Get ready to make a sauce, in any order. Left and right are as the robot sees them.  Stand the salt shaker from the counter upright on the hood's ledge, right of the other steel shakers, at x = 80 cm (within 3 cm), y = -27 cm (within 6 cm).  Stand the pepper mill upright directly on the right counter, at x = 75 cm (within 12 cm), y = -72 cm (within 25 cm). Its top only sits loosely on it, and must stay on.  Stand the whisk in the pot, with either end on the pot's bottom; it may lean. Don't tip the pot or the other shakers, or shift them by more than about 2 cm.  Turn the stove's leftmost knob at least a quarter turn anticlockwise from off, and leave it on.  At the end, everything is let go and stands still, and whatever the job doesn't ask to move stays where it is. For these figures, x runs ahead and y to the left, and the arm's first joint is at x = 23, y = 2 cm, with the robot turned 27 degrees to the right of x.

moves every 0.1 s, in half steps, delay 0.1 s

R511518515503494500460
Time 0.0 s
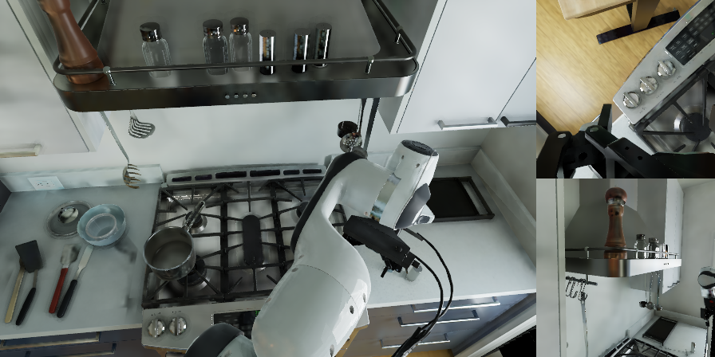C549 R558698348488597479421503562088e495628267

R523534528506488500460
R544568556511476499460
R561594576515466497464
R575616594520458499473
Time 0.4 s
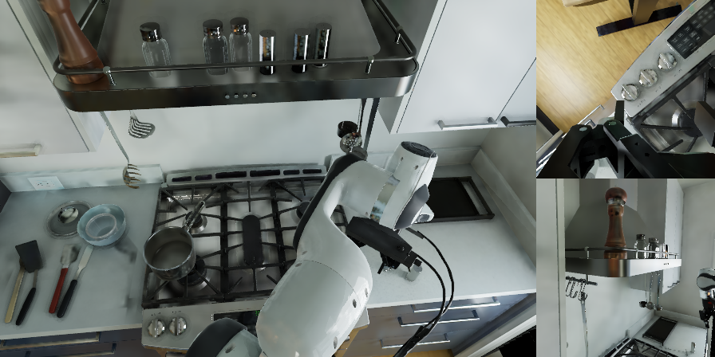C549 R562702352490598482418502557062e496628270

R581628602521454500483
R583630606523452501492
R584630607523450501500
R586626609524450500500
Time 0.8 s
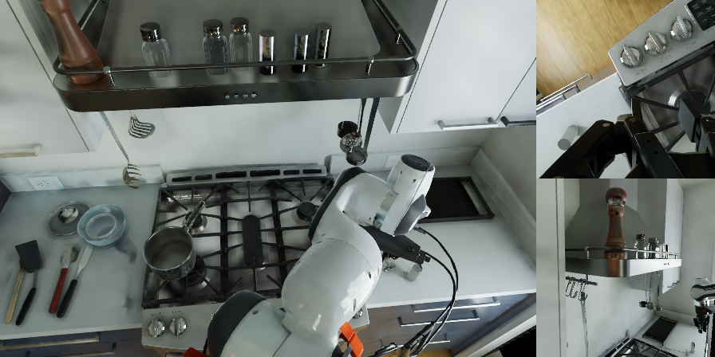C549 R573721366495599490407499537040e503630281

R589622611523450498500
R591618615523450498500
R595618616524448497500
R596618615524450497500
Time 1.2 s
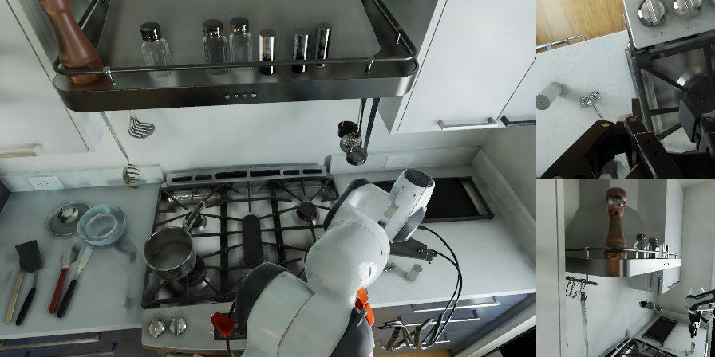C549 R583740381497600500401497513040e512635294

R598616613523452498500
R590608607521456500500
R583598603521460500500
R572580591520466499500
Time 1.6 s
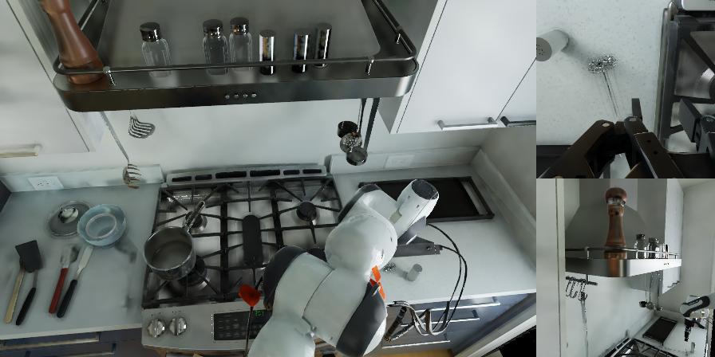C549 R595758395497600509401498490040e522645308

R563566581517470499500
R550548567516476500500
R541534557513482500500
R530518542510488501500
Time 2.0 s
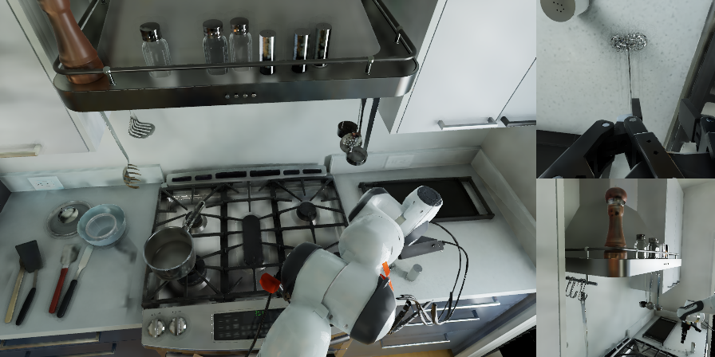C549 R602769404496599514403499476040e530655315

R522506530508492499500
R513498522507496501500
R510494516507496501500
R507494514507498501500
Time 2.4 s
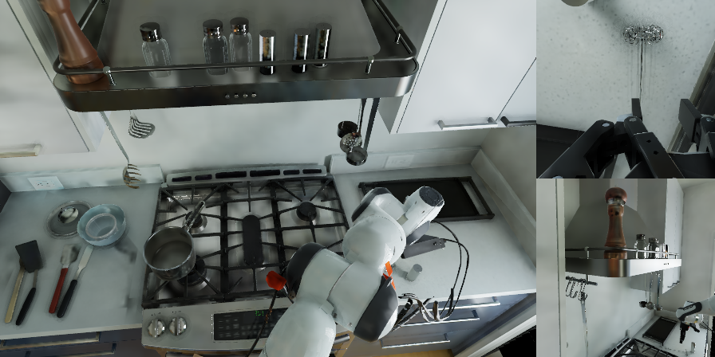C549 R605771407496599515404500473040e532659317

R506496511506498502500
R506498508
R506500505
R503500503
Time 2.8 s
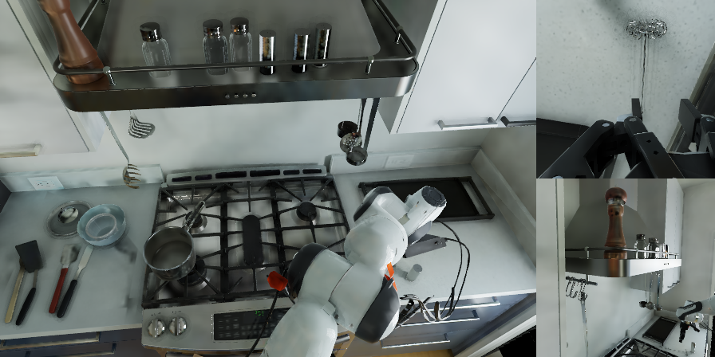C549 R605770408495598518404500472040e533659317

hold
hold
hold
hold
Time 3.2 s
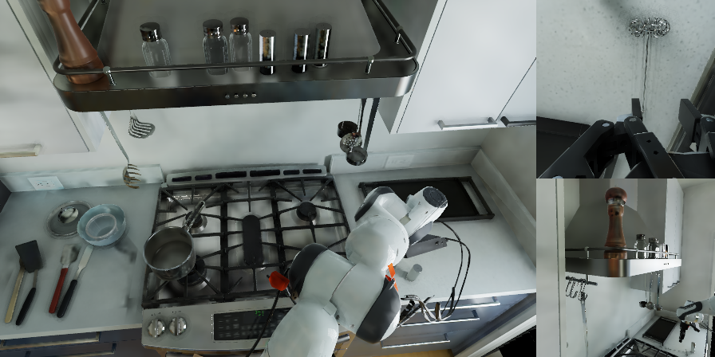C549 R606770408495598518404500472040e534660317

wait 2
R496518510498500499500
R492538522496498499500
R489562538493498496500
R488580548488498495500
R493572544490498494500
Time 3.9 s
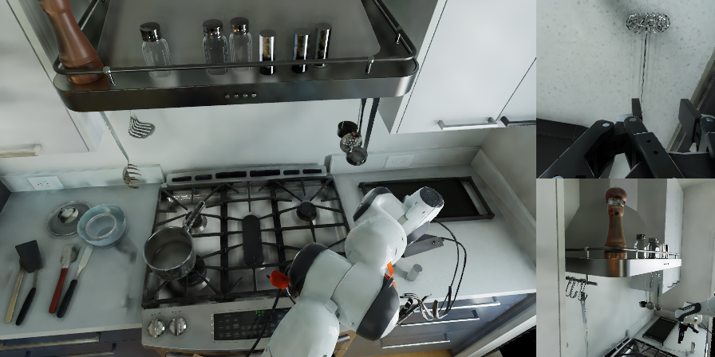C549 R604774411493598517404499470040e534662319

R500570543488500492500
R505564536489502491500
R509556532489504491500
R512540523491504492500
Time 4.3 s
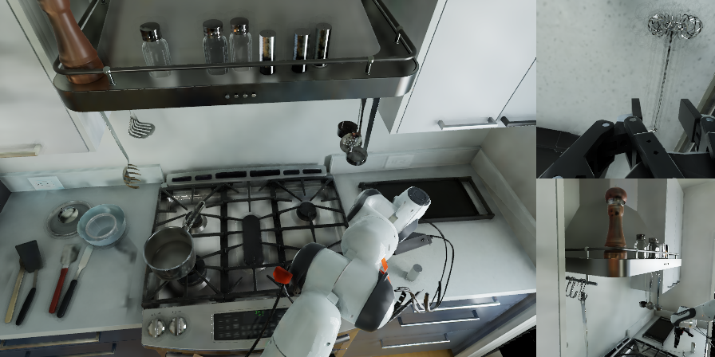C549 R601785417493599514405498468040e535671324

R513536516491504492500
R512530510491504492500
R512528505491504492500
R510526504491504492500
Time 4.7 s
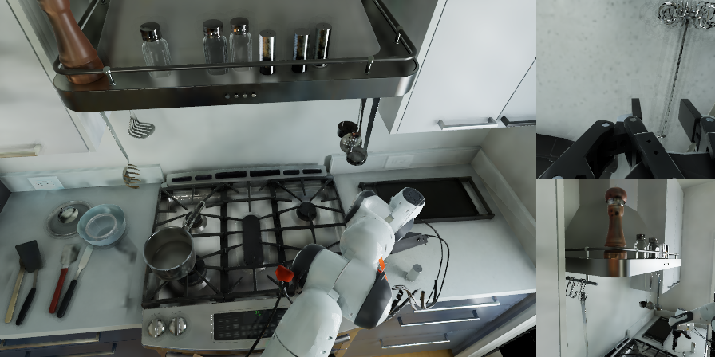C549 R601791420494599513405498468040e536676327

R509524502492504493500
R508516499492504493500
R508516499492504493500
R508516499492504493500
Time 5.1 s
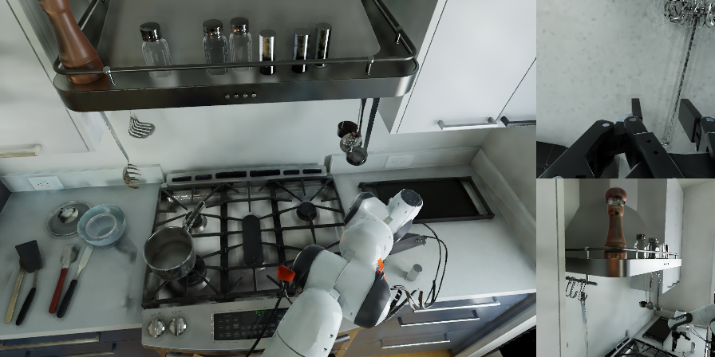C549 R601794421494599513405498468040e537679328

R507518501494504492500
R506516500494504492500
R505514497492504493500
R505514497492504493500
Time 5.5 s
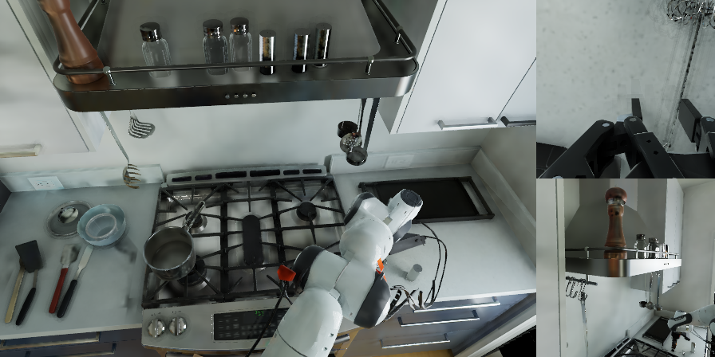C549 R601795421494599513405498468040e537680329

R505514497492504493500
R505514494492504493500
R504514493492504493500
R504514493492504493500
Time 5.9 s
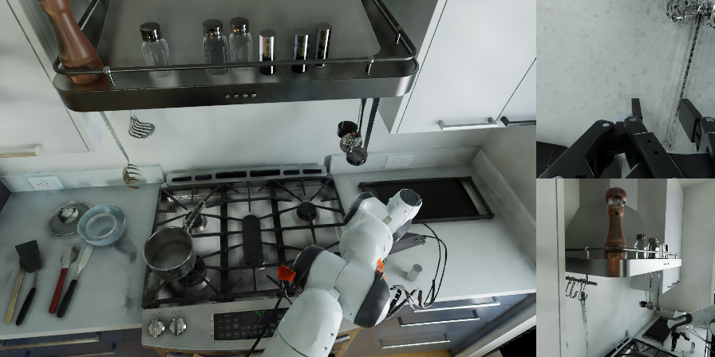C549 R601795422495599513405499468040e537681329

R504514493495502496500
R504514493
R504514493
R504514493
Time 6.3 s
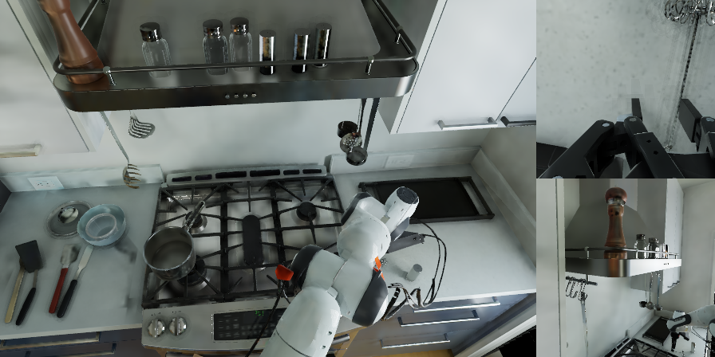C549 R601795422497599511405500469040e536681329

R504514493
R504514493
R504514493
R502492494
R502470494
R485466505
R468462515
R456460520
R460474516
R472486505
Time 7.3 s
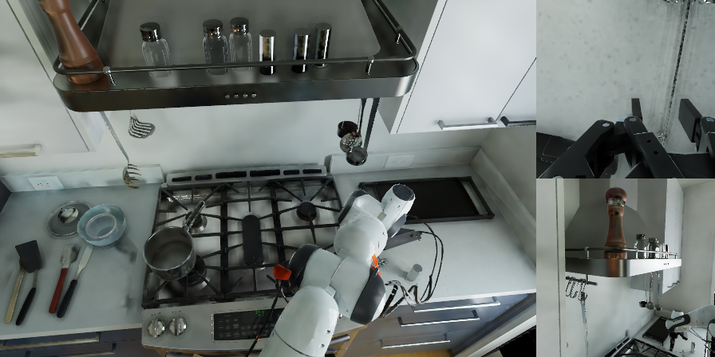C549 R598794425497599511405501469040e535681330

R485496495
R494502489
R495506490
R497506492
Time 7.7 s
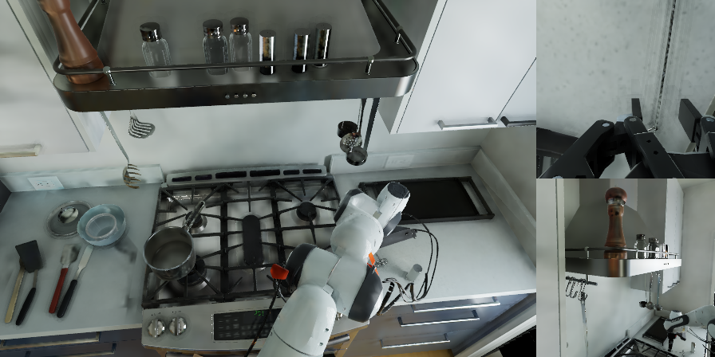C549 R596795426497599510405500469040e534681331

R497506495
R500506497
hold
R502494501
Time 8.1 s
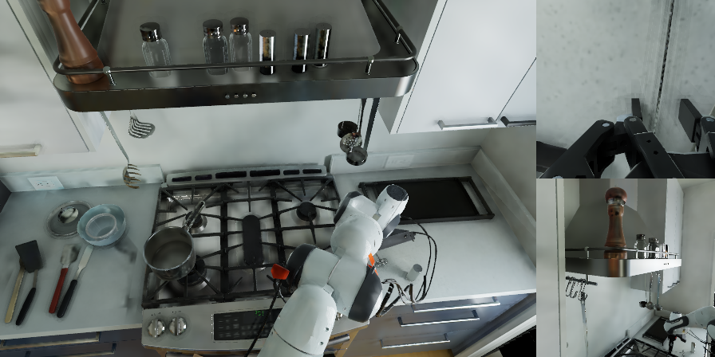C549 R595798425496600509405499469040e534682331

R503488503
R502486504
R502486504
R502486504
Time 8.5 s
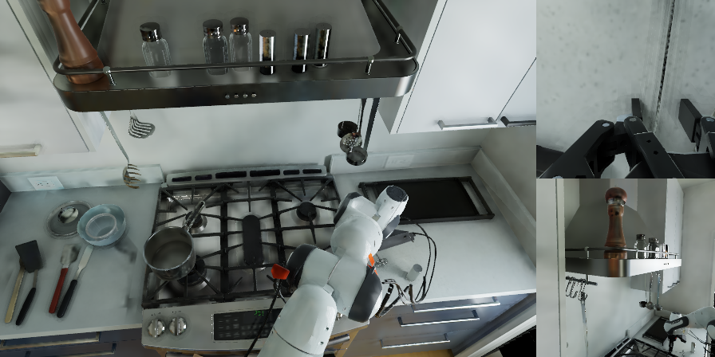C549 R595798425496600509405499469040e534682332

R502486501
R500488500
R498488499
R497490497
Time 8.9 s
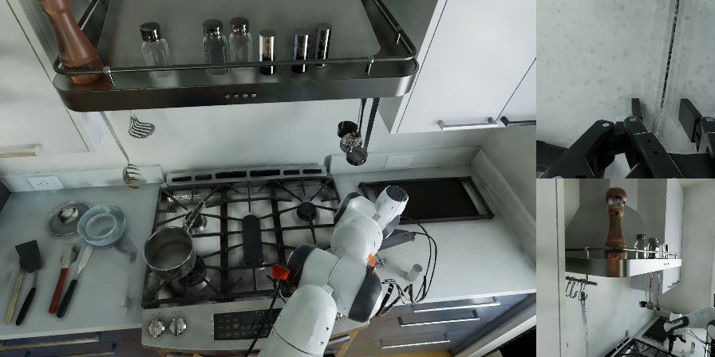C549 R596798426497599510405501469040e534682332

R495492496
R495496493
R495500493
R495502493
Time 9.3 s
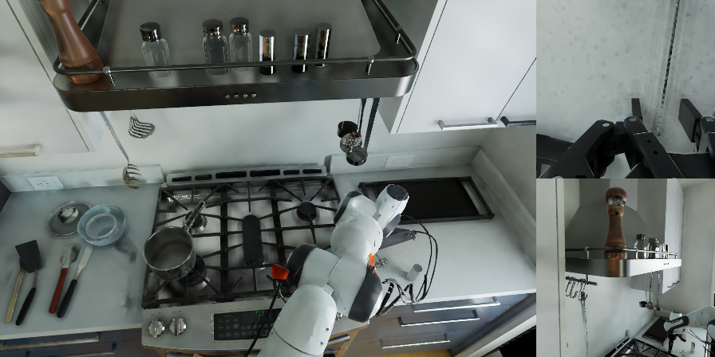C549 R596796426498599511405501470040e534682331

R495502493
R495500496
hold
hold
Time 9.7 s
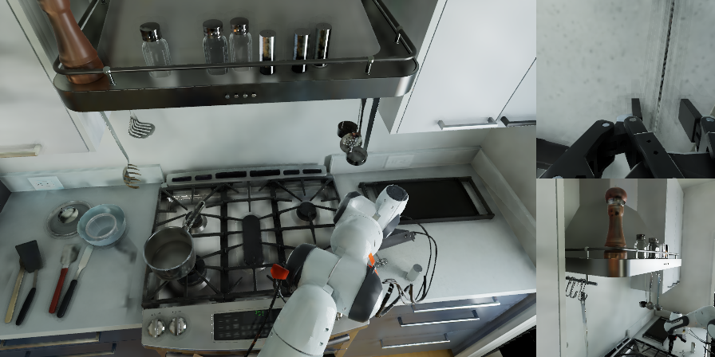C549 R595797425497599510405500469040e534681331

hold
hold
hold
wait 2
R502502501500500500460
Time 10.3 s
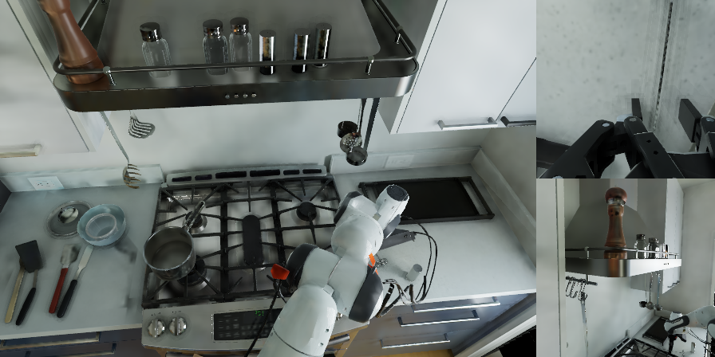C549 R595796425497599510405500470040e534681331

R502502501500500500460
R502502501500500500462
R502502501500500500472
R502502501500500500481
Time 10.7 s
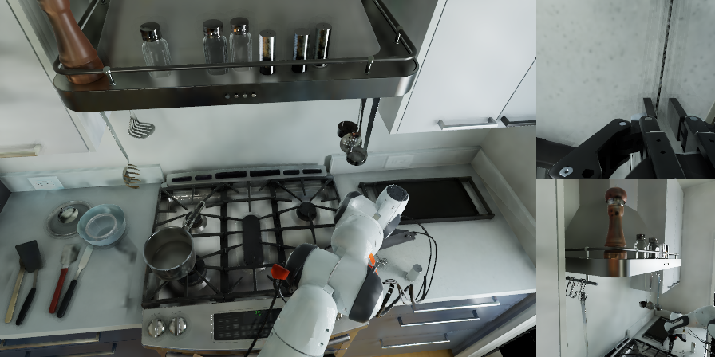C549 R595796425497599510405500470015e534681331

R502502501500500500490
hold
hold
hold
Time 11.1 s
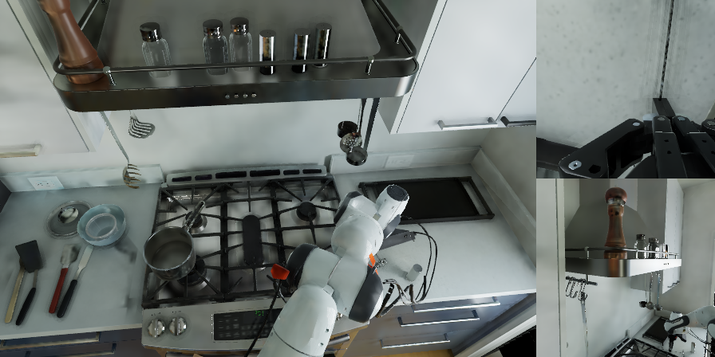C549 R595796425497599510405500470002e534680331

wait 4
R501474496
R502448491
R493402481500502500498
R482362469502504501498
R436348452506514502498
R393348437513524503498
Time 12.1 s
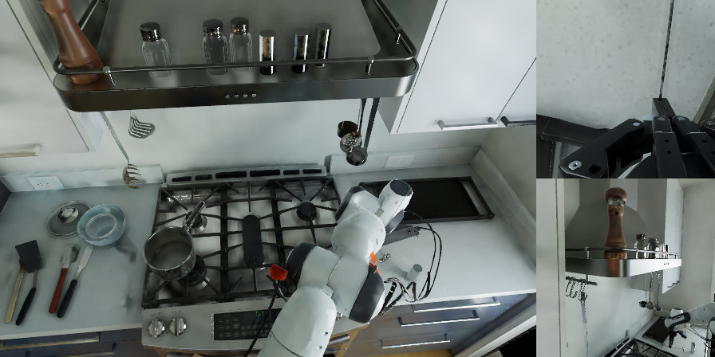C549 R596786426498599513404502471002e532674328

R347364426519532506498
R318382420524538505498
R304396415527540505498
R302402408529544504498
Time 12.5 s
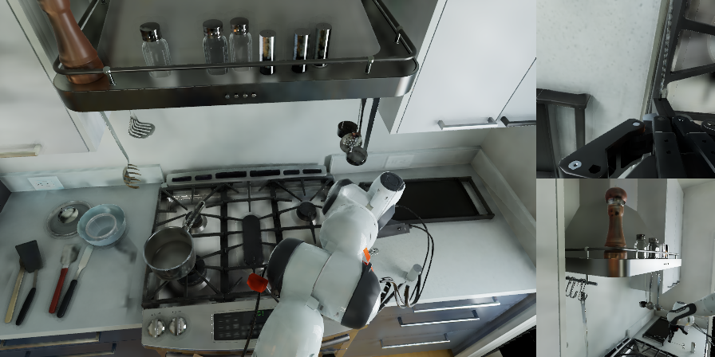C549 R580766422499597522401503485002e522653317

R303410409530544502498
R306414412530546499498
R307424420528546498498
R322434428524544497498
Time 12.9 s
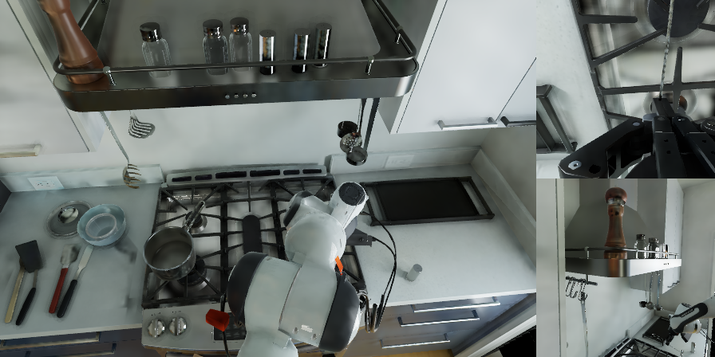C549 R551754415505593535400503506002e507637302

R367450440520534499498
R392460451517530499498
R419468462515526497498
R414470471515528497498
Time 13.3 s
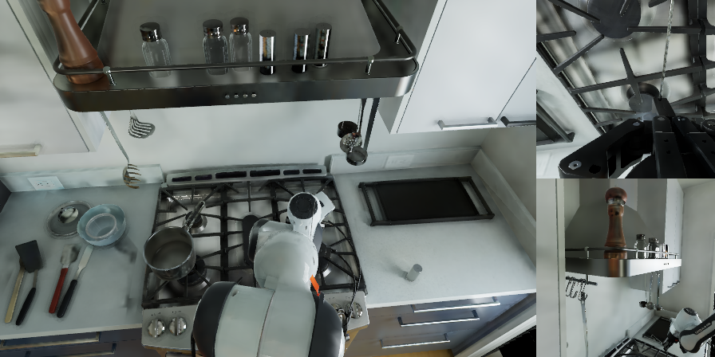C549 R529748409513590541403504522002e498631288

R419472475514526499498
R406472477514528499498
R422472480513524498498
R404472480514530496498
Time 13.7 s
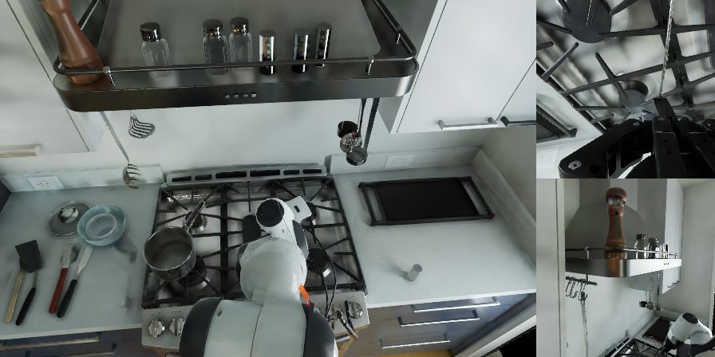C549 R513745408519587545406504533002e494629283

R432476481510526495498
R405474481512534492498
R381470482512540489498
R351468485516546487498
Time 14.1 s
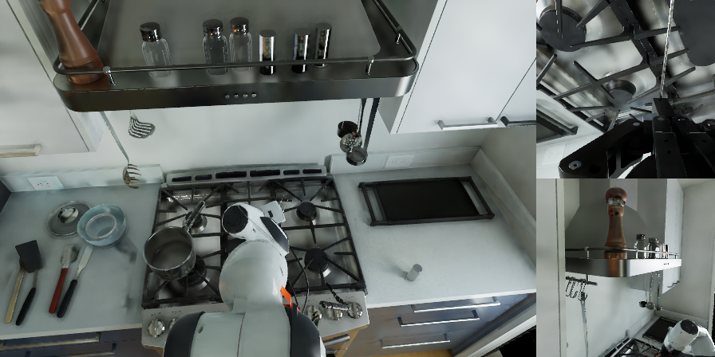C549 R497744405526584547410503544002e490629280

R332462492517548486498
R325460497520548486498
R323464503519548487498
R322474507519548490498
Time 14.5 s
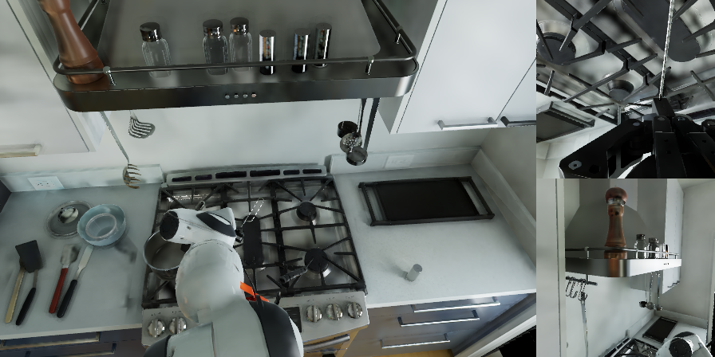C549 R471740402542578546422505562002e483629279

R319486513517548493498
R332498516511544496498
R344508518507540498498
R370516519503536500498
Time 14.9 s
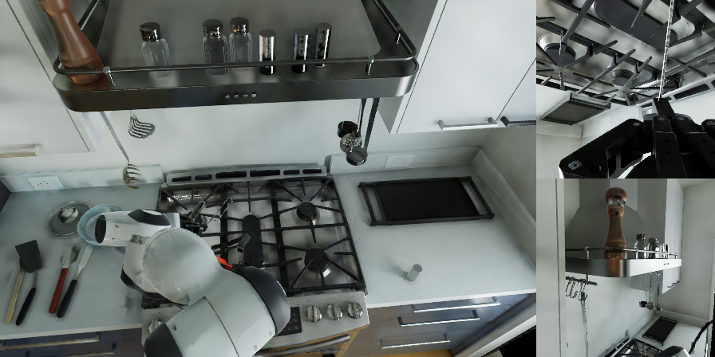C549 R445734400556569545437501577002e481633292

R388520517501532498498
R414522513498526499498
R433518511497522497498
R461516509494516498498
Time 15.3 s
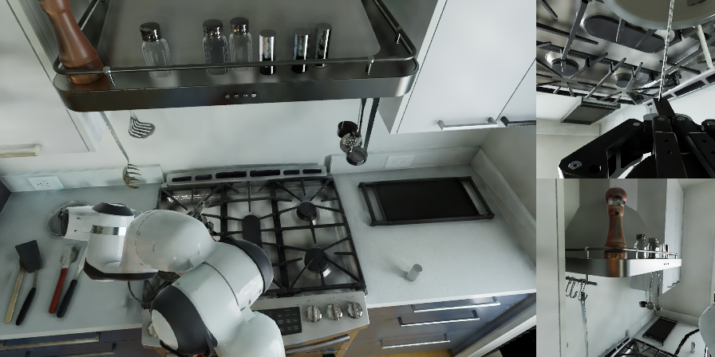C549 R429734401562567540447498585002e477641308

R482512506494510498498
R495510503494506498498
R502508501495504496498
R503506497497504495498
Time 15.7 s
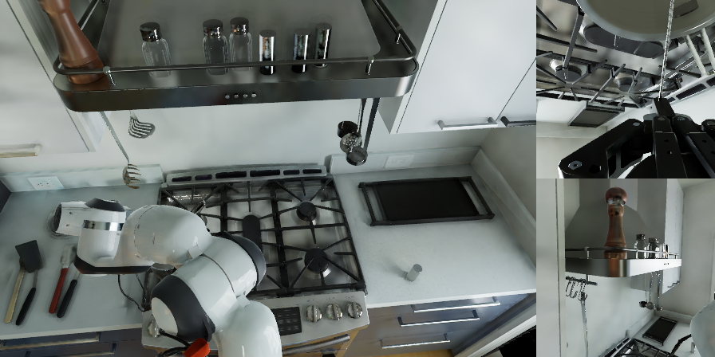C549 R425735403563568538450498587002e474645313

R503506497497504495498
R500506497
R500506497
R500504497
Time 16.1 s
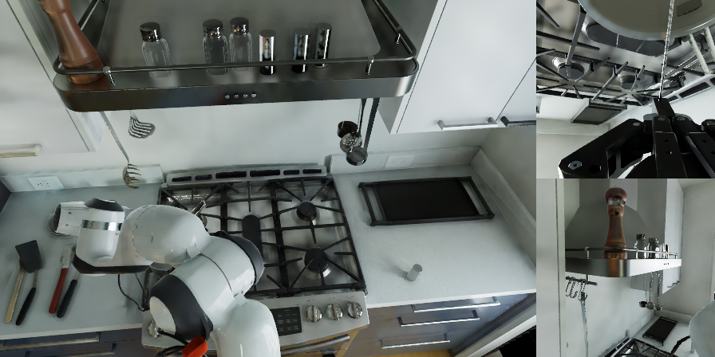C549 R425735402565567536452499588002e473646314

hold
hold
hold
hold
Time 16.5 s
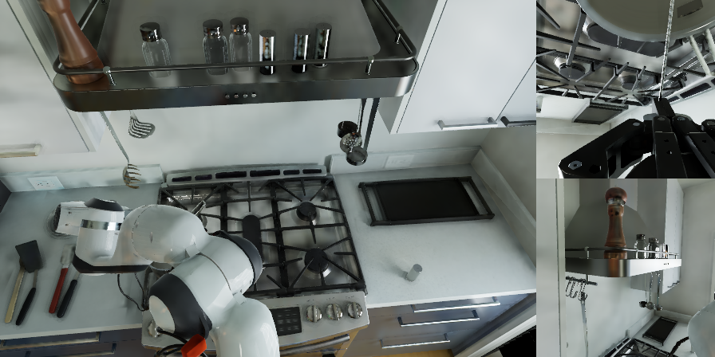C549 R425736403565567536452500588002e472646314

hold
hold
hold
hold
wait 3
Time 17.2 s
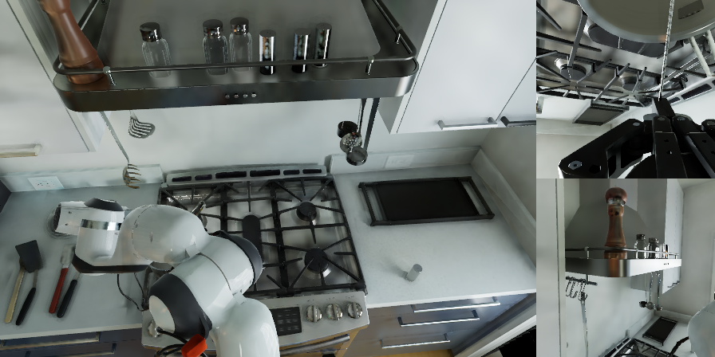C549 R425736402565567535452500588002e472647315

hold
R497518503
R493540508
R491570511
R488596514
R486592517
R485592521505498504498
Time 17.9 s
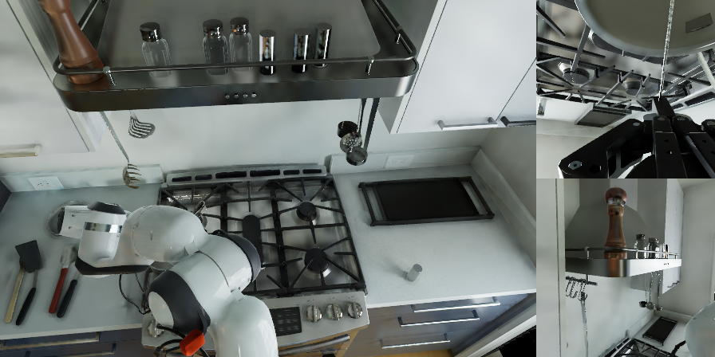C549 R425743401566567533453503588002e471649317

R485586521506498505498
R485578521506498505498
R483560520507498504498
R483552520509498505498
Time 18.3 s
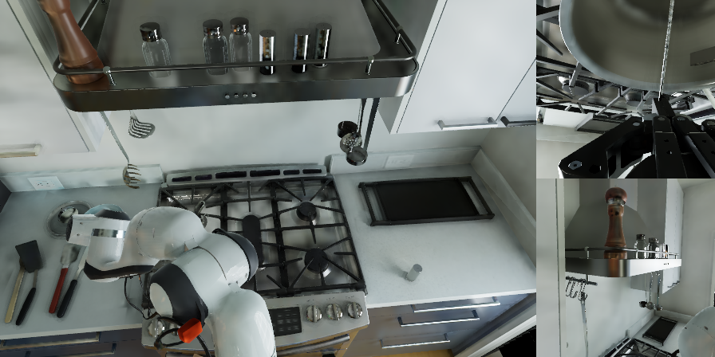C549 R426754402567567532453504588002e470653321

R481546518509496505498
R483544520509496505498
R484540518507496504498
R486538517507498504498
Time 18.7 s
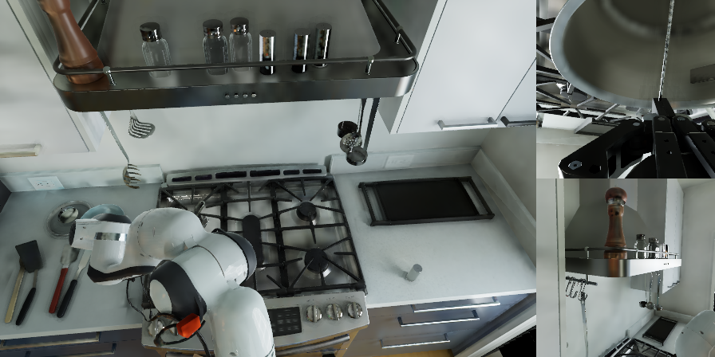C549 R425759402567567532453504588002e469655323

R486532517508498507498
R484530518508498507498
R484530518508498507498
R486534517507496504498
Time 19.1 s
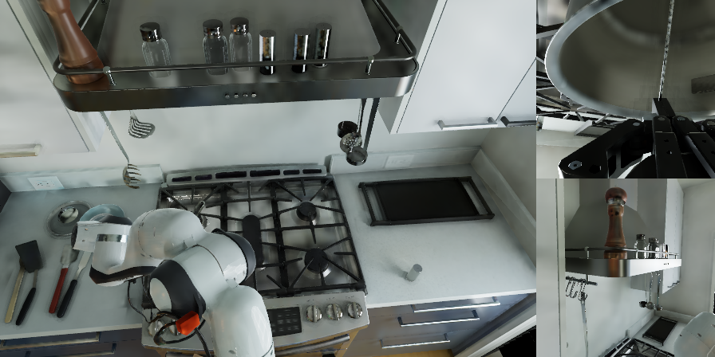C549 R425762402567567532453504588002e468657324

R486532517507496504498
R484528515507496504498
R484522515509498505498
R484518518509498505498
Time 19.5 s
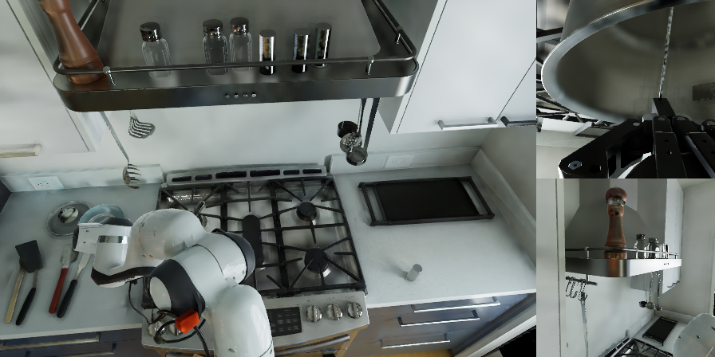C549 R425764402567567532453505588002e468658325

R484516518508498507498
R486516517508496507498
R488514514505498504498
R493510508
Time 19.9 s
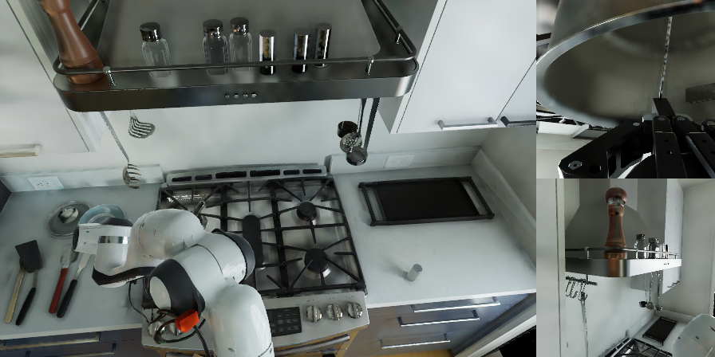C549 R424765403565568534452502588002e468658325

R496506505
hold
hold
hold
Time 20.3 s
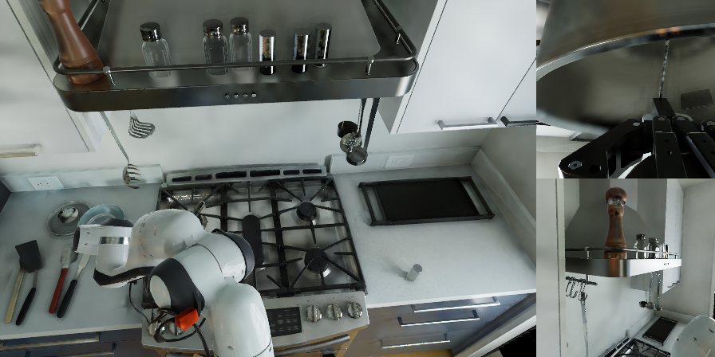C549 R423766404565568535452501588002e467659326

hold
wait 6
R503498497500500500535
R503498497500500500535
R503498497500500500532
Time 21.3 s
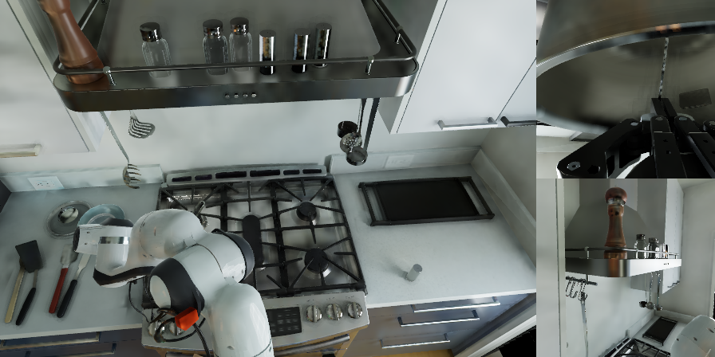C549 R423766404565568535452500588009e467659326

R503498497500500500523
R503498497500500500514
R503498497500500500506
hold
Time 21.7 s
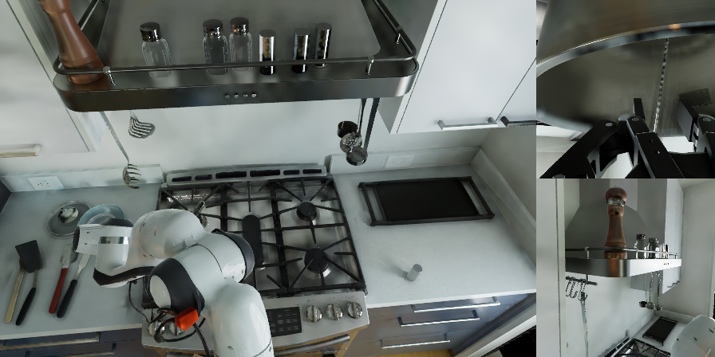C549 R423766404565568535452500588036e467659326

hold
hold
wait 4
R492474493
R484452491
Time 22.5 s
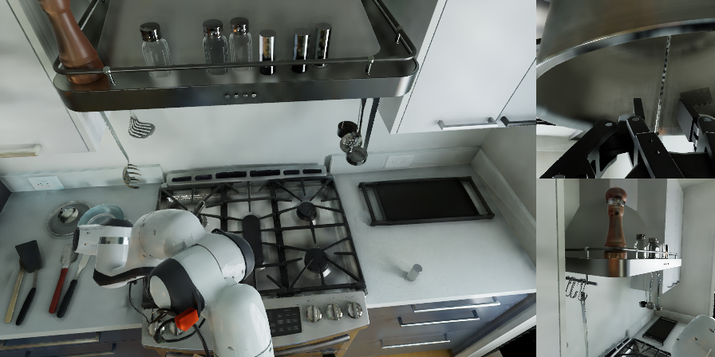C549 R423765404565567535452500588037e467658325

R470418471497492503500
R457392452492484503500
R458408424485464508500
R465432403480446511500
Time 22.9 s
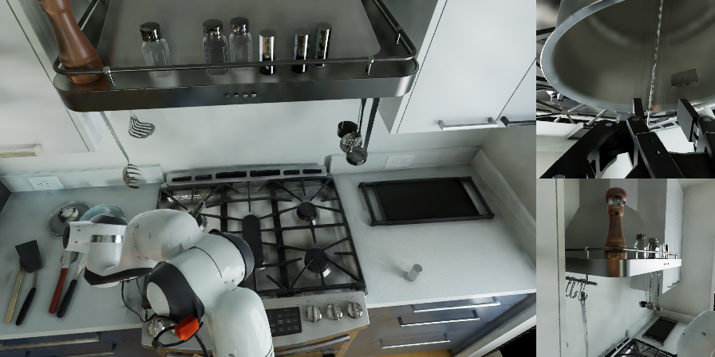C549 R418756401562569538449499586037e469653320

R479468392474434515500
R496490391474428515500
R506504386474426515500
R506508383475426513500
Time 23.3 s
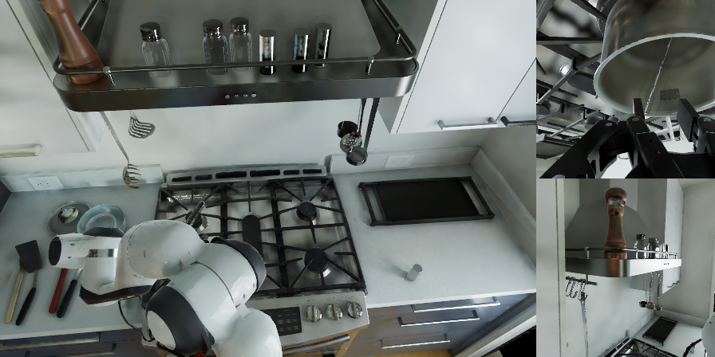C549 R411751387541580545425502566037e475640306

R505516369477426512500
R501524361479426509500
R502538351483428507500
R503552347486432504500
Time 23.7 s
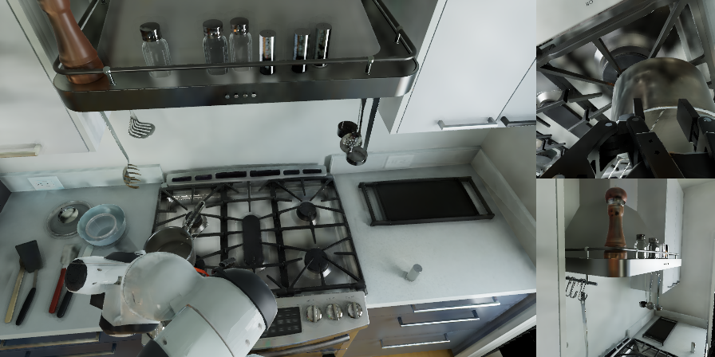C549 R409757367516589542406501535037e478631285

R502558357492440501500
R498558368493448499500
R491550391493458499500
R485542410494462500500
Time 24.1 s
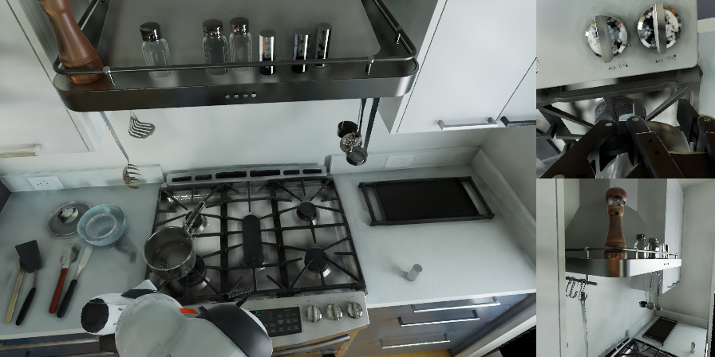C549 R411767345504592538400501508037e477629271

R480530435494470500500
R477520453497474500500
R475508473499480502500
R474500488500484500500
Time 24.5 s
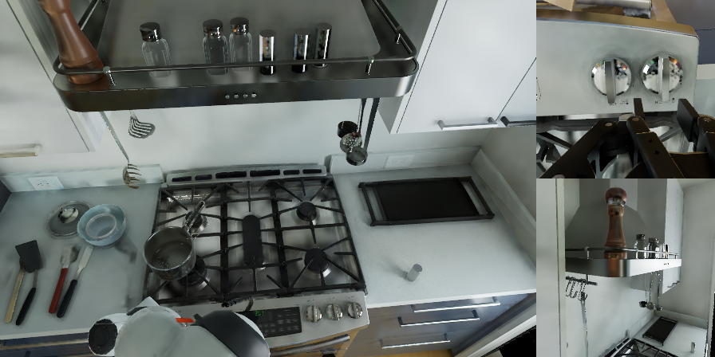C549 R412773335500594535400501498037e476629269

R473496495502488501500
R473494498502488501500
R472494499502490501500
R474494499502490501500
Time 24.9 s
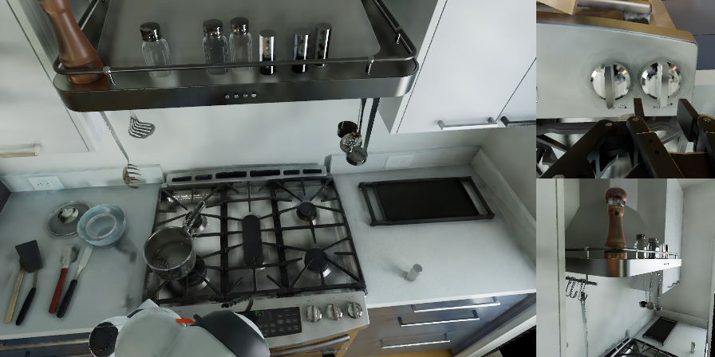C549 R411774334499594535400501495037e476629269

R476494500502492501500
R480496504
R488498505
R493500505
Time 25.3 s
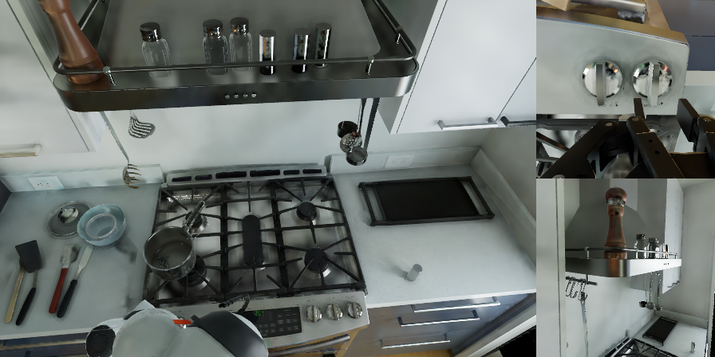C549 R409773334497593536400501491037e476629269

R497502500
R498504499
R500504497
hold
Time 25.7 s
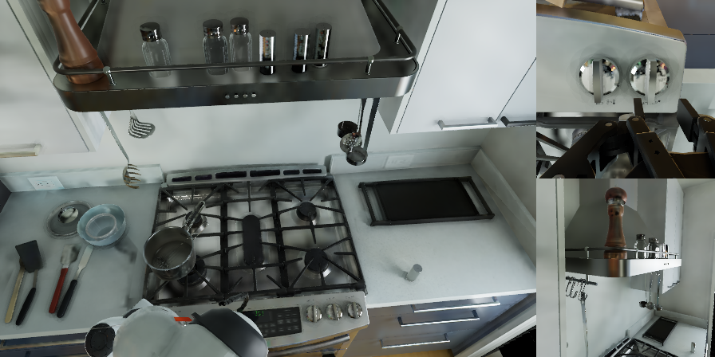C549 R408773334497593536400500491037e476629269

hold
hold
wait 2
R499516507
R498532514
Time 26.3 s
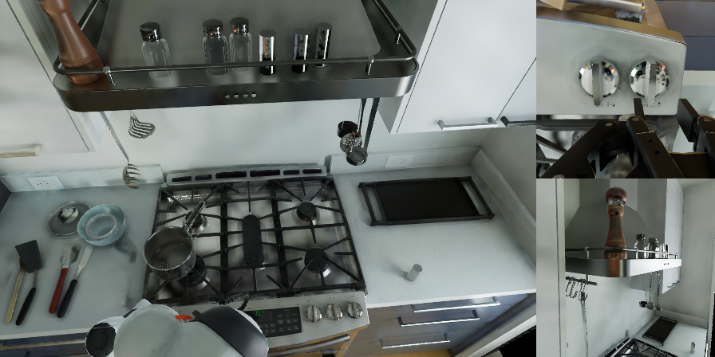C549 R408773334497593536400500491037e476630272

R496552520
R493560520494506500500
R486560517492506501500
R482546511490506502500
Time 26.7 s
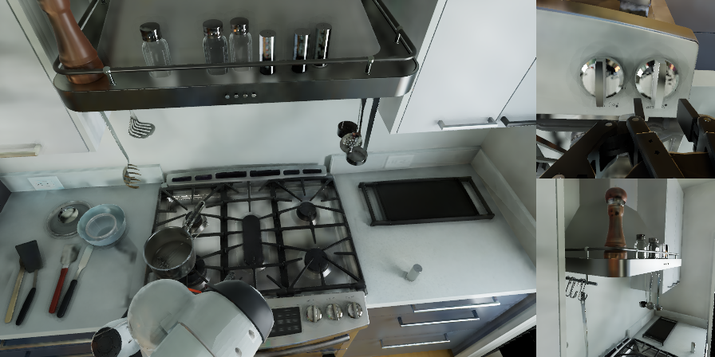C549 R409778337497592539401501489037e477631284

R486542507493506502500
R493536508496504499500
R498534506
R499530504
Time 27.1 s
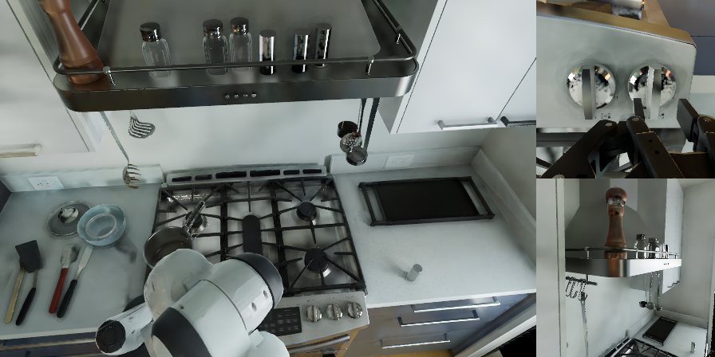C549 R407783339495594535401499490037e481635298

R497528503
R499526502
R500526503
R502524501
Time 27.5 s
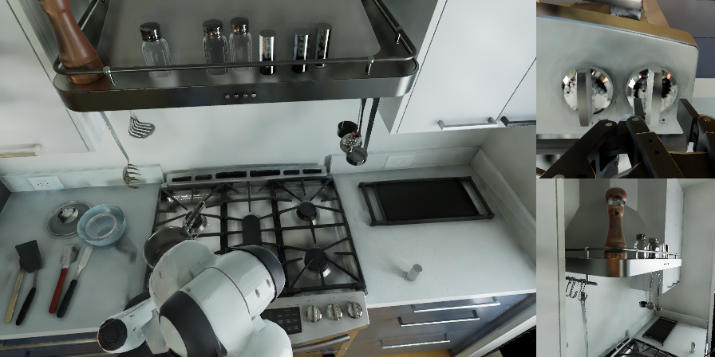C549 R406786340495594534401499490037e482638304

R502520501
R503516500
R504512498
R507510498504504495500
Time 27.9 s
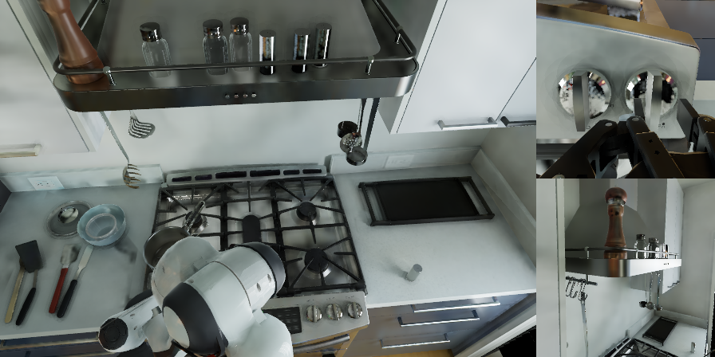C549 R406788340495594534400498490037e482639307

R507508498504504495500
R507508498504502495500
R504506498
R503504500
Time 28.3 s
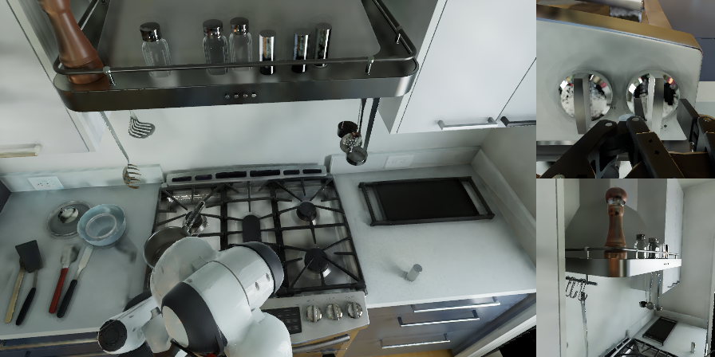C549 R406789340496594535400500491037e481640307

hold
hold
hold
R500500500500500500464
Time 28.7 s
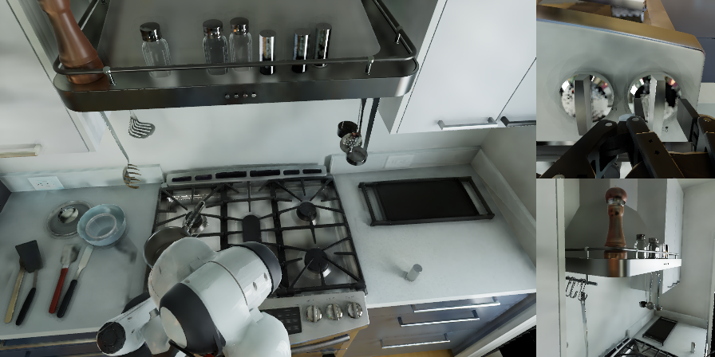C549 R407789340497593536400500491037e480640307

R501500498500500500464
R501500498500500500466
R501500498500500500475
R501500498500500500485
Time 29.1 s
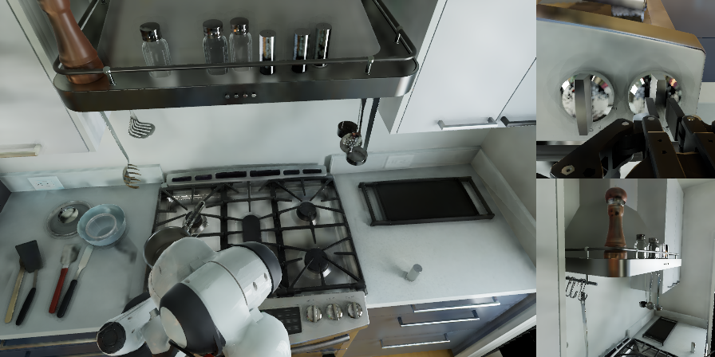C549 R407789340497593536400501491013e480640307

R497498497499500502490
R497498497499500502490
R497498497499500502490
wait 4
R497498497501472490490
R497498497501444480490
R497498497502406464490
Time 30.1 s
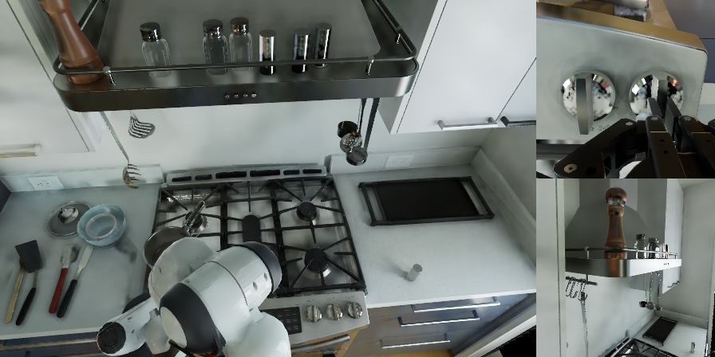C549 R407789340498593536401503487011e480640307

R498498499504382456490
R498498499503368450490
R498498499503360447490
R501498498503358447490
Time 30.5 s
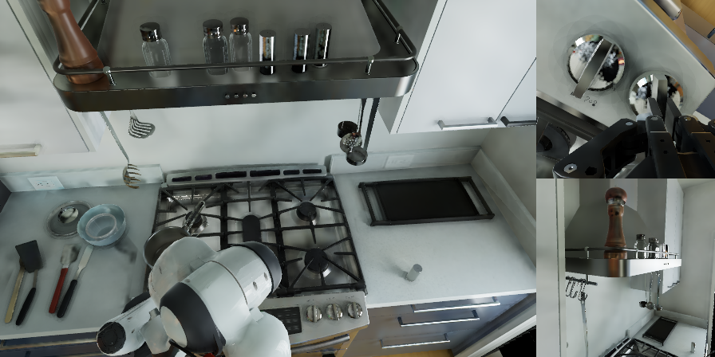C549 R407789340497593536425522438011e480640308

R501498498505358446490
R502498501505364449490
R502498501503368450490
R502498501504390459490
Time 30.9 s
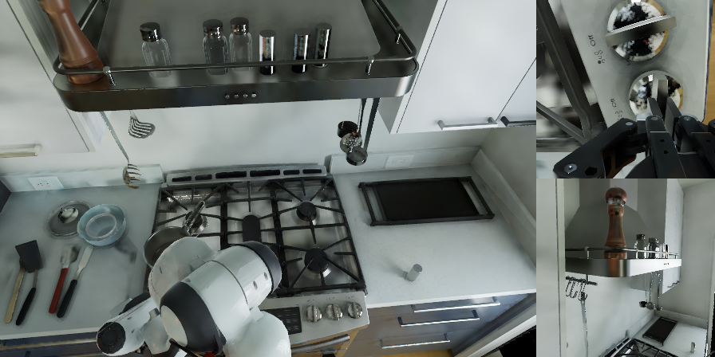C549 R406789339497593536488535407011e480640308

R502498501503408466490
R502496504501440477490
R502496504500462487490
R502496504501480493490
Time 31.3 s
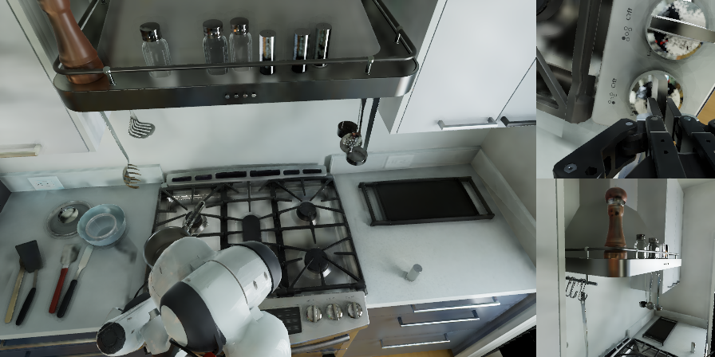C549 R407790339497593536531535412011e480640308

R502496504501488496490
R502496504500492497490
R502496504500492497490
R502496504
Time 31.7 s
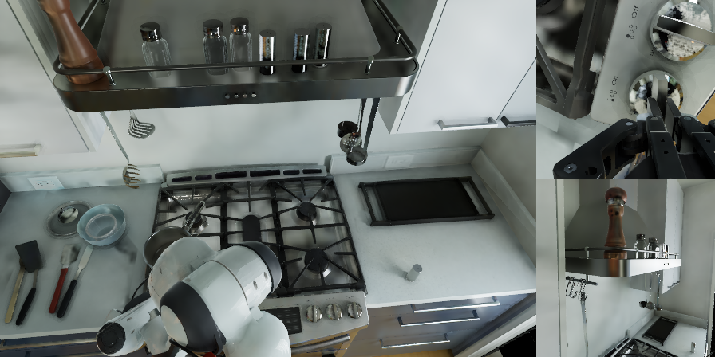C549 R407790339497593536537534414011e480640308

R502496504
R502496504
R502496504
R502496504
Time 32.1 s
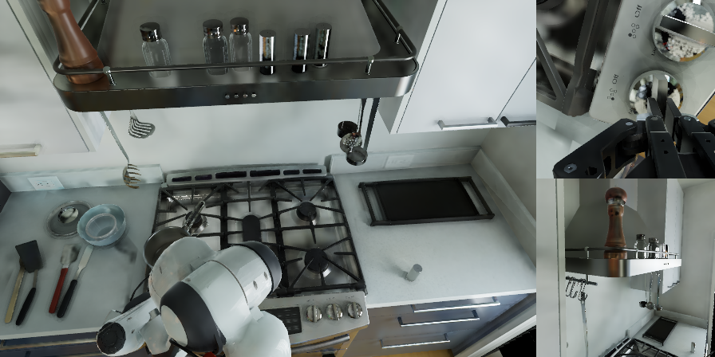C549 R407790339497593536539534414011e481640308

R502496504
R502496504
R502496504
R502496504
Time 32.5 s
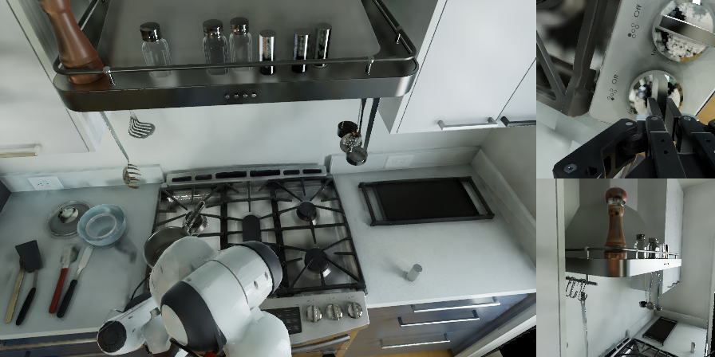C549 R407790339496594535539534414011e481640308

R502496504
R502496504503500500540
R502496504503500500540
R502496504503500500540
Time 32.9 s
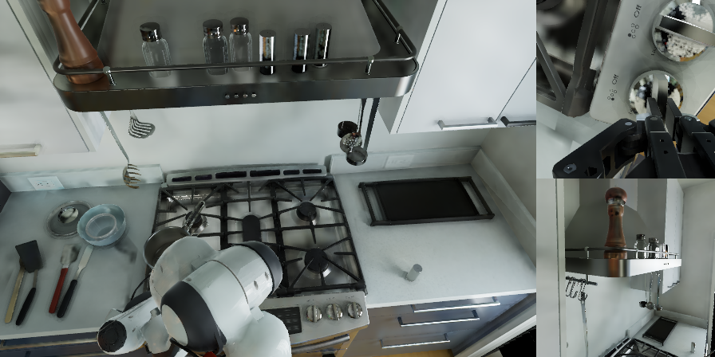C549 R407789340496594535538534414016e481640308

R501502496500500500540
R503482479497500500540
R503462466496500499538
R509418463497502503530
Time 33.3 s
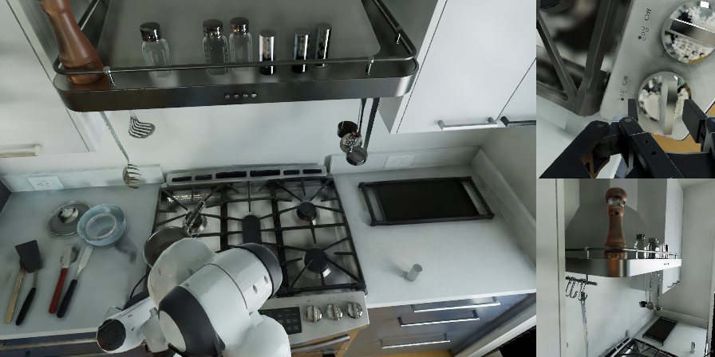C549 R406787340496593536538535414051e480638304

R515380468502506504521
R528344495505514515512e492440179
R540316518509524523500e541458189
R537280537508532536500e597476216
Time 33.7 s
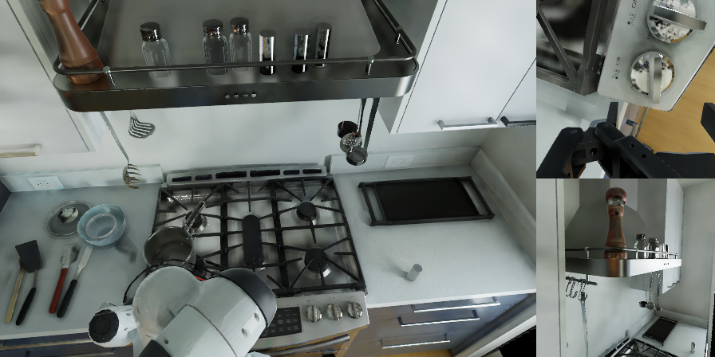C549 R405777336495595529534529411076e479631284

R529244549505538552500e648494250
R522220548502542562500e681508284
R522218535496544568500e694524319
R530238518489542565500e682536356
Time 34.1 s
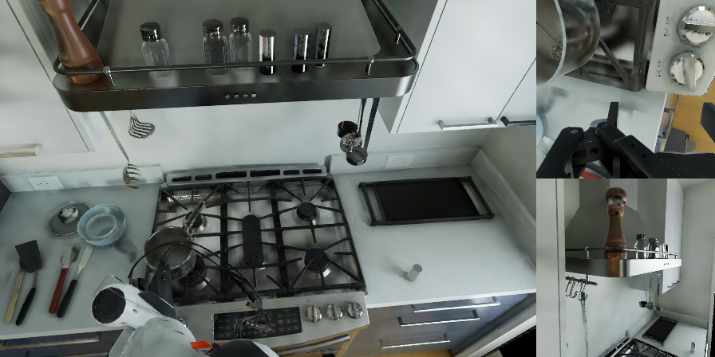C549 R407749347484592536513538409076e487629256

R533280502484536555500
R530322499481532544500
R523348507479532540500
R518356516477532539500
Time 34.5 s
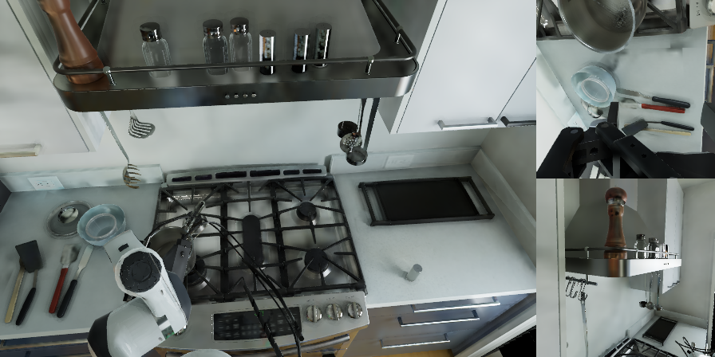C549 R412709352462582542481537409076e509635237

R513356522476532537500
R509354526477532536500
R508354531478532534500
R508354536480532533500
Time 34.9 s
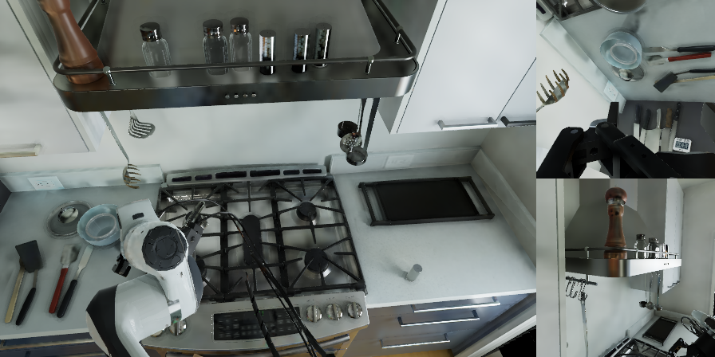C549 R414680357449572547459527413076e515639231

R507356541481532531500
R506358545482530530500
R503358548484530528500
R501358551485528527500
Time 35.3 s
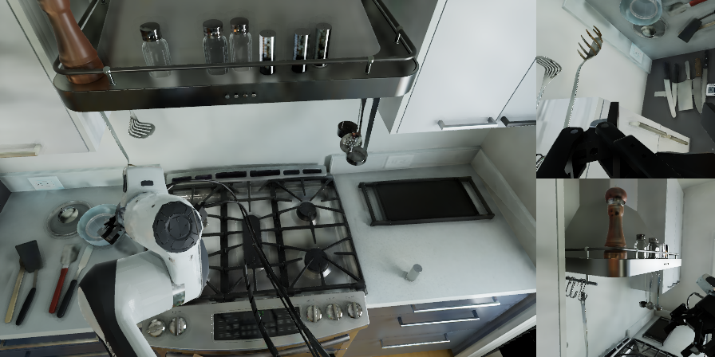C549 R417651362442560555441517421076e515640228

R497360556488526526500
R490360560490526523500
R485362566493526520500
R480362572497526519500
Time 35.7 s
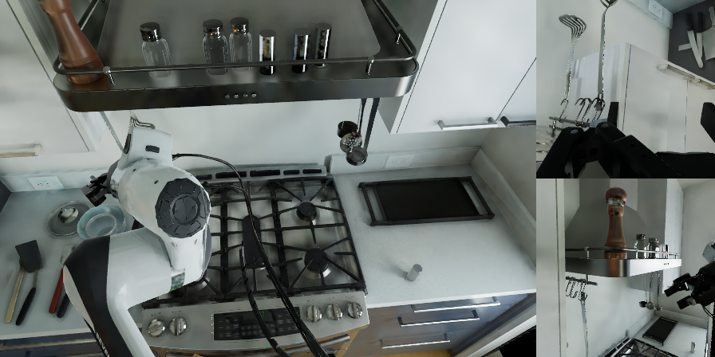C549 R420623366440547565429508430076e511639229

R477360578500526516500
R476360585504526514500
R478360592507528514500
R480374594505526512500
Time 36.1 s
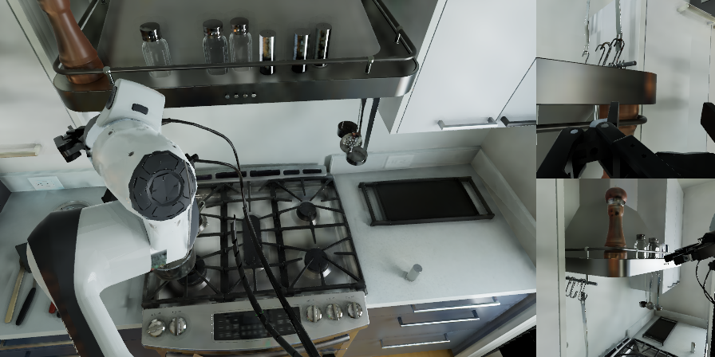C549 R421595369443534575421504438076e504636232

R480388594505524512500
R480412591502520510500
R482430588501518508500
R483456583496516505500
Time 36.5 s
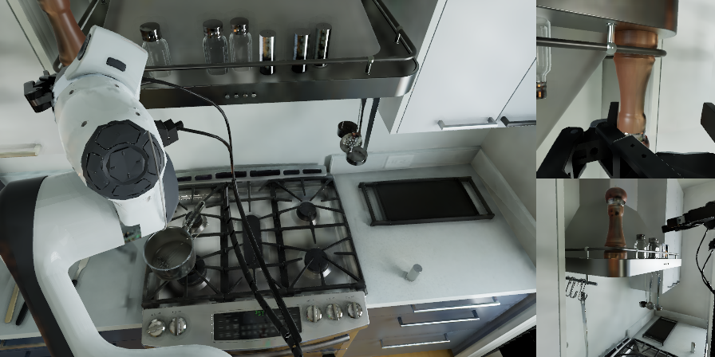C549 R420573373448522583416503446076e496633238

R484476579493512505500
R485500572490510502500
R486520568489508501500
R488532563487506500500
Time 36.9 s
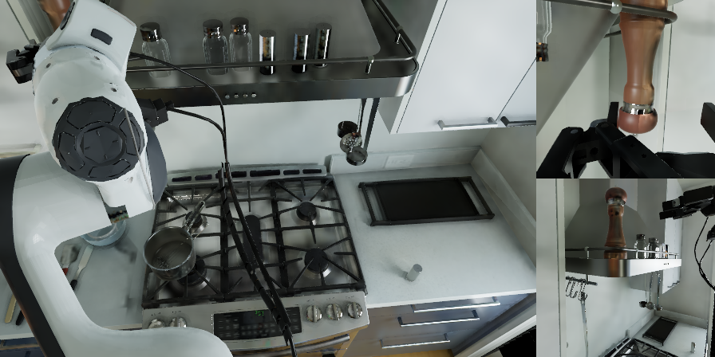C549 R420564376451517585414502450076e493631242

R490538560487506497500
R490540557487506497500
R490540557487506497500
R491538553487504497500
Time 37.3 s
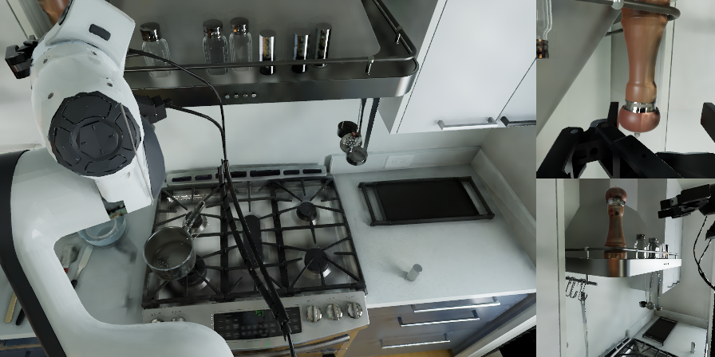C549 R419564378452517586413501451076e492631244

R493530542489502498500
R496520523491500498500
R499508504
R499500492
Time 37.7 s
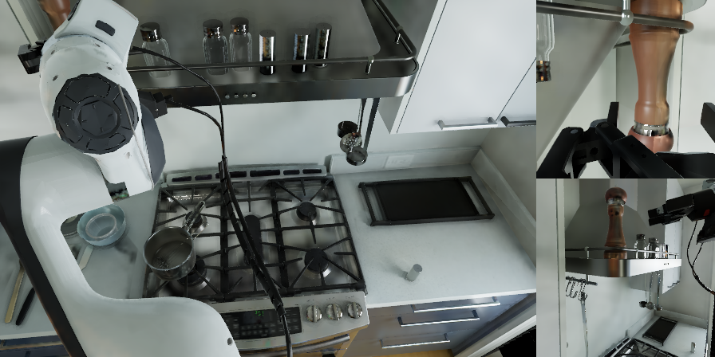C549 R418568385453522585412500452076e491630248

R500498487
R501500490
R501504493
R501506496
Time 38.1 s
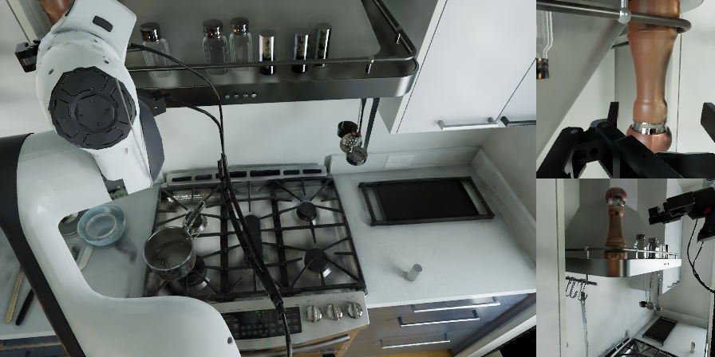C549 R418567384453523585413500451076e491630249

R503506497
R501508498
R501508498
R501506498
R501504498
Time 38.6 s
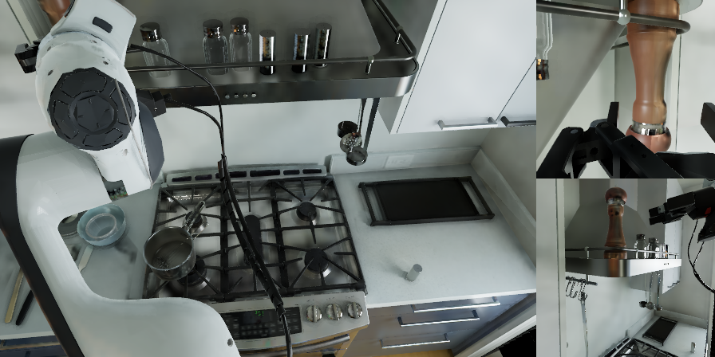C549 R418568384453523585413500452076e491630249

hold
hold
hold
hold
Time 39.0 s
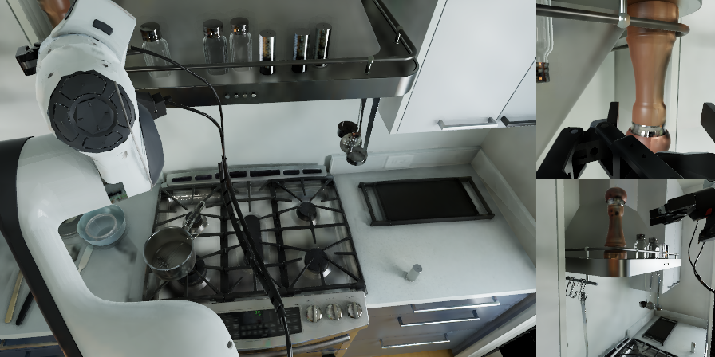C549 R418568384453523585412500452076e491630248

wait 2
R490500518
R477502536
R460502558
R446500578
R451492572
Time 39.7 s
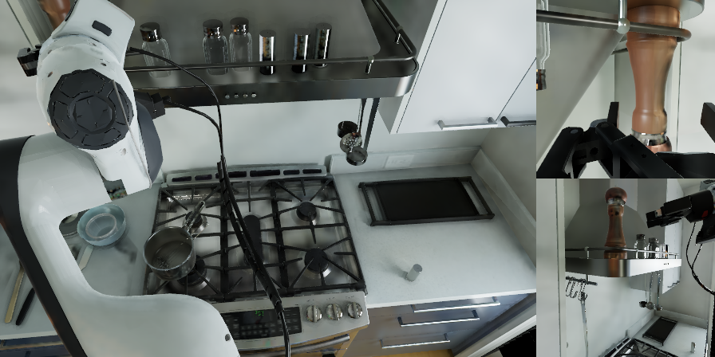C549 R416571386453524585412500452076e490629250

R454486574
R461480569
R463476564
R471476549505500504500
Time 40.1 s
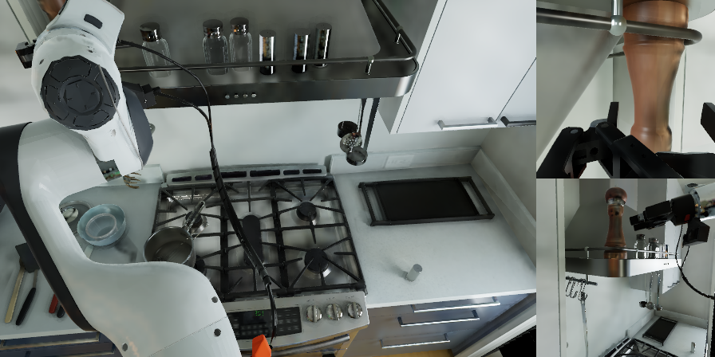C549 R410573395453525585412500452076e487628258

R475476544505500504500
R479478540
R479478537
R480480535
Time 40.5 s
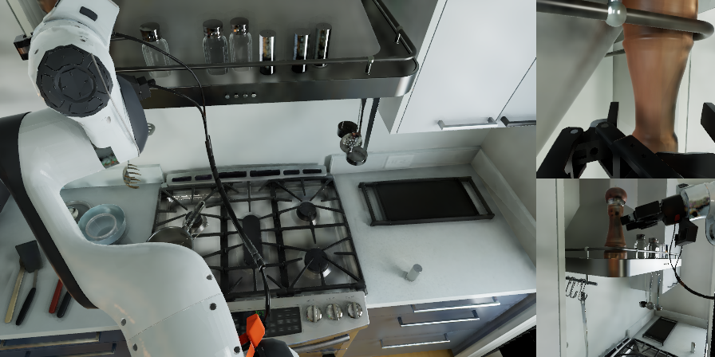C549 R407572400454524585412500452076e486628264

R483480532
R483482532
R484482531
R482482530
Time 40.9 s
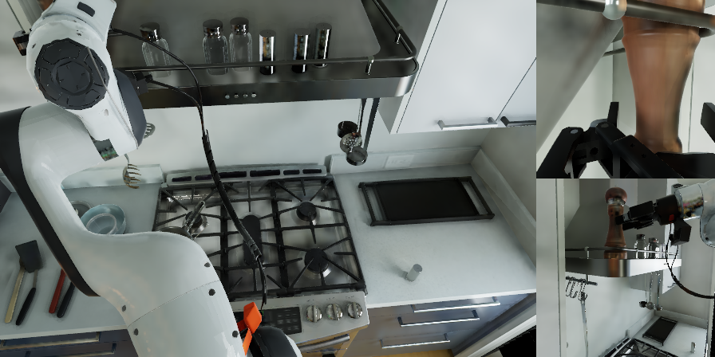C549 R406572403454524585412501452076e485628268

R486482525
R489482519
R493482515
R495482512
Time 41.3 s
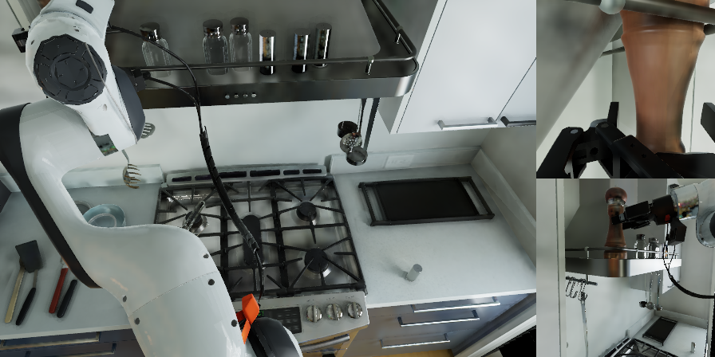C549 R405572405454524585412500452076e484628270

R494484510
R494486510
R494488510
R498492509
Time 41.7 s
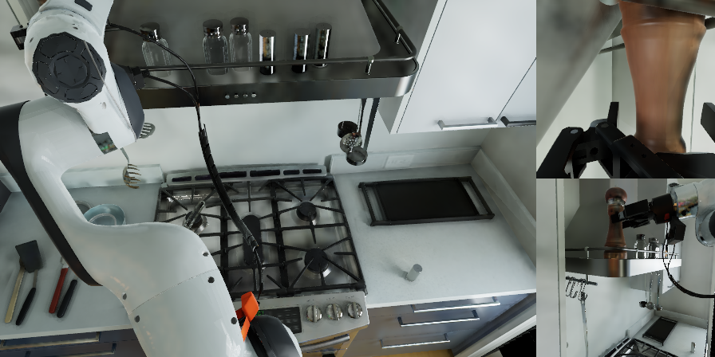C549 R404571406453523585412500452076e484628271

R498494506
hold
hold
hold
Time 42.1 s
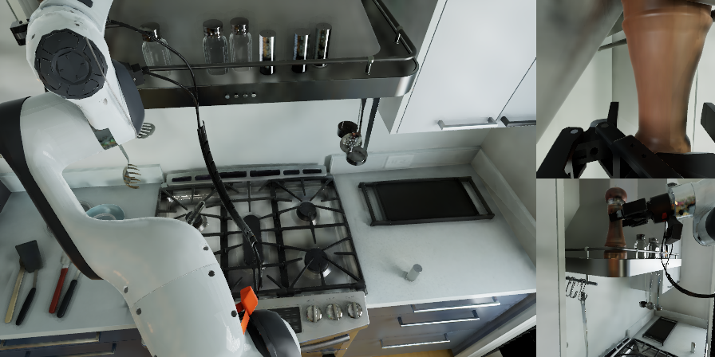C549 R404570407453522585412500452076e484628273

R501502496
R503502497
R503504497
R503504497
R503504497
R503504497
R503504497
R503504497500500500460
R503504497500500500460
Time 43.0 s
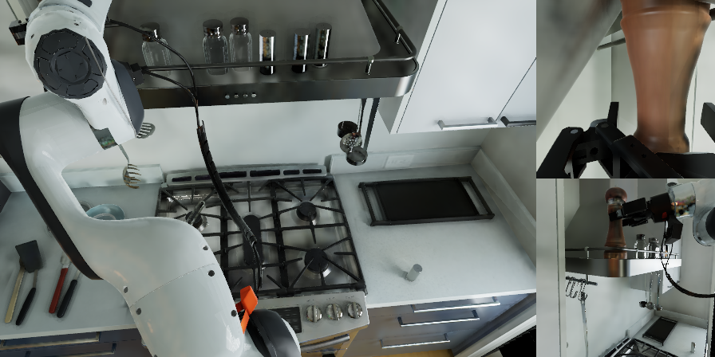C549 R404570407453522585412500452075e484628273

R503504497500500500460
R501502498500500500460
R503502500500500500460
R503502500500500500460
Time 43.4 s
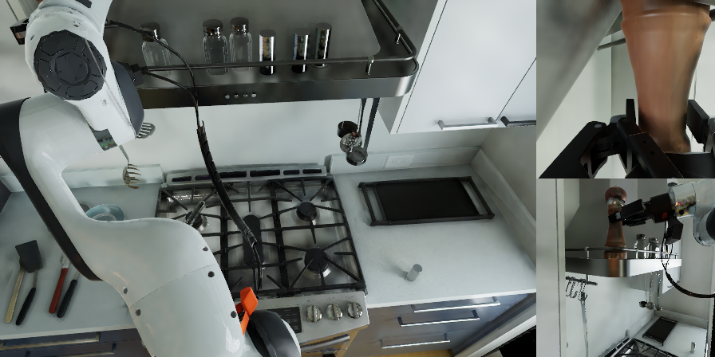C549 R404570407453522585412500452050e484628273

R503502500500500500460
R503502500498500499460
hold
hold
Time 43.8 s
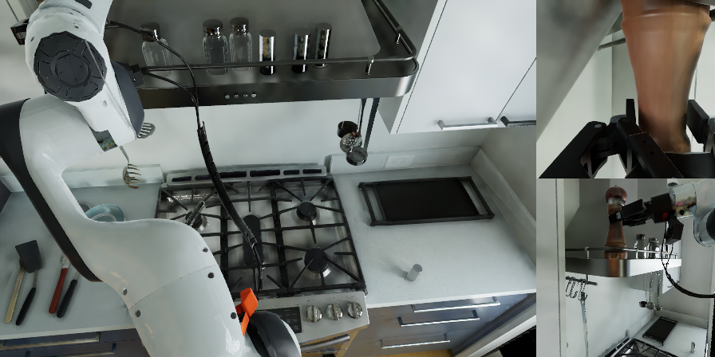C549 R404570407453522586412500452050e484628273

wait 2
R500482500
R499462502
R499438502
R496416505
R493404508
R491400508502498507490
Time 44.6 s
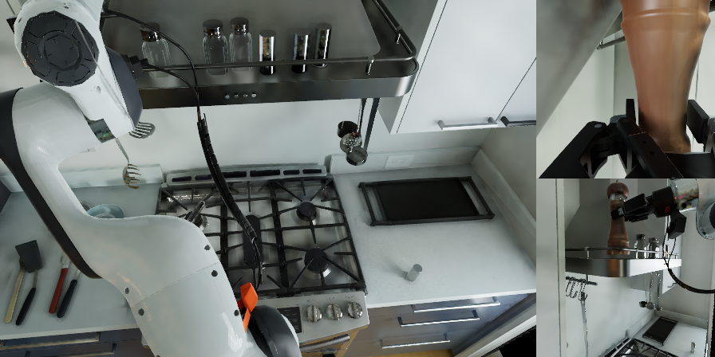C549 R405565405455525586412502453050e483629276

R495414503503498508490
R501430498502496510490
R512446486502498507490
R521456473502498507490
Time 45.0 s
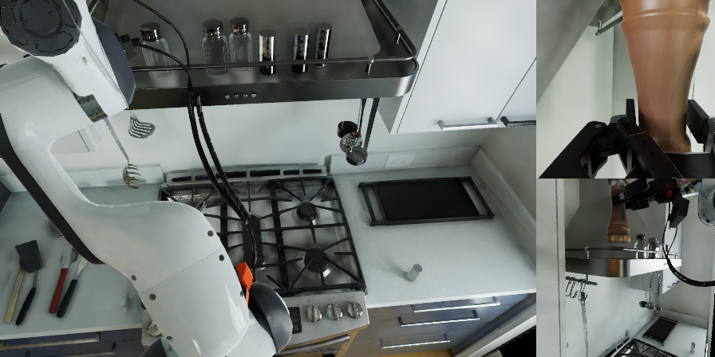C549 R405557404454524586412501453050e482630283

R537464442
R555472418502500504490
R582482393503506500490
R597494375503510497490
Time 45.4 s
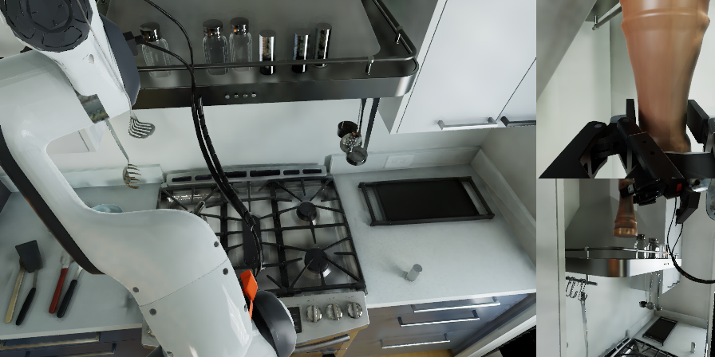C549 R409552398452523585413498451050e483629278

R617512374503514497490
R629528379503514497490
R649550404501516496490
R661564427501516496490
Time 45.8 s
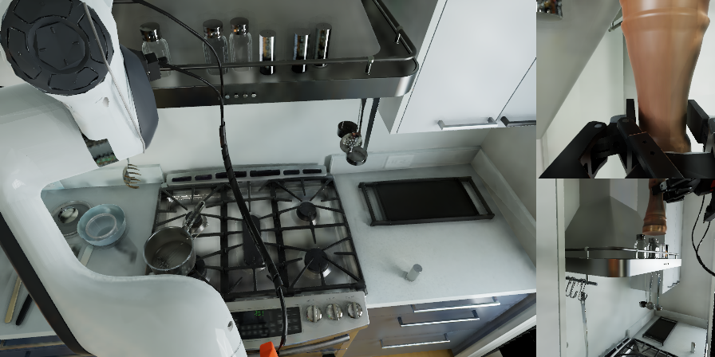C549 R425551381457522587410498456050e488629256

R664574454503516497490
R661576473503514497490
R642568483505512497490
R624556488507508498490
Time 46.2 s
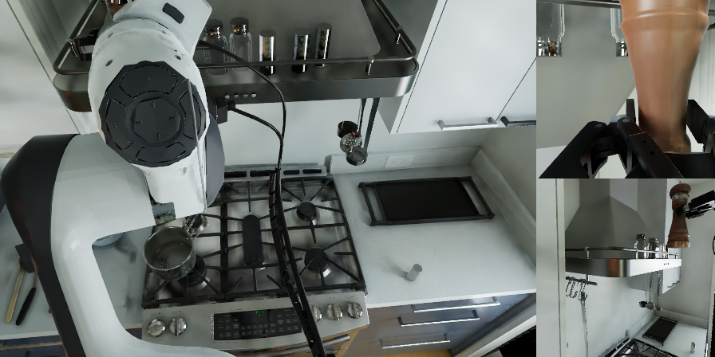C549 R452561374466525591406498466050e494633237

R596542490510506498490
R576528492510504498490
R551514493510502498490
R531504495510500498490
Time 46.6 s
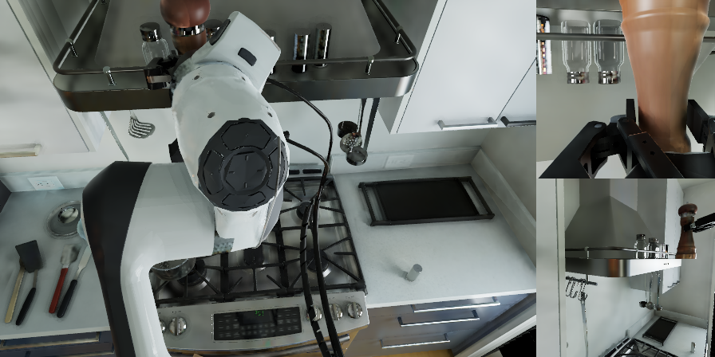C549 R470570373472526592404497472050e498637228

R510492498511498496490
R494484500510496495490
R487478502510496495490
R485474505508496497490
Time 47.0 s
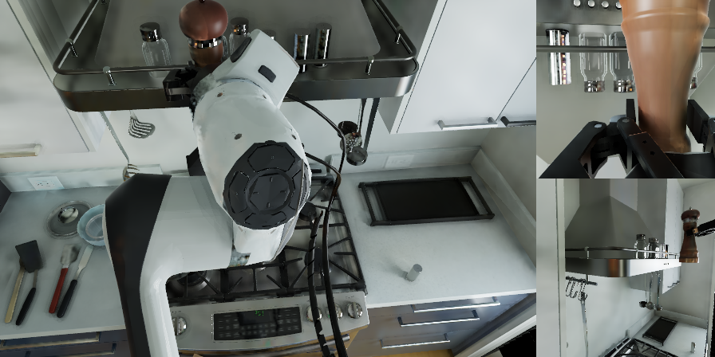C549 R474573372473526593404497473050e499639225

R485472505508496497490
R485472505510496498490
R486474507508496497490
R489480506507498498490
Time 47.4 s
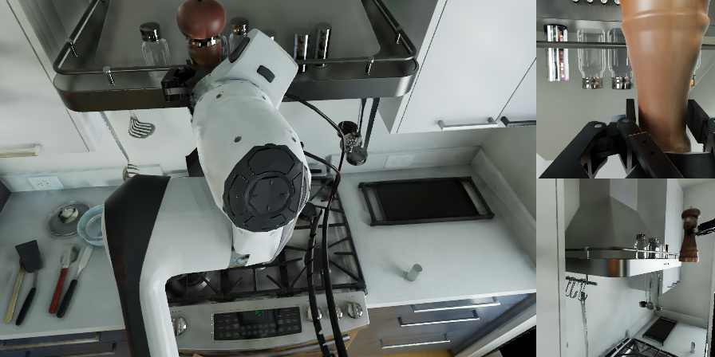C549 R474572371473524593404498472050e499639225

R492486506
R495490506
R496492505
R499496502
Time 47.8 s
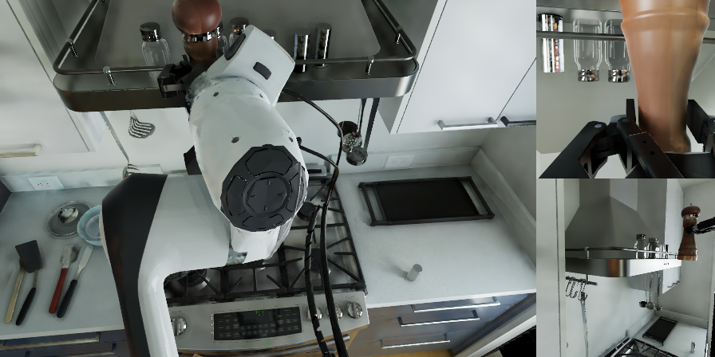C549 R472570372472522593404500471050e499639226

hold
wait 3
R526516501
R548532502498506499490
R594560505498510499490
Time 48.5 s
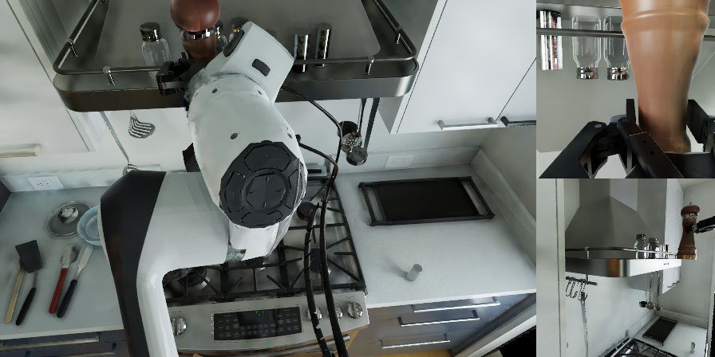C549 R473570372472522593404500471050e500639226

R631588505498514499490
R657608501500516500490
R670622496500518500490
R668628492500518500490
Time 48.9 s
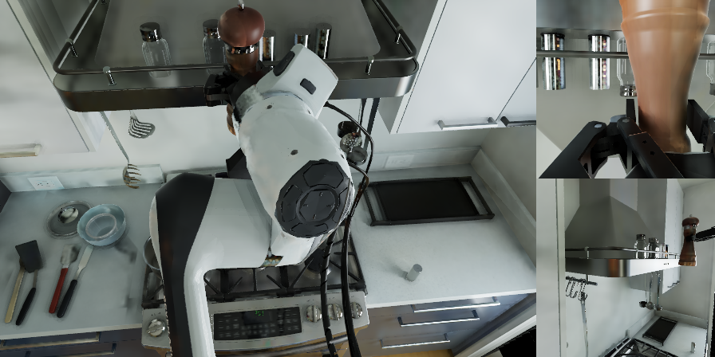C549 R491579376478522595403500478050e501641223

R664630491500516500490
R658630491500516500490
R656628494498516499490
R654628496500516497490
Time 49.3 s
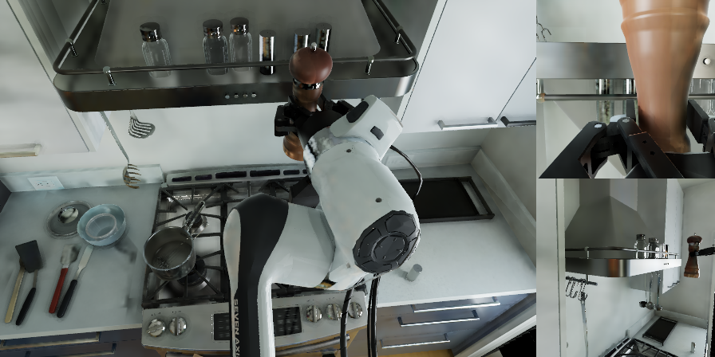C549 R518595376487522597401499487050e505645218

R653626497500516497490
R650628500500514497490
R646630502500514497490
R641630505500512497490
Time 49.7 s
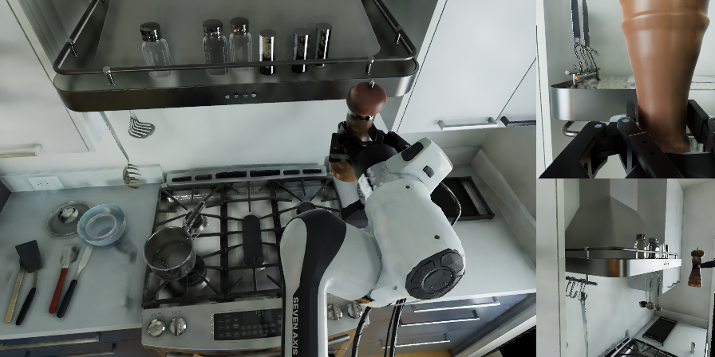C549 R544611377497522598400499497050e508647216

R633630512498508499490
R626630519498506499490
R625630526500504497490
R623632532498504496490
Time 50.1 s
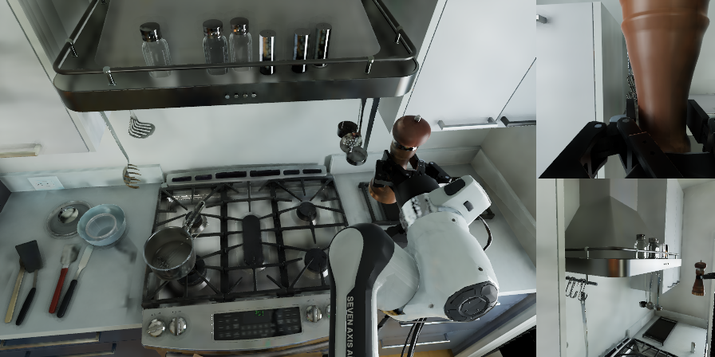C549 R569629377505522597400498506050e515649216

R620632535498502496490
R616634537500500497490
R616632540500500497490
R615630544
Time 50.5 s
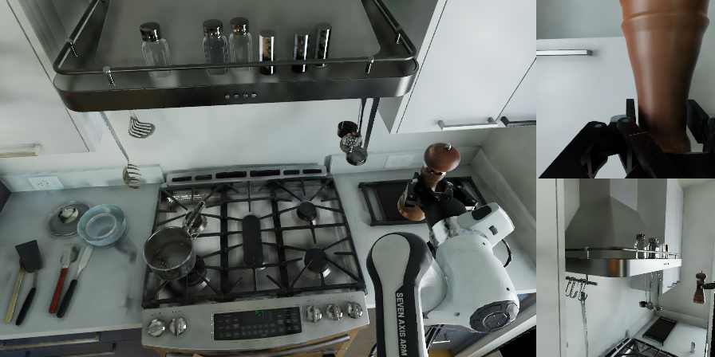C549 R591649379511523597401499511050e527652220

R611630549500496497490
R607630550501494498490
R605632553503492500490
R601634558503490500490
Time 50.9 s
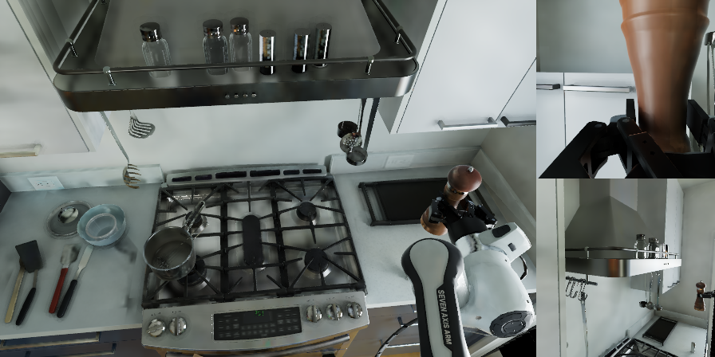C549 R613669382515525596401500515050e541657226

R600638562506490500490
R596642567506488500490
R594646571506486500490
R592648574507486501490
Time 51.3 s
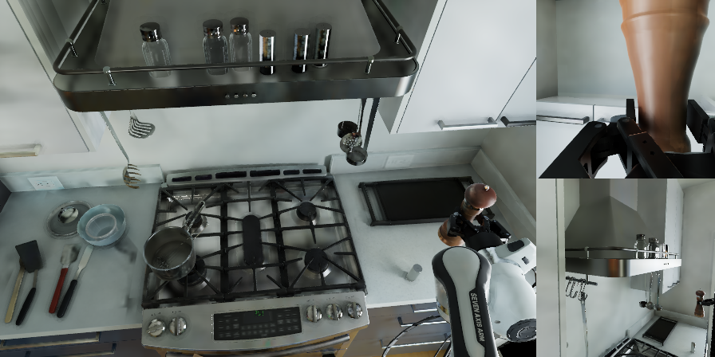C549 R633690385516526595401500517050e555668234

R591652576506484502490
R589654577506482502490
R591658578504482501490
R586660577504484501490
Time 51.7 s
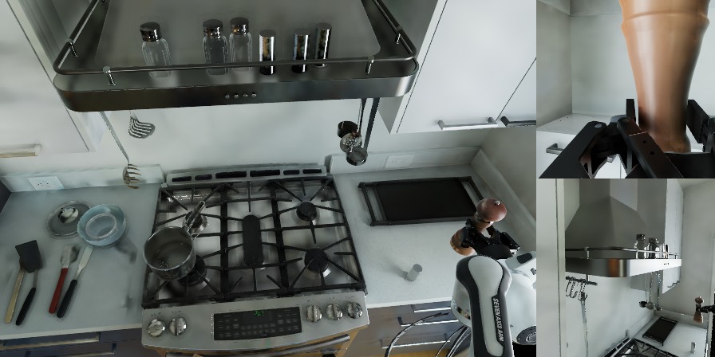C549 R651710389516525596401500517050e566684243

R581664578503484503490
R561670576502484501490
R545674573502484501490
R516678564502484501490
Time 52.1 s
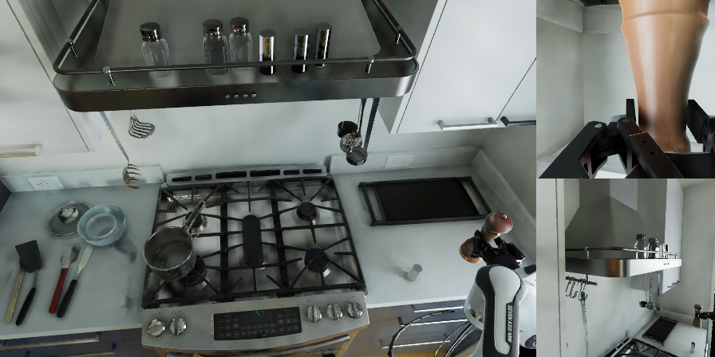C549 R668732393515524596401500516050e573701255

R493678557500484503490
R474662552499486502490
R462642547499486502490e496566557
R455608549499484502490e497540550
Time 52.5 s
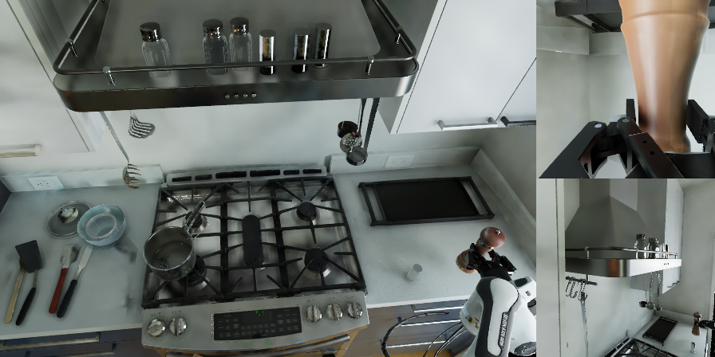C549 R674755395516523596401500516050e574715264

R451580548499484502490
R451556550500484500490
R448546551500484500490
R447538549500482503490e498504533
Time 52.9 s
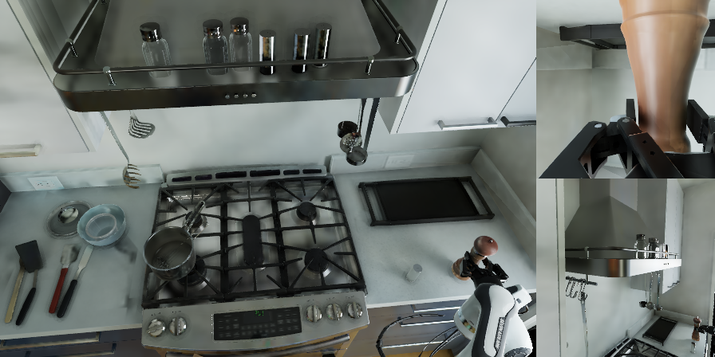C549 R676766395516524596401501517050e574720268

R444532549500482503490e499500528
R444524547500482503490
R444516547499482502490
R443512548497482503490
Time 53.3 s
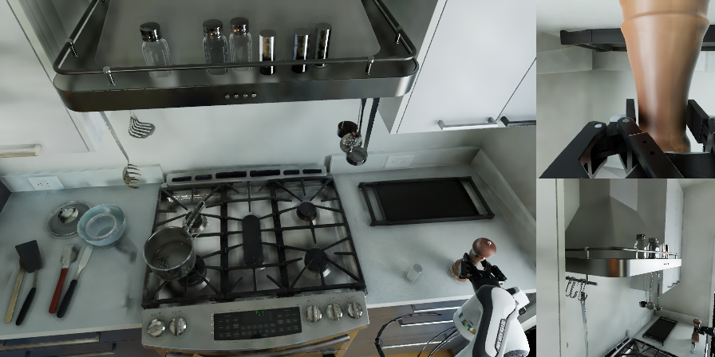C549 R676769395516522596401500517050e573721270

R441512547497482503490
R451512542497486503490
R465508528499492502490
R482504511
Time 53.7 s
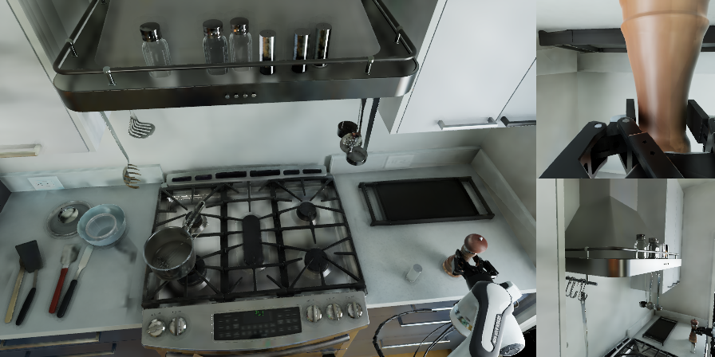C549 R670770401510523597401500510050e573721272

R494500498
R501498490
R501498490
R498498493
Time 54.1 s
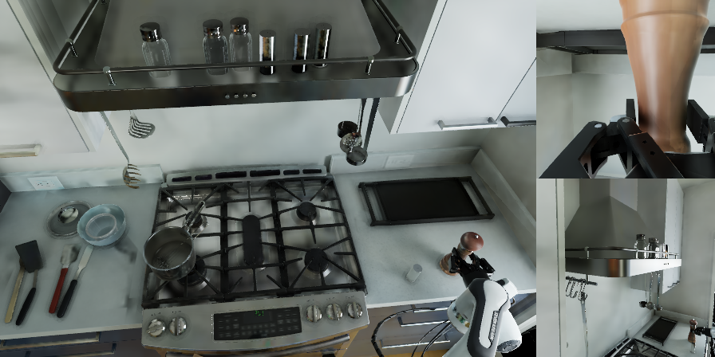C549 R669770402509523597400500510050e573721273

R495498496
R494500500
R496500502
R497498503
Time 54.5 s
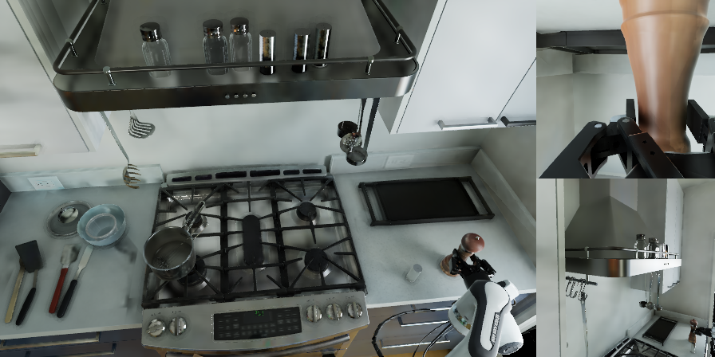C549 R669770401509523597400499509050e573721272

hold
hold
hold
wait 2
R503498500500500500527
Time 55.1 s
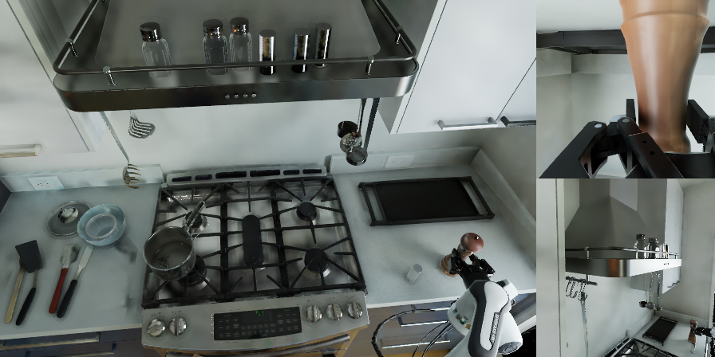C549 R668770401509523597400499509050e573721272

R502498501500500500527
R502500501500500500527
R500502500500500500520
R498508499499500502511
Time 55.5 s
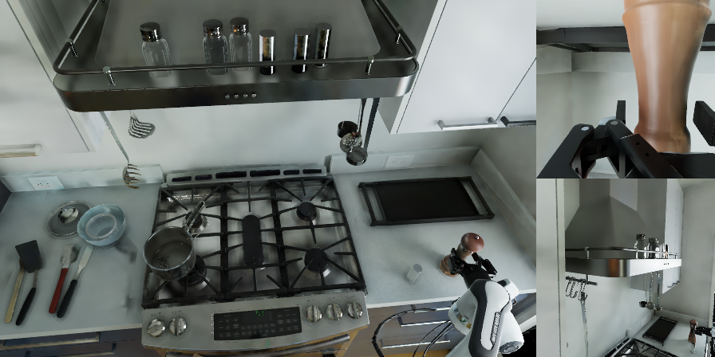C549 R669769401509523597400500509069e573720272

R498510499
R498510499
R498510499
R498510499
R498510499
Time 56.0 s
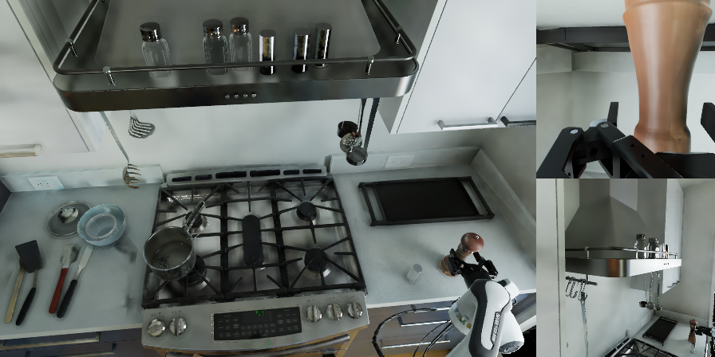C549 R669769401509523597400500509076e574720272

R499506502
R499504502
hold
R498498477
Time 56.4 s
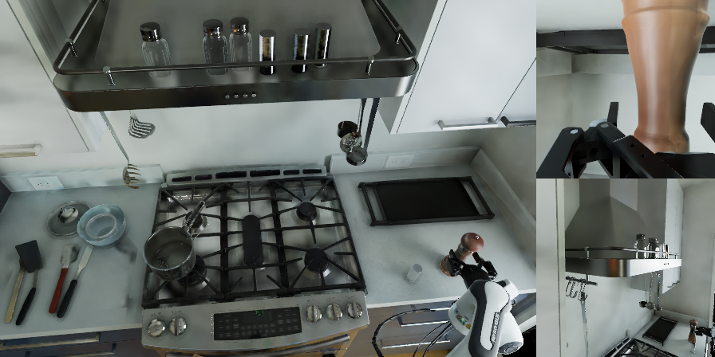C549 R669770401509524597400499509076e574720271

R495494454
R492490414
R487484383
R453488374491496498500e493432362
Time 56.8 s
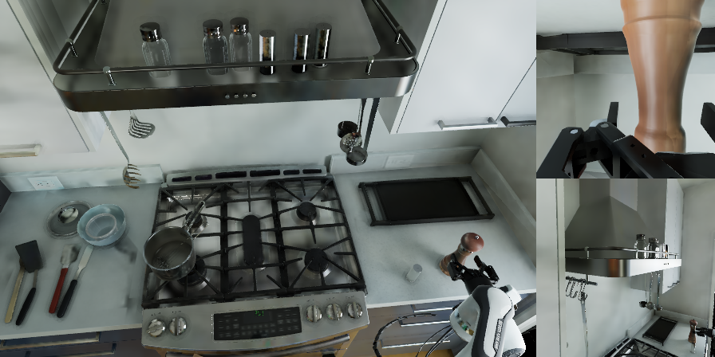C549 R669771395509523597401498510076e573720266

R415494379485492495500e485410355
R369510407476488495500
R339524429467488495500
R336532448463490494500
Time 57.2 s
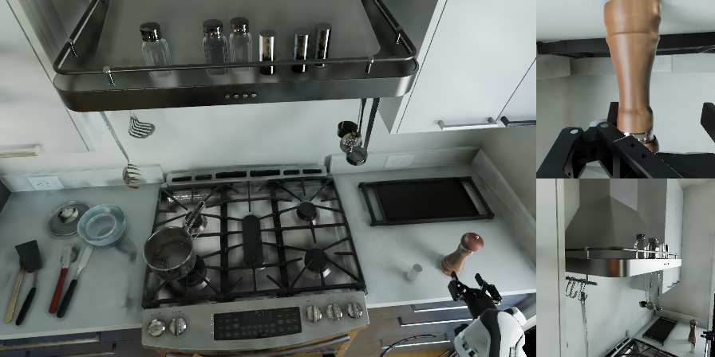C549 R660770379505526596400496507076e572712248

R344532457464492493500
R368526460467494492500
R392520460471494494500
R422514465477496493500
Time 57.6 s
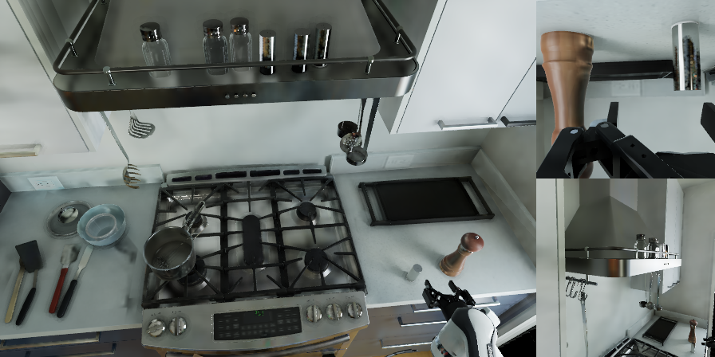C549 R638775374500538593400497501076e569701238

R447508470480500493500
R473502479485502493500
R491496487490504494500
R502494491492504493500
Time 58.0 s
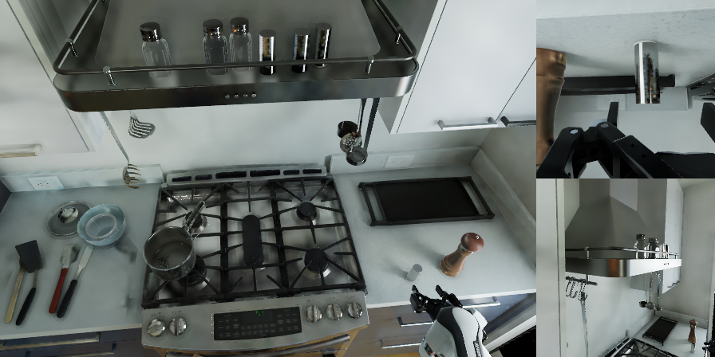C549 R629777371498544590400497499076e567695235

R508492494494504495500
R510492495495504496500
R510492495497504495500
R508492497497504495500
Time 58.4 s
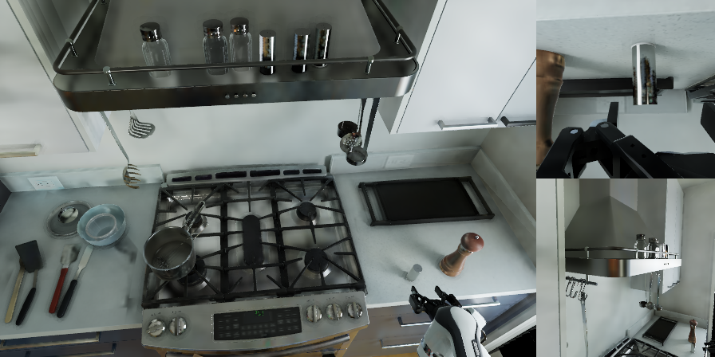C549 R628777371498546589400498499076e567693235

R504494498
R502494501
R500494503
R502496504
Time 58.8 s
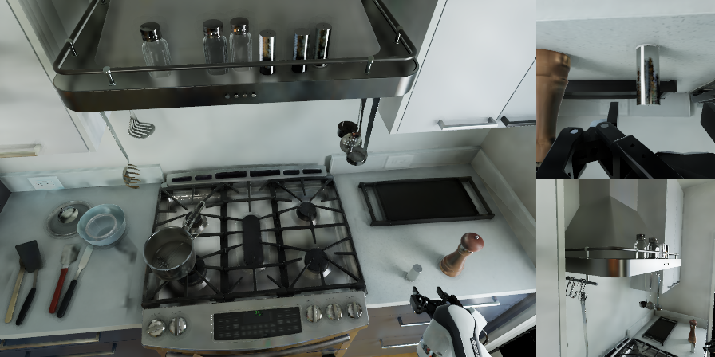C549 R629777370500547588400500501076e566692236

R502496504
R503498503
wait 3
R500508524502500501486
R499518547502500501486
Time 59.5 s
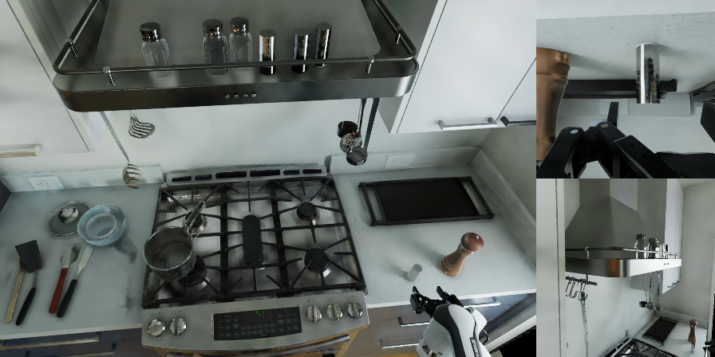C549 R629776370501547588400500501075e566691236

R499530571502500501488
R502540584
R507544583
R510540559
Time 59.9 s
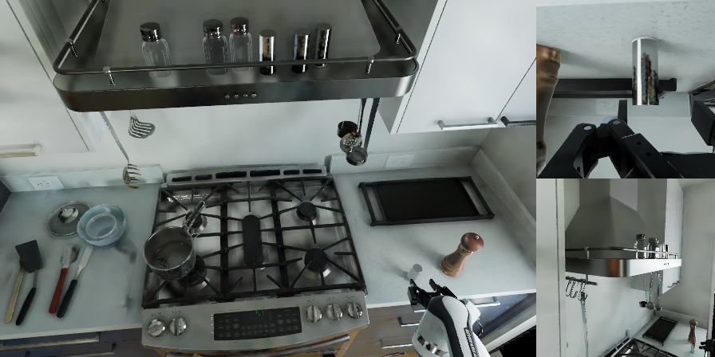C549 R627778378500547588400500500062e568694240

R513538546
R515536534
R515534532
R514532530
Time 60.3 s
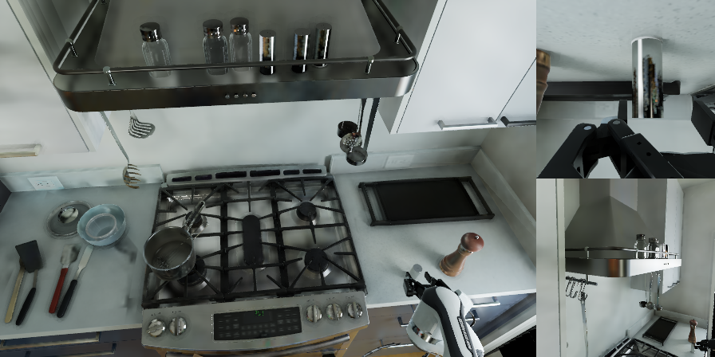C549 R627781385500547588400499500062e571697246

R511530530
R510528525
R510528522
R510528522
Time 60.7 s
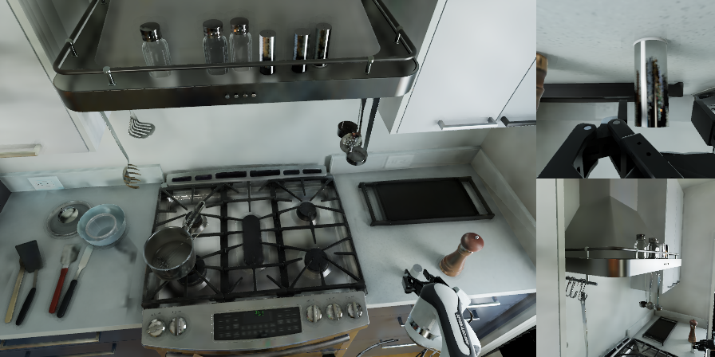C549 R627783388500546589400499500062e572700249

R510528522
R509528521
R507524517
R508522512
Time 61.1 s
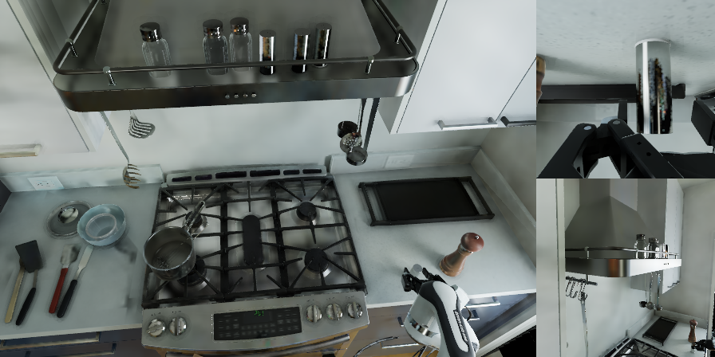C549 R628784390500546589400499500062e572701251

R509520508
R508520507
R508520507
R505518507
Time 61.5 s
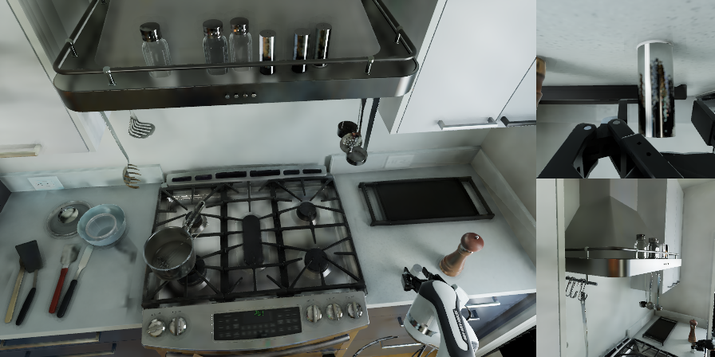C549 R628785390500546589400499501062e573701252

R503512505
R502506504
hold
hold
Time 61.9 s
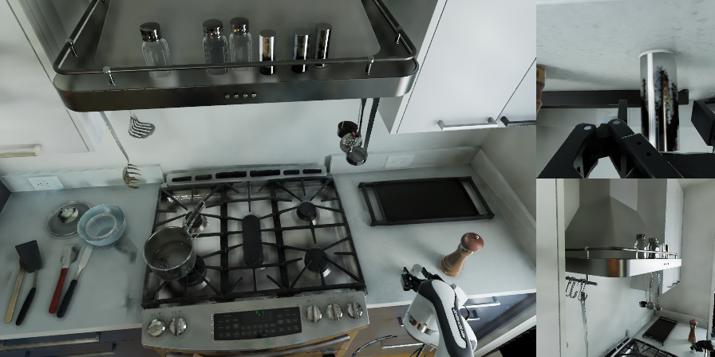C549 R629787392500547588400499501062e573702253

R500498497
R498498496
R497498497
R497498497
R497498497
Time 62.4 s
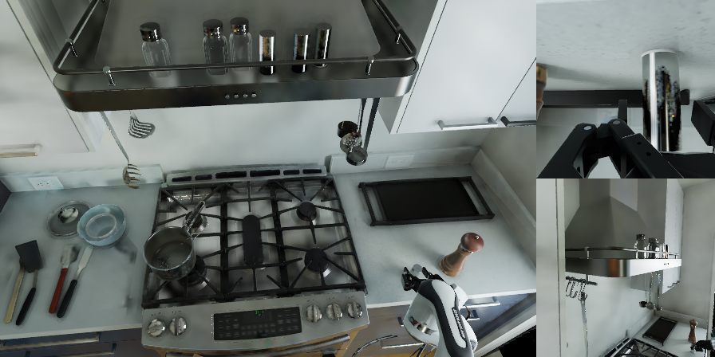C549 R629787392500547588400499501062e573703253

R497498497
R497498497
R497498497
R497498497500500500460
R497498497500500500460
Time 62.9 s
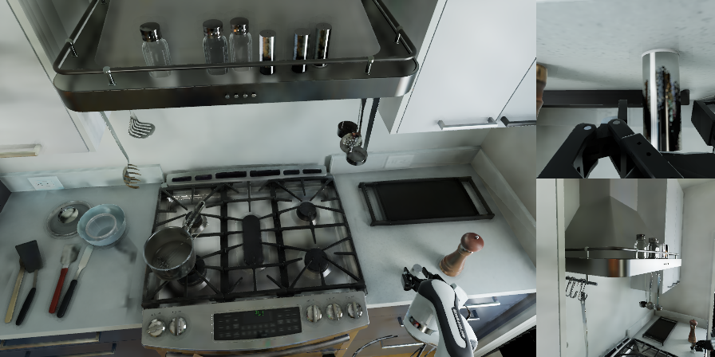C549 R629787392500547588400500501061e573703253

R497498497500500500460
R497498497500500500460
R497498497500500500460
R498498499500500500468
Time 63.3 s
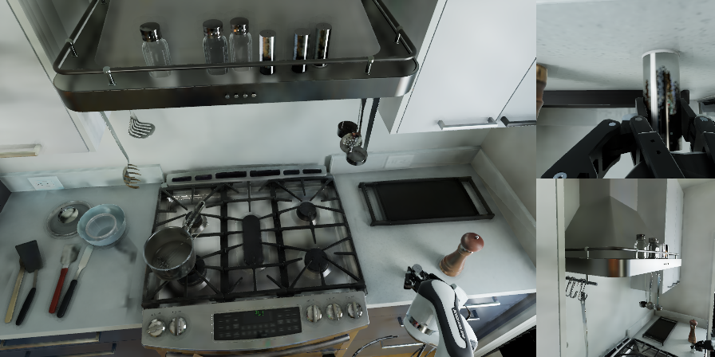C549 R629787391500547588400500501032e573703253

R498498499500500500468
R498498499500500500468
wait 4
R500472500
R501444498
R495396493
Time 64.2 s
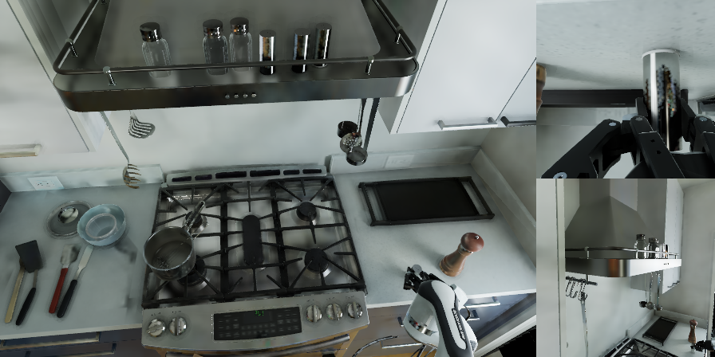C549 R629786391500547588400500501032e573701252

R492358488
R469330481
R447320475495502503490
R427320471493502505490
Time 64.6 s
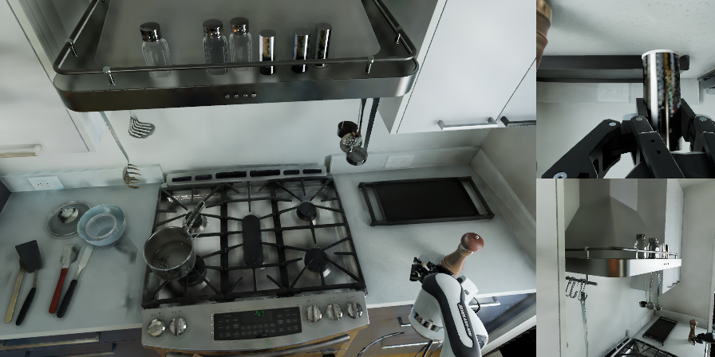C549 R628766391501544590400501501032e570691248

R416324469492504503490
R413330467490504502490
R414332465490506502490e399356461
R418336466490506502490e390364465
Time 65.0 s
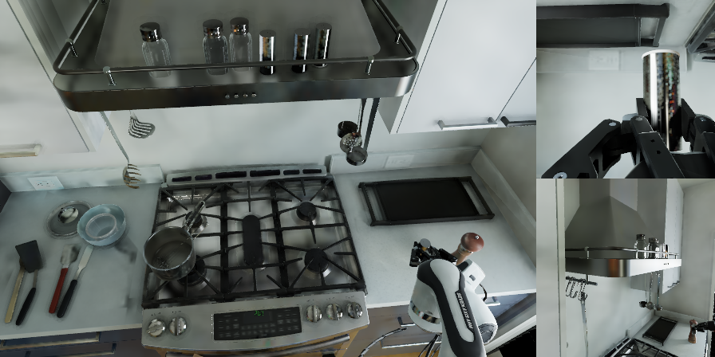C549 R618737389501543590400501501032e560672241

R420336468492508503490
R423336470492508503490
R421334472492506503490
R423334476492504506490
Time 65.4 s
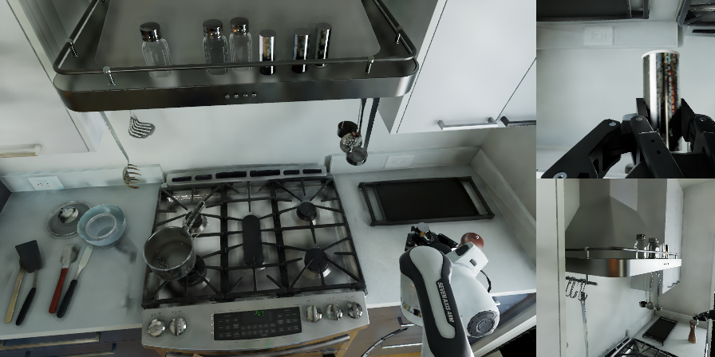C549 R606709385504544590400502504032e545656235

R425334480492504506490
R428330483493504505490
R430326487495506506490
R430320492498504506490
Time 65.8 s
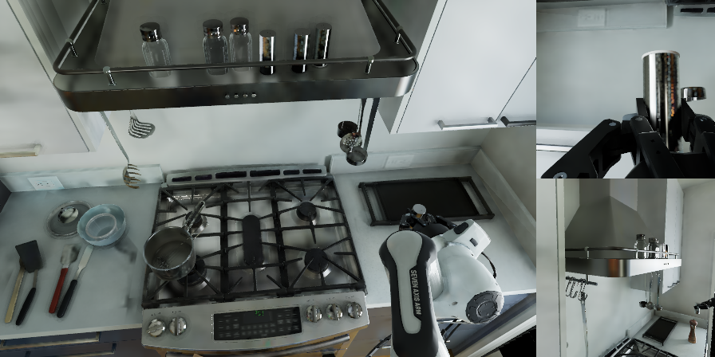C549 R594684382506546589400502506032e526644231

R431314494498504506490
R435306499
R436298500500504503490
R435294505
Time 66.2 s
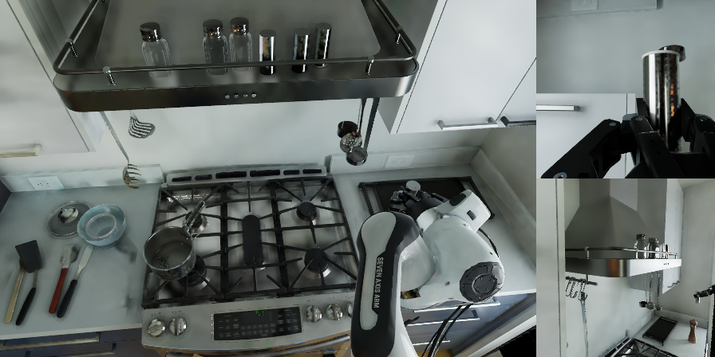C549 R582660382507547588400501508032e511638230

R435292508
R434290515500504503490
R435288520
R436288532
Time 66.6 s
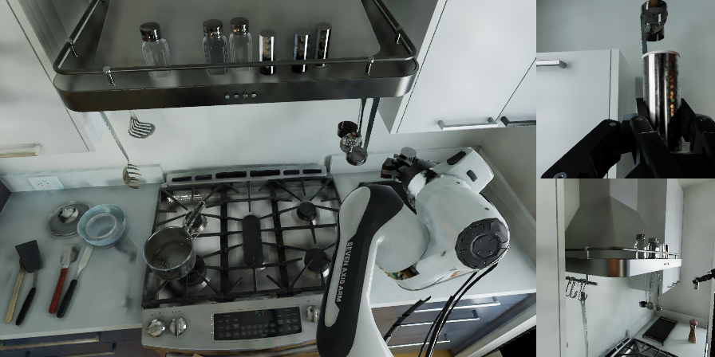C549 R571633383508546588400501509032e503636232

R436288540
R438290547499504502490
R439292553
R443304551
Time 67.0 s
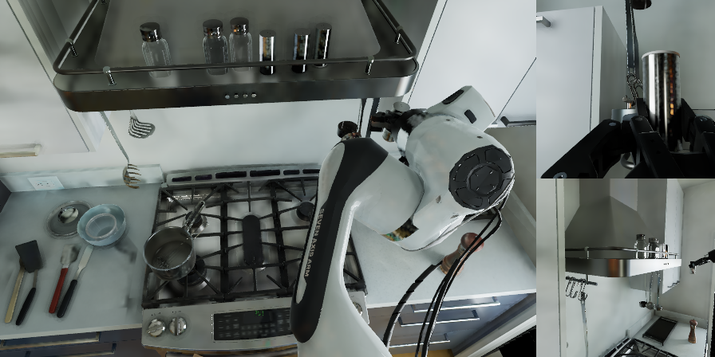C549 R561607388509547588401500510032e501633240

R446314551
R452336543500502500490
R454352537
R460378528
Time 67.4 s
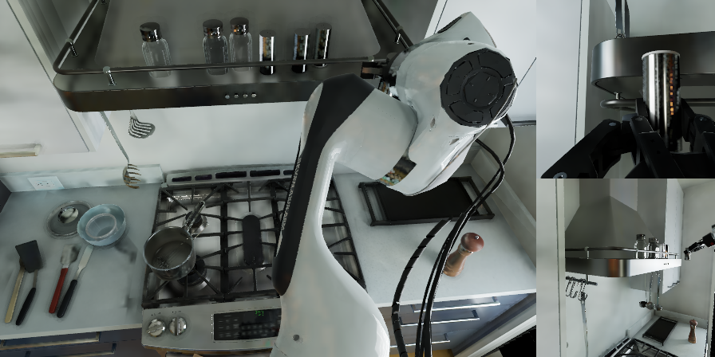C549 R555587394511548587401500512032e501629254

R465396520
R472420508
R476438500
R476450495504496501490
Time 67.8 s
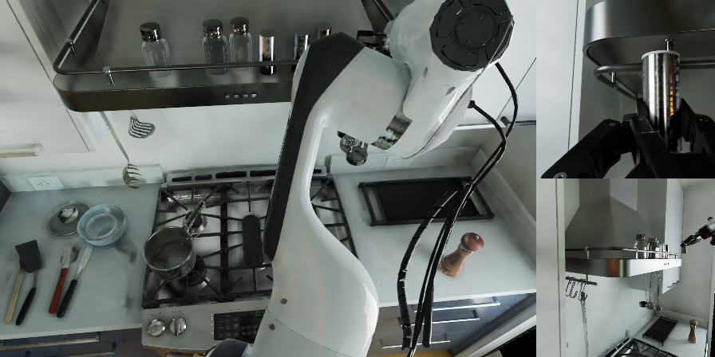C549 R553578398513549586401501514032e501628265

R474456491506496502490
R474458488506496502490
R472460486506494502490
R476464488504494501490
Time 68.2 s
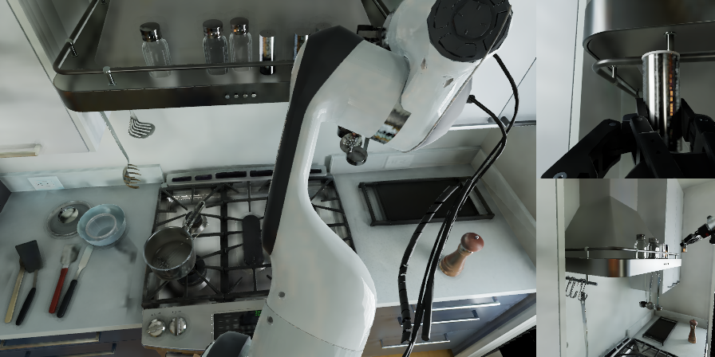C549 R552576399513548586401501515032e501628267

R482472490
R491482495
R497494500
R500500506
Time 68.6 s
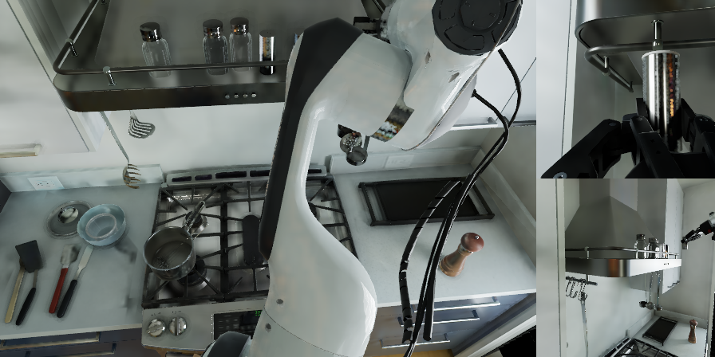C549 R550571397511547588401500513032e502628267

R502504504
R500502503
R501500498
hold
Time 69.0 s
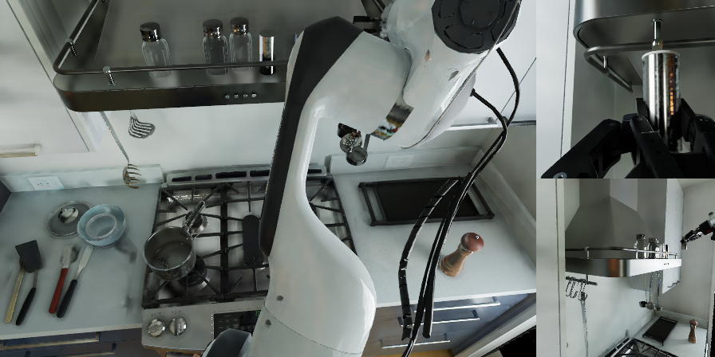C549 R550572398511547587401500513032e502628268

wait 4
R503498527
R507496553
R512494581
R515494602
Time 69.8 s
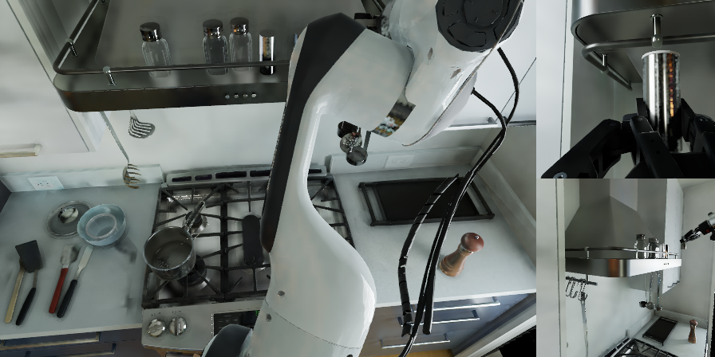C549 R550571400510546588401498512032e502628271

R512494590
R510496583498504493490
R510498574498504493490
R512520553498504493490
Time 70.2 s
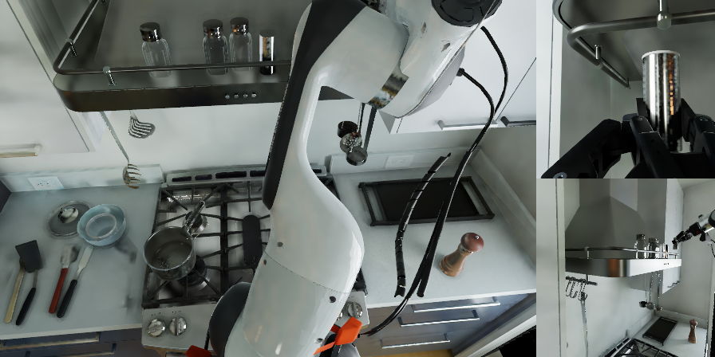C549 R550572413508546588401497511032e503630285

R517538536498504493490
R516538519498504493490
R512540505
R507540495
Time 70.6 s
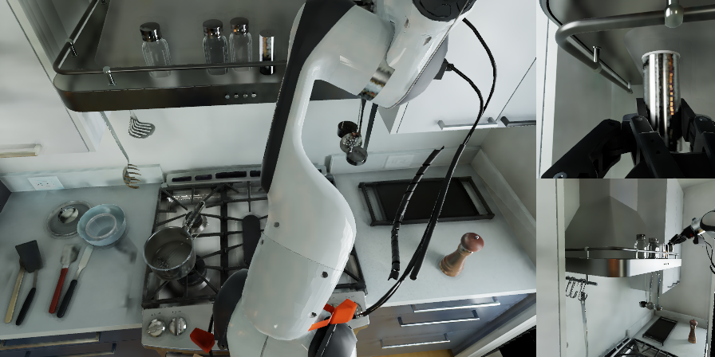C549 R552576420511547587401499513032e503632290

R504542490
R496540489
R492536491
R491532492
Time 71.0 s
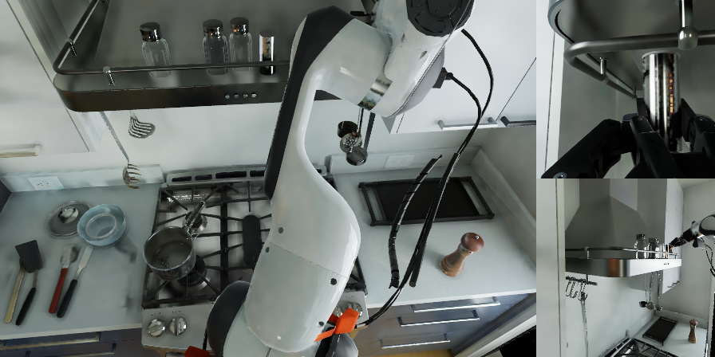C549 R553580419512548587401500514032e503630285

R492530493
R492528493
R494528495
R493522496
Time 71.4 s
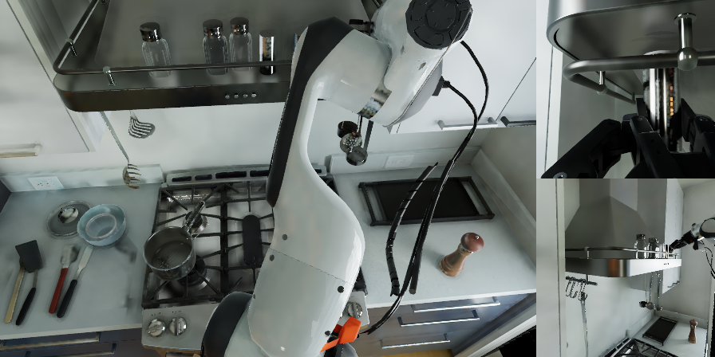C549 R553583419511548587401499513032e502629281

R491516495
R491510495
R494506495
R495504496
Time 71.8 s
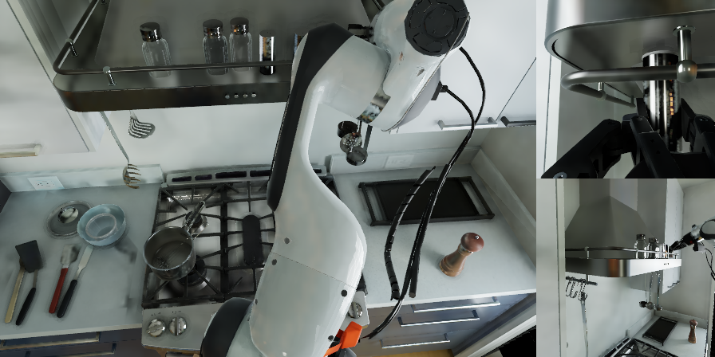C549 R553585419510548587401499513032e502629279

R495504496
R494506498
R495506496
R498504499
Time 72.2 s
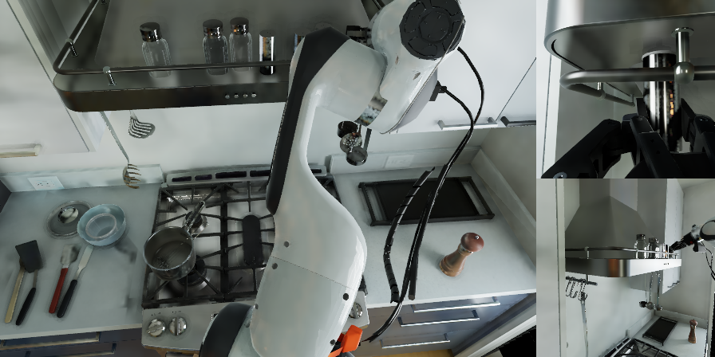C549 R552585419511547588401500513032e502629277

hold
hold
hold
hold
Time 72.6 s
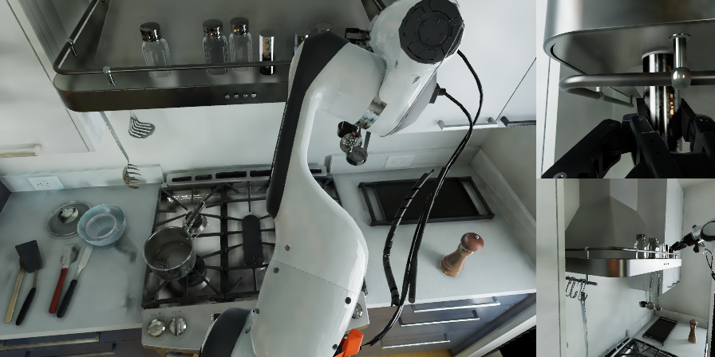C549 R552586418511547588401500512032e502629276

hold
hold
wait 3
R502498501500500500530
R502498501500500500530
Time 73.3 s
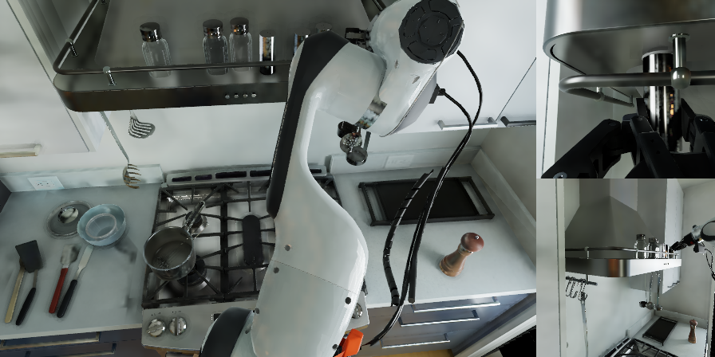C549 R552586418511547588401500513032e502629276

R502498501500500500530
R502498501500500500523
R502498501500500500514
R502500501500500500506
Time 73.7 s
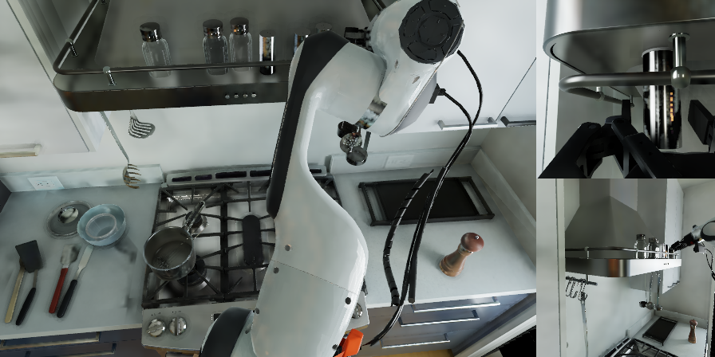C549 R552586418511547588401500513060e502629276

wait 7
R497490482
R495480464
R491464431
R486454403
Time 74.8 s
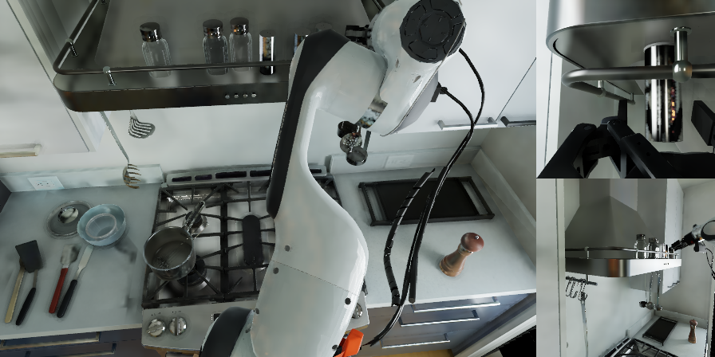C549 R553584417512546588401500513062e502629275

R480454385
R474456380496498502500
R474466393493496502500
R475476410493498502500
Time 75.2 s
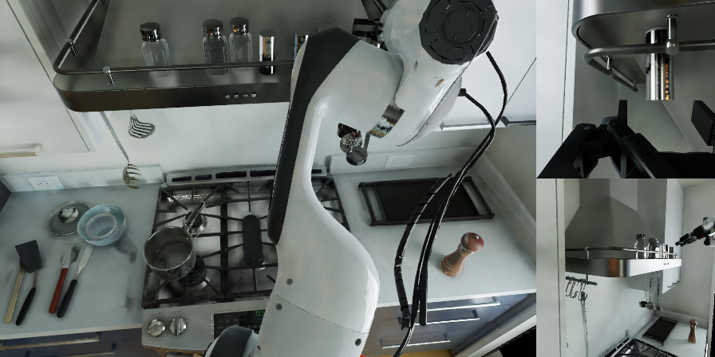C549 R552575404512544589401500514062e503628268

R479488432493498502500
R482494450494498500500
R485504468493498499500
R487510478493500499500
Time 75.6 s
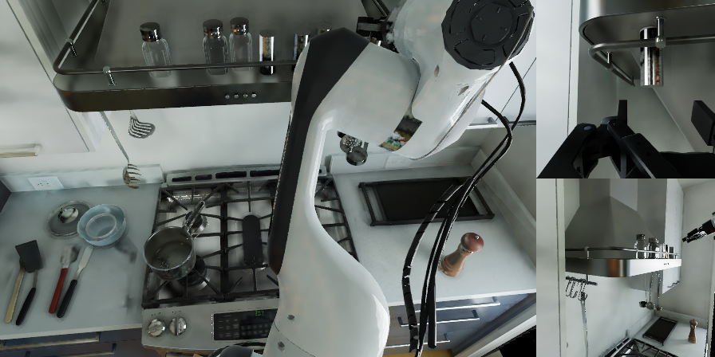C549 R551570394511544589401499513062e504628263

R486512485493500499500
R488512487493500499500
R488512487493500499500
R491512487493500499500
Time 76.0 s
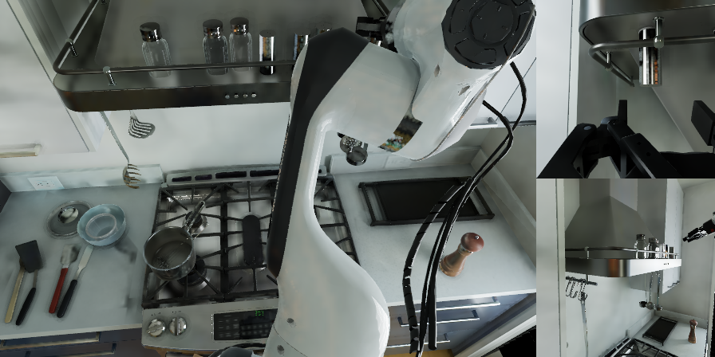C549 R550570394511545589401499513062e504628263

R492510488
R495506490
R498504493
R501504496
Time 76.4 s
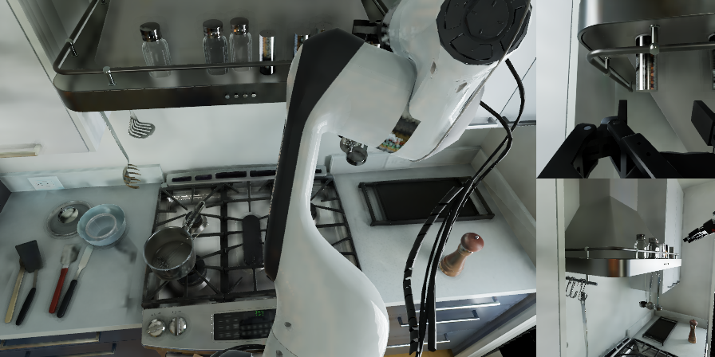C549 R549571392511547588401500513062e503628262

R503504500
R502504501
R502504501
R500504503
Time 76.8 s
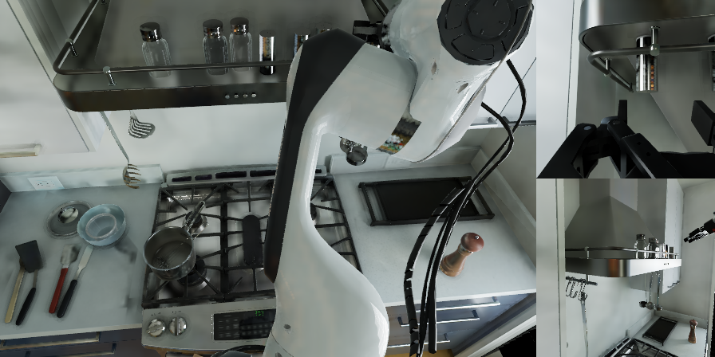C549 R549571392511547587401500513062e503628262

hold
hold
hold
hold
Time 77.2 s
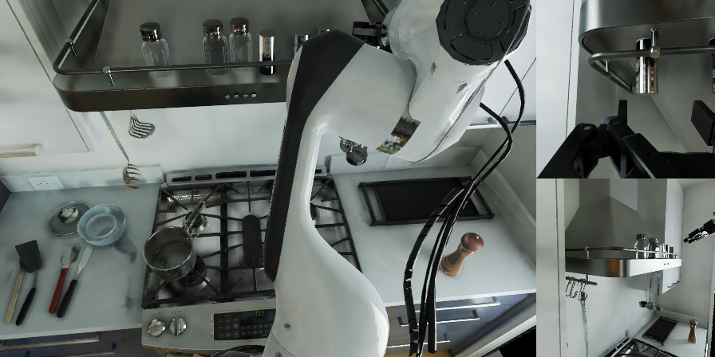C549 R549572392511548587401500513062e503628262

hold
hold
hold
hold
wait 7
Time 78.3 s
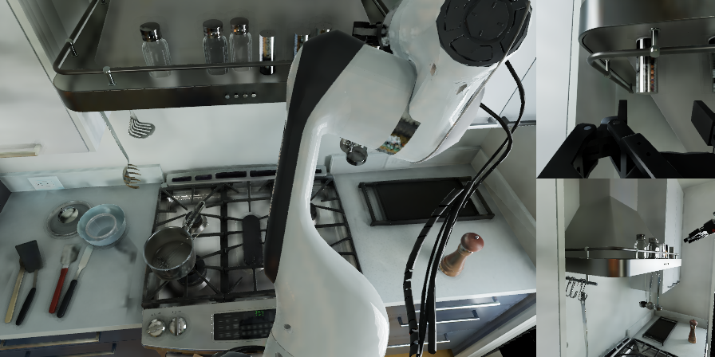C549 R549572392511547587401500513062e503628262

done
